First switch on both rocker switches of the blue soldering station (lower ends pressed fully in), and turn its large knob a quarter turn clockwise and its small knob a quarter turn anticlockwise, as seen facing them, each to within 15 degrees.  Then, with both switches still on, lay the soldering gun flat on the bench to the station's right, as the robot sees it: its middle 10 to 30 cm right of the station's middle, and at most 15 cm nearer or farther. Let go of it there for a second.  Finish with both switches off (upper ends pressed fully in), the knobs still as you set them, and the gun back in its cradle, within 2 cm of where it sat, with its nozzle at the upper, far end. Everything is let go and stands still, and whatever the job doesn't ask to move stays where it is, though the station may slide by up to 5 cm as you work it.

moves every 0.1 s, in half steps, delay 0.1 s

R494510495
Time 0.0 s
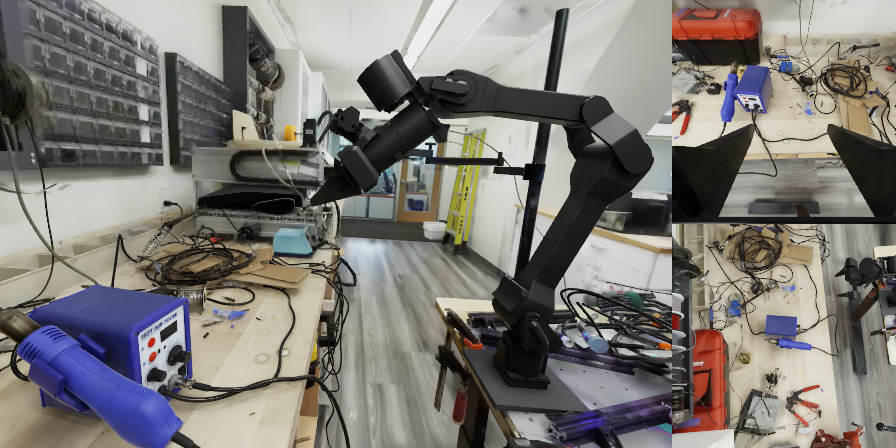C512 R494518368424565506508500600085

R487518492500498500500
R484526489
R484524489500498503500
R484524489
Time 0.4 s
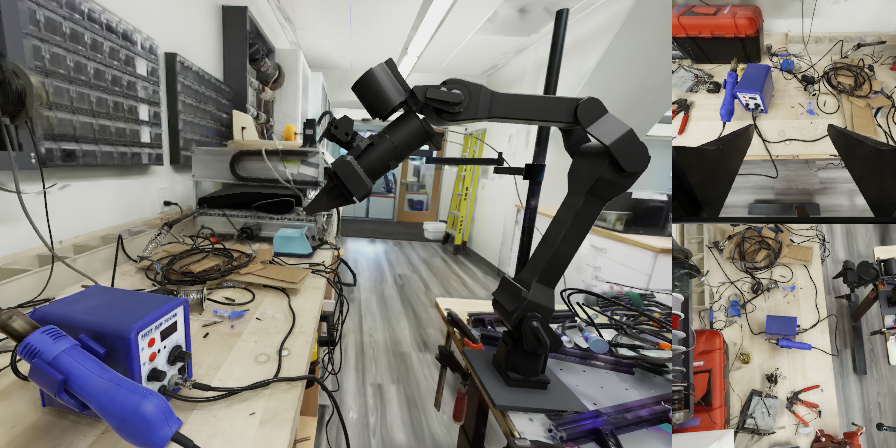C512 R492521366424565505507500600085

R483522490500496503500
R483522490
R488518494
R488518491
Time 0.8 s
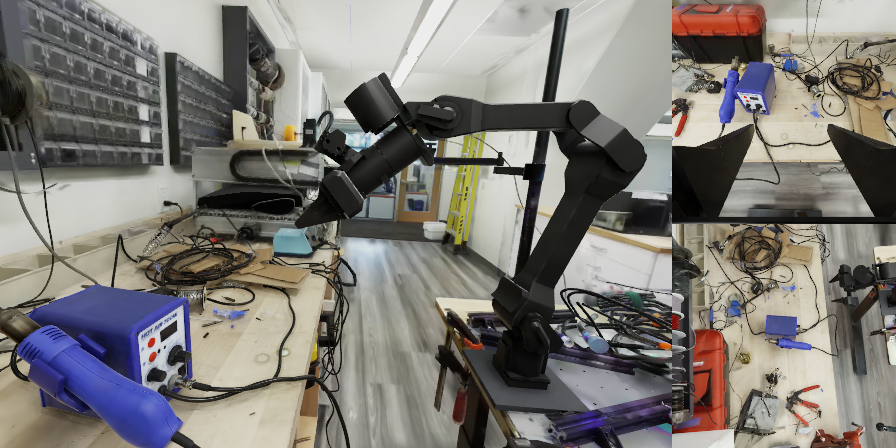C512 R489526364423564503505501600085

R487520490500496500500
R483526490
R484524492501498502500
R484524492501498502500
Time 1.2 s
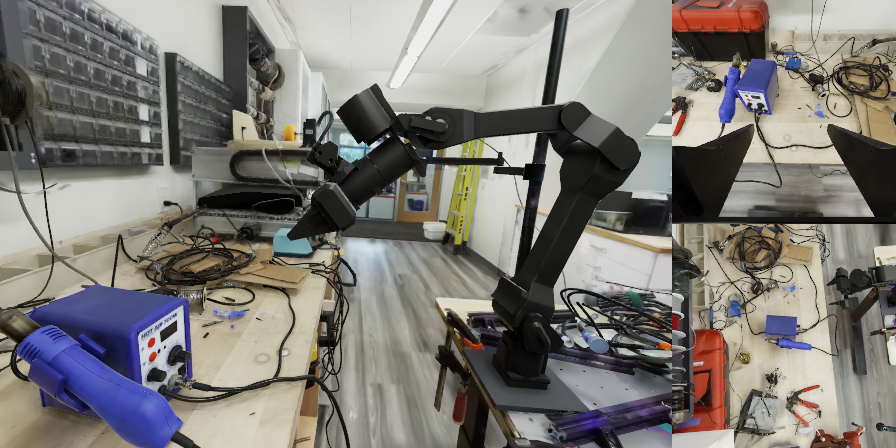C512 R486530362423564502504501600085

R484524489
R484524489498498501500
R488518491
R487518492501498502500
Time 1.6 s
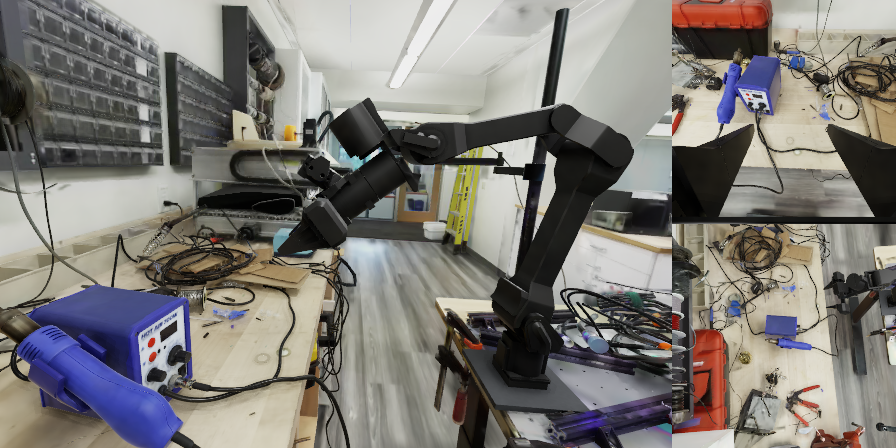C512 R484535360422563501502501600085

R486522491501496502500
R484524489
R484524489
R484522489500498500500
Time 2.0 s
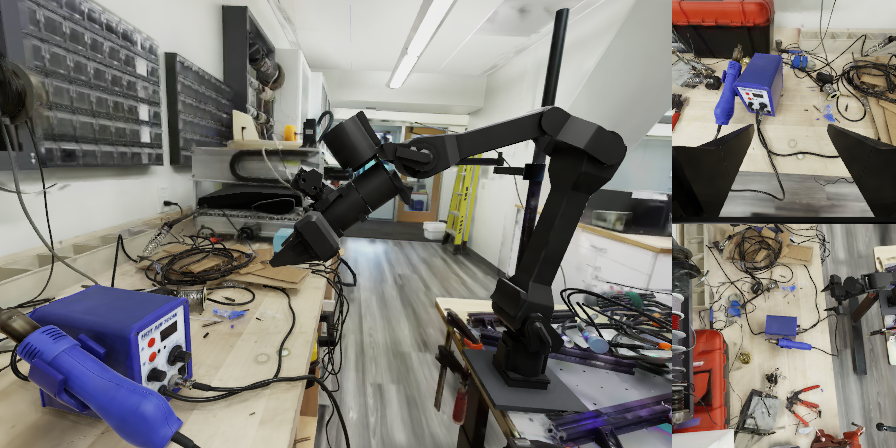C512 R481539359422562500500501600085

R484524489500496500500
R484524489
R488520494500498503500
R488518491
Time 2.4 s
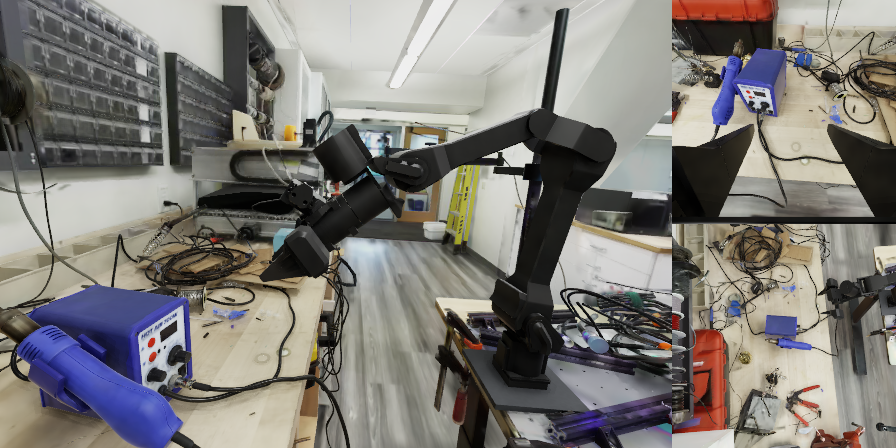C512 R478544357422562499499501600085

R486520491500498500500
R484522489500496500500
R484524492
R484524492
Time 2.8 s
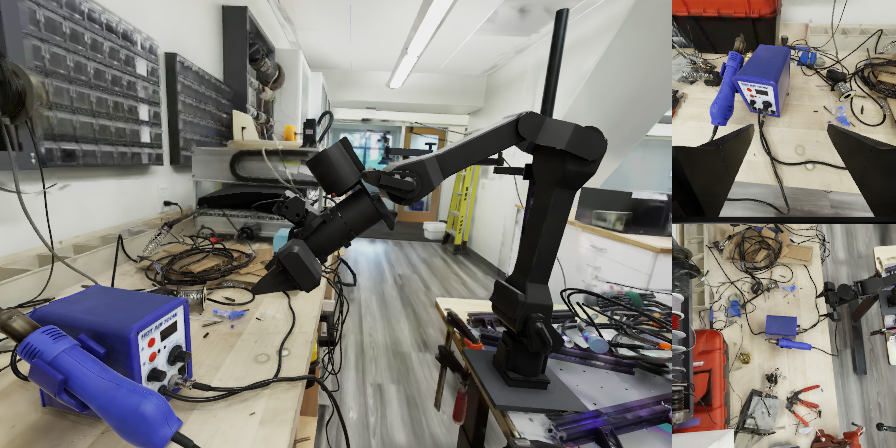C512 R475548355421561497497501600085

R484524489501498502500
R484522489500496503500
R487518492
R490520493
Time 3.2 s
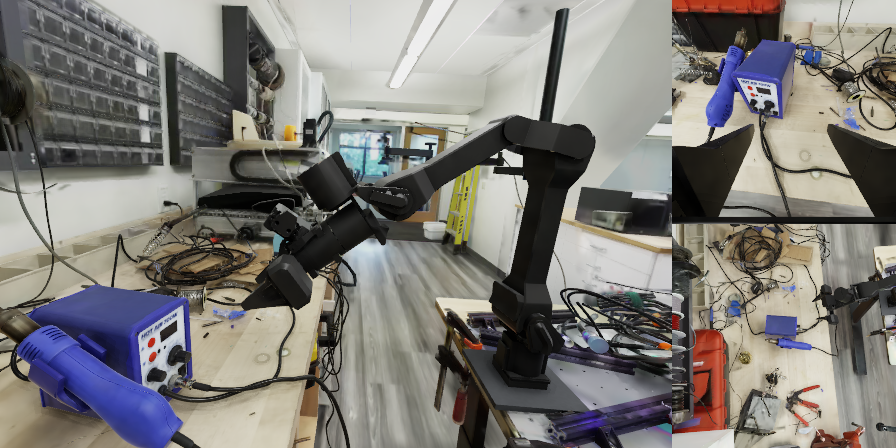C512 R472553353420560496495501600085

R487522490
R484522489501498502500
R483524490501496502500
R483524490
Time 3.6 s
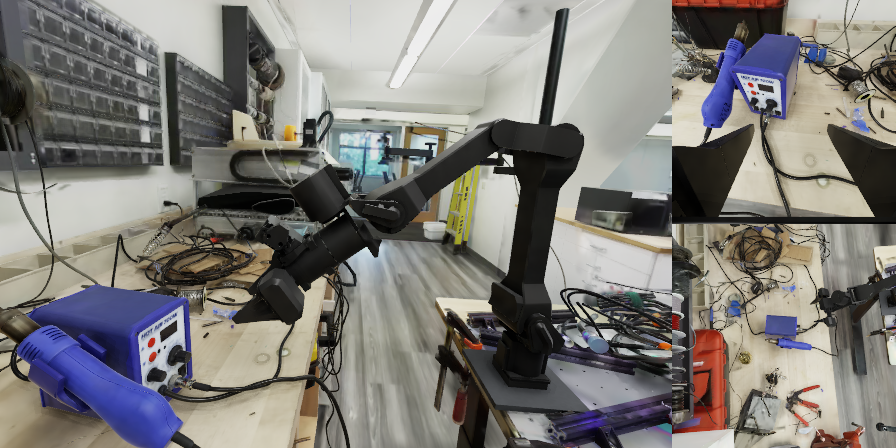C512 R469557351420560495494501600085

R486524491498498501500
R484524489498496501500
R488518491
R488518491
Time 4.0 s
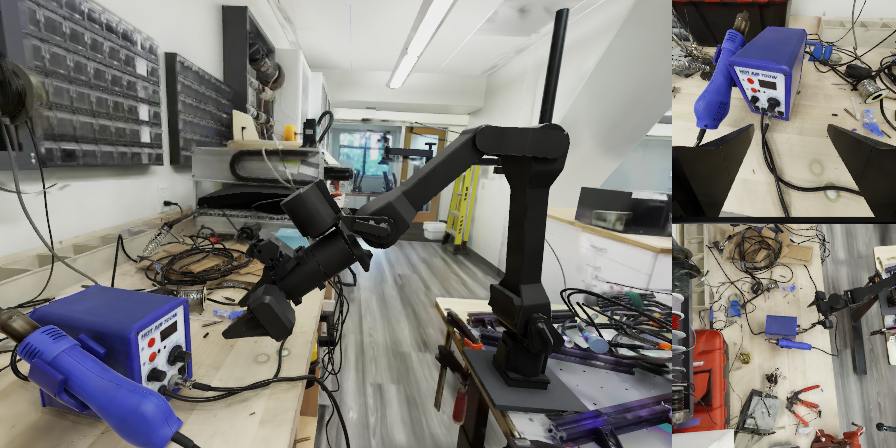C512 R467562350420559493492501600085

R486518491501498502500
R483522490
R483522490500498503500
R483524490
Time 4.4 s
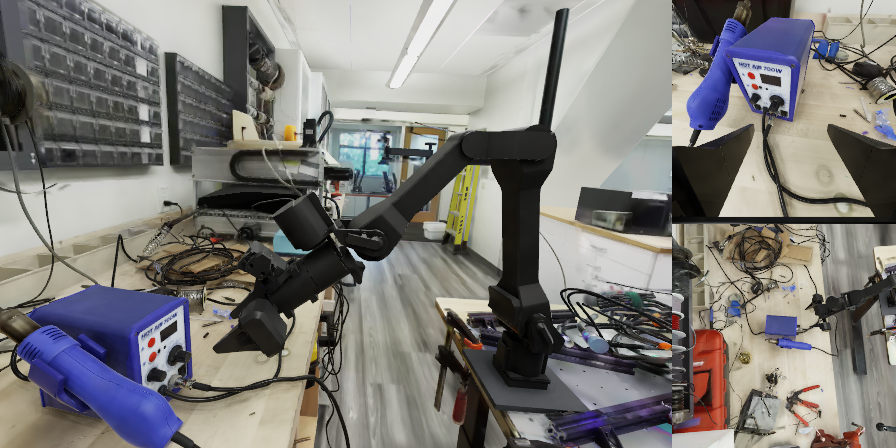C512 R464566348420559492491501600085

R484522489500496503500
R486520491
R488516491
R490516493
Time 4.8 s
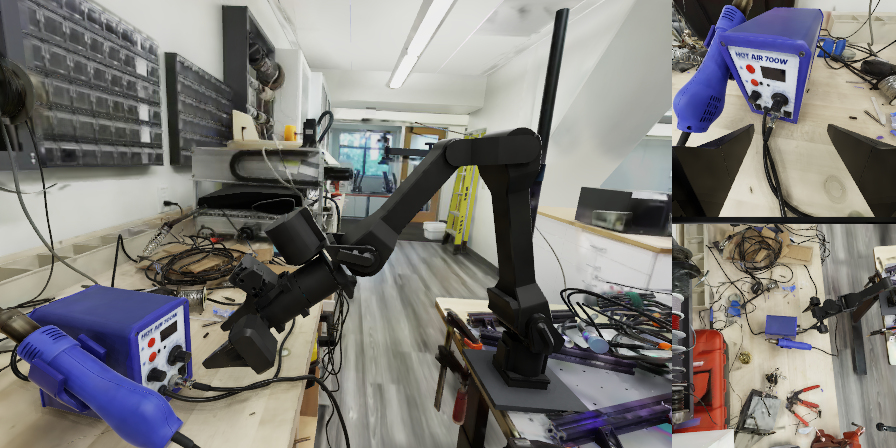C512 R461570346419558490489501599085

R488514491500498500500
R488514494
R489512496501498502500
R489512496
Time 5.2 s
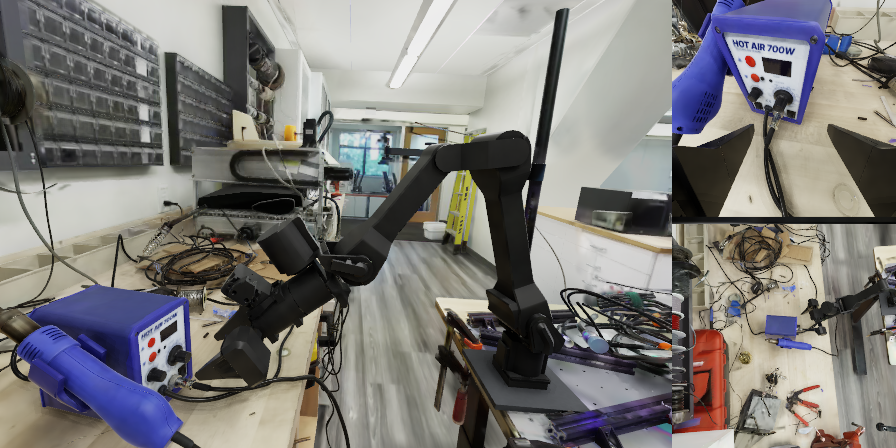C512 R459573345419558490488501599085

R491510494
R492510496
R494506495498498501500
R495506496
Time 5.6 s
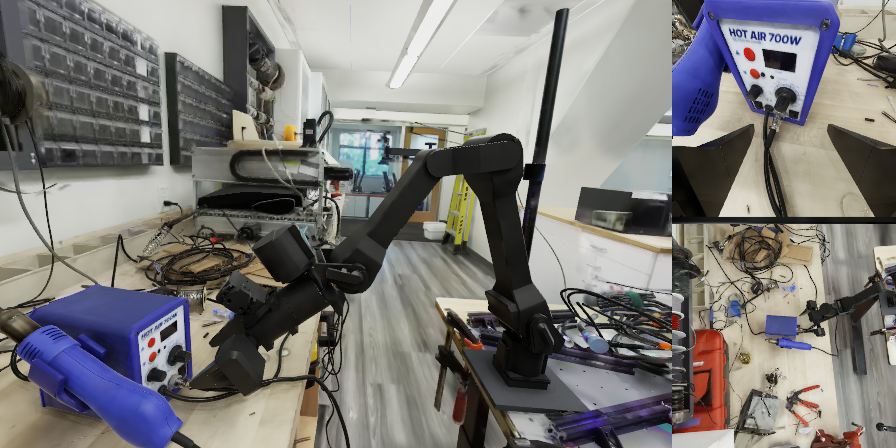C512 R458576344419558489487501599085

R495506496
R495506496
R495508496
R494506495501498502500
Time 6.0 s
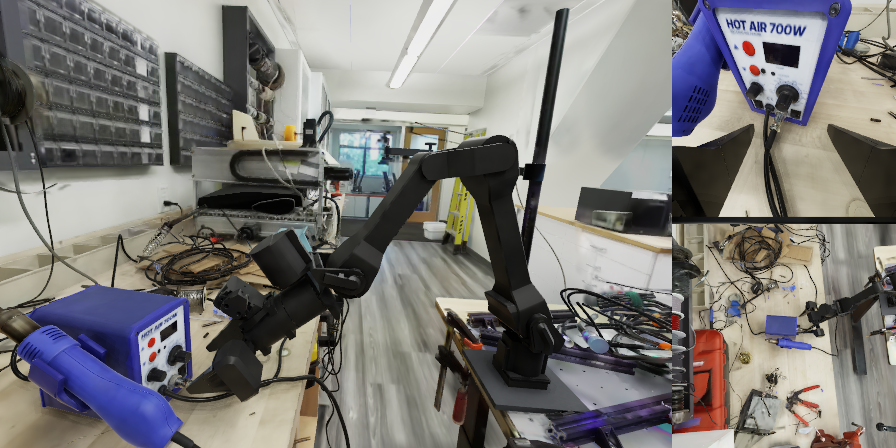C512 R457577343419557488487501599085

R494506495
R495506496
R495506496
R494506499
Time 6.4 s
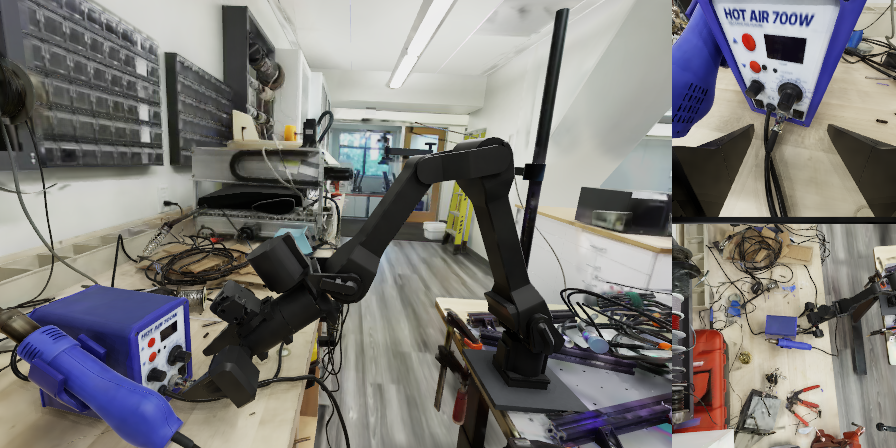C512 R456579343419557488486501599085

R495508496
R496504498500498500500
hold
hold
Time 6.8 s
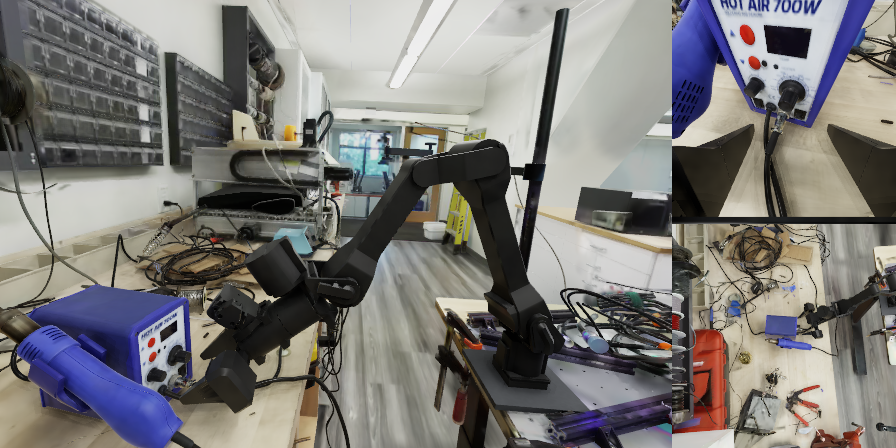C512 R455580342419557488486501599085

hold
hold
R488504497500500503500
R480508493498500504500
R476510491498500504500
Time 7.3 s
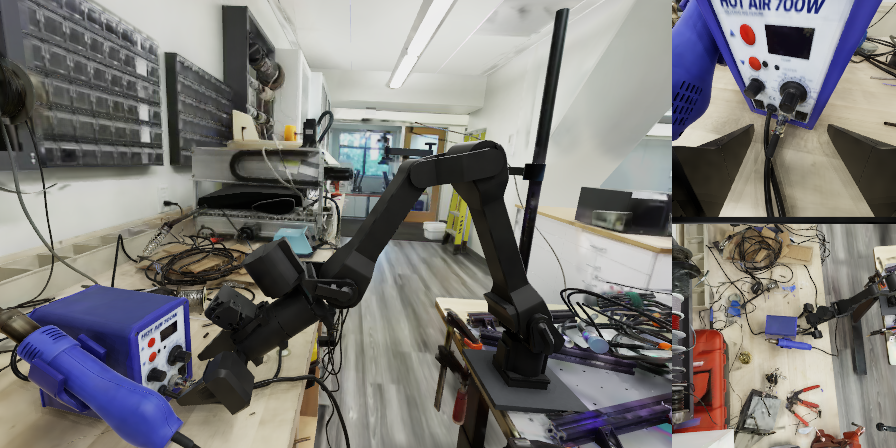C512 R454581342418556487485501599085

R480508490498500504500
R481504494
R482502496
R487500500
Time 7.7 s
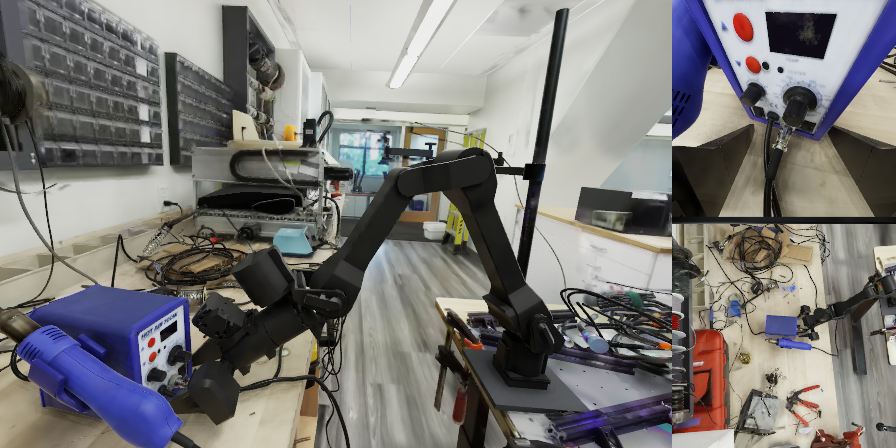C512 R450582340417554486485502599085

R491502502
R491502502
R491502502
R492502503
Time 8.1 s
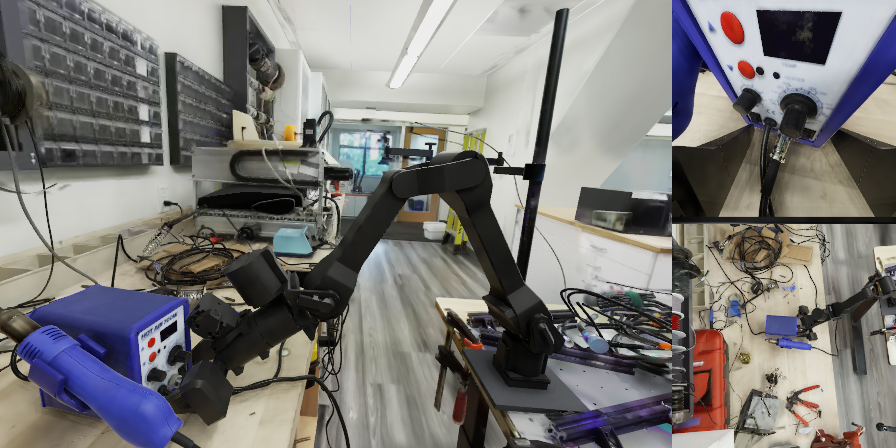C512 R448583340417555487485502599085

R492504503
R494504502
R495502504
R496504505
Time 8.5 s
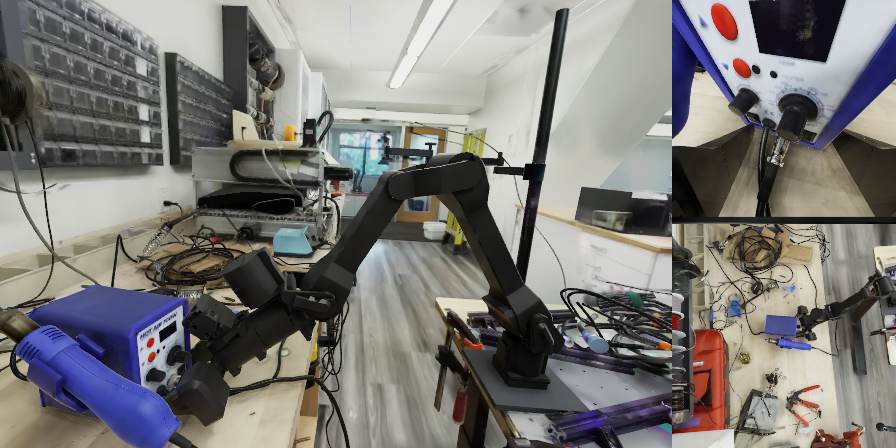C512 R447583340417555486485502599086

R500500503
R506500501
R508498497
R509496498
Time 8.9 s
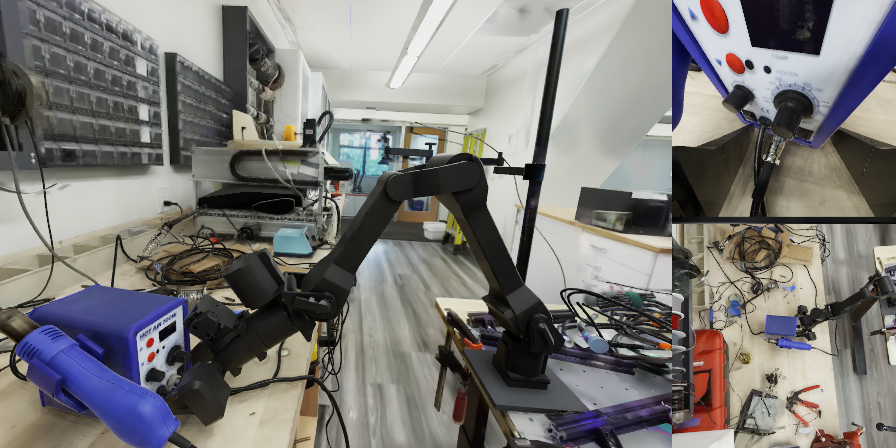C512 R447584341417555487485502599086

R509496498
R508496497
R509498496
R509496496
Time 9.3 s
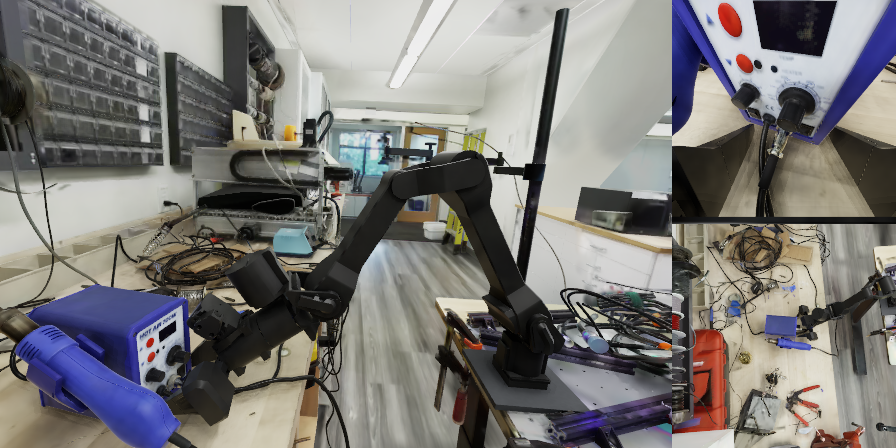C512 R448583341417555487485502599086

R509496498
R508496497
R508498497
R504498499
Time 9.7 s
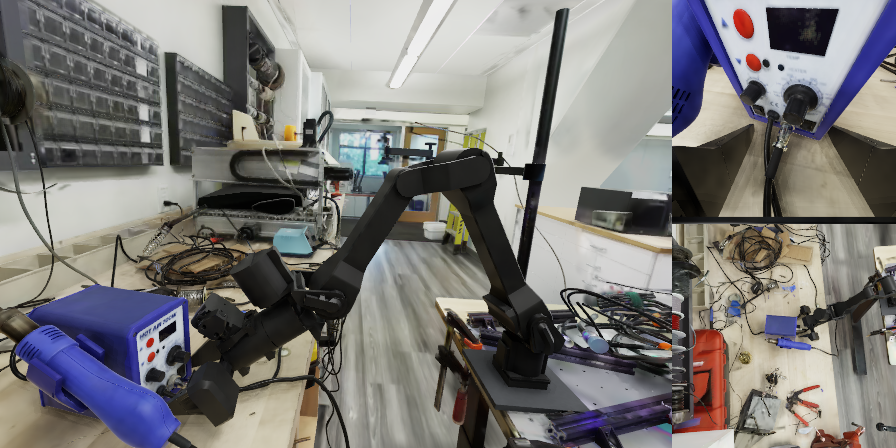C512 R450582340417555487485501599086

hold
hold
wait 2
R514480505501494502491
R526460511501490502491
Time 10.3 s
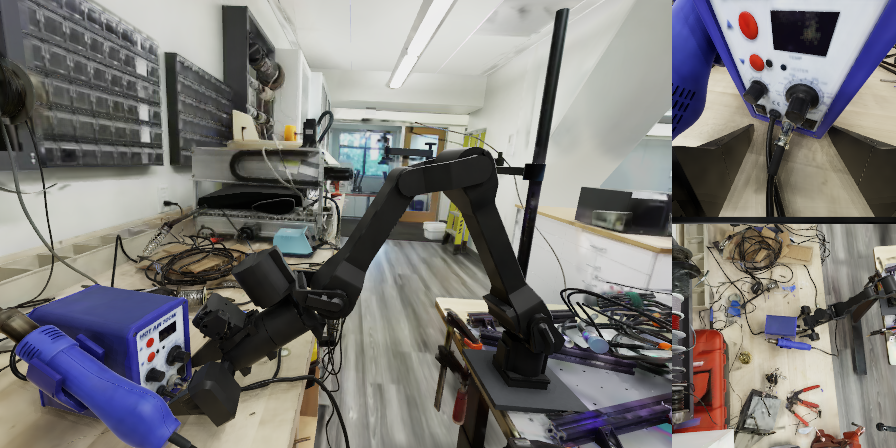C512 R451582340417555486485502599081

R528454514500490503489
R524462509500488503492
R518480514501488502485
R512494516501488502495
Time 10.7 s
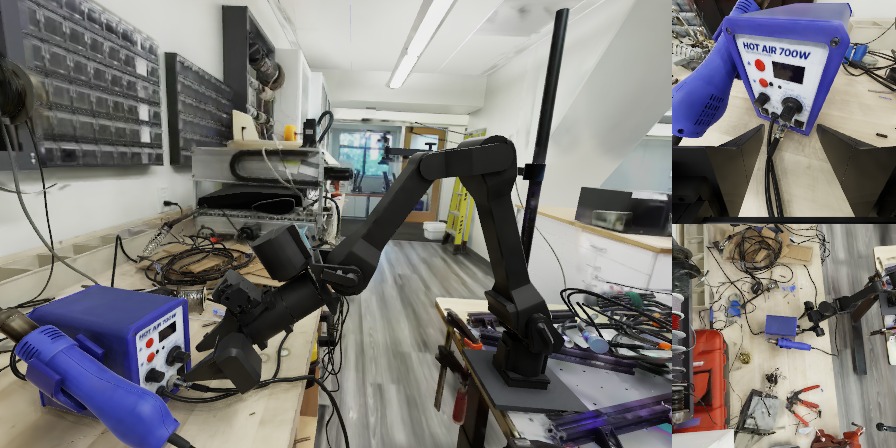C512 R456574342417553480478502597060

R502506513501490502474
R496512511501494502484
R493512508501496502489
R495512506500494503509
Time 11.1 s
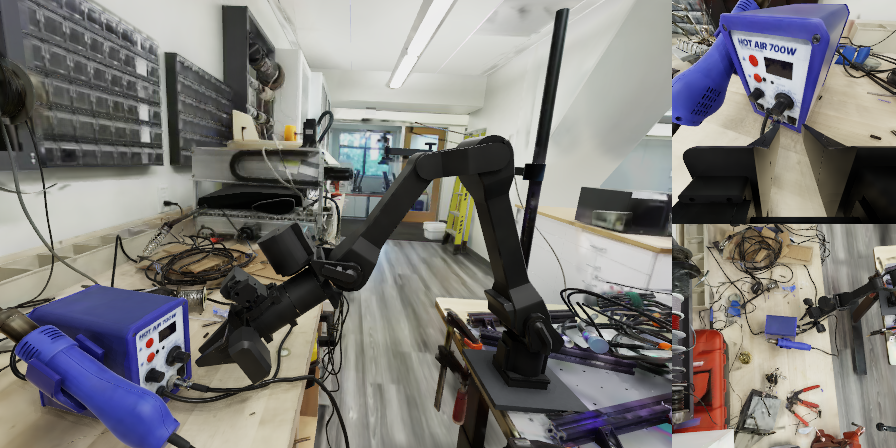C512 R456575345418552476473501596031

R495510506
R496512505
R495510504500498500500
R495508504
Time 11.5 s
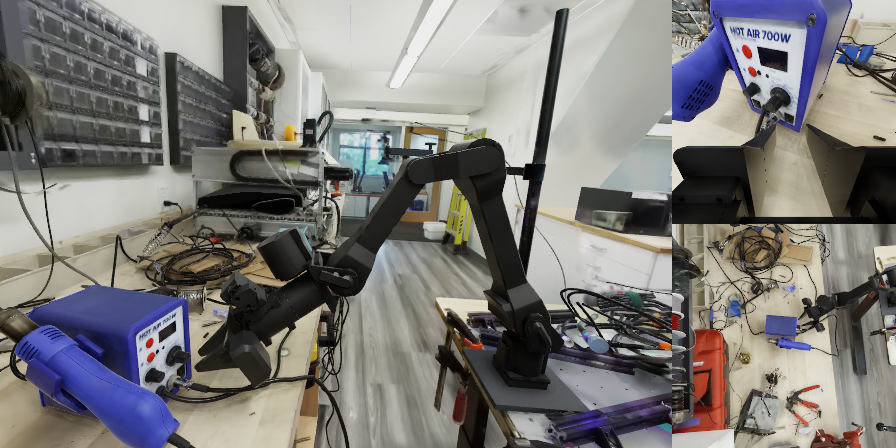C512 R455577346418551474470502595032

R495508504
R497508502500498500500
R495508504
R495508504501496502500
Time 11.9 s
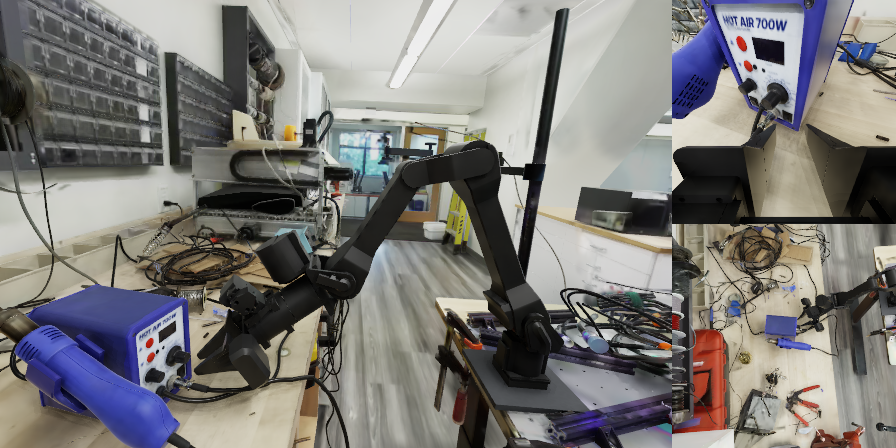C512 R455579347419551473469502595032

R497506502
R497506502
R494506502
R495508504500498500500
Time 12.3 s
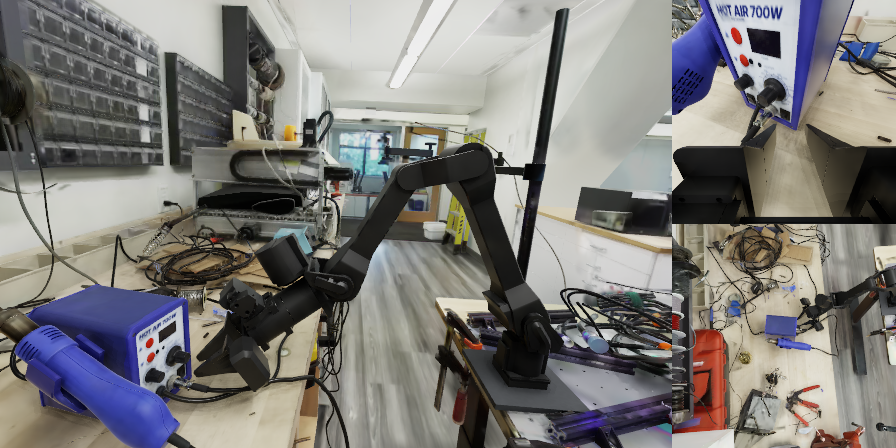C512 R454580348419551472468501595032

R495508504
R497506502
R498504501
hold
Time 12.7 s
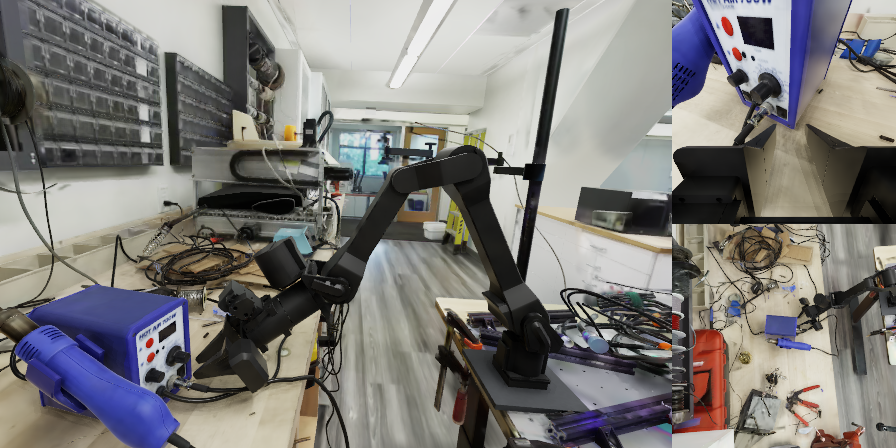C512 R454581348419551471467502594032

hold
hold
R492504499502498499500
R484504499
R488502501
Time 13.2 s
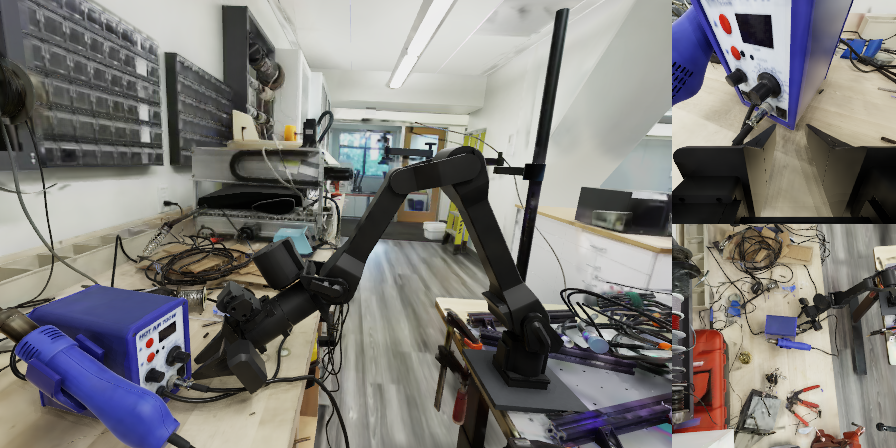C512 R453582348419551471467501594032

R493502500
R491504502
R490500500
R493502500
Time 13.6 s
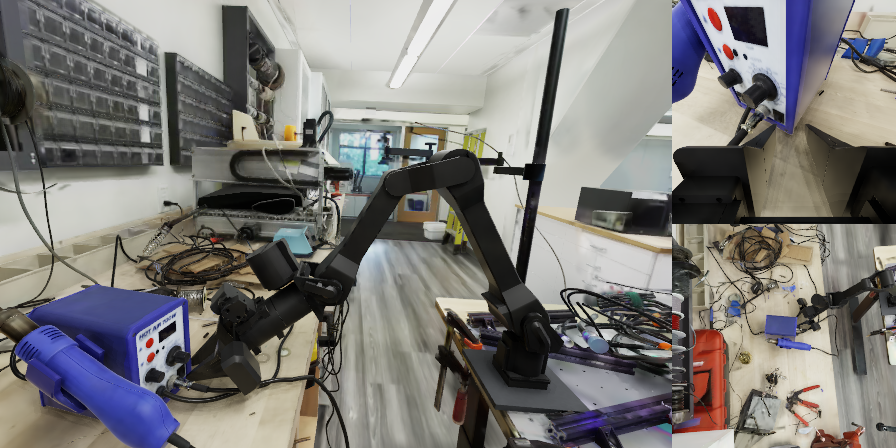C512 R451583348420552471466501594032

R493504500
R493504500
R494502502
R496502501
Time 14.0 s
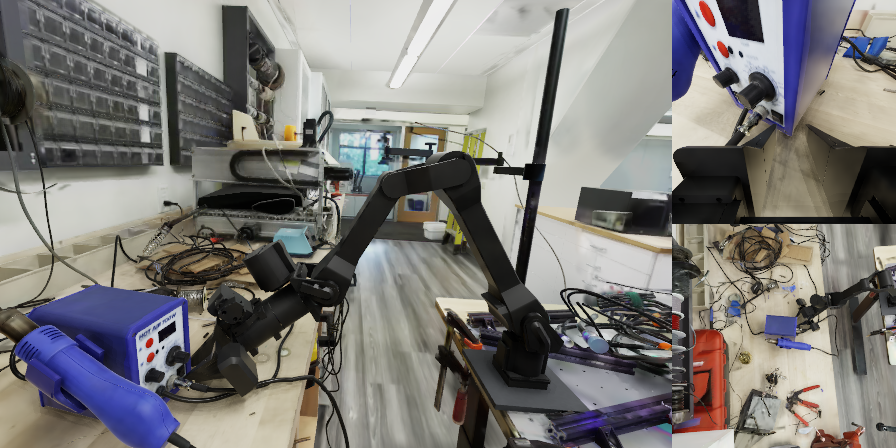C512 R450583348420552470466501594032

R502500499
R504498499
R507496500
R509496498
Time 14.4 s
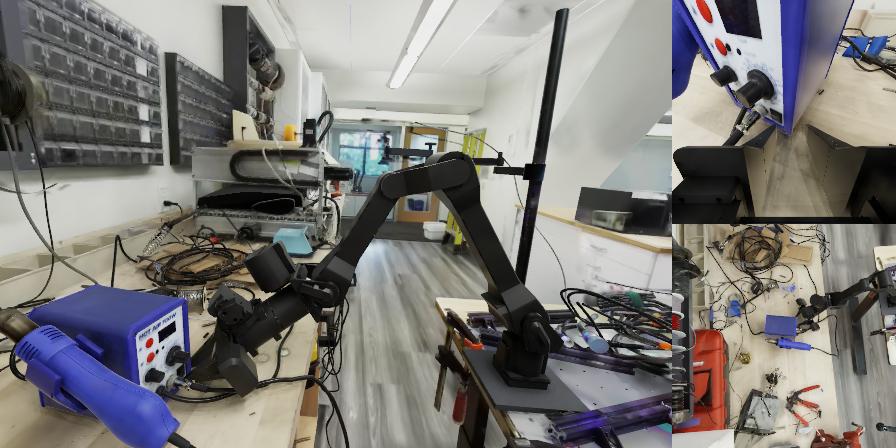C512 R450584349420552470466501594032

R509496498
R509496498
R509496498
R509496498
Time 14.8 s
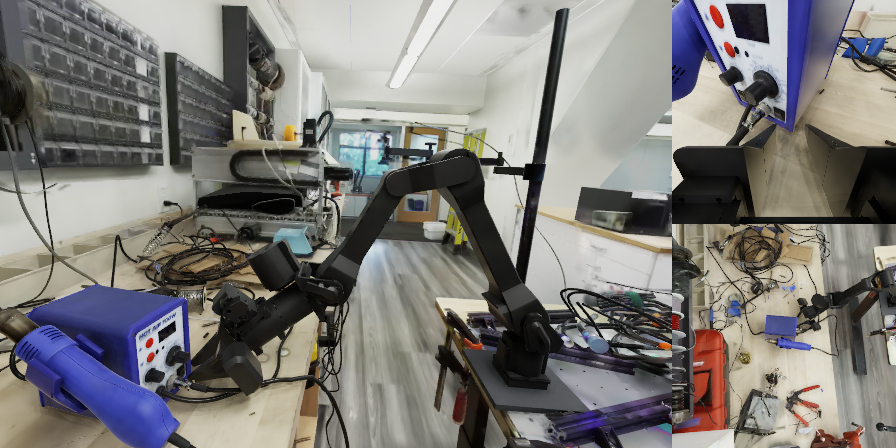C512 R452583348420552471466501594032

R509498498
R509498498
R508498497
R504498499
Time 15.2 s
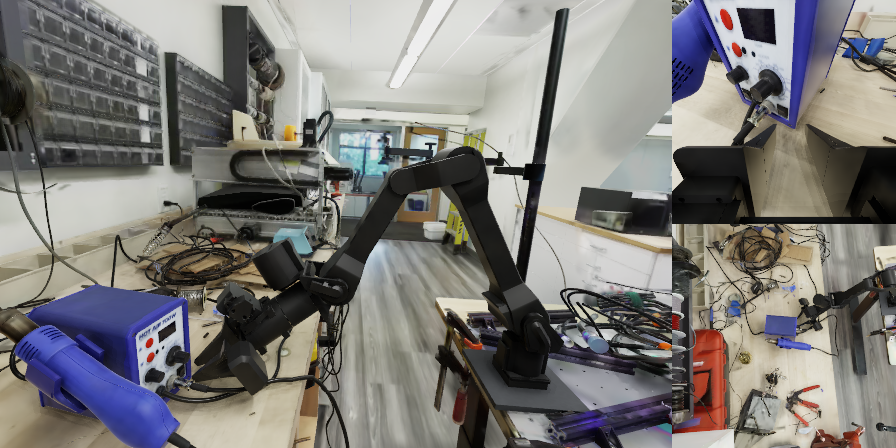C512 R453582348420552471466501594032

hold
hold
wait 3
R503490498516502505493
R508484497531506511493
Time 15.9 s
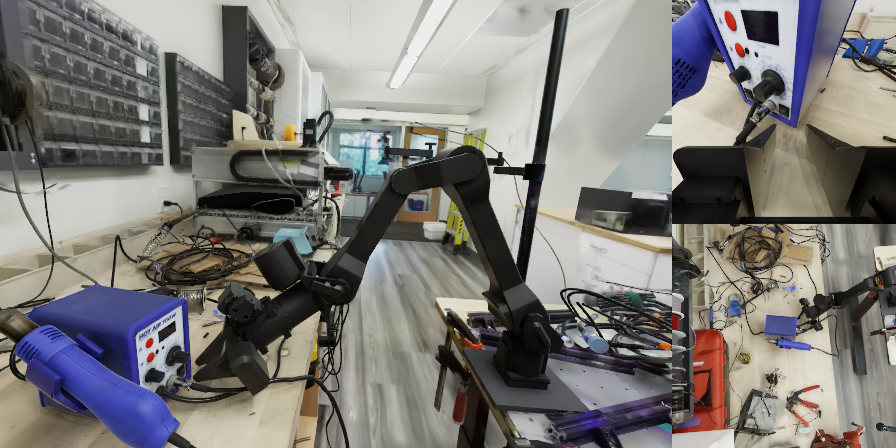C512 R454582348419552471466500594031

R508480494538508514500
R510480493537508512500
R510478490537510512500
R509478488538510514500
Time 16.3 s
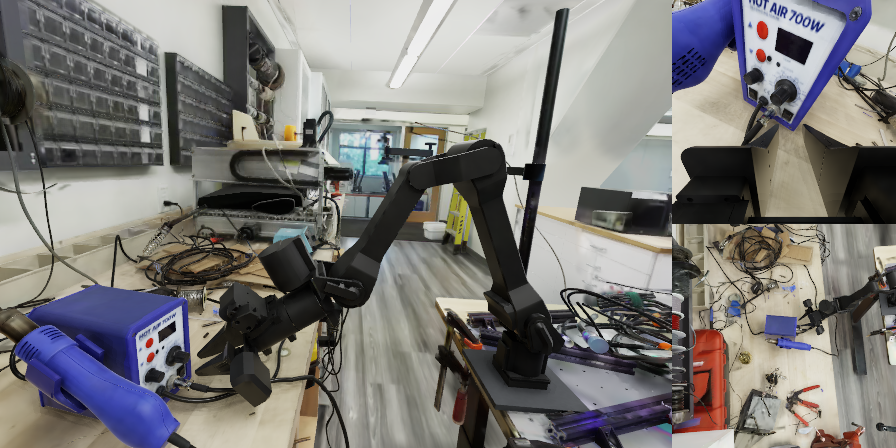C512 R455578347414550487471473592026

R506480481538508514500
R506478478537508512500
R506478475537510512500
R507478472537510512500
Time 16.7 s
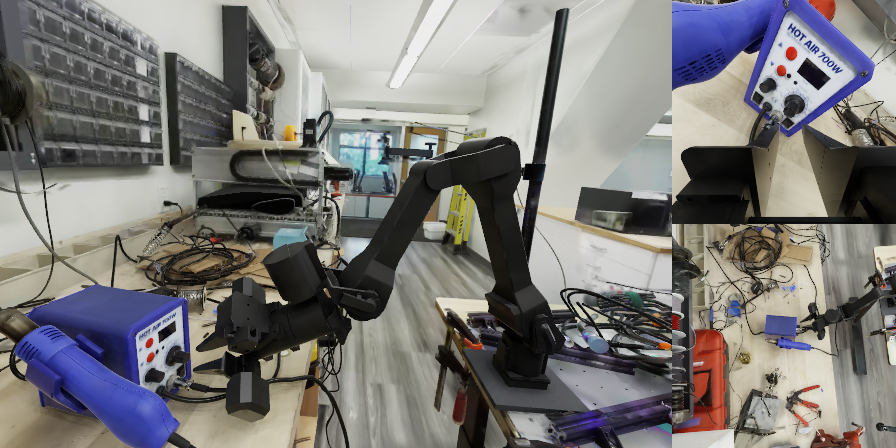C512 R456574343410543504478447582026

R502486483522506509500
R501496494508502504500
hold
hold
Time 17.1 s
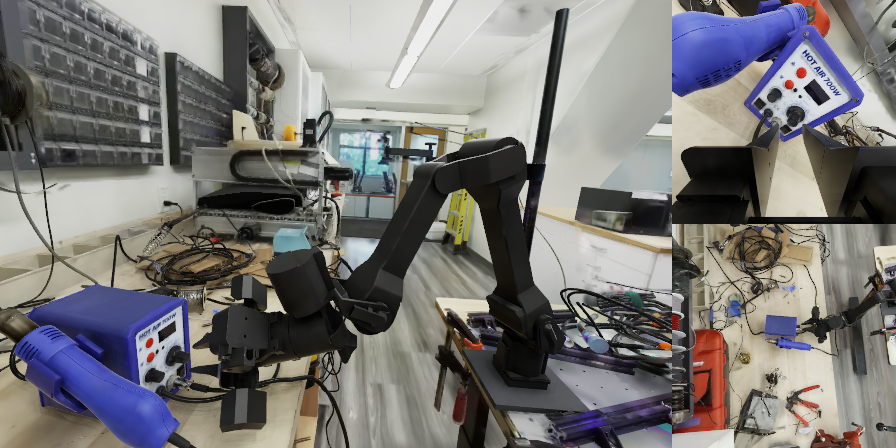C512 R457572341408537512483435574026

hold
hold
R497502500
R491500502497500500500
R488500501
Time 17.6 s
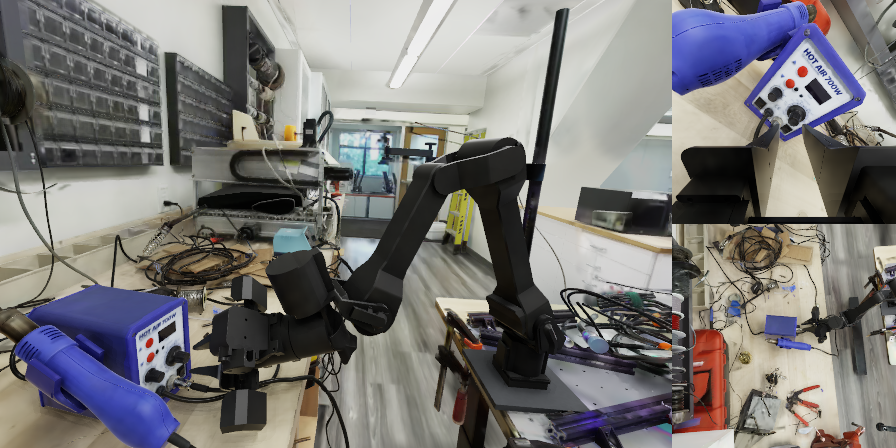C512 R456572341408537512483435574026

R488500501
R490500500
R493500500499500498500
R493498500
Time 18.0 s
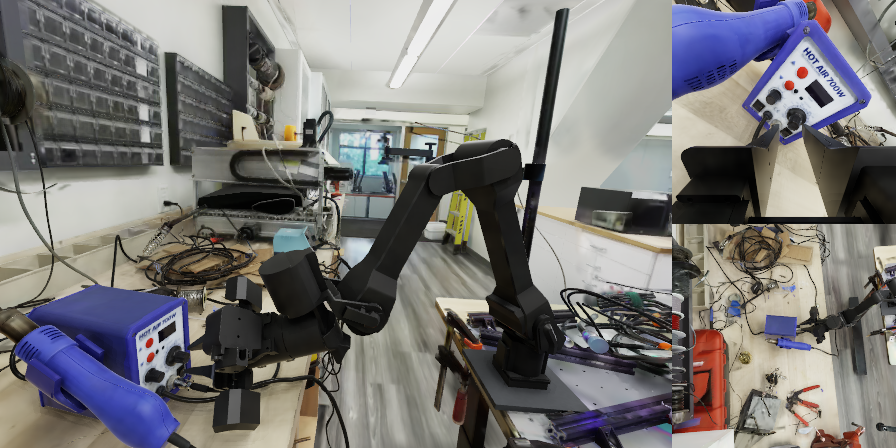C512 R454572341408538512483436575026

R491500502
R490500503
R491500502
R494500499498500501495
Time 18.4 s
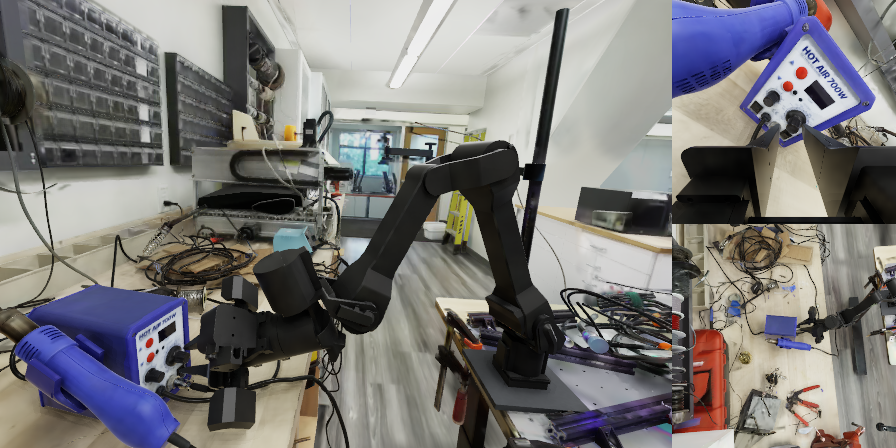C512 R453572341408538512483436575026

R497498500498500501495
R499498498500500500492
R499500498500500500492
R499500498500500500493
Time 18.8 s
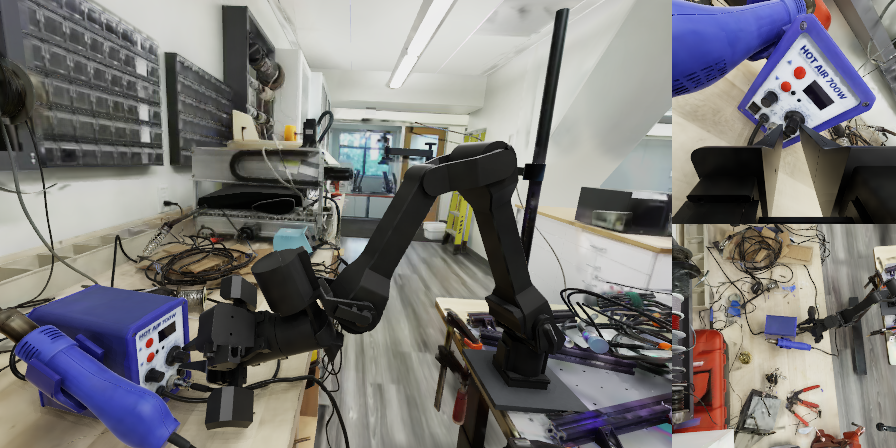C512 R452572341408538512483436575018

R500498500500500500493
R500500500500500500495
R498498501500500500495
R500500500485504504506
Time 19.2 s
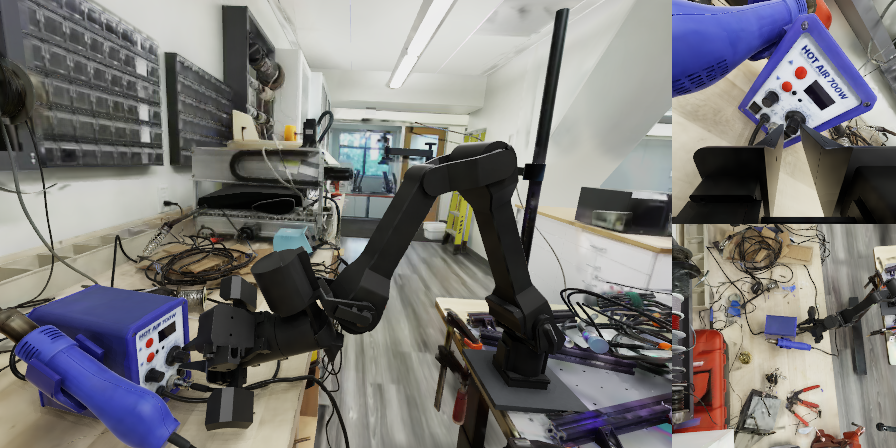C512 R452572341408538512483436575016

R500498500470508507500
R500500500463510508500
R500502500465512507500
R500500500465512504500
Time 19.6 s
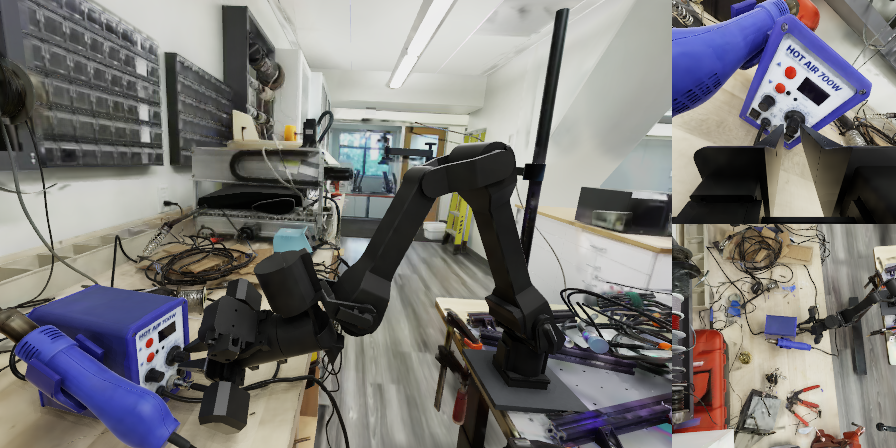C512 R452572341407536511491451587016

R500498500465510504500
R500500500464510502500
R500500500464510502500
R500500503461510502500
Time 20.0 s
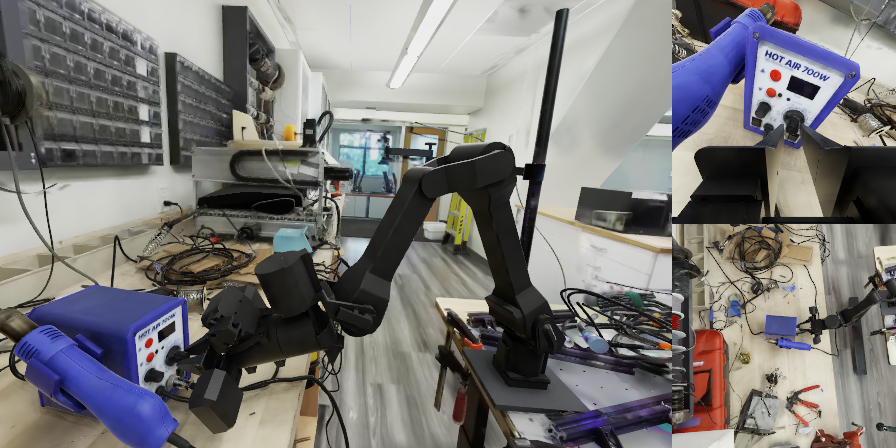C512 R452572340407536510500473596015

R500502500463508501500
R500500500462506499500
R500500500462506499500
R501500502462504499500
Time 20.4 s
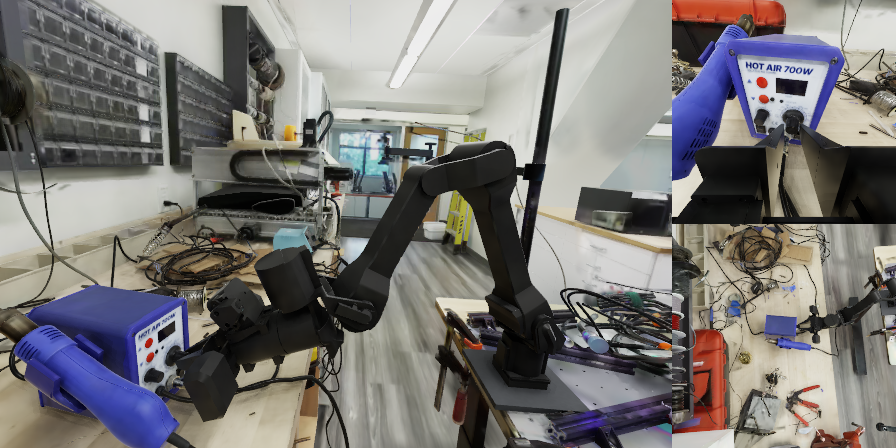C512 R452572340408538506506499600015

R501500502463504498500
R501500502462502496500
R500500500462502496500
R500502500462500496500
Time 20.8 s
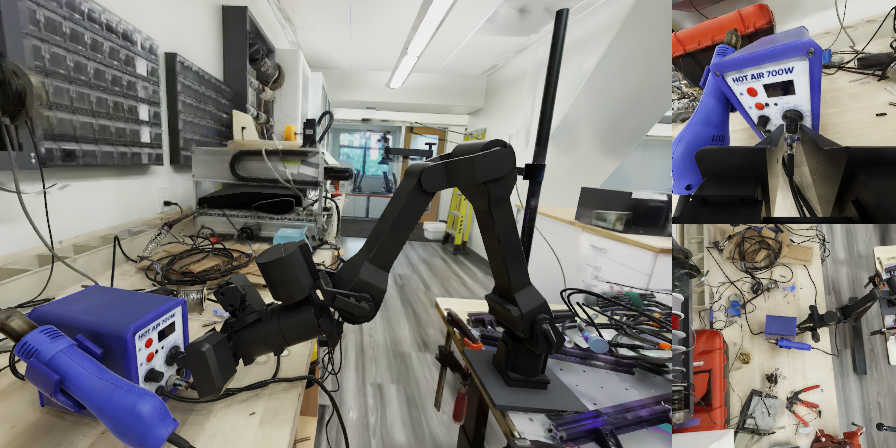C512 R452571340408540498510526596015

R500500500462500496500
R501500502462498496500
R502500499462498496500
R501502502462496496500
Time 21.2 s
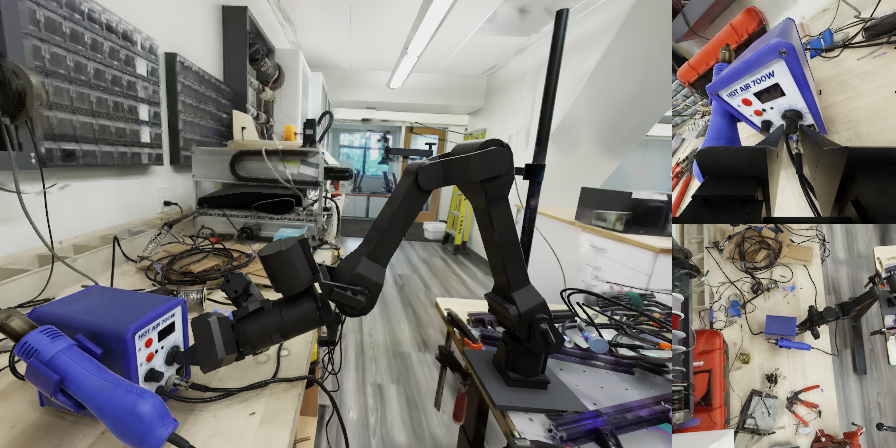C512 R452571340409540488511550586015

R502502499462494496500
R501502502478496497500
R500500500492500499500
R500502500500502500514
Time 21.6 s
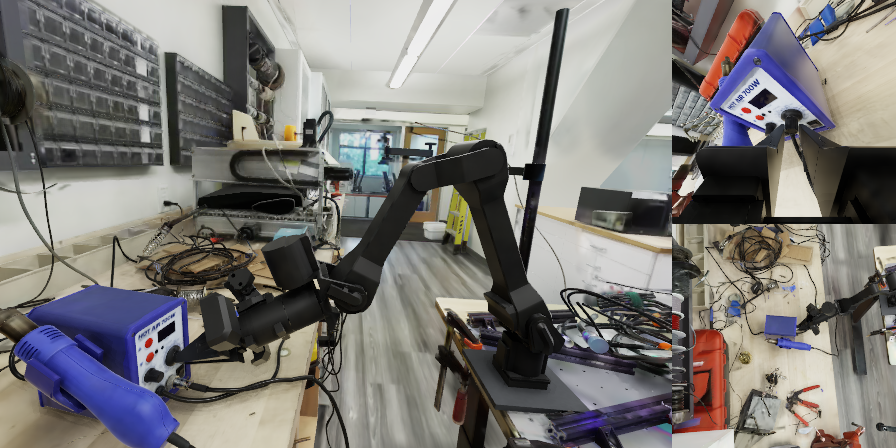C512 R452570340410538478511567573014

R501502502502500499508
hold
R500500500500500500495
hold
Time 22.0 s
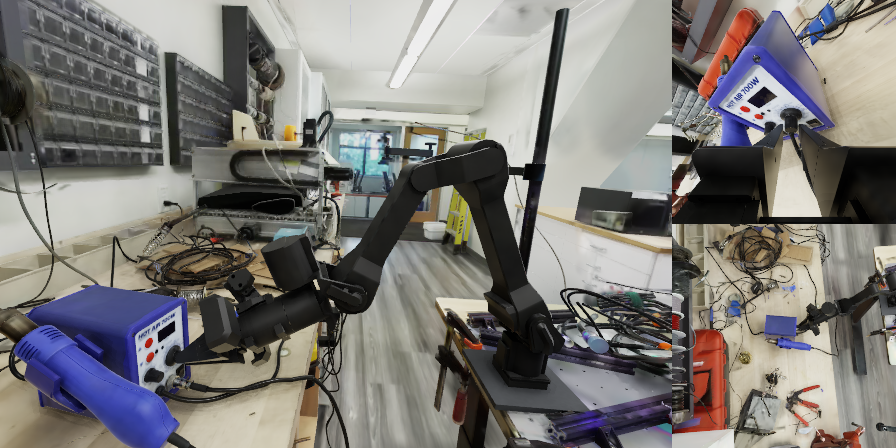C512 R452571340410539478511567573020

hold
hold
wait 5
R512500499
R522498499503502500500
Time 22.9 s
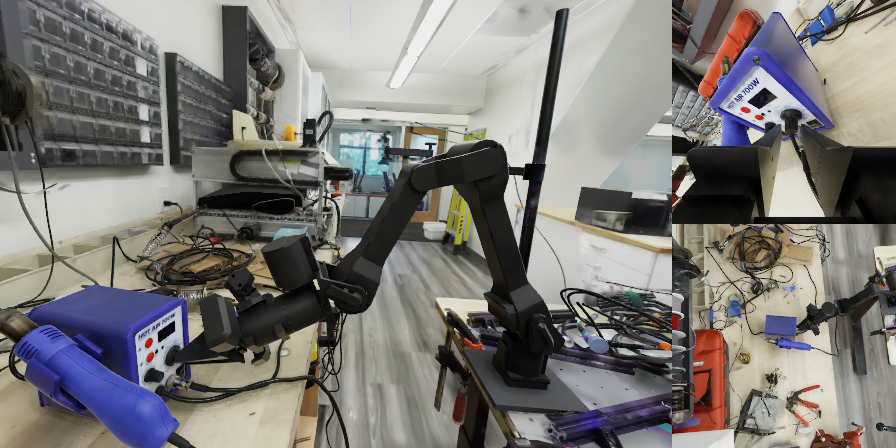C512 R452571340410538479511567574022

R521498502
R514496492504502502500
R508500484507500502500
R506500481507500502500
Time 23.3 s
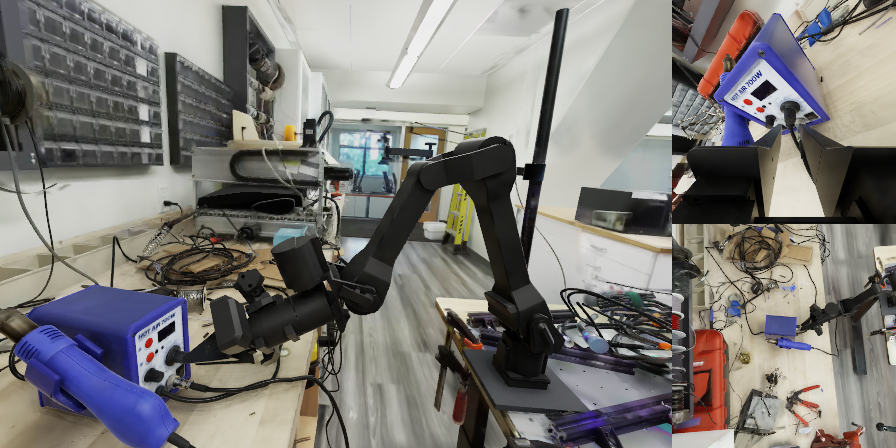C512 R456570339410539481512565575022

R505500484
R505500486504502502500
R506500488
R501500492504502502500
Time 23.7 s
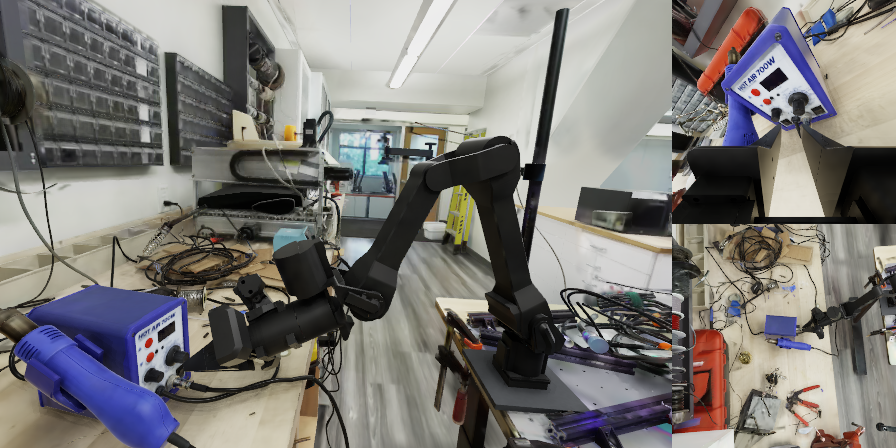C512 R457571335409538482511562577022

R497500492
R492498493502500503500
R492498493
R494502492503500500500
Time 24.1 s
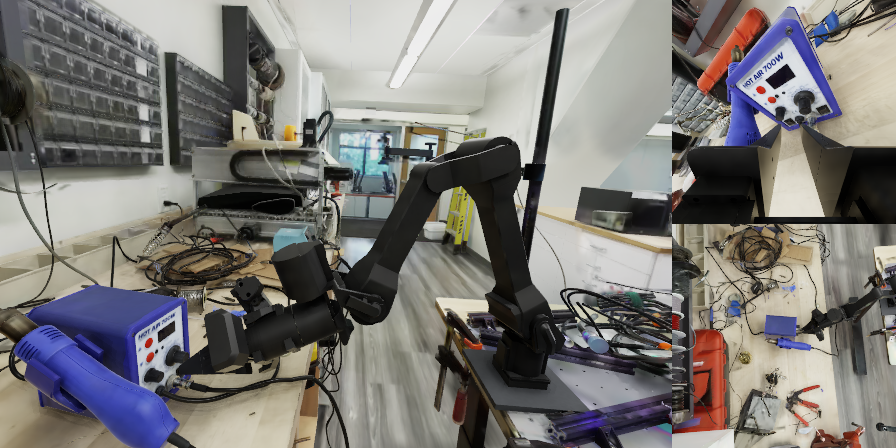C512 R456570334409537483510561578022

R494500492503502500500
R495500494504502502500
R495502494
R494500492
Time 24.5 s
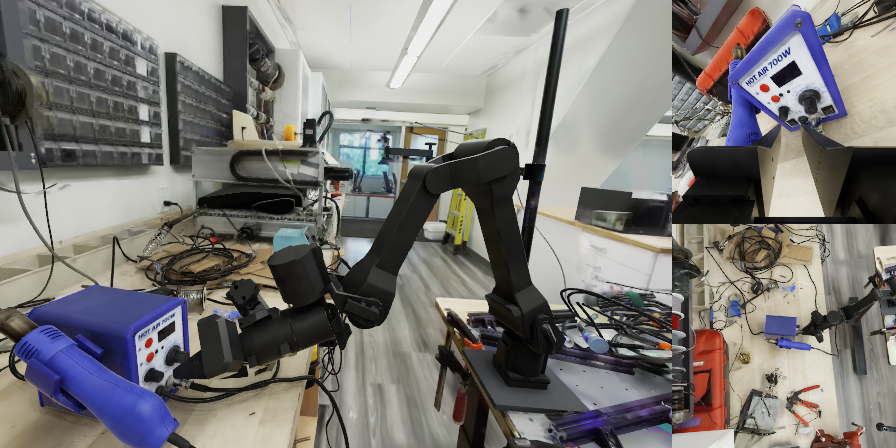C512 R455571332408537484510559580022

R494498492503500500500
R494500492
R494500492504500502500
R495502494
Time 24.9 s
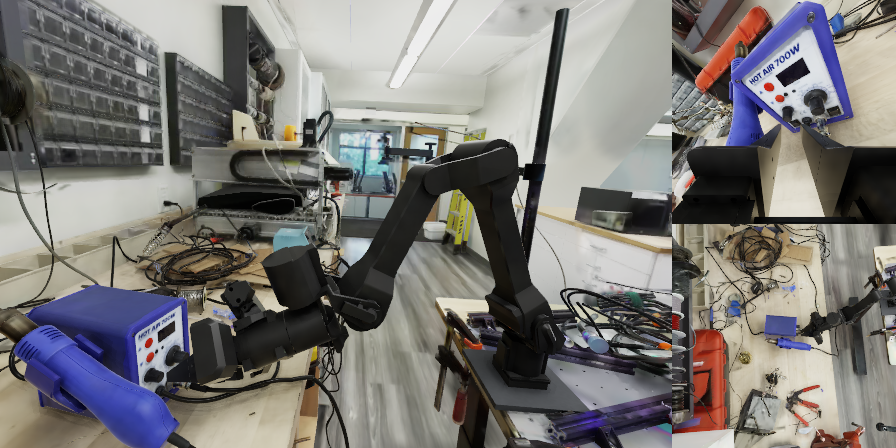C512 R454571331408537485510558581022

hold
hold
hold
hold
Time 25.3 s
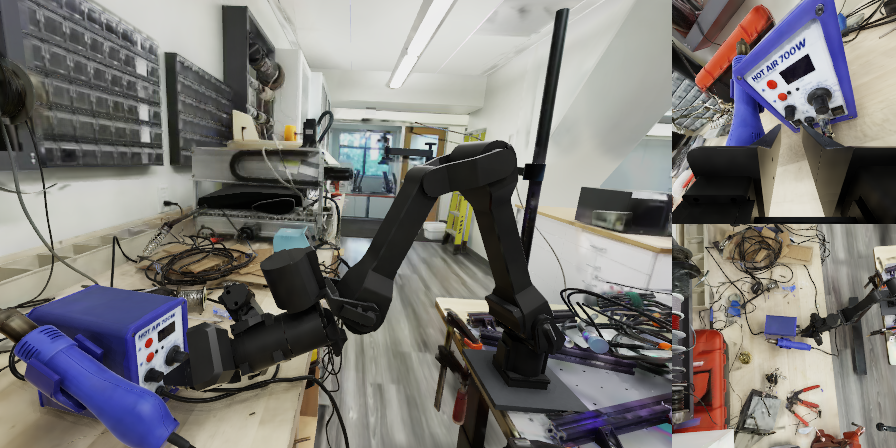C512 R453571330408536485509557581022

R496500501
R491500502
R490500500
R492500499
R490498500498502501500
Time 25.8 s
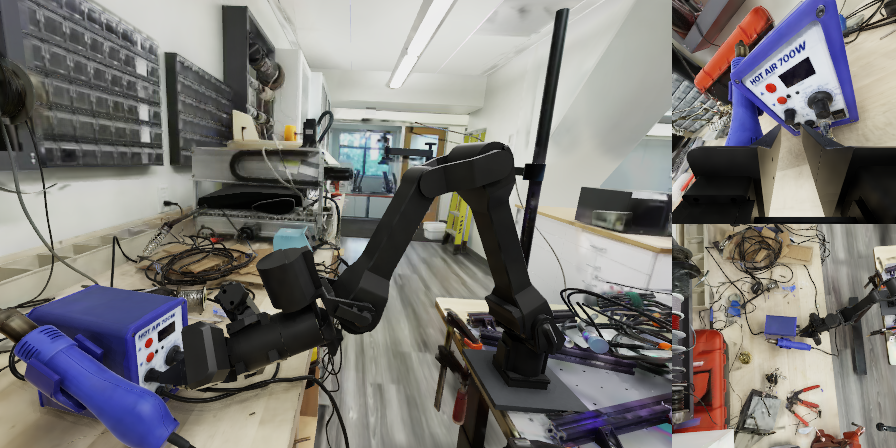C512 R452571330408536486510557581022

R493500500
R493502498
R492502499
R492500499
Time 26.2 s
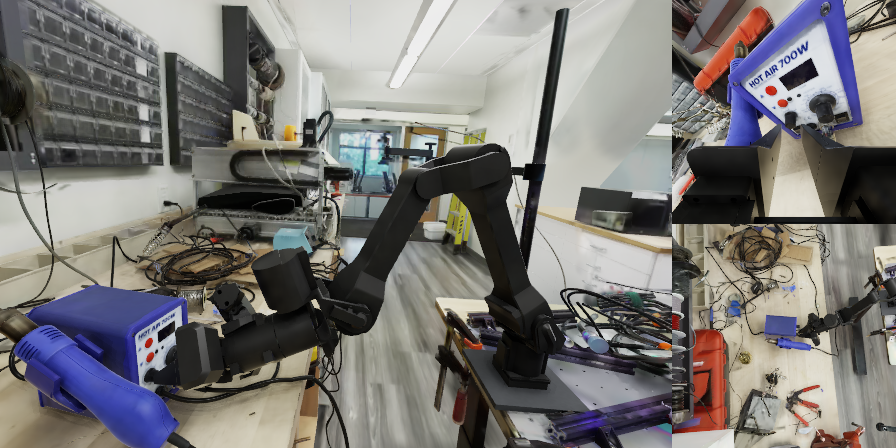C512 R450571330408536486510557581022

R491500502
R496500501500498500495
R500500500500500500495
R500500500500500500493
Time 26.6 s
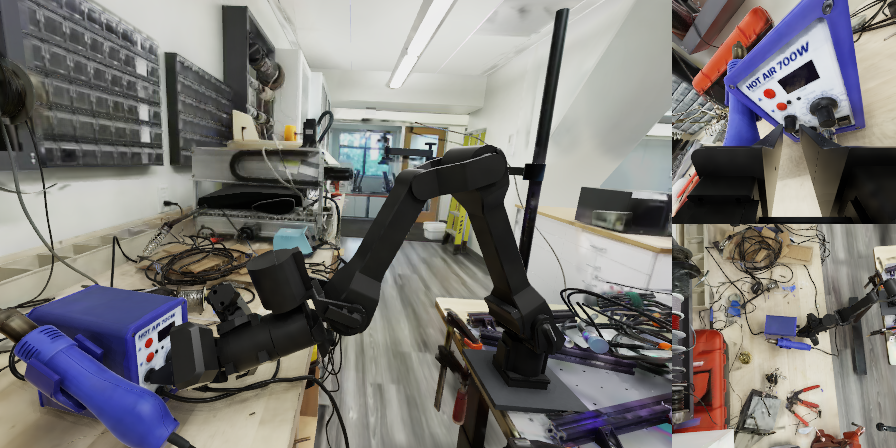C512 R449571330408536486510558581016

R500502500500500500495
R500500497500500500495
hold
hold
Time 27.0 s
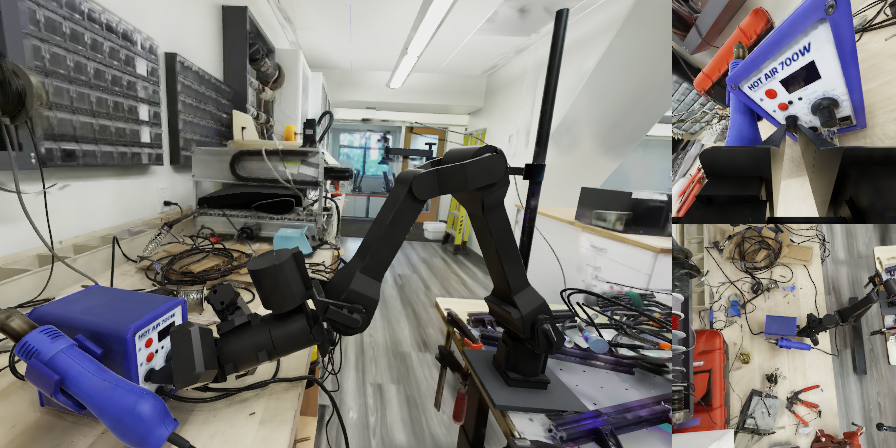C512 R449571330407535486510558581011

hold
R500500500514498499500
R498500501530498500500
R500500500537498499500
R501502502539498498500
R500500500537496499500
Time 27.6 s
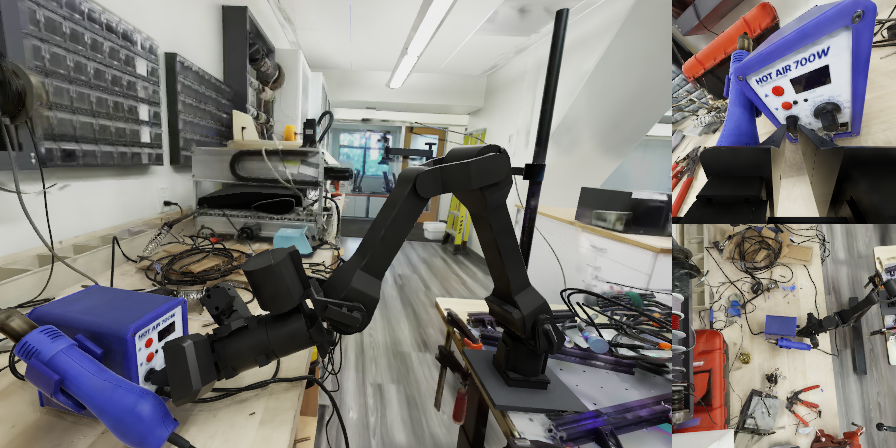C512 R449571330408538491508541591011

R500500500538494501500
R501500502539494498500
R500502500539492498500
R500502500538492497500
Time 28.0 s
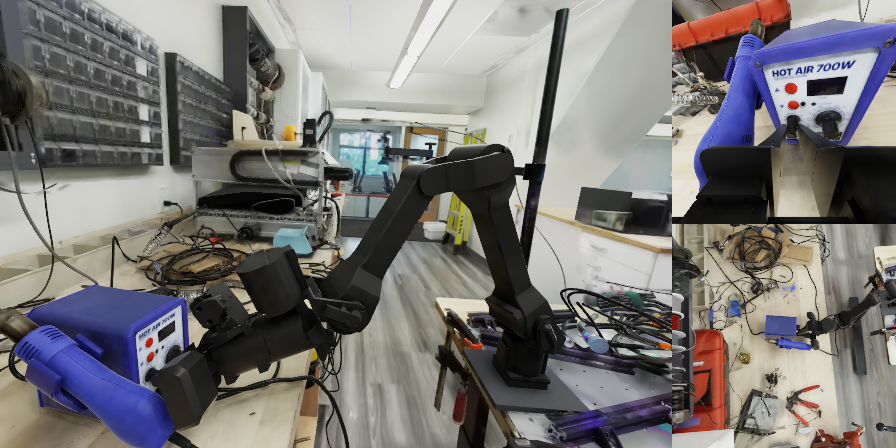C512 R449572331409540497504516599011

R500500500536492498500
R500500497538490497500
R500500500538488497500
R500500500522492499500
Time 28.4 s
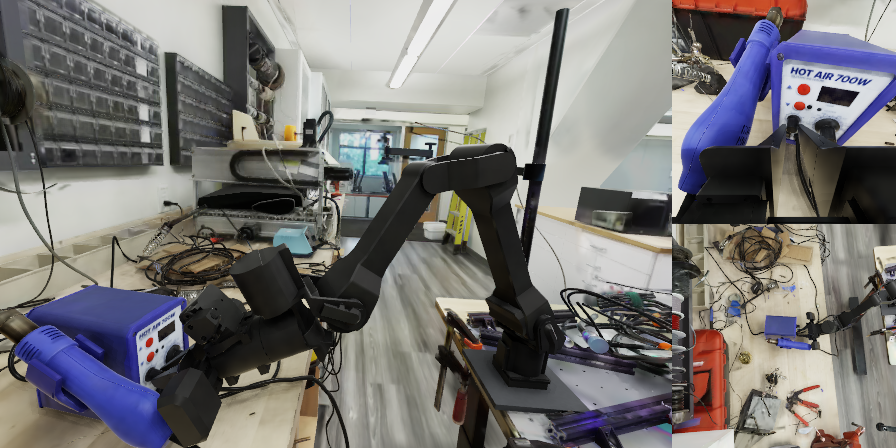C512 R449572331410543501496490599011

R499498498507498500500
R500500500500500500510
R500498500500500500510
R500500497500498500507
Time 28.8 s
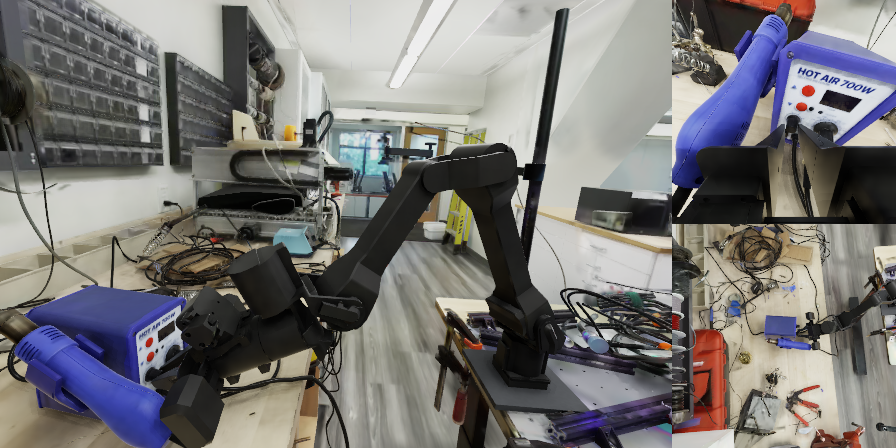C512 R449572331410544501493483598018

hold
hold
hold
R500500500486504501500
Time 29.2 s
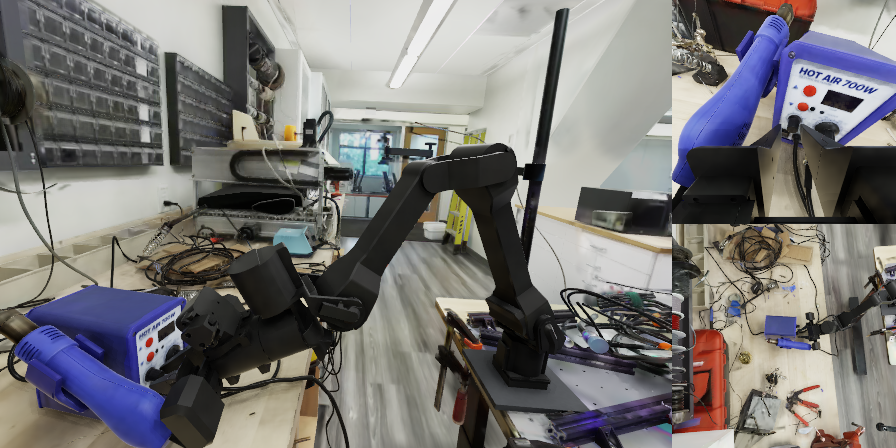C512 R449572331410544501493483598022

R500500500470510503500
R500498500462512503500
R500498500462510503500
R500500500462508503500
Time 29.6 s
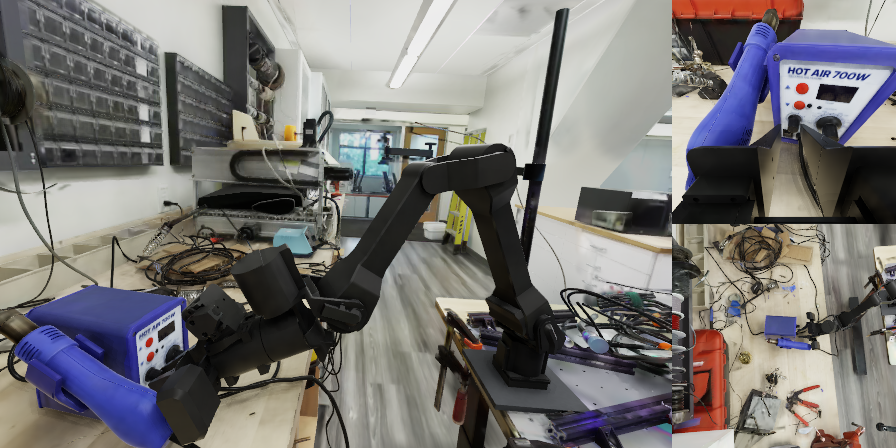C512 R449572331409542499500502600022

R500500500461508502500
R499500498463506501500
R498500501463506501500
R500500500463504501500
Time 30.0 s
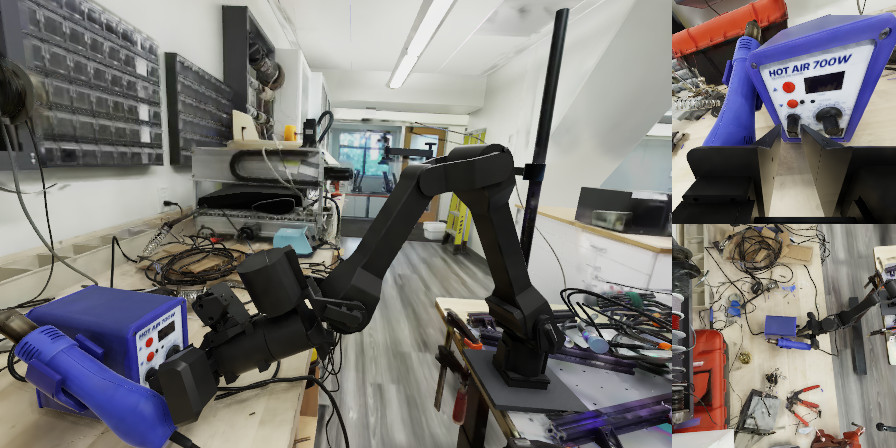C512 R449572330408540494506528596022

R500500500463504501500
R500500500463502501500
R500500500463502501500
R500502500477502500495
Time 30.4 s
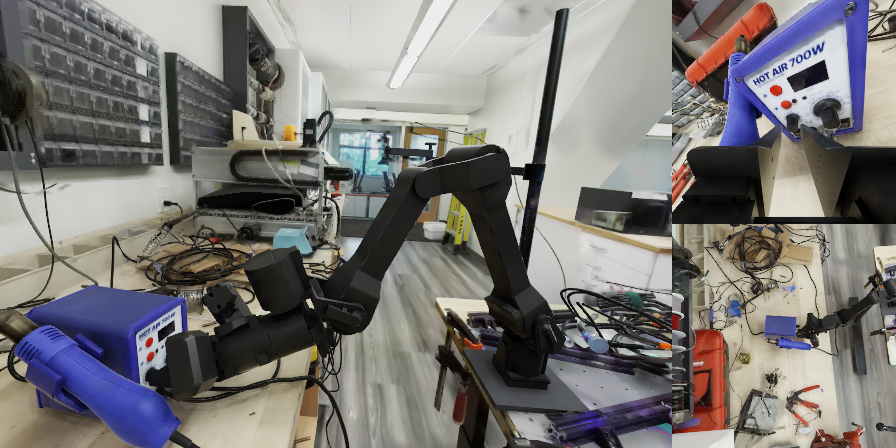C512 R449571330408537488509552585022

R500502500492500499495
R498500501500500500493
R501500502500500500495
hold
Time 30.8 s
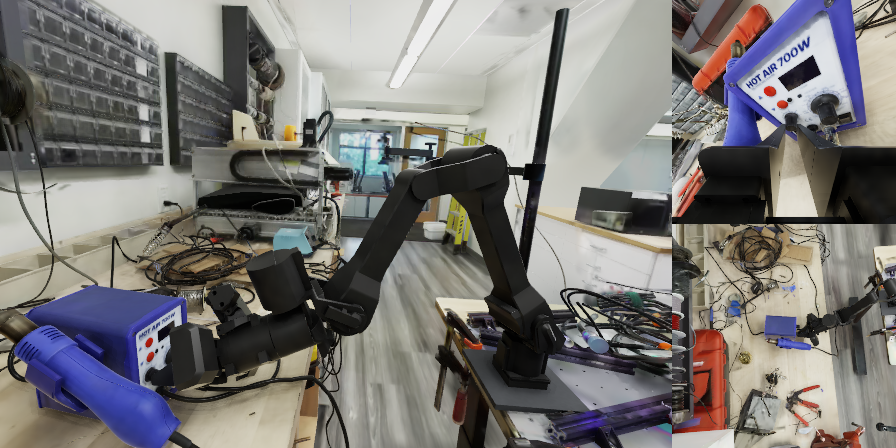C512 R449571330408536486510558581012

hold
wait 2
R500500500516500501500
R500500500531498501500
R498498501538498501500
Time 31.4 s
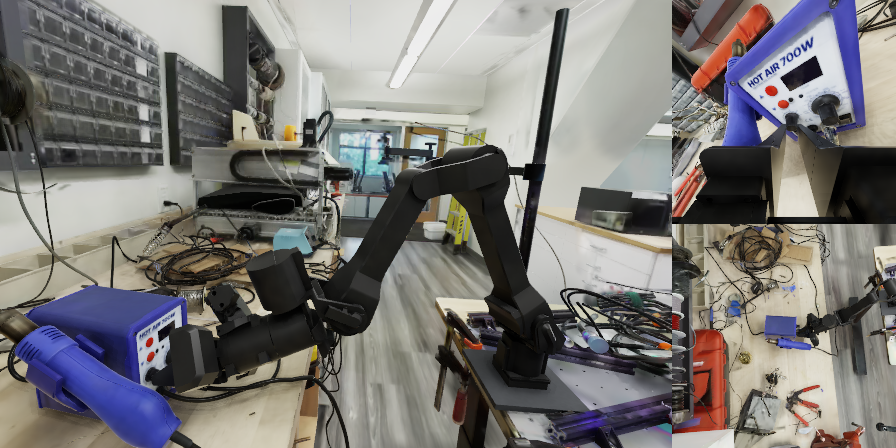C512 R449571330408537487509553584011

R498498501537498499500
R498498501537496499500
R498498501537494499500
R500498500537494499500
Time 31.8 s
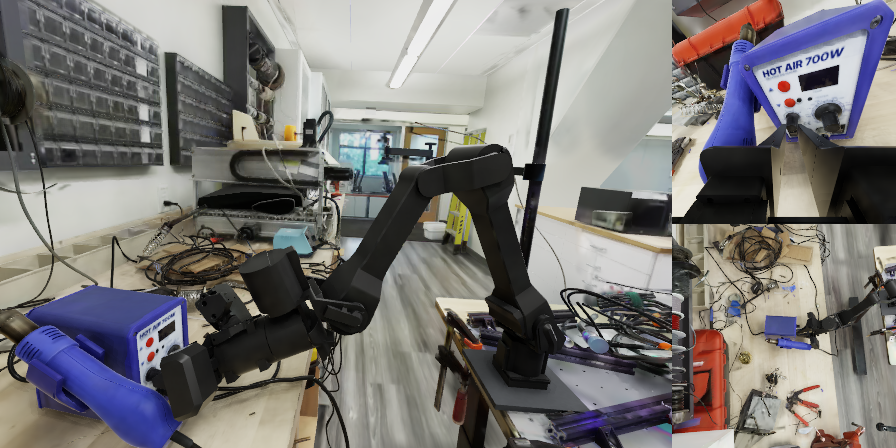C512 R449572331408540494506528596011

R497498500537494499500
R497498500537492499500
R497496500539490498500
R497496500536490498500
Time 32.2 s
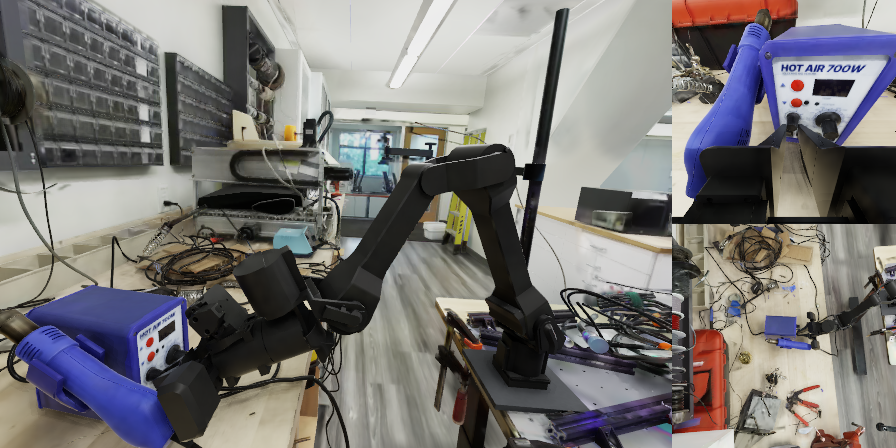C512 R449572331409542500501502600011

R499496498536488498500
R499496498522492499500
R499498498507496500500
R497496500498500501510
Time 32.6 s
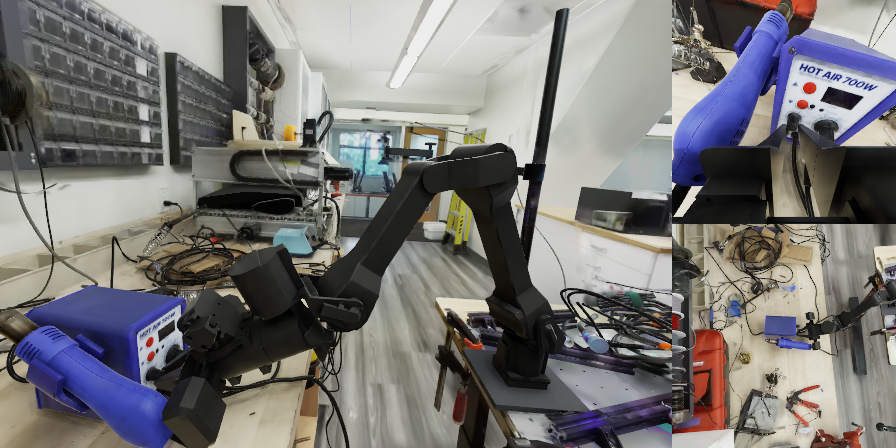C512 R450573331410544502493482598012

R499498498498500501510
R499498498500500500507
hold
hold
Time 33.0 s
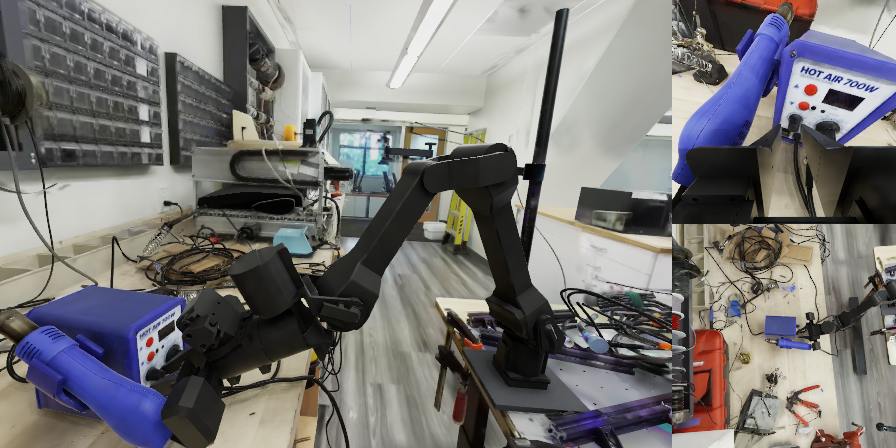C512 R449572331410544501493483598022

hold
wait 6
R510496500498498501500
R523494500497494500500
R521496502
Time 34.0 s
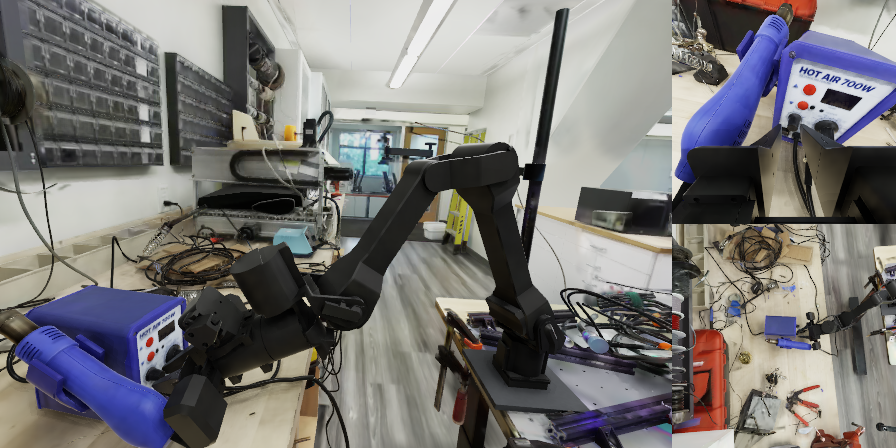C512 R451572331410544500492484598021

R518470494491500494507
R517442490482506489507
R516428481475508484514
R510428477473510480510
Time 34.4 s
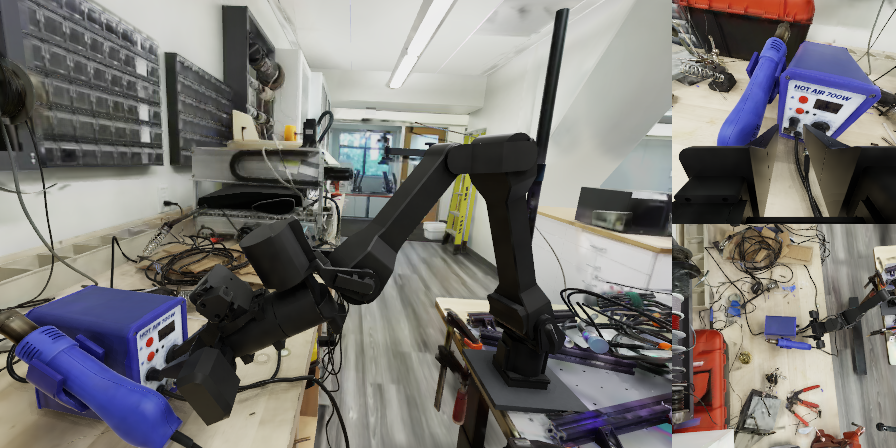C512 R454564330412548498493493600030

R506458475478508484524
R504488479484506489518
R503502480488504491509
R502502483488506491500
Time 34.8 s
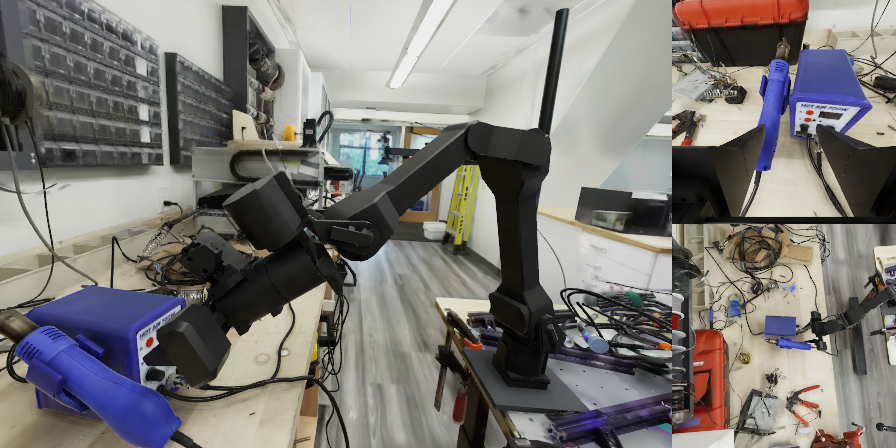C512 R455556325417556495499507600057

R502502486490504493500
R500504487494502495500
R500508487494502495500
R500510490495502496500
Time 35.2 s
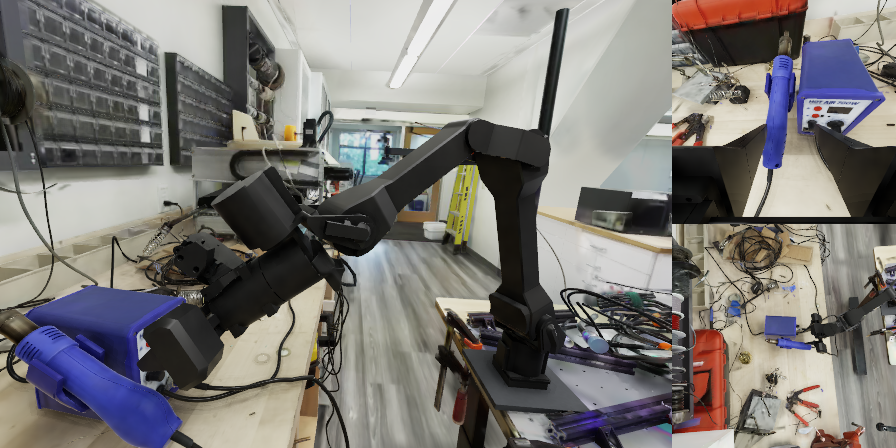C512 R455557322419559494503513599055

R498508491495502496500
R500506493
R501506492495502496500
R501508492495502496500
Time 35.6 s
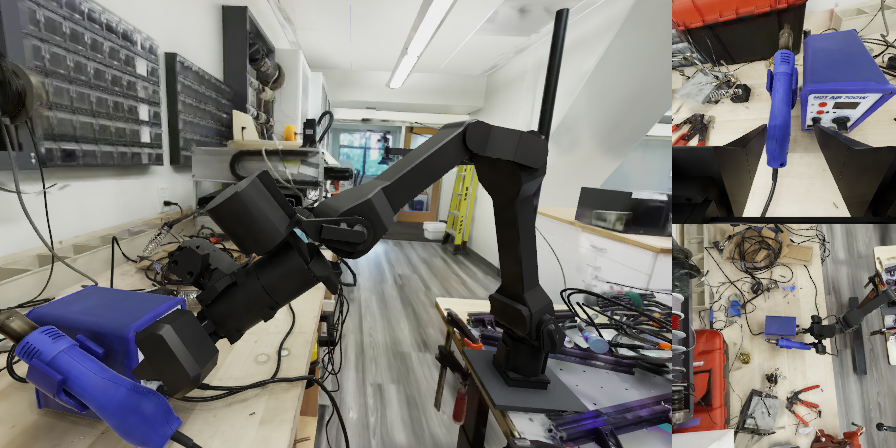C512 R455558321420560494504516599055

R500508493
R500506493496502498500
R501506492495502496500
R500506493495502496500
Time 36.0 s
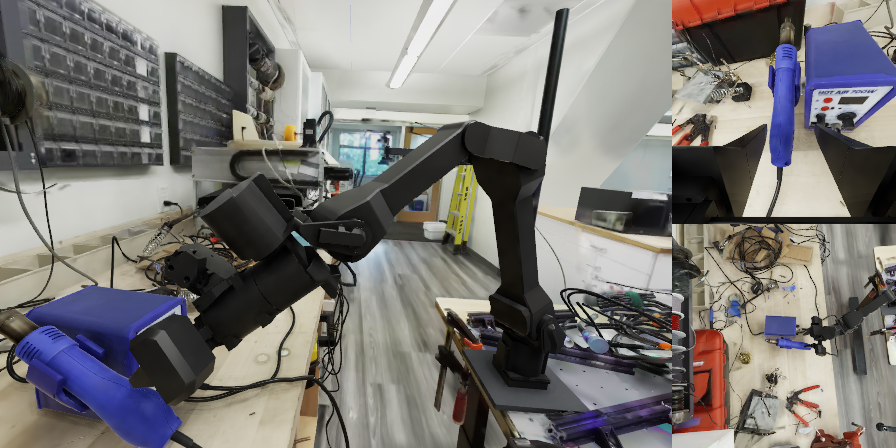C512 R455559319421562493506518598055

R500506493
R501508492498500497500
R500506493
R499504496
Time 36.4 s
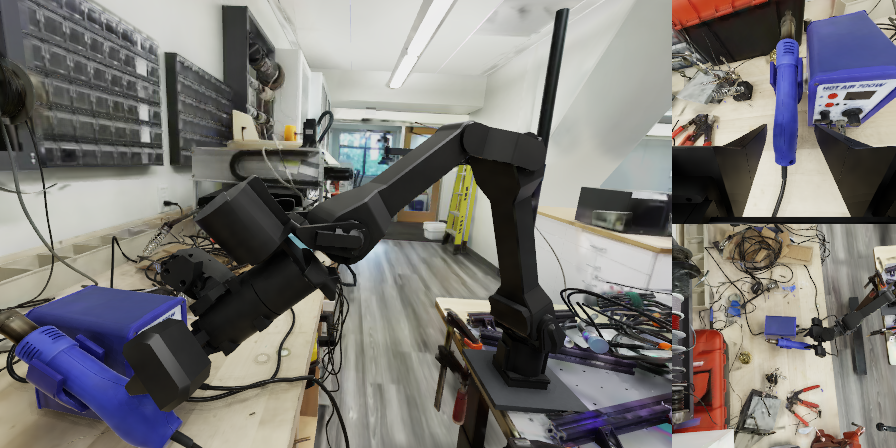C512 R455560318423563493507520598055

hold
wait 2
R492506499499502498500
R486510498
R485514496
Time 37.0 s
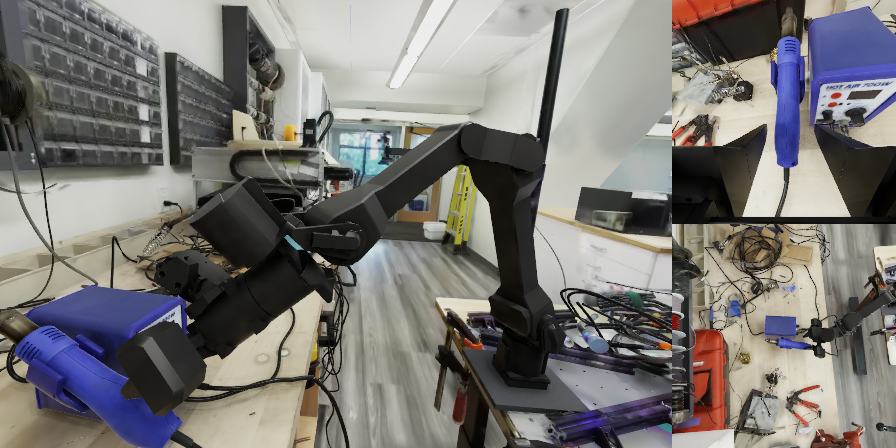C512 R454561317423563493508521597055

R486512495
R486510495
R488508497
R490508497
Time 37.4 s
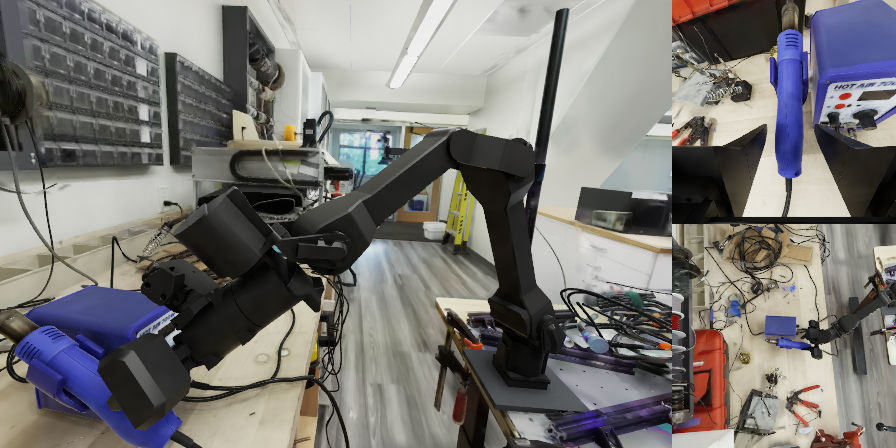C512 R452563316423564493509521597055

R493506498
R493506498
R493506498499500498500
R493508498
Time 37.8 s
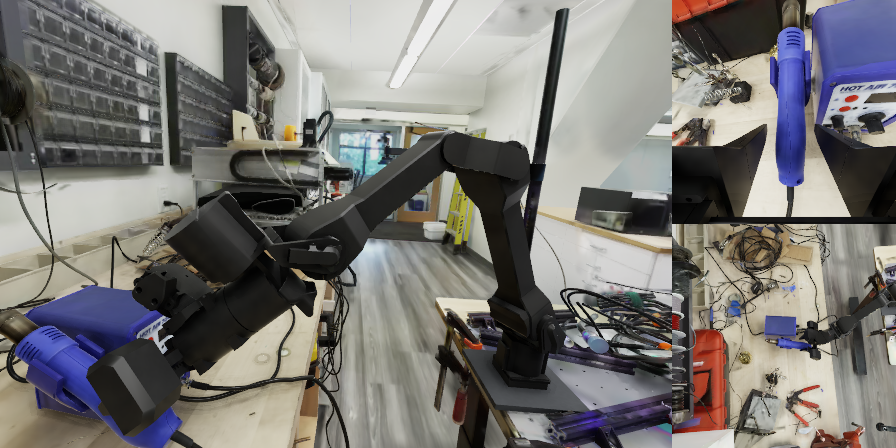C512 R450564316423564493509521597055

R493508498
R493508498
R494506499
R493506498
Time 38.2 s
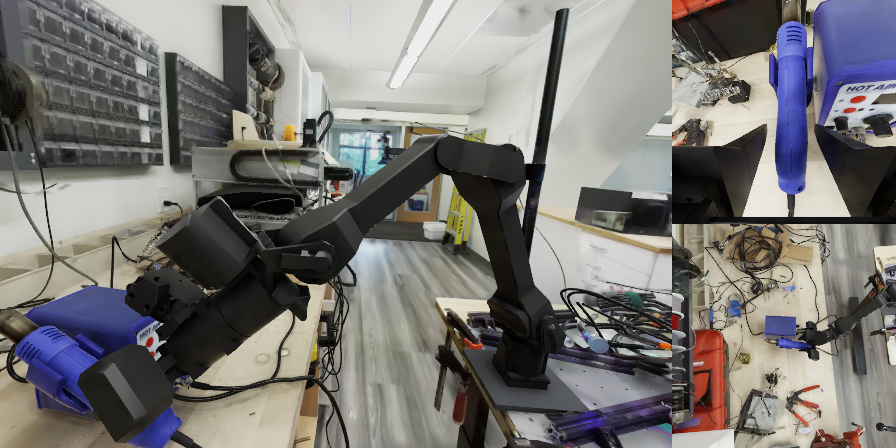C512 R448566316424564493509522597055

R493506500
R492506499
R493508498
R493508498
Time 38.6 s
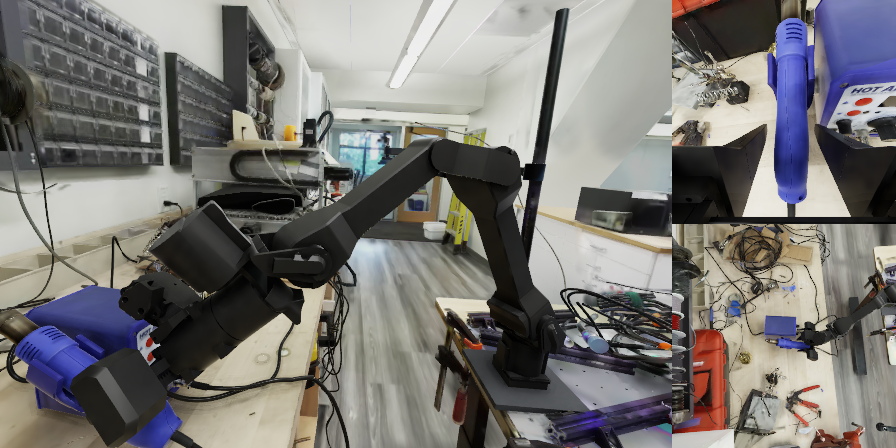C512 R447567316424564493509522597055

R494504499
R497502500500500500467
R500502500500500500467
R500500500500500500481
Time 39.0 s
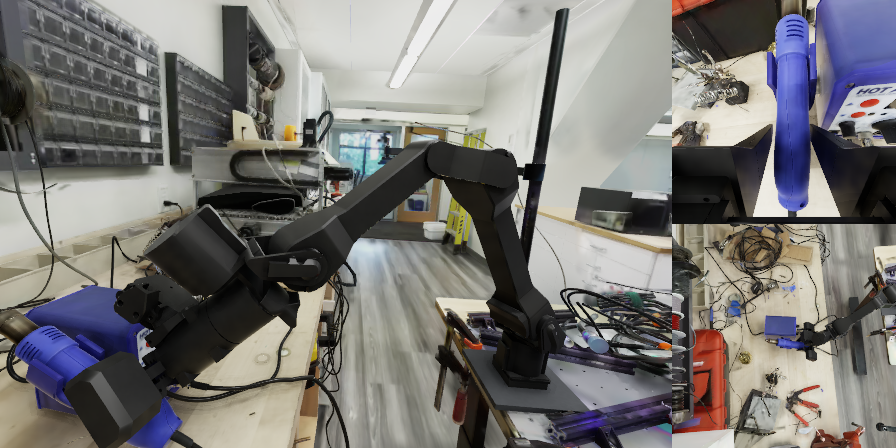C512 R446568315424564493509522597038

R501502502500500500489
R500500500500500500490
R500502500500500500489
hold
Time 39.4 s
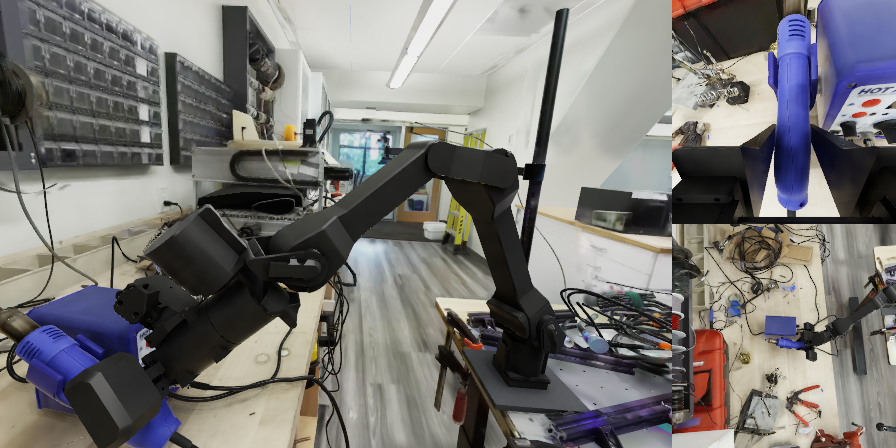C512 R446568315423564492509522597034

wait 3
R509474498
R519448498
R527426502
R528414507
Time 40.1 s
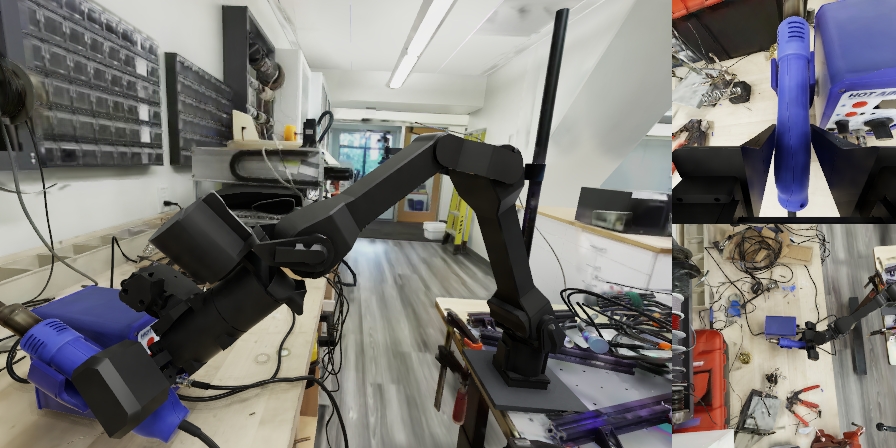C512 R449563315424565493509521597034

R532424529497512492490
R536438548496522481490
R527464545497520482490
R514482535497512490490
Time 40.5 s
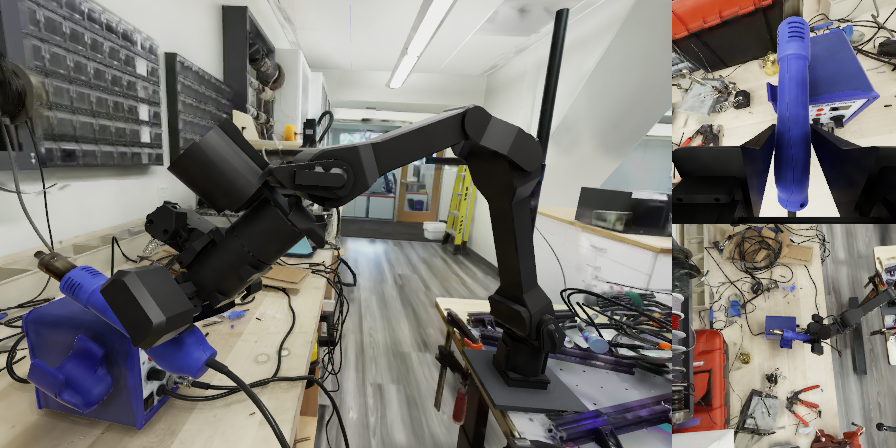C512 R455549322429571499520522596034

R508492527497508492490
R510492527497510492490
R510490527498510494490
R510488527498508494490
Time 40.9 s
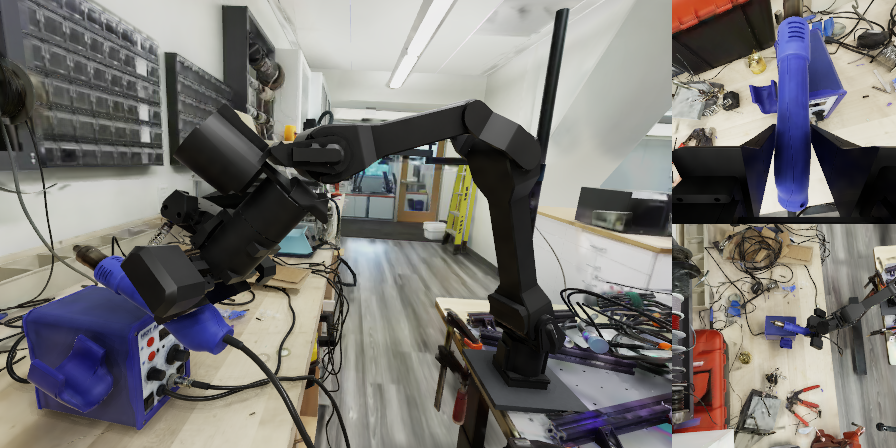C512 R457548328434575503528521594034

R510492523498506494490
R508494524498508494490
R506498525498508494490
R508500527496508495490
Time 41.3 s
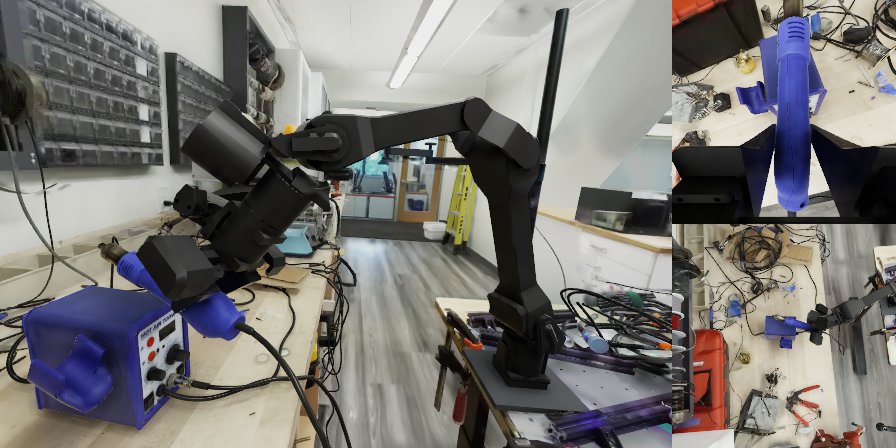C512 R459547333438578506534520592034

R509502528498508494490
R508502527498508494490
R508500527498508494490
R508500527498506494490
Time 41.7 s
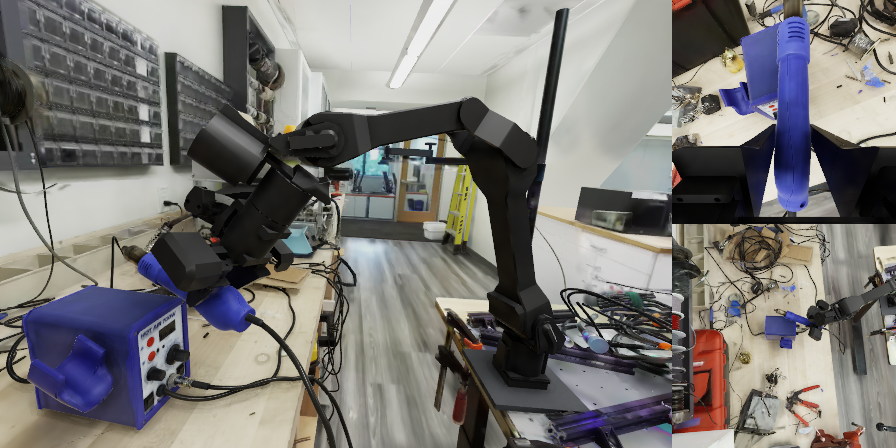C512 R461548338443581508540519590034

R507500522499506496490
R506502521498506497490
R506506521496506495490
R506508525498506494490
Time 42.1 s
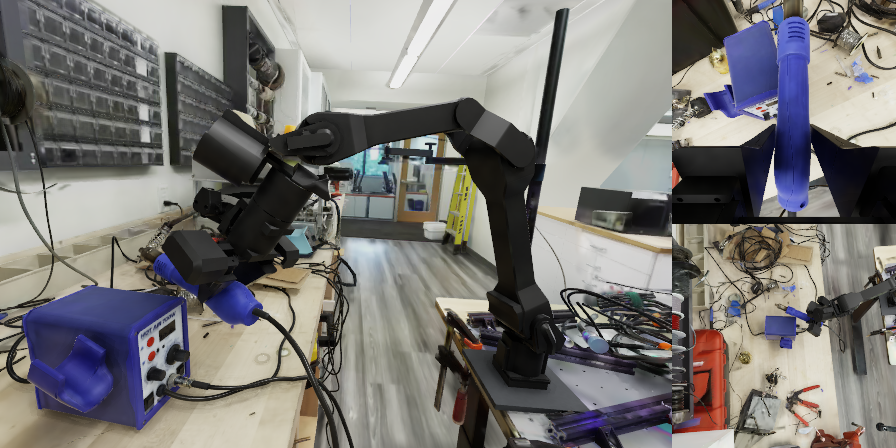C512 R462549343446584510545519587034

R508510527498508494490
R506510525498508494490
R506510525498508494490
R506510525498506494490
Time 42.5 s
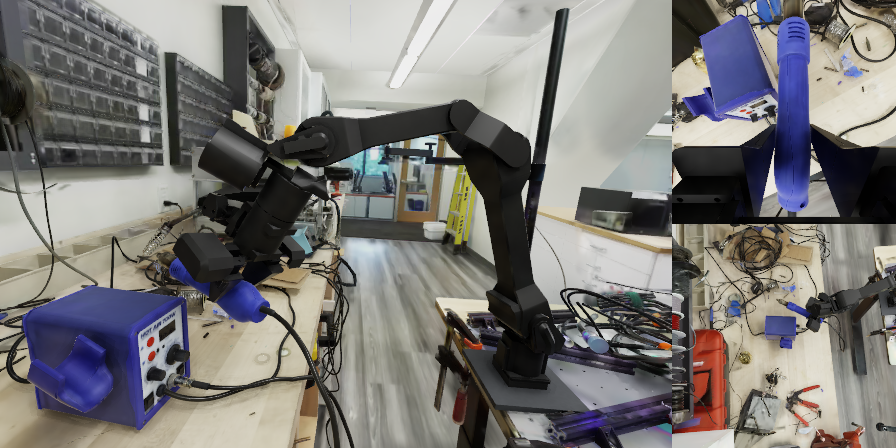C512 R464552349451586512551517585034

R505510524498506494490
R506514521498506494490
R506516521498508494490
R504518519498508494490
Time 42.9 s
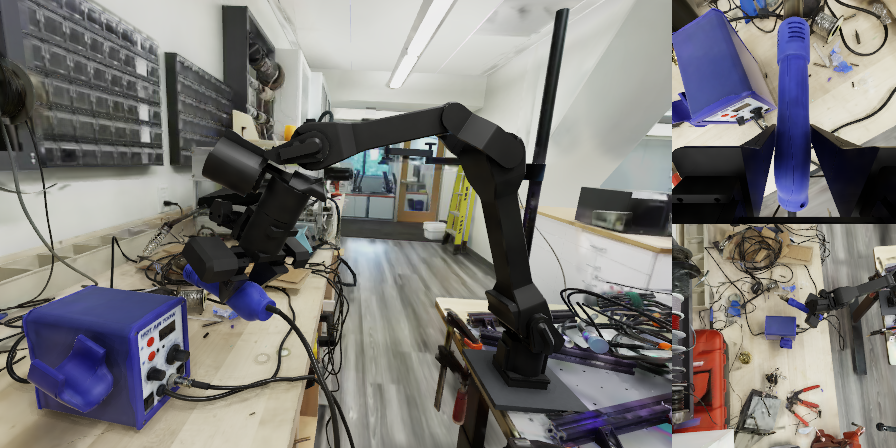C512 R465554353456589513555516582034

R504518519500508493490
R503518520500508493490
R503518520498508494490
R503516520498508494490
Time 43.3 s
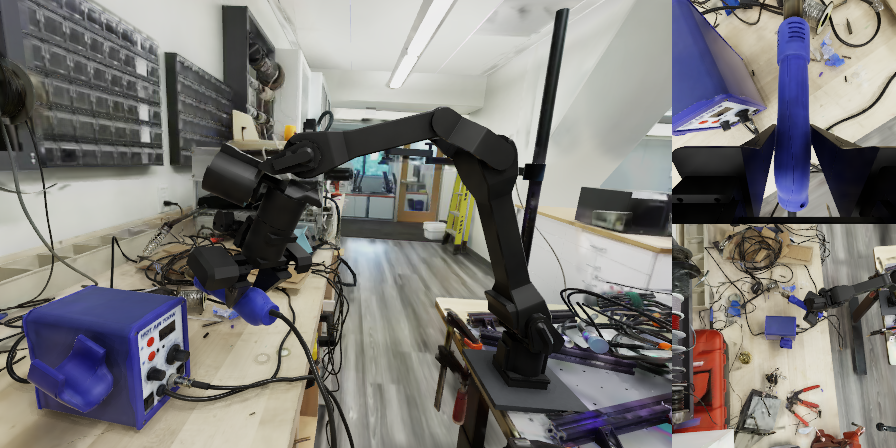C512 R466559358461591515561513578034

R503514518498506494490
R502518513498506494490
R499522508498506497490
R499524508498506497490
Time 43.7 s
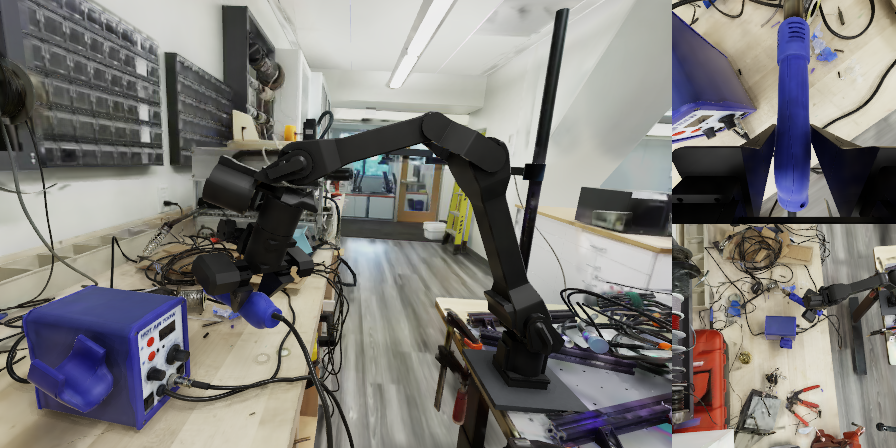C512 R467563361466593515565511575034

R500526510499506496490
R500524510499504496490
R502524509499504496490
R500520507499504496490
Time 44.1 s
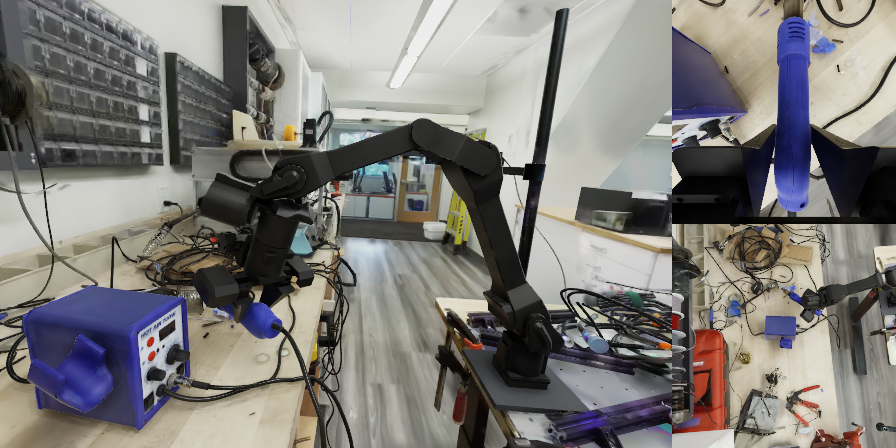C512 R468568363470594516568509573034

R499518506498504497490
R499514506499504498490
R500512503
R498512501
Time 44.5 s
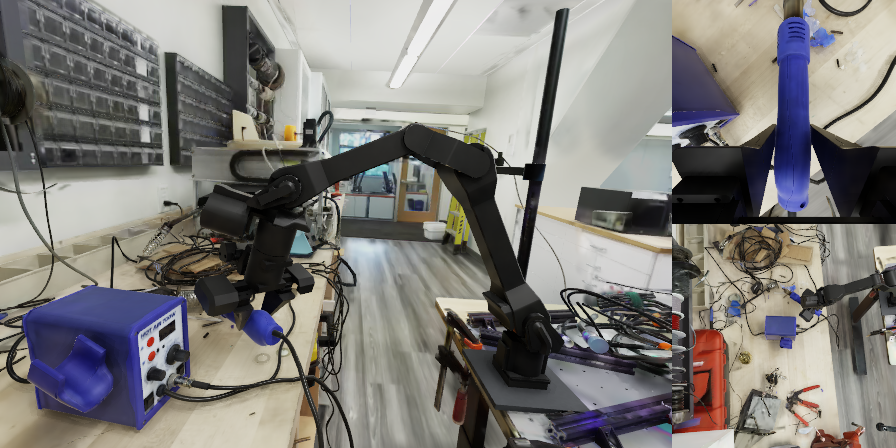C512 R468572364473595516570508571034

R497512500
R497510500
R497508500
R500508500
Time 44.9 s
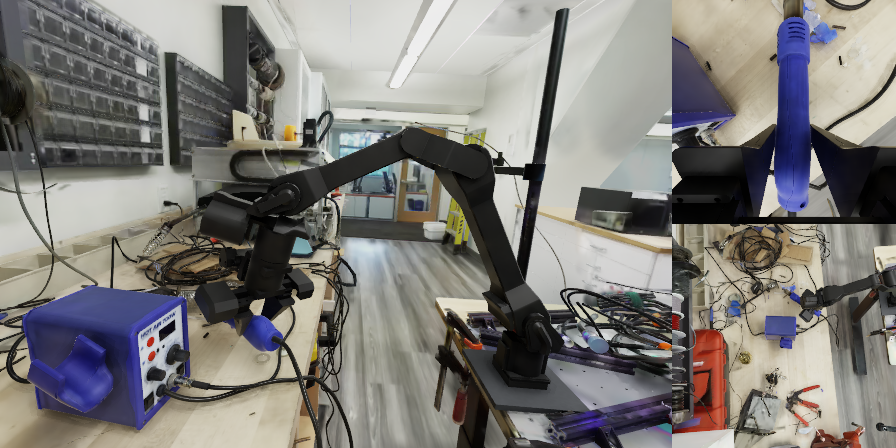C512 R468574364473595516570508571034

R498508501500502500490
R498508501
R497506500
R499506498
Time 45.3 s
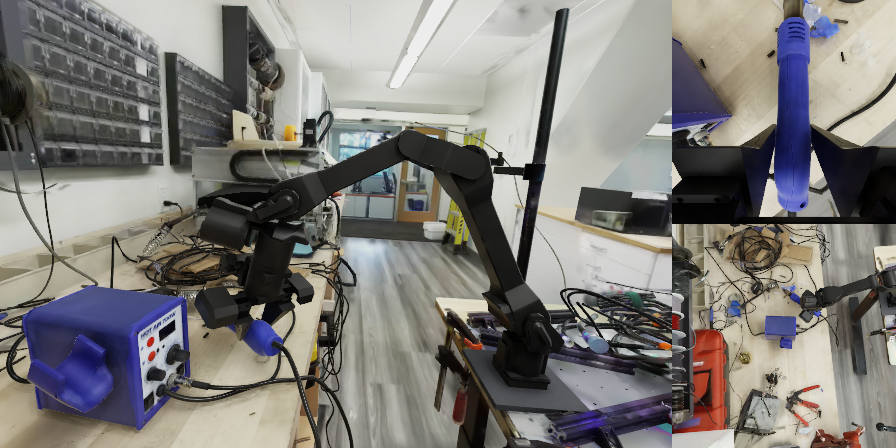C512 R468577364474595516571508570034

R499506498
R498508501
R498508501
R497506500
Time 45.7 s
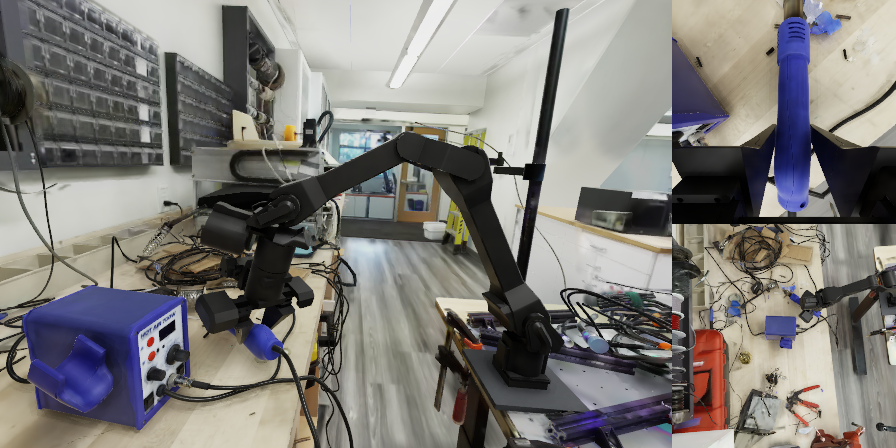C512 R468578364474595516571508570034

R497506500
R497506500
hold
hold
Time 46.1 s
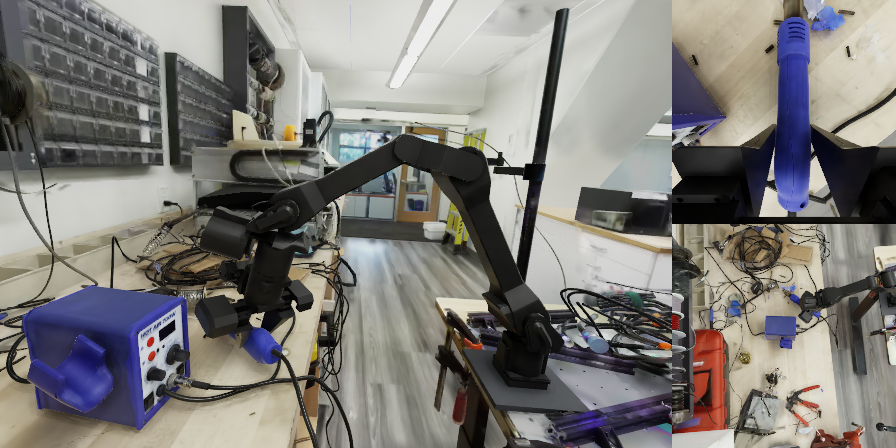C512 R468580364474595516571508570034

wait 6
R500502500
R500506500
R500510500
R500510500499502498490
R500508500
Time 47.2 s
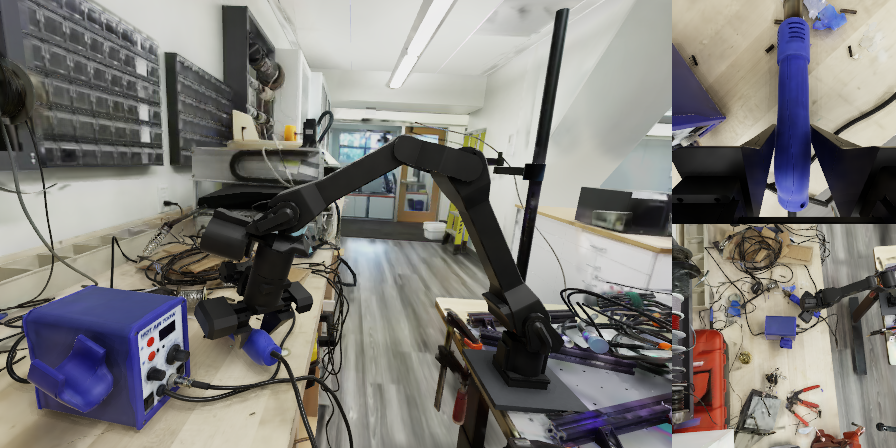C512 R468581364473595516571508570034

R498510501
R498510501498500501490
R500510500
R501512502
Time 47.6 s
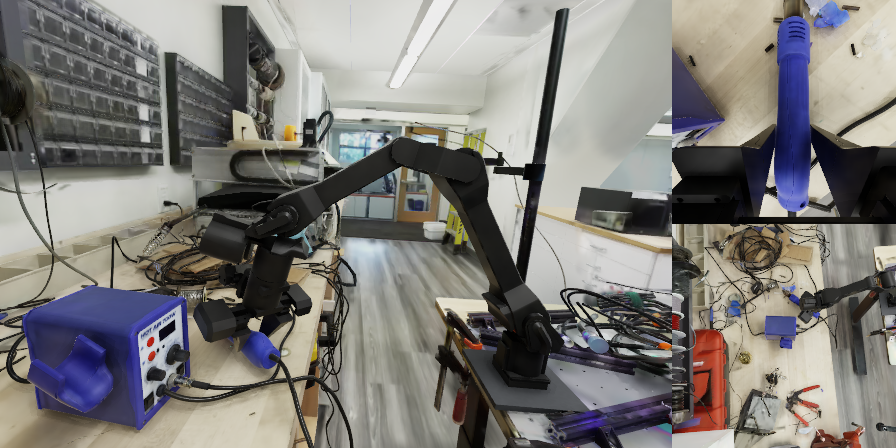C512 R467582365472595516571509570034

R503514500
R500500500
R500500500500500500490
hold
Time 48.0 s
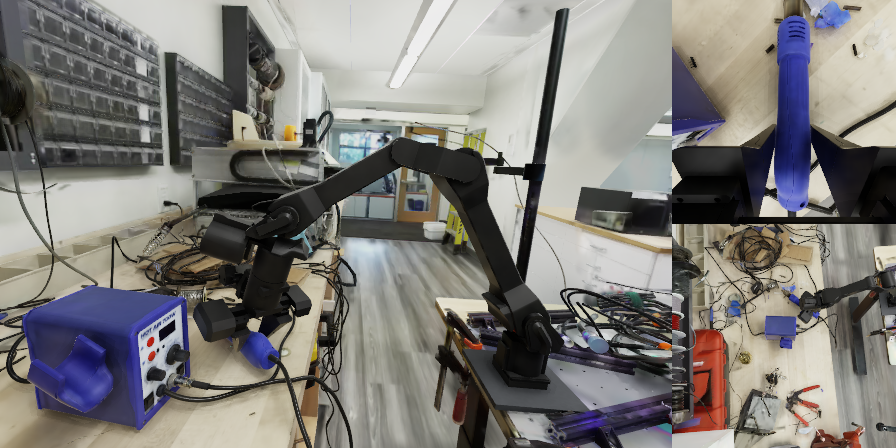C512 R467582365472595516571510569034

hold
hold
R502504499
R502504499500500500540
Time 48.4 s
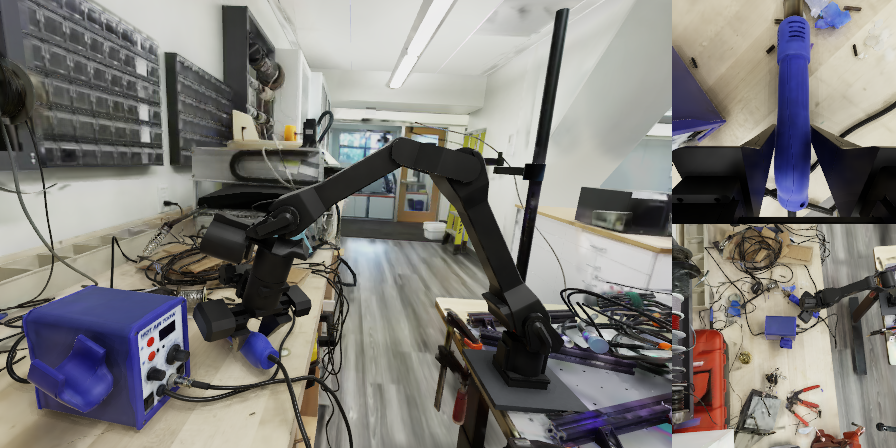C512 R467582365471595516571510569034

R500502500500500500540
R501502502500500500534
R500498500500500500512
hold
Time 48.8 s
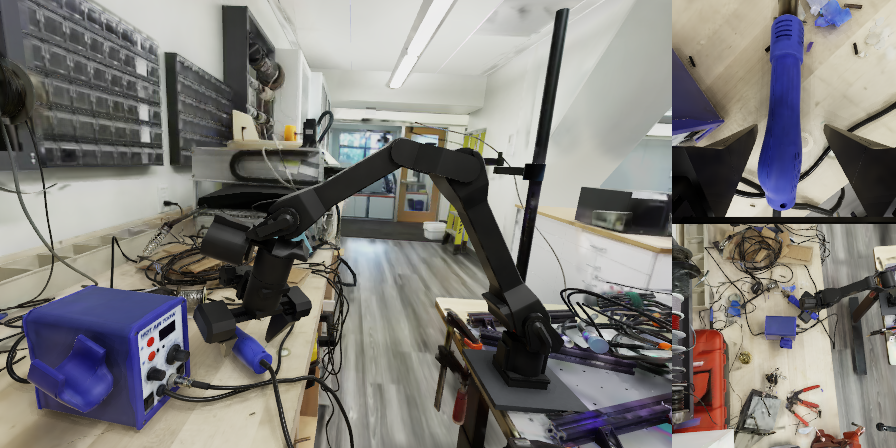C512 R467582365472595516571510569077

hold
hold
hold
hold
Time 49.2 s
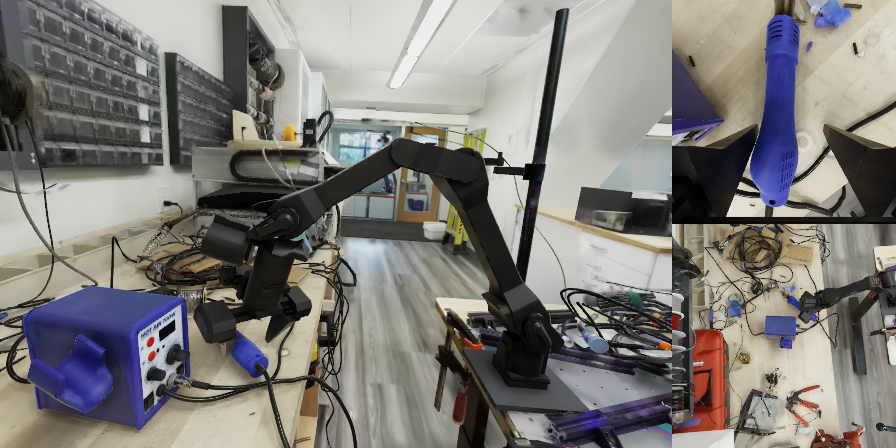C512 R467582365472595516571510569076

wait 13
R500502500500500500460
R498500501500500500460
R500500500500500500462
R500500500500500500482
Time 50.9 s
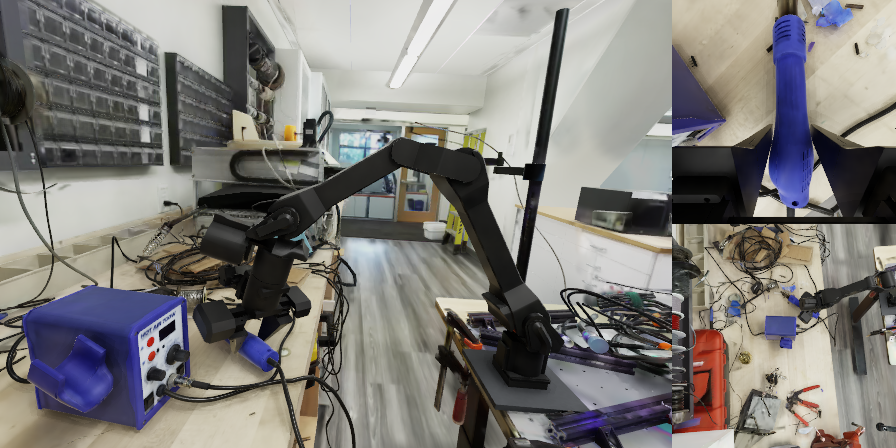C512 R467582364471595515571510570040

R500500500500500500484
R500500500500500500484
R500502500500500500484
hold
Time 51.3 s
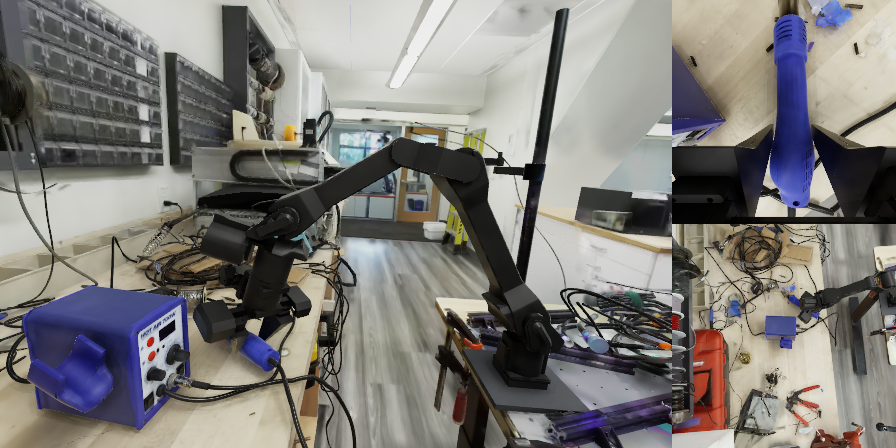C512 R467582364472595515571510570039

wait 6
R500494497489504508490
R501488494478508517490
R500486493474510522490
R496486491475510524490
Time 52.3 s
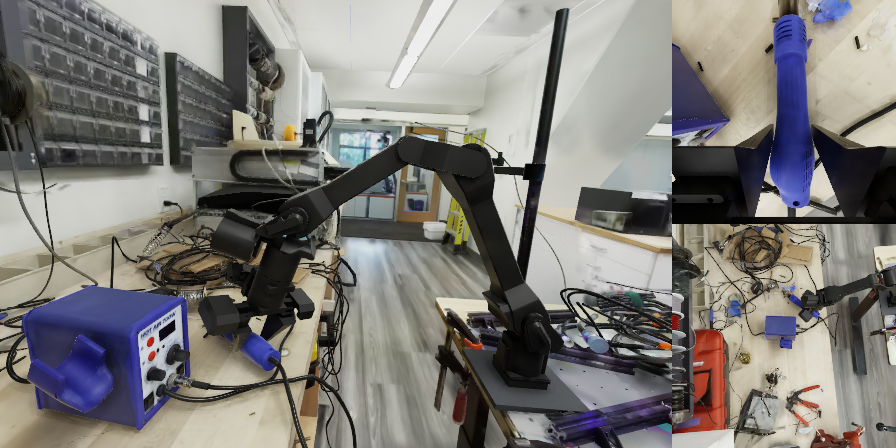C512 R467581364466594508573521565039

R496490491478512524490
R494492489478514524490
R497494492485510516490
R497494492485510516490
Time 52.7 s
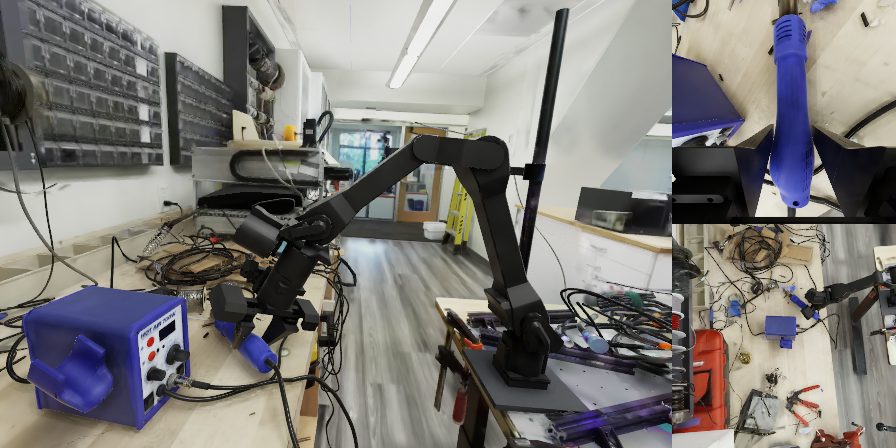C512 R467581362452588499574541554039

R494492492483512520490
R495494494488510517490
R496492498493504508490
R499494498
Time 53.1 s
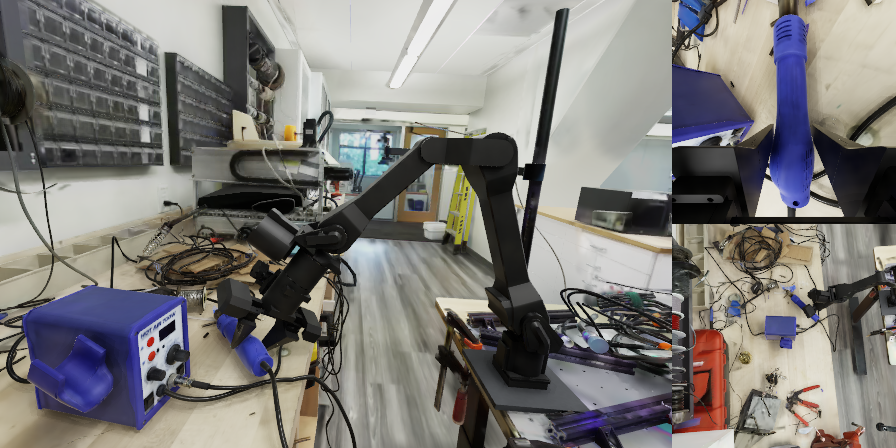C512 R466580361444582495573552545039

R497494500
R497496500
R496494501
R497496500
R497496500
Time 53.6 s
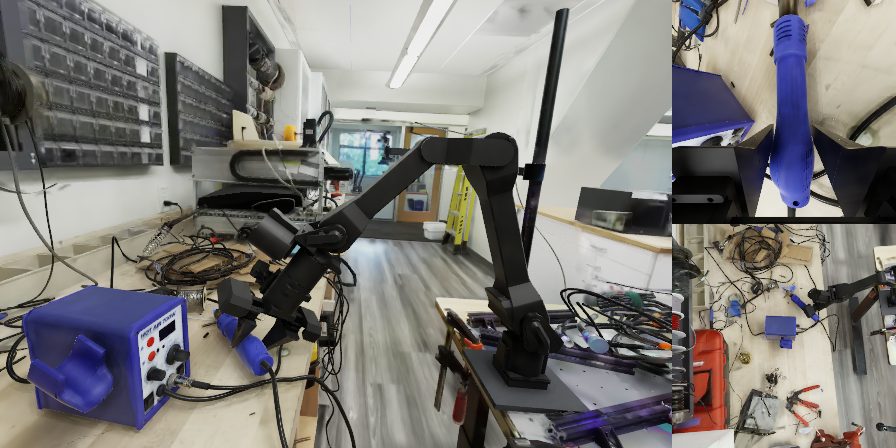C512 R466580361443582495572553544039

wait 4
R500504500
R500508500
R500508500
R501508502500502503490
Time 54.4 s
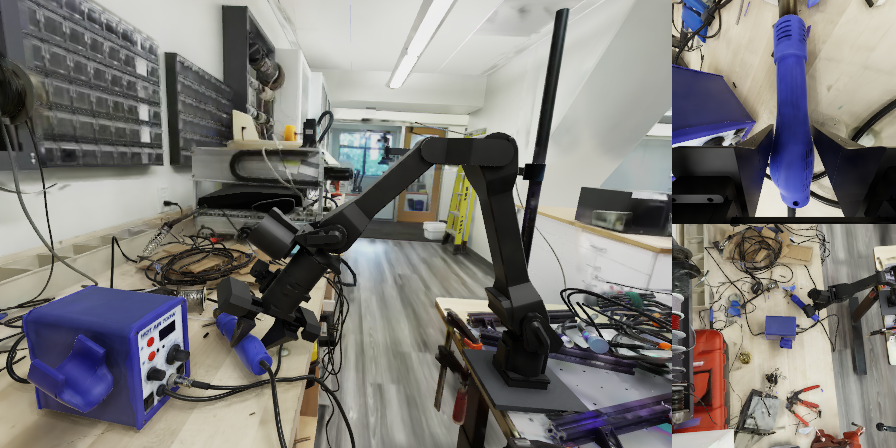C512 R466580361443582495572553544039

R500508500
R500510500
R502510499
R500500500
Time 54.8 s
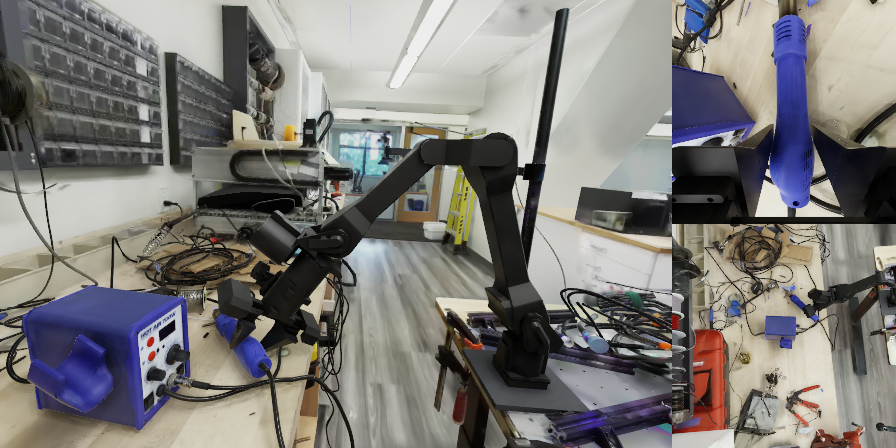C512 R466581361441580495571555544039

R500500500
hold
hold
hold
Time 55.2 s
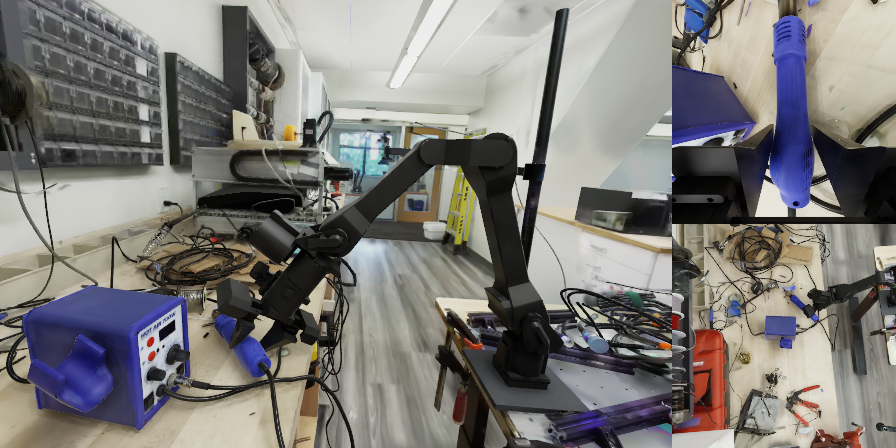C512 R465580361441581495571555544039

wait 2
R500502500500500503516
R500502500498500501516
R503502500500500500514
hold
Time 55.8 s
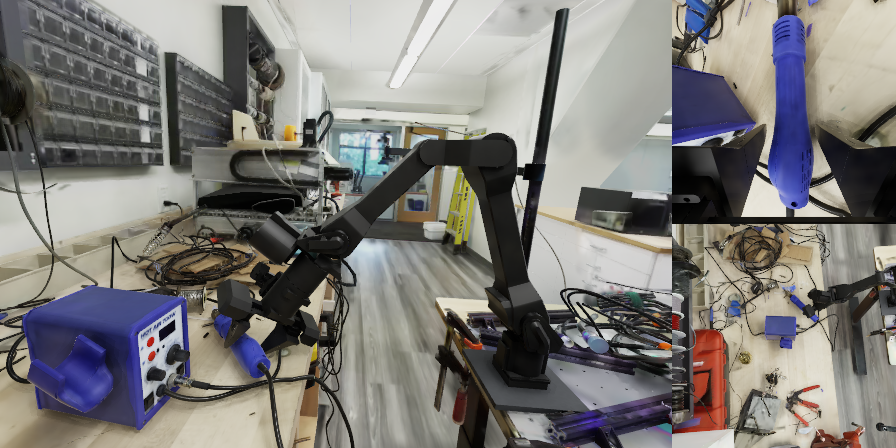C512 R465581361441580495571555544055

hold
hold
hold
hold
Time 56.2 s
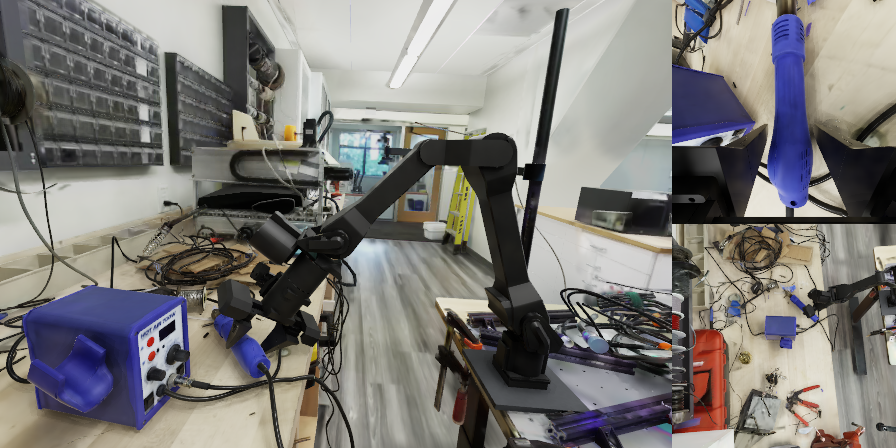C512 R466581361441580495571555544053

R498500501509500488511
R500500500516498478511
R500500500522498473517
R501502502522498473511
R501500502512500483506
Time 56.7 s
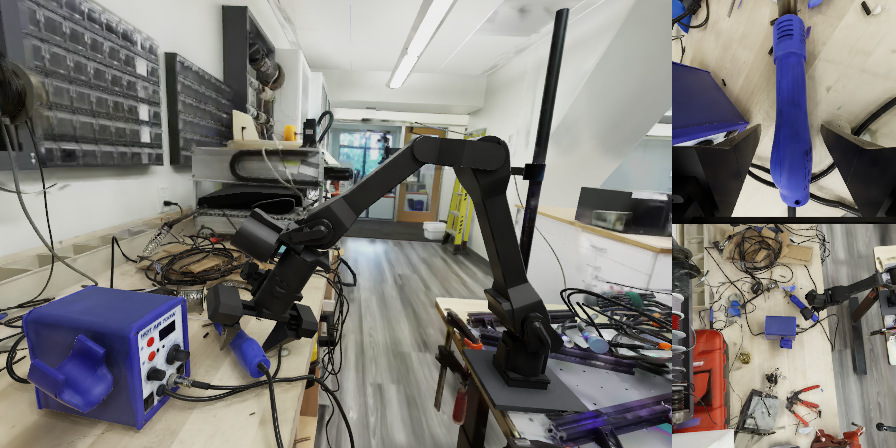C512 R466581361453588503577539550073

R501502502504500495500
hold
hold
hold
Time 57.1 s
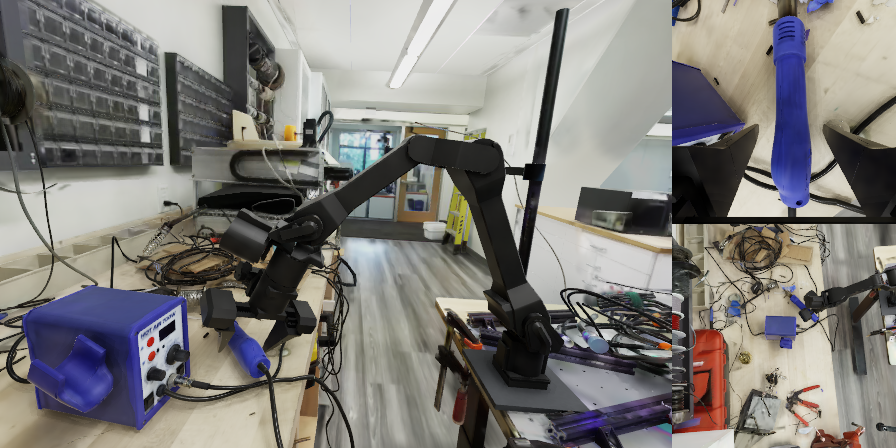C512 R466581361457590507579534552075

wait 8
R500502500507494490481
R500504503514490479481
R498500501510492487460
R500500500505498496475
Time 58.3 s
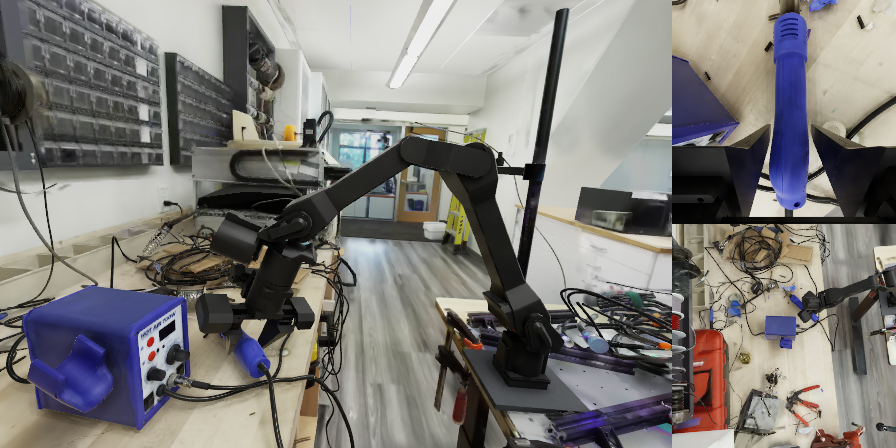C512 R466582361464593510578524557044

R501500502500502500480
R500500500500500500488
R500500500500500500488
R501500502500500500488
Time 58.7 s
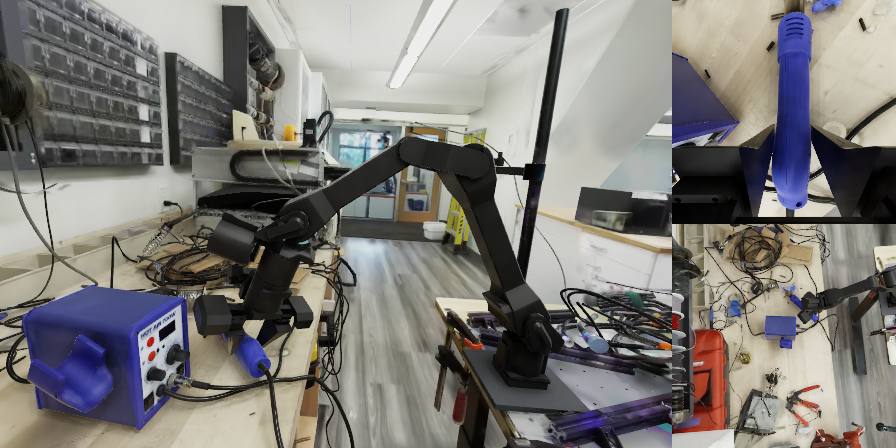C512 R466582361464593510578524558035

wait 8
R502470499
R503436500
R497404490503492508490
R494390479507484512490
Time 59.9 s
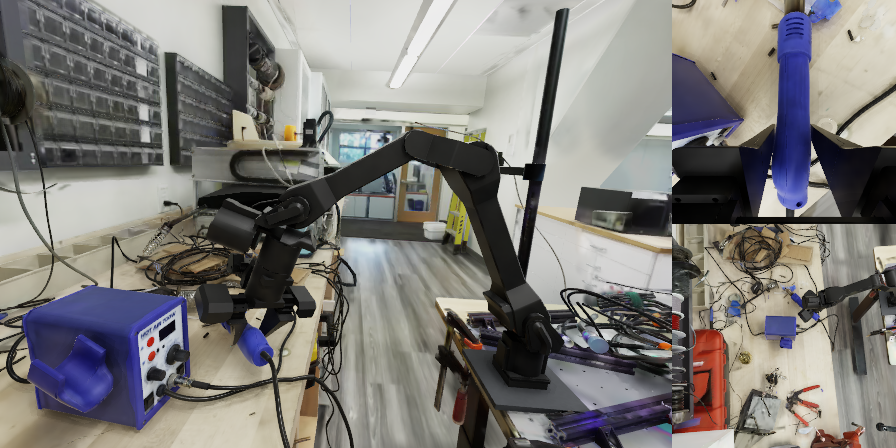C512 R466575361465593510578523558035

R491400459512474516490
R488410441514468522490
R482424426515468524490
R479434416514468522490
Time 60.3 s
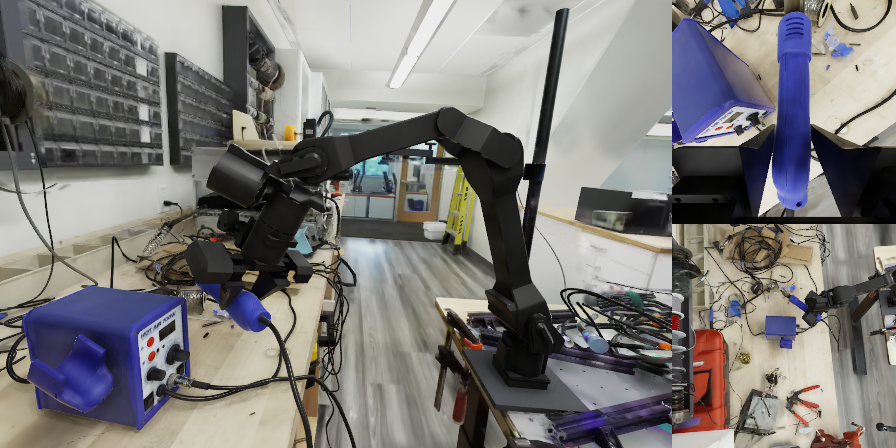C512 R464557353453588509563526573035

R482458436509476516490
R490478460506486511490
R491486474503492508490
R491486472505490506490
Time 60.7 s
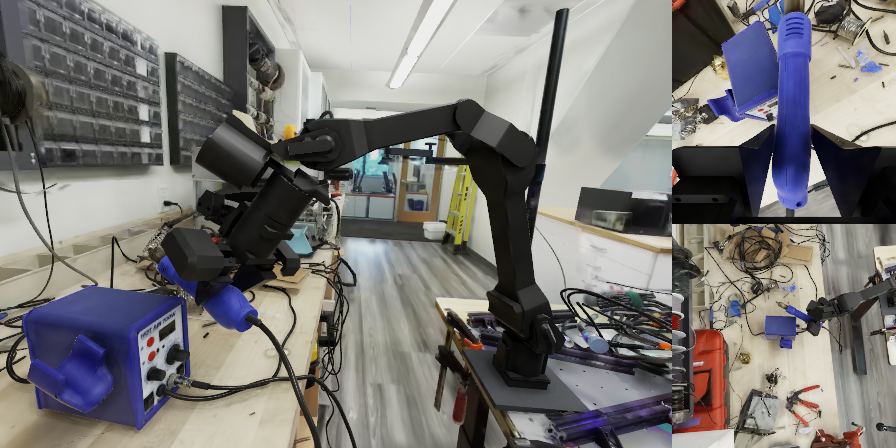C512 R461550341444583507549527583035

R491486469503490508490
R491486472504490509490
R491488472503490508490
R490488470503490508490
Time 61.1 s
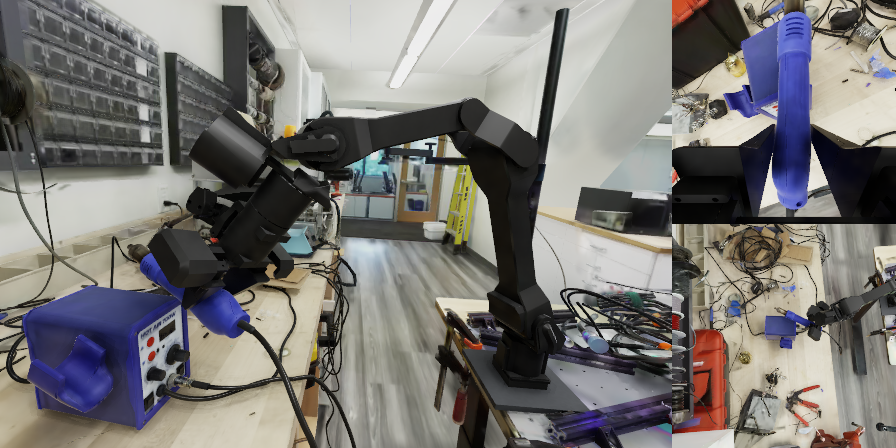C512 R460548336440580505542526587035

R488492471506490508490
R488494471506490508490
R488494471504490509490
R489494468503490508490
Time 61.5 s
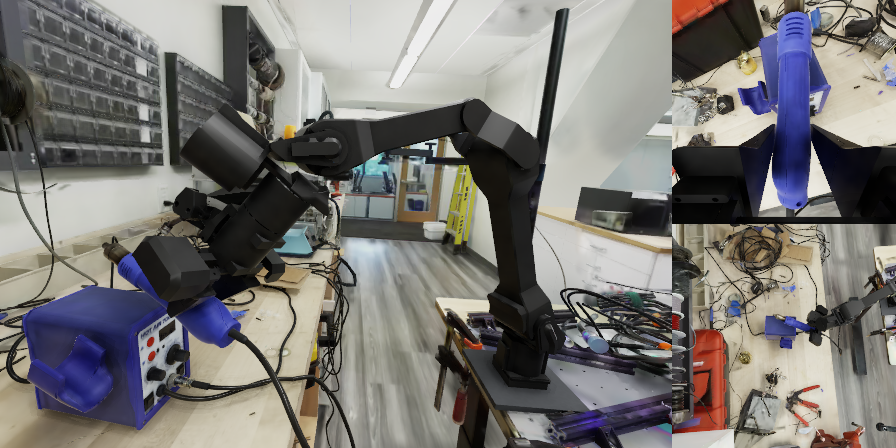C512 R458548330437577503535525590035

R489496468503490508490
R492496476503492508490
R490498477503490508490
R488504477505490506490
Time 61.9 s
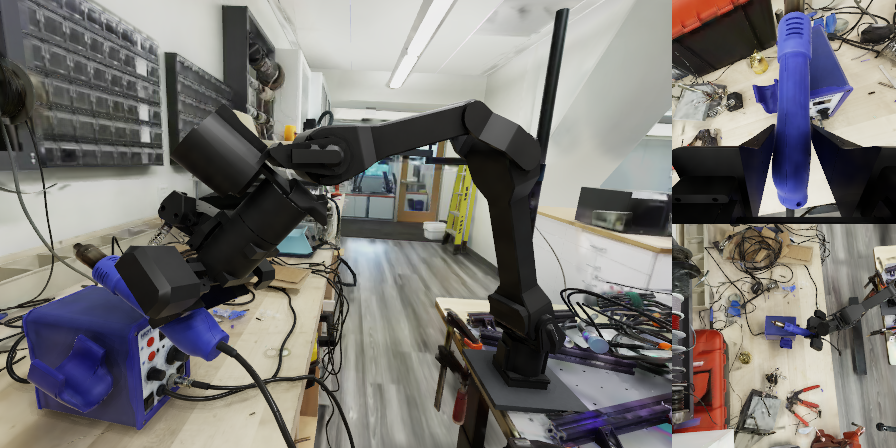C512 R456548325433574501528524593035

R487506472506488508490
R490506473504488509490
R489506476504490509490
R489504478503490508490
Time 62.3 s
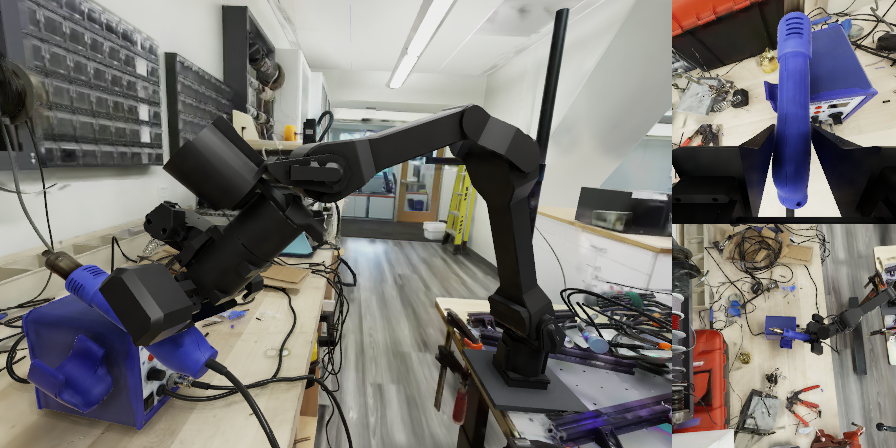C512 R454550320430571498519522596035

R493500488502494506490
R494502492
R493508490501496502490
R493508490
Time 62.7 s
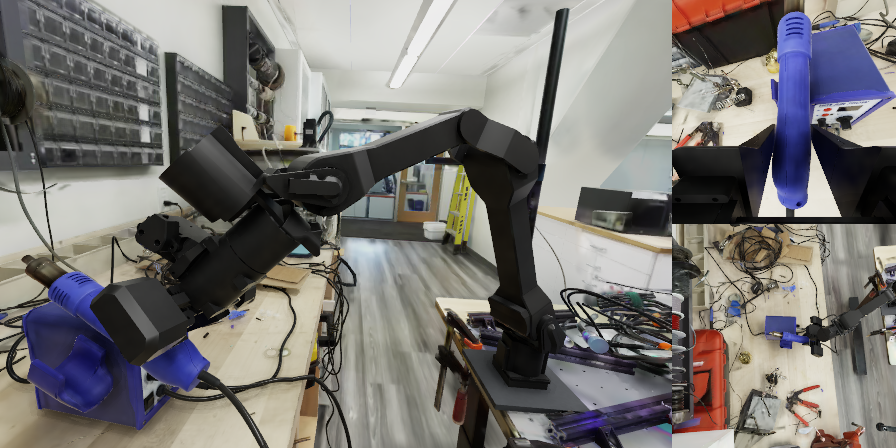C512 R453552318428570496515521597035

R492508493501496504490
R494506492
R494504492
R494502492
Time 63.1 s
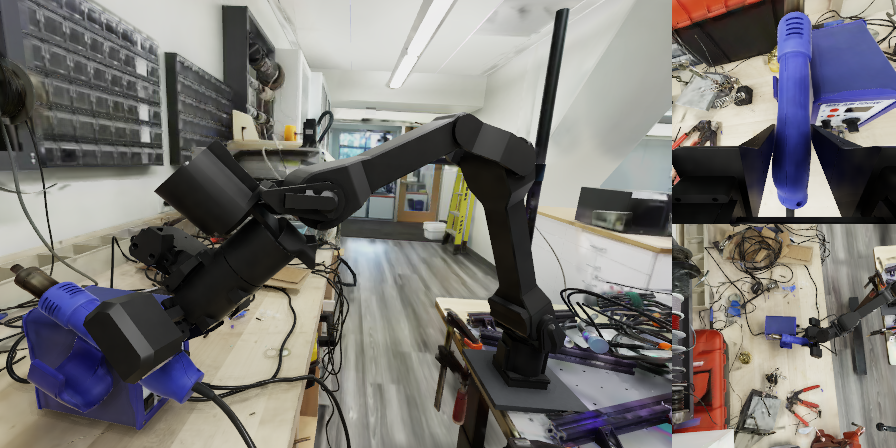C512 R452555317428569495512520597035

R494502495500498503490
R494502495
R495502494500498503490
R495502494501498502490
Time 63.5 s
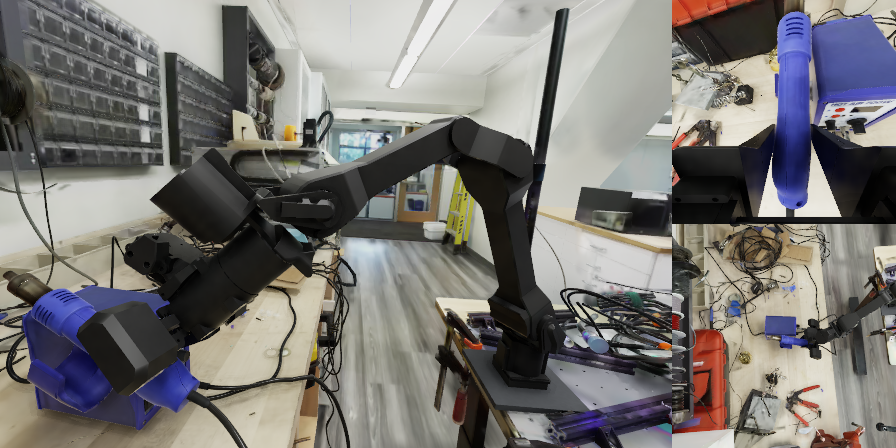C512 R451557316427568495512520597035

R495502494502496503490
R495502494
R496504495
R495502494
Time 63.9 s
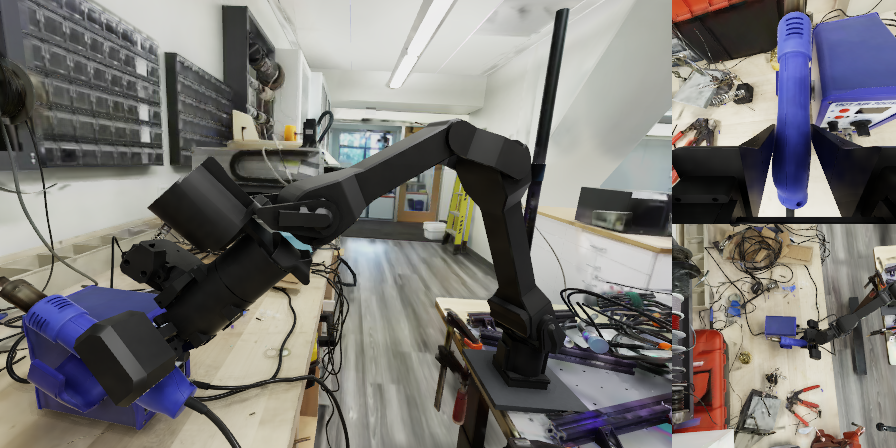C512 R450558316427568494510519598035

R495502494500498503490
R494502495
R496500495
R498496497
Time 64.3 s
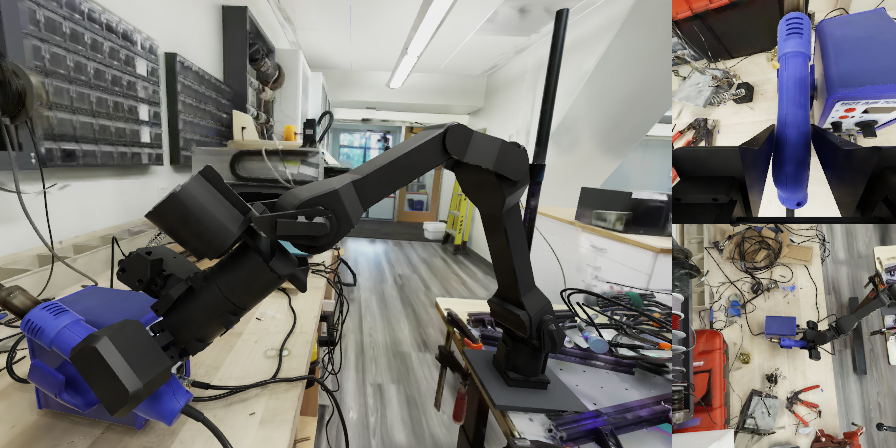C512 R450560315426567494509519598035

R499494498
R499494498
R499494498
R499494498
R499496498
hold
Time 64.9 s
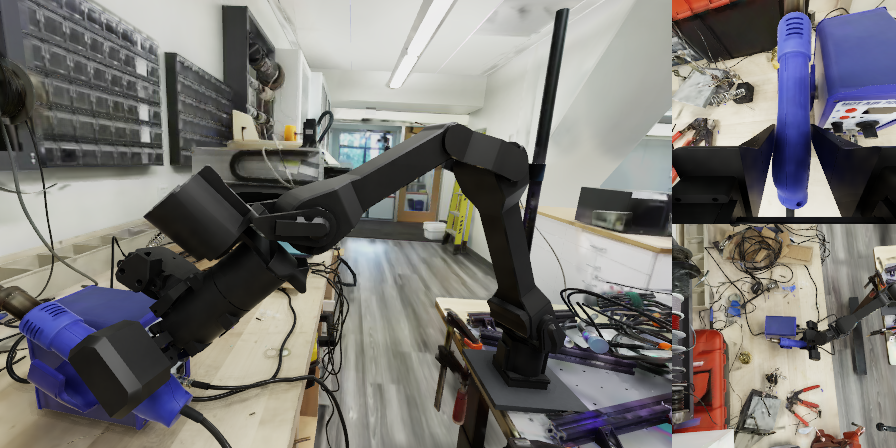C512 R449560315426567494509519598035

hold
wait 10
R497506502
R494512502500498500490
R493514500
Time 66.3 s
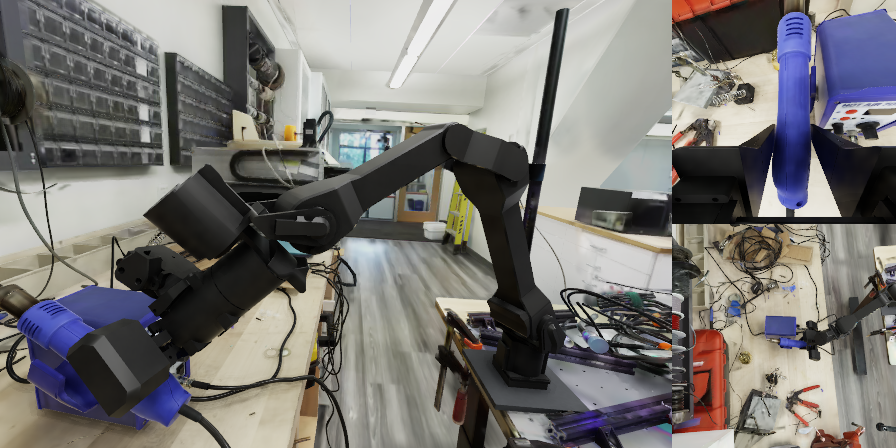C512 R449559315426567493508519598035

R493514500
R493512500500498500490
R494510502
R496510501
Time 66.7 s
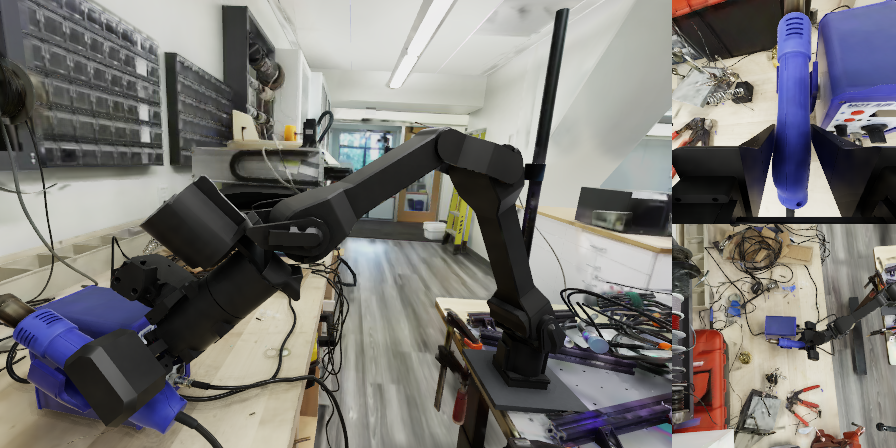C512 R448562315426567492507519598035

R496512501
R496512501
R496512501
R497508500
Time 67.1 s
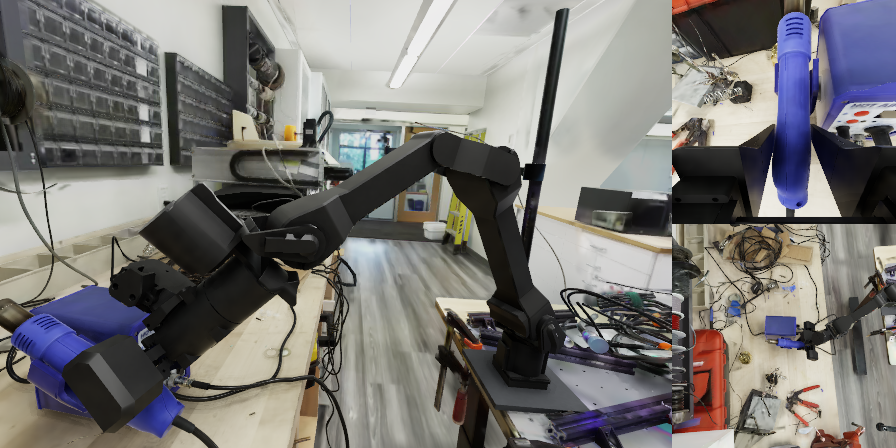C512 R447564315426567492507519598035

R496508501
R496510501
R494510499
R496510501
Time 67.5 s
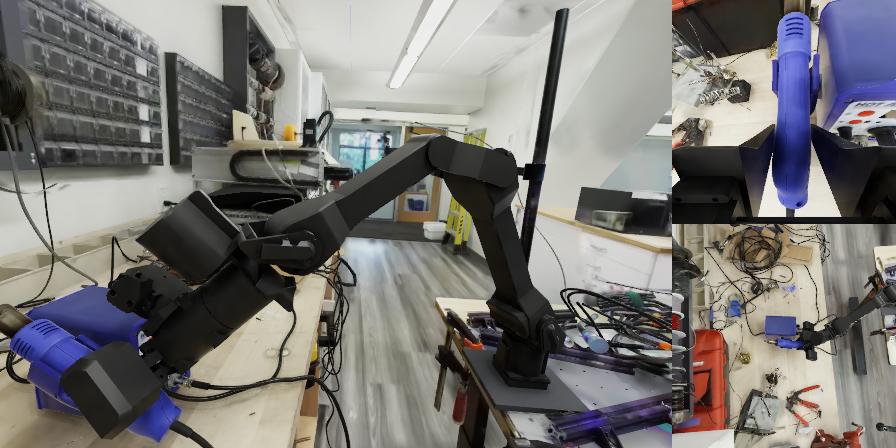C512 R446565315426567492507519598035

R496510501
R494508499
R497504500
hold
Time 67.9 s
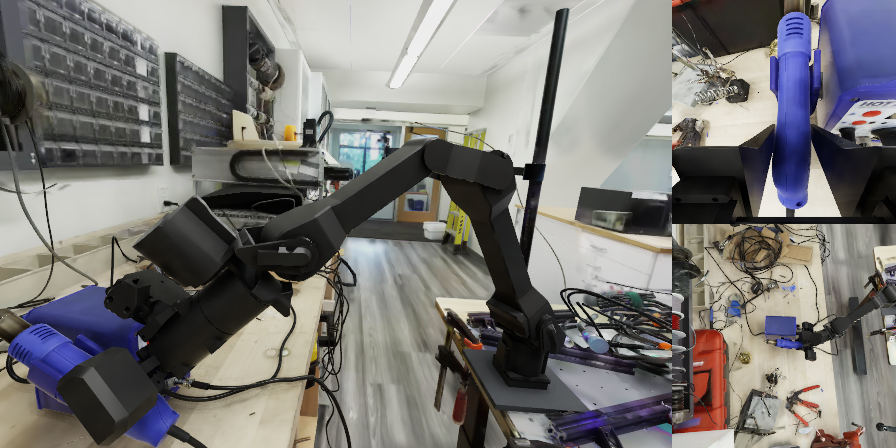C512 R445567316426567492507520598035

R500502497500500500514
R500502497500500500513
R500502500500500500510
hold
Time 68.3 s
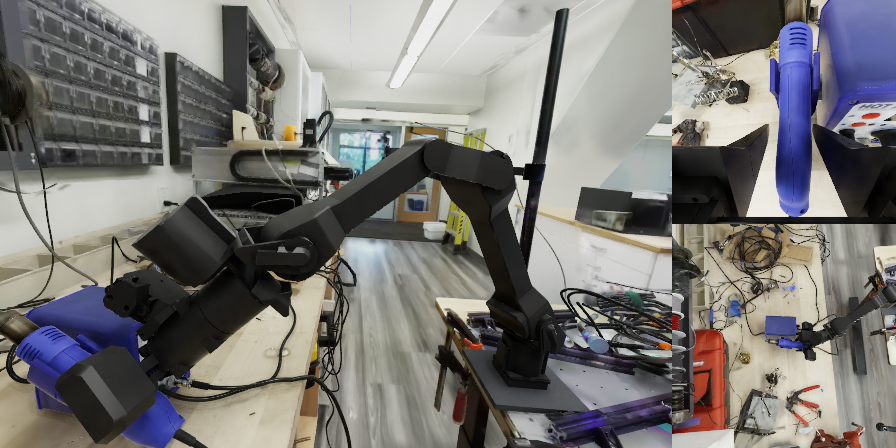C512 R445566316426566492507520598048

hold
hold
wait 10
R521482504
R543470507
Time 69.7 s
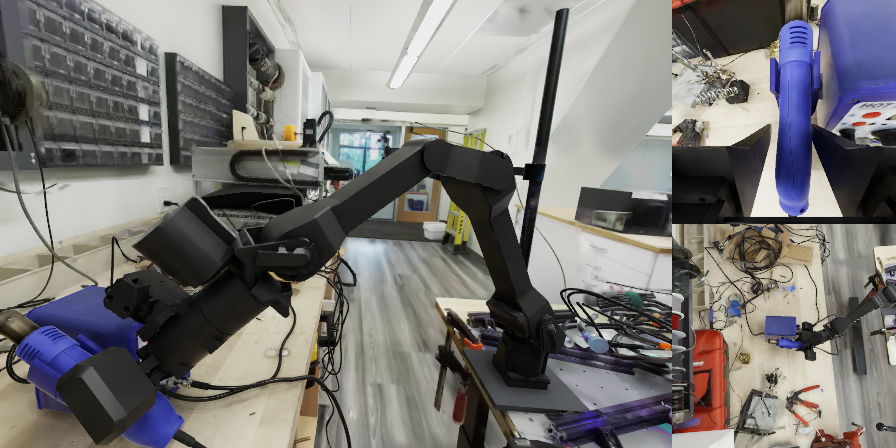C512 R446566316426566492507520598045

R547462519502498503506
R542462526503496508506
R526476531504496509515
R510486530507496510512
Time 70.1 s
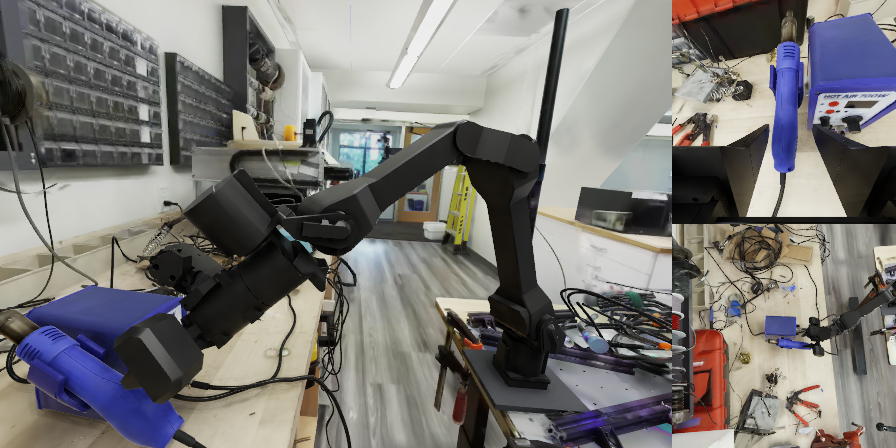C512 R454559319424564492505518598053

R504492529507496510505
R506492528506494511500
R504492529506494511500
R502494519505496506500
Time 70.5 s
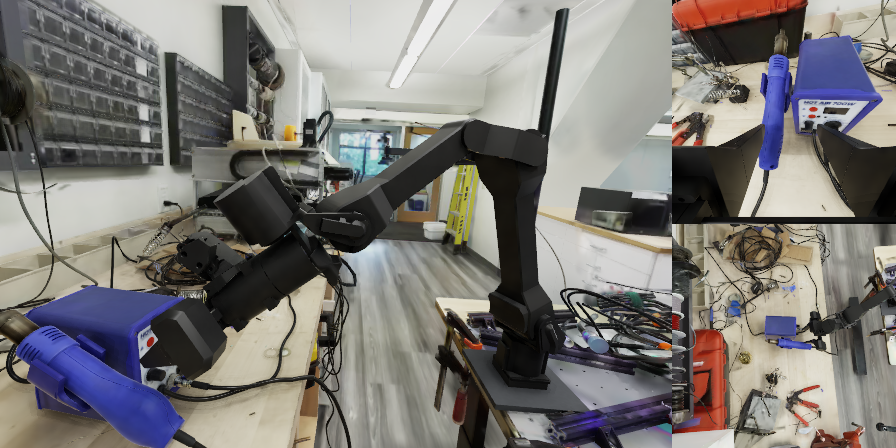C512 R455557325420559491500514599061

R502504516505498506512
R501512522504498509512
R502518523504496509505
R500516527506496508500
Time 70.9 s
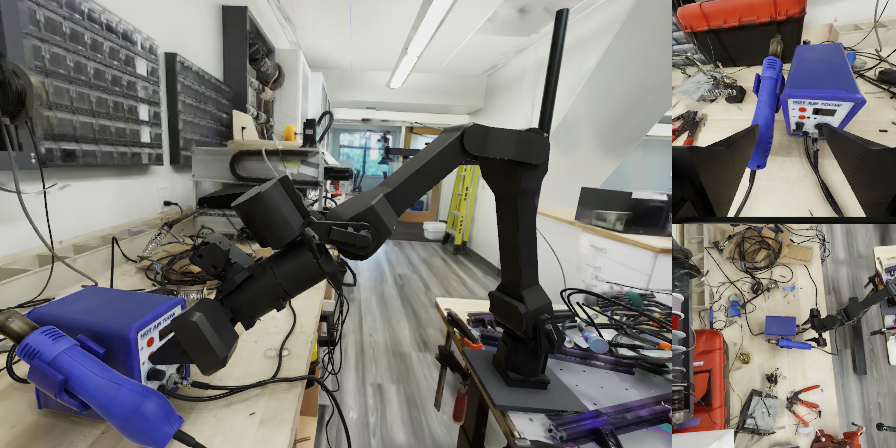C512 R455558329417555491497511599073

R501516524504496509500
R502514519503496508500
R501516514504496505515
R500522513504498505515
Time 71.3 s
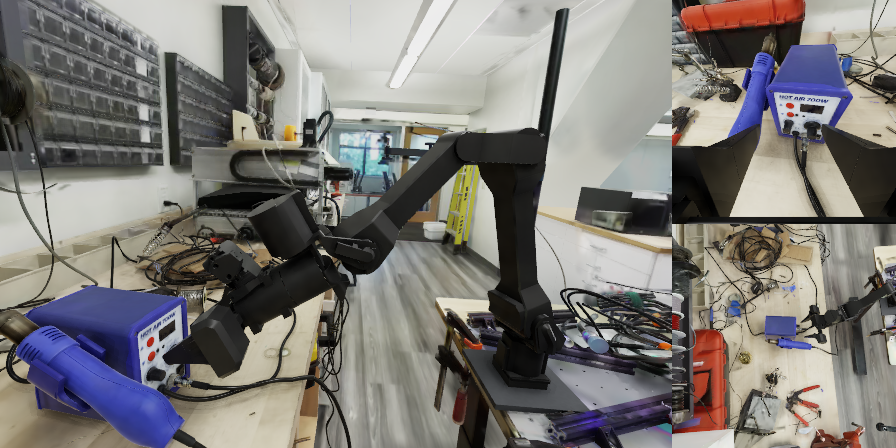C512 R456561334414550490493508599076

R499528516504498505506
R500528513504498505500
R499528516504498505500
R499528516504498505500
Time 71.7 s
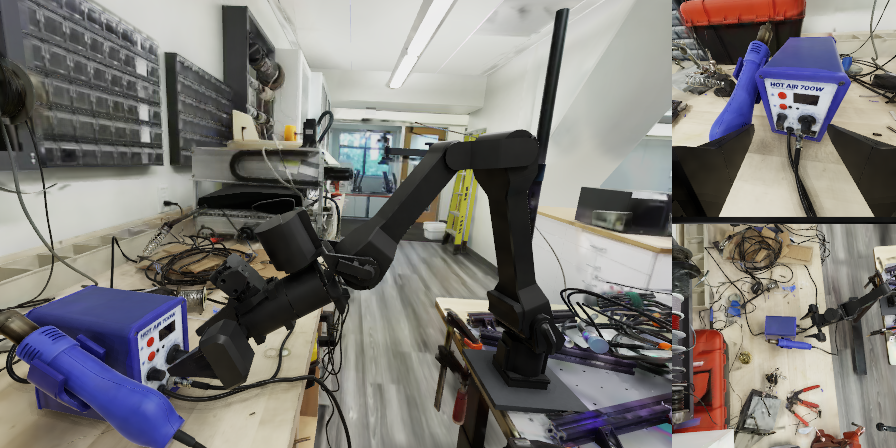C512 R456566336413548489491506599085

R499526516504498505500
R500516510
R498516507502498503500
R493518508
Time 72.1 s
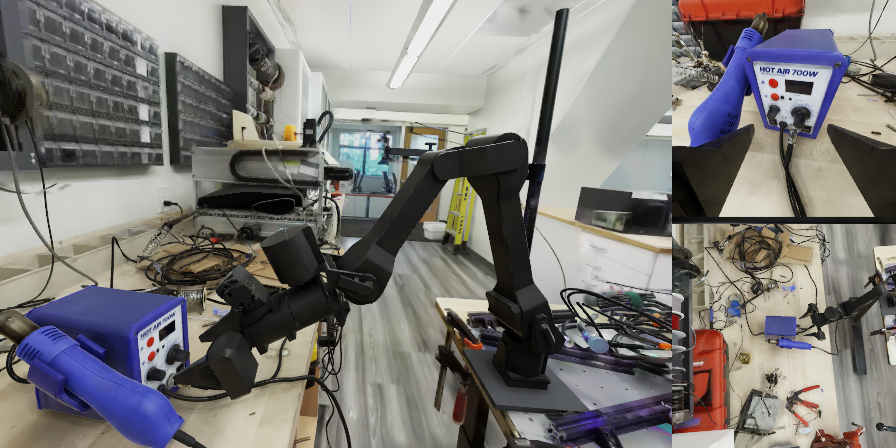C512 R456570339411545489490503599085

R492520506502498503500
R495518506
R495516506500498503500
R495514506500498503500
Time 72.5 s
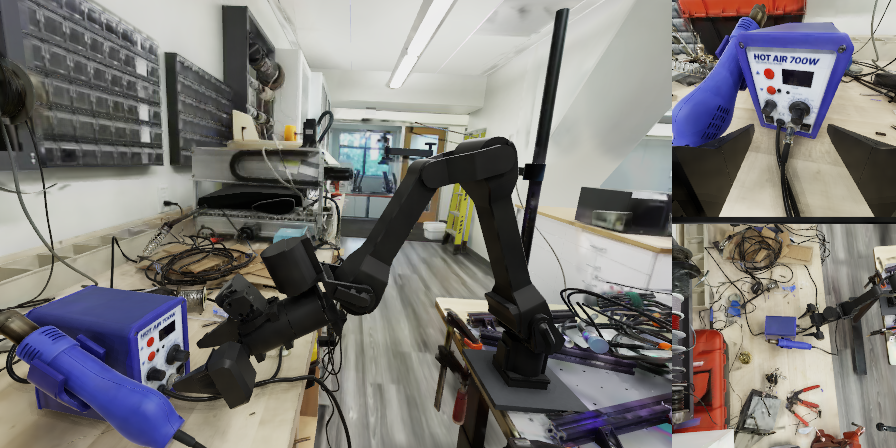C512 R455573340411543488488502599085

R496514505
R496512505501500502500
R494510502
R493508500
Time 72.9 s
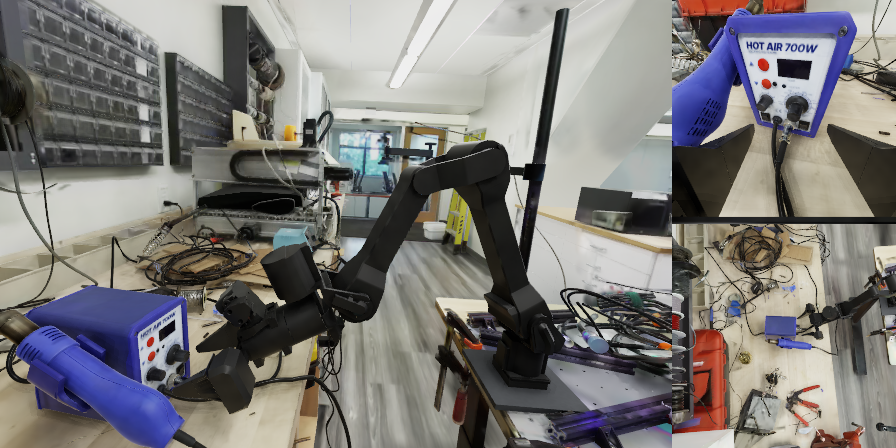C512 R454576341410542488487502599085

R492504499
R492504499
R492504499
R492504499
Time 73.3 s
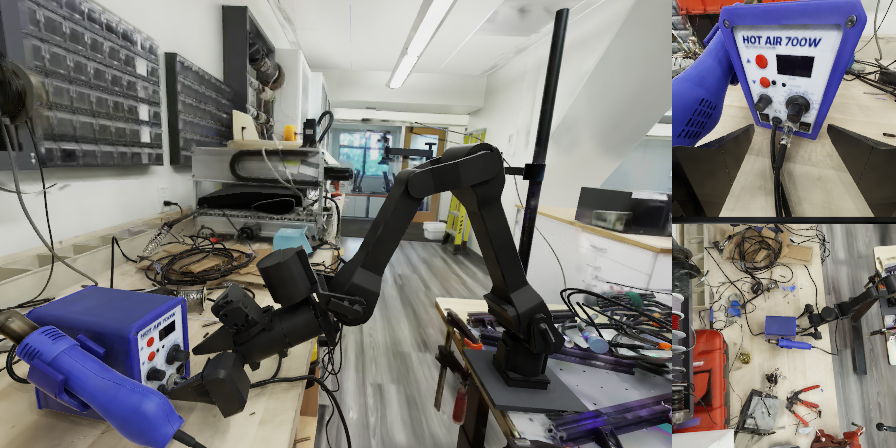C512 R452577340410542488487502599085

R492504499501500502500
R492504499
R492504499
R490504500
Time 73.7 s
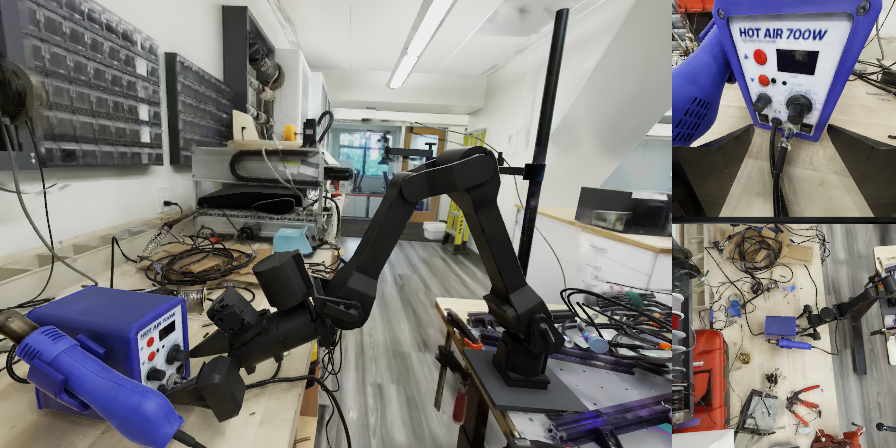C512 R451578340410542488487501599085

R490504500
R494504499
hold
hold
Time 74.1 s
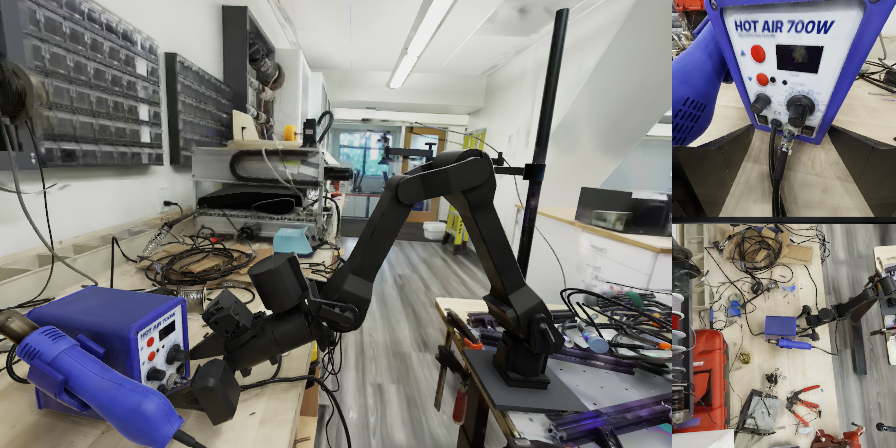C512 R450579340410542488487501599085

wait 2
R492504503503502500500
R488508504506504501500
R491508504
R494502505
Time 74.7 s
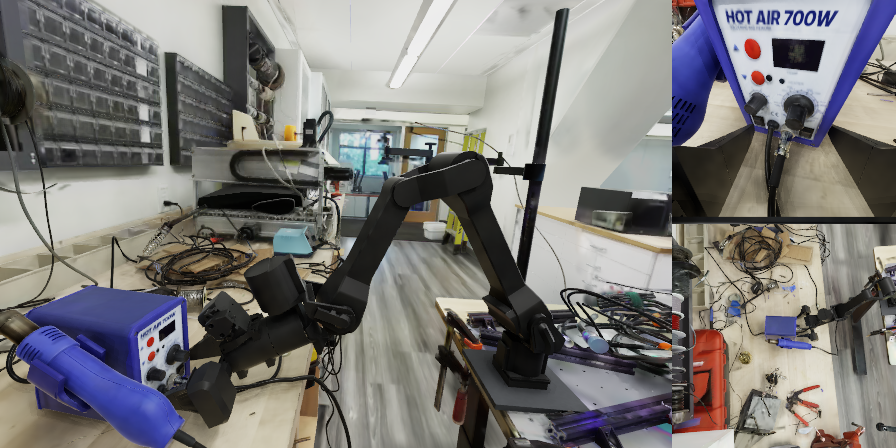C512 R448580341410542490489499599085

R492498503
R492496503
R495496504
R494494502
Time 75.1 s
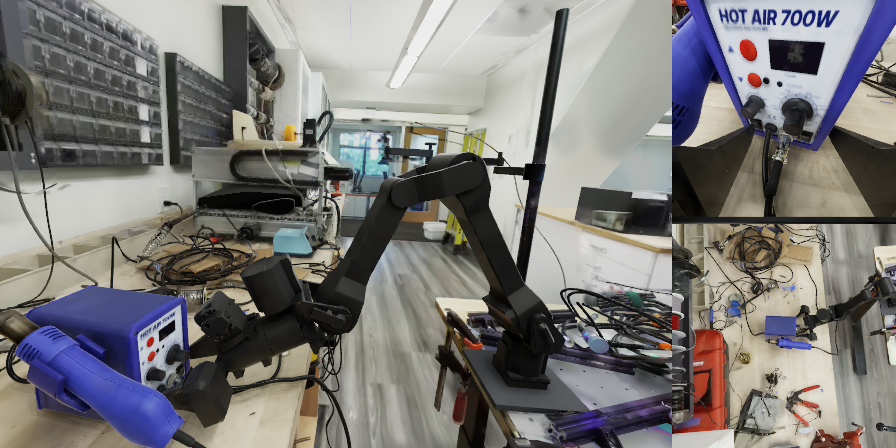C512 R447580341410542490488499599085

R494494502
R494492505
R494494505
R496496505
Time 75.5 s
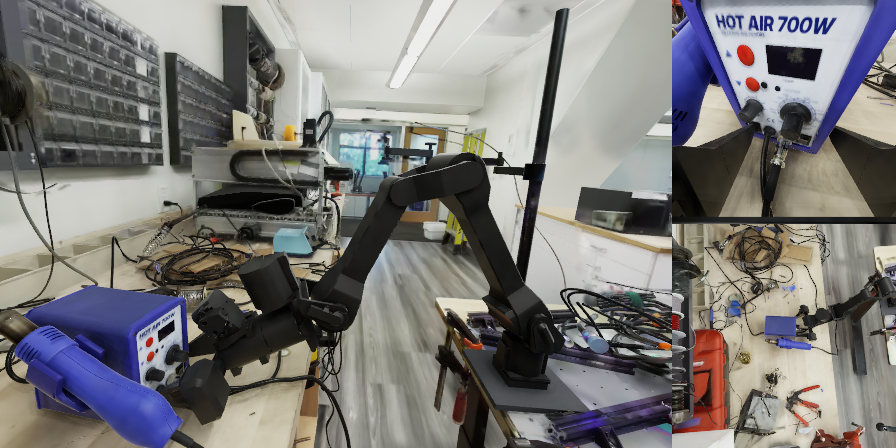C512 R446579341410542490488499599085

R497496502
R501498502
R504496502
R507498500
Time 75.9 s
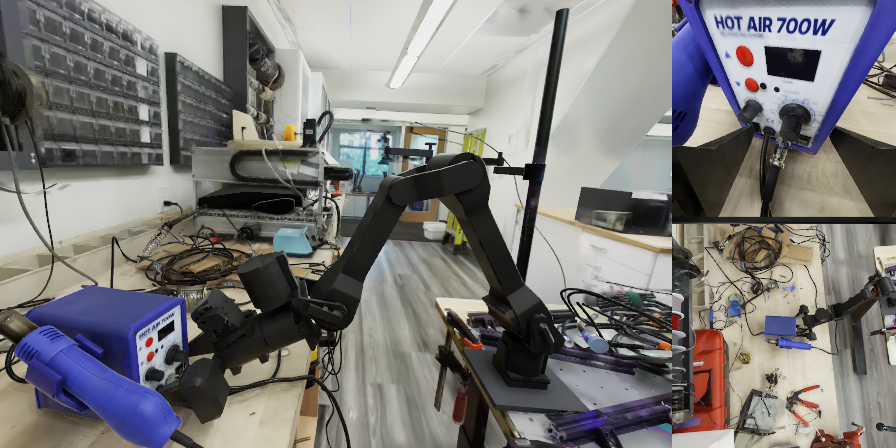C512 R446579341410542490488499599085

R510500497
R509500498
R508498497
R509500498
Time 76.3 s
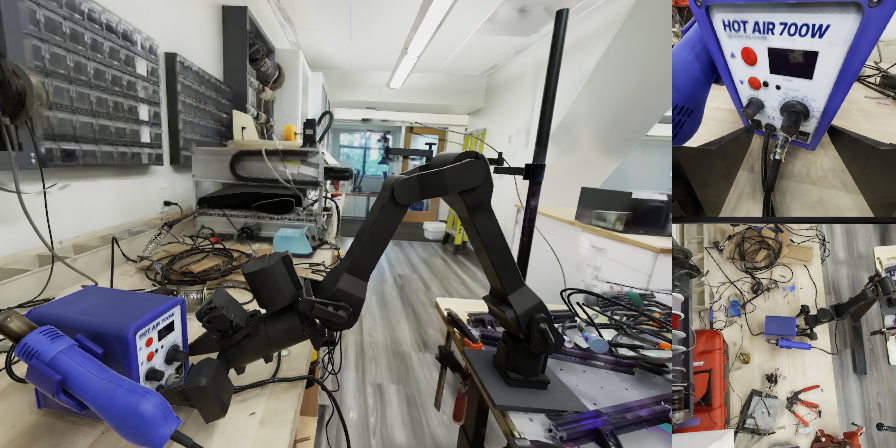C512 R447579341410542490488498599085

R510500497
R510500497
R508500497
R509500498
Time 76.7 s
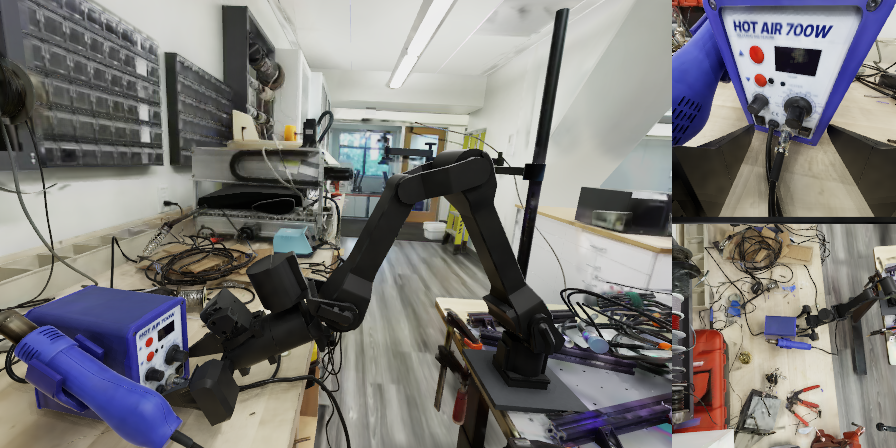C512 R449578341410542490488498599085

R506500498
hold
hold
hold
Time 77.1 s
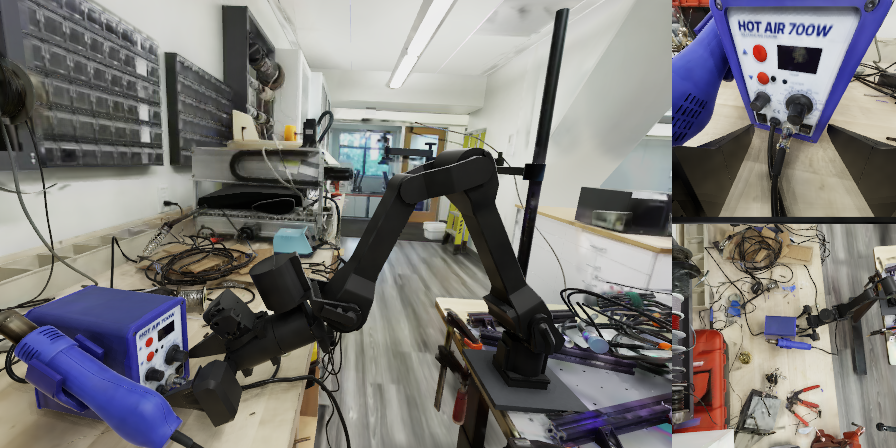C512 R450578340410542490488498599085

R506496511500498500487
R510490520498494501487
R512490523498492501500
R512490519498492501505
R510492517501492502500
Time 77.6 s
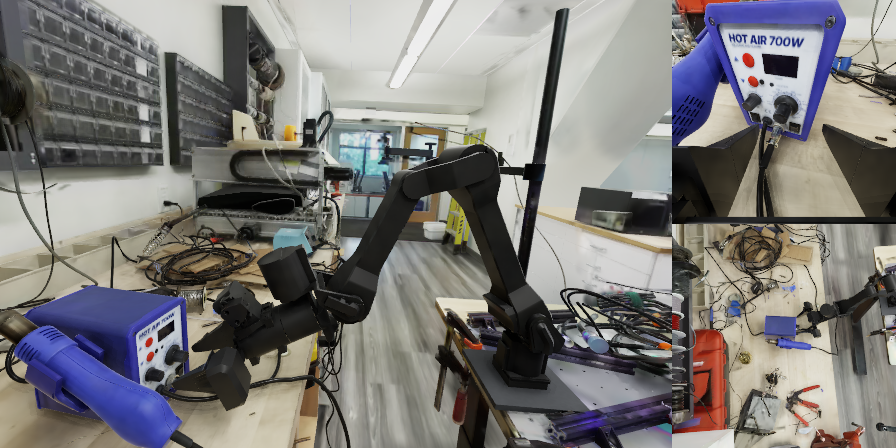C512 R452577344410541487485500599073

R507494512
R505496514500494500485
R505496514498492501485
R507498512498490501500
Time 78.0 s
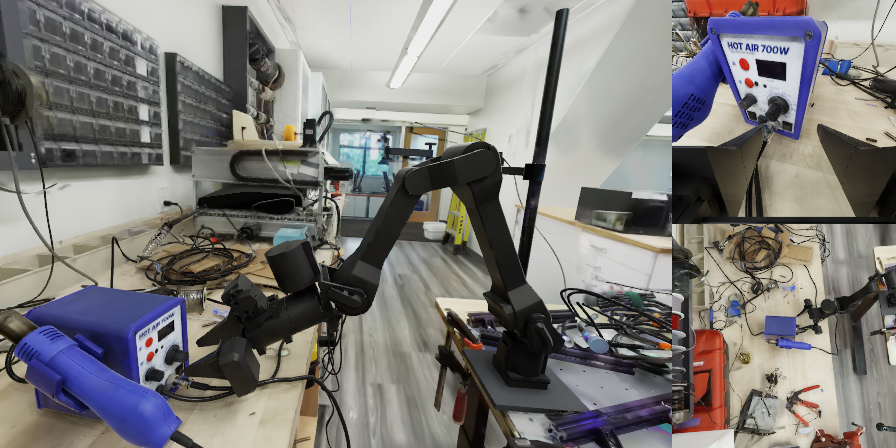C512 R453575347410540483481500598056

R507500512500492500506
R506498511501492502500
R504498509500494503500
R500504503498494501478
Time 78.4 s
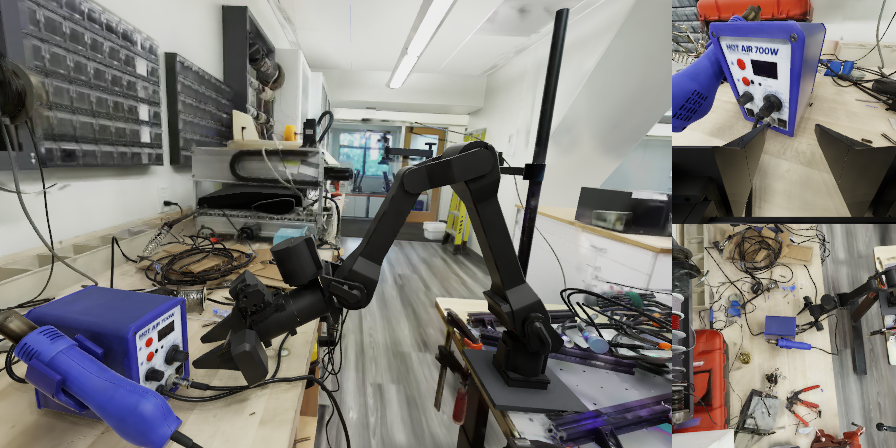C512 R454575349411539477476500597056

R497506500498494501478
R496508498500494500491
R495506496501494502510
R494508499
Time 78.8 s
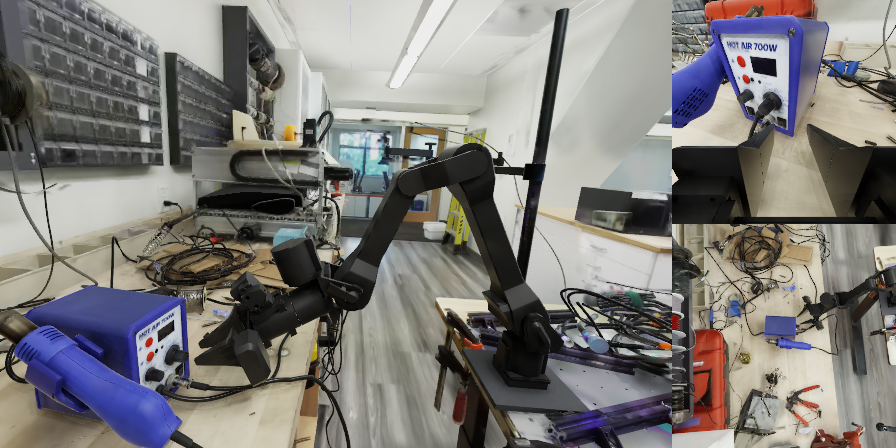C512 R454576349412538474472501596036

R496508498498494501500
R496508498498494501500
R495508496498494501500
R496508498501494502500
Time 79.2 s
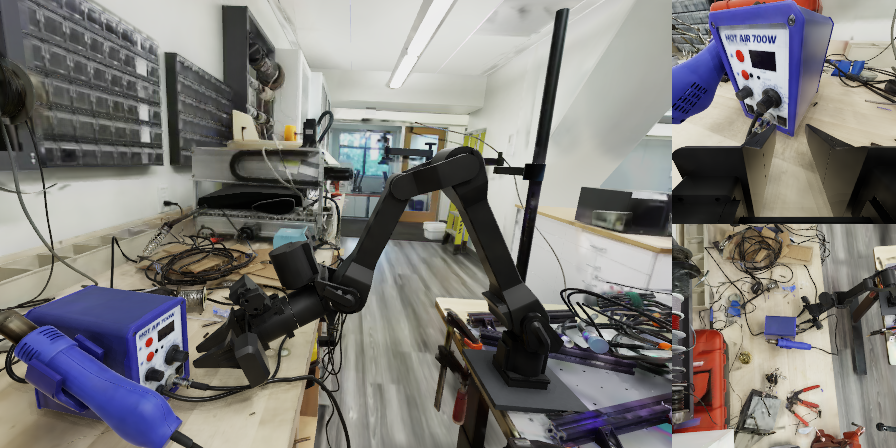C512 R453577349412538470469502595033

R496508498501494502500
R496508498501494502500
R496506498
hold
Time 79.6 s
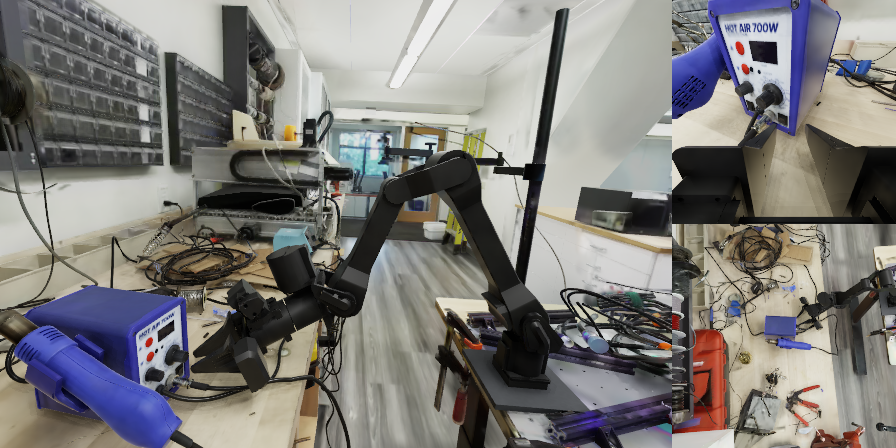C512 R452579348413537467465501594033

hold
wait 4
R492504503
R487508502502498499500
R488506501
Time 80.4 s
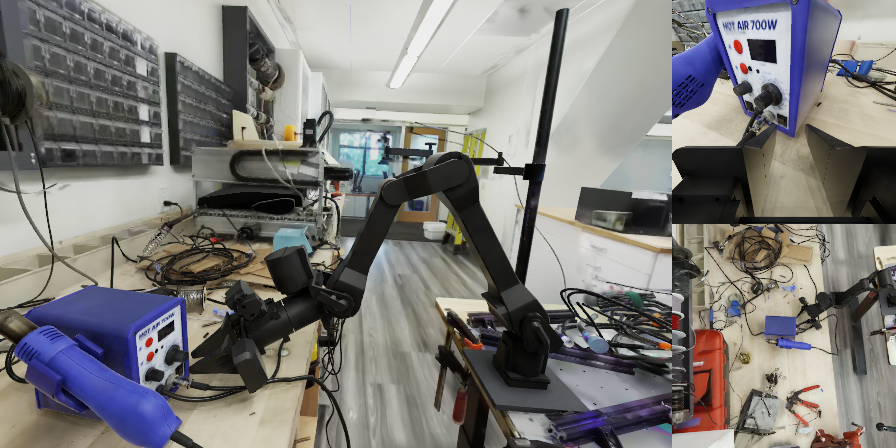C512 R451579349413537467465501594033

R491502502
R491498502
R493496500
R496496501
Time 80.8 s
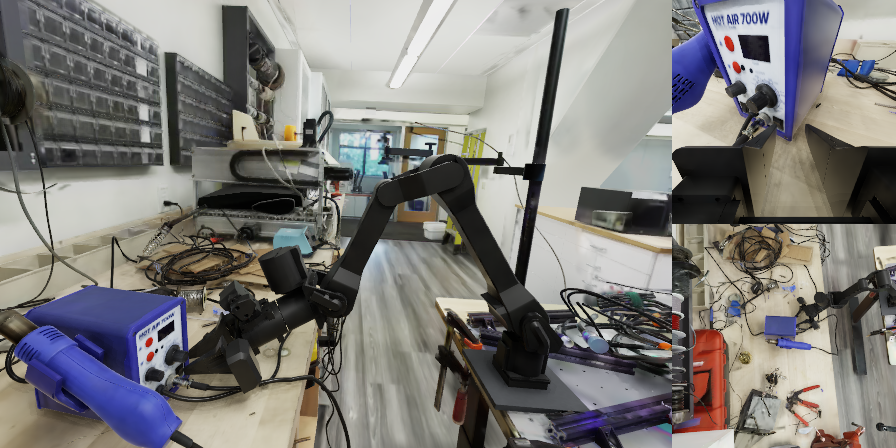C512 R449580349414538466464501593033

R494494499
R496494501
R494494502
R494494499
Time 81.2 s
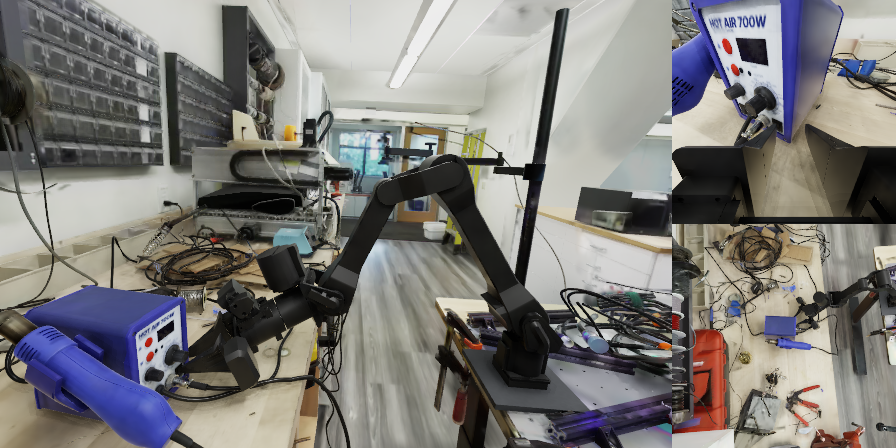C512 R449579349414538466464501593033

R496496501
R497498500
R503498500
R504496499
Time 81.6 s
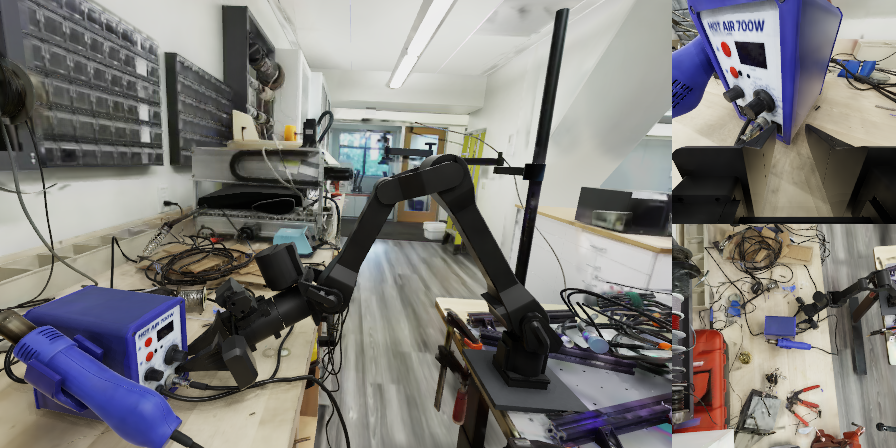C512 R448579349414538466464501593033

R507498500
R510500497
R510500497
R510502497
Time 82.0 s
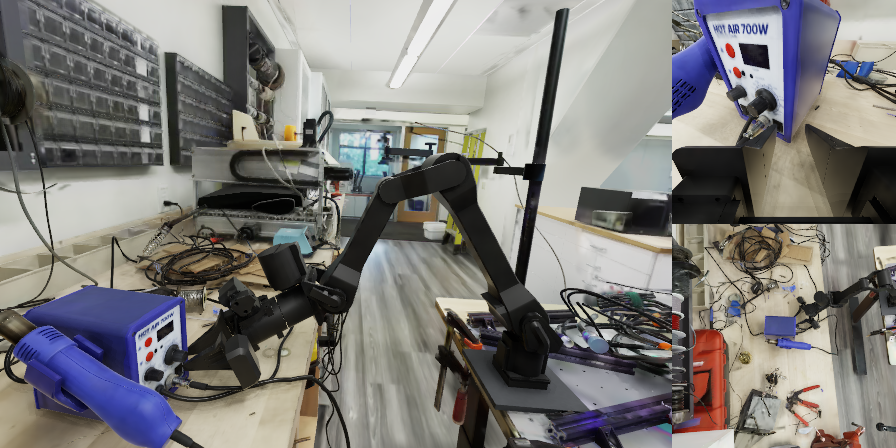C512 R449579349414538466464501593033

R510502500
R510500497
R510500497
R509500498
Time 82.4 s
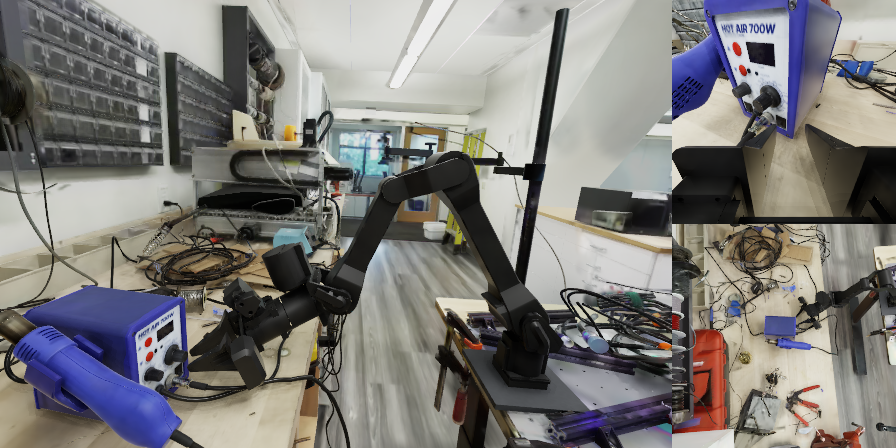C512 R451579349414538466464501593033

R509500498
R504500499
hold
hold
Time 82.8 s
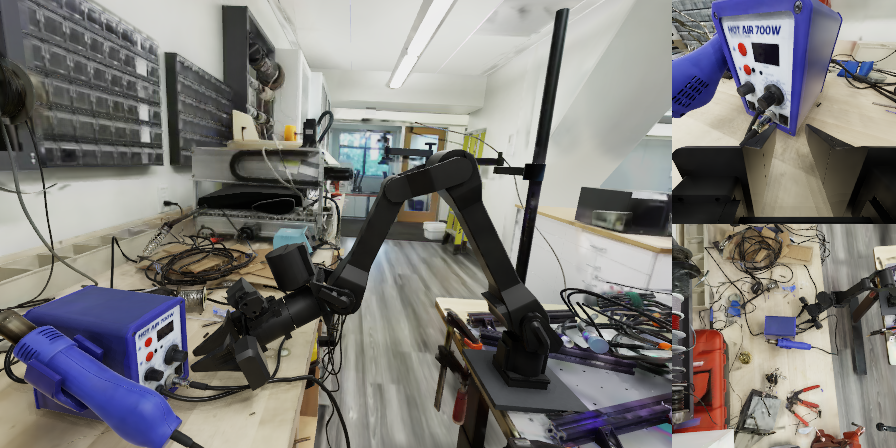C512 R452578349414538466464501593033

hold
R519486506500500500518
R539472508500500500518
R546464511500500500525
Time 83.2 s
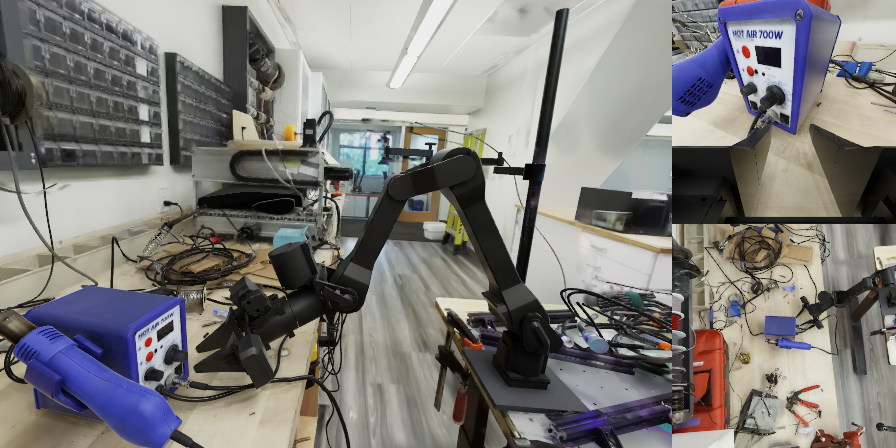C512 R455577349414538466464501593049

R546464511500500500516
R546466511500500500527
R546466511500500500515
R528478504500500500508
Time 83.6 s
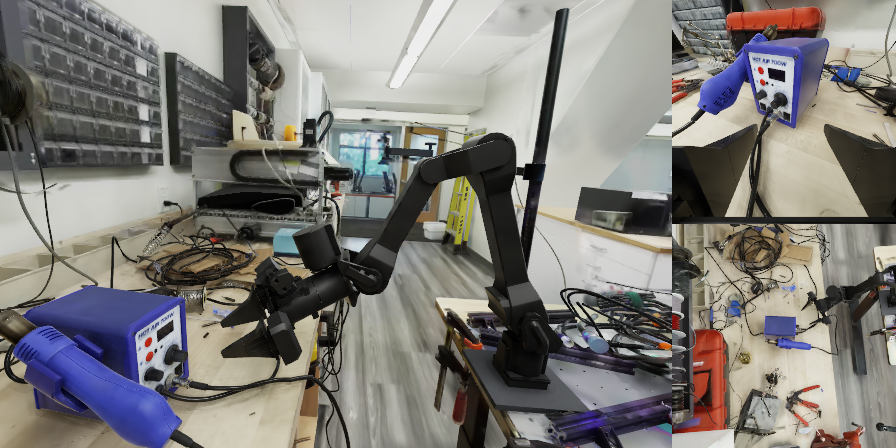C512 R464569351413537466464501593083

R510492500
hold
hold
hold
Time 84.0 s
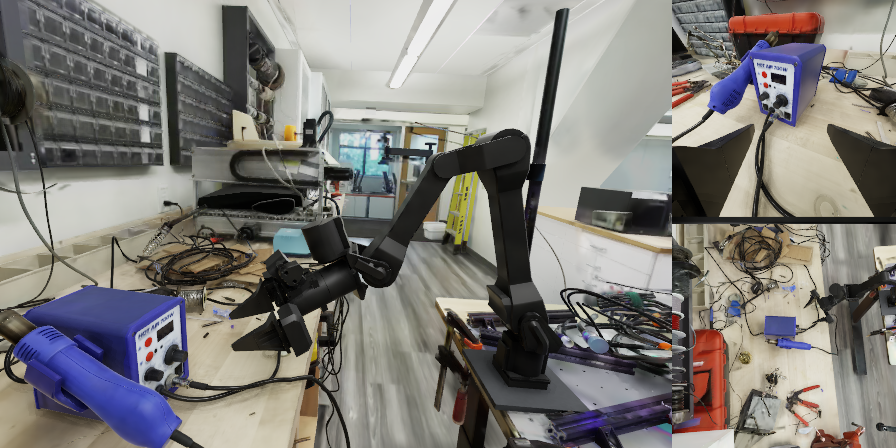C512 R466567352413537466464501593085

hold
hold
hold
hold
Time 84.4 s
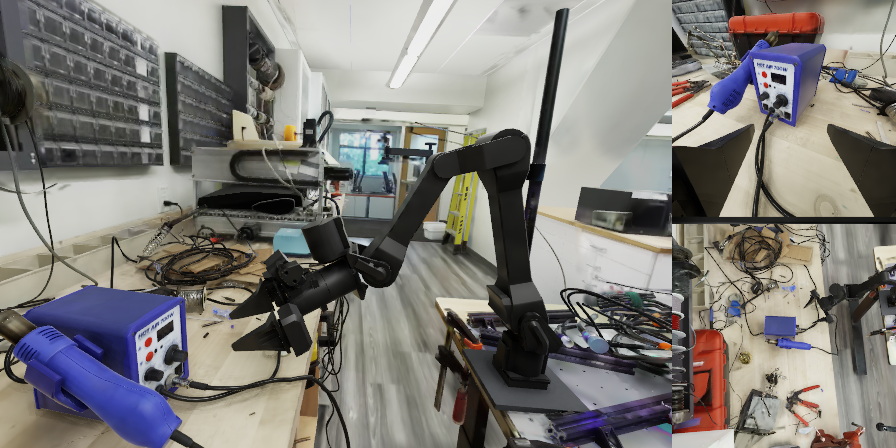C512 R466567352413537466464501593085

hold
hold
hold
hold
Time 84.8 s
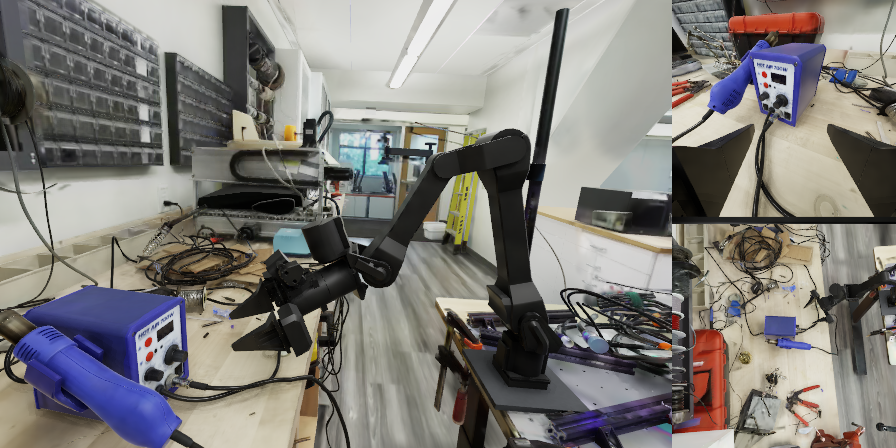C512 R466567352413537466464501593085

hold
hold
hold
hold
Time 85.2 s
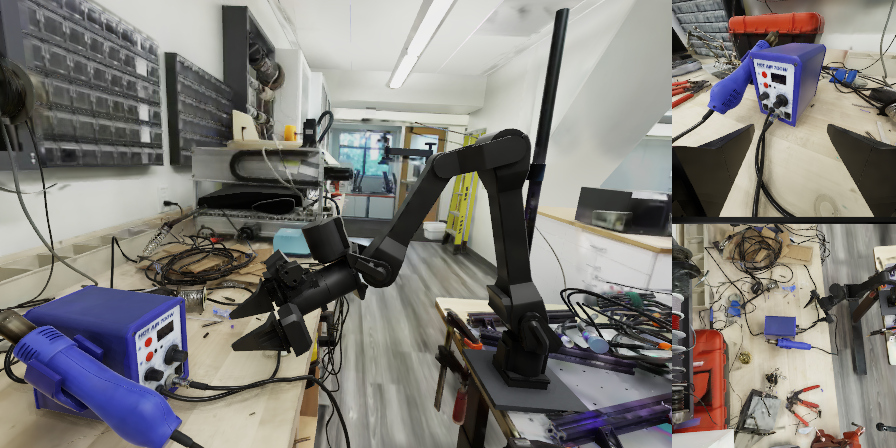C512 R466567352413537466464501593085

done
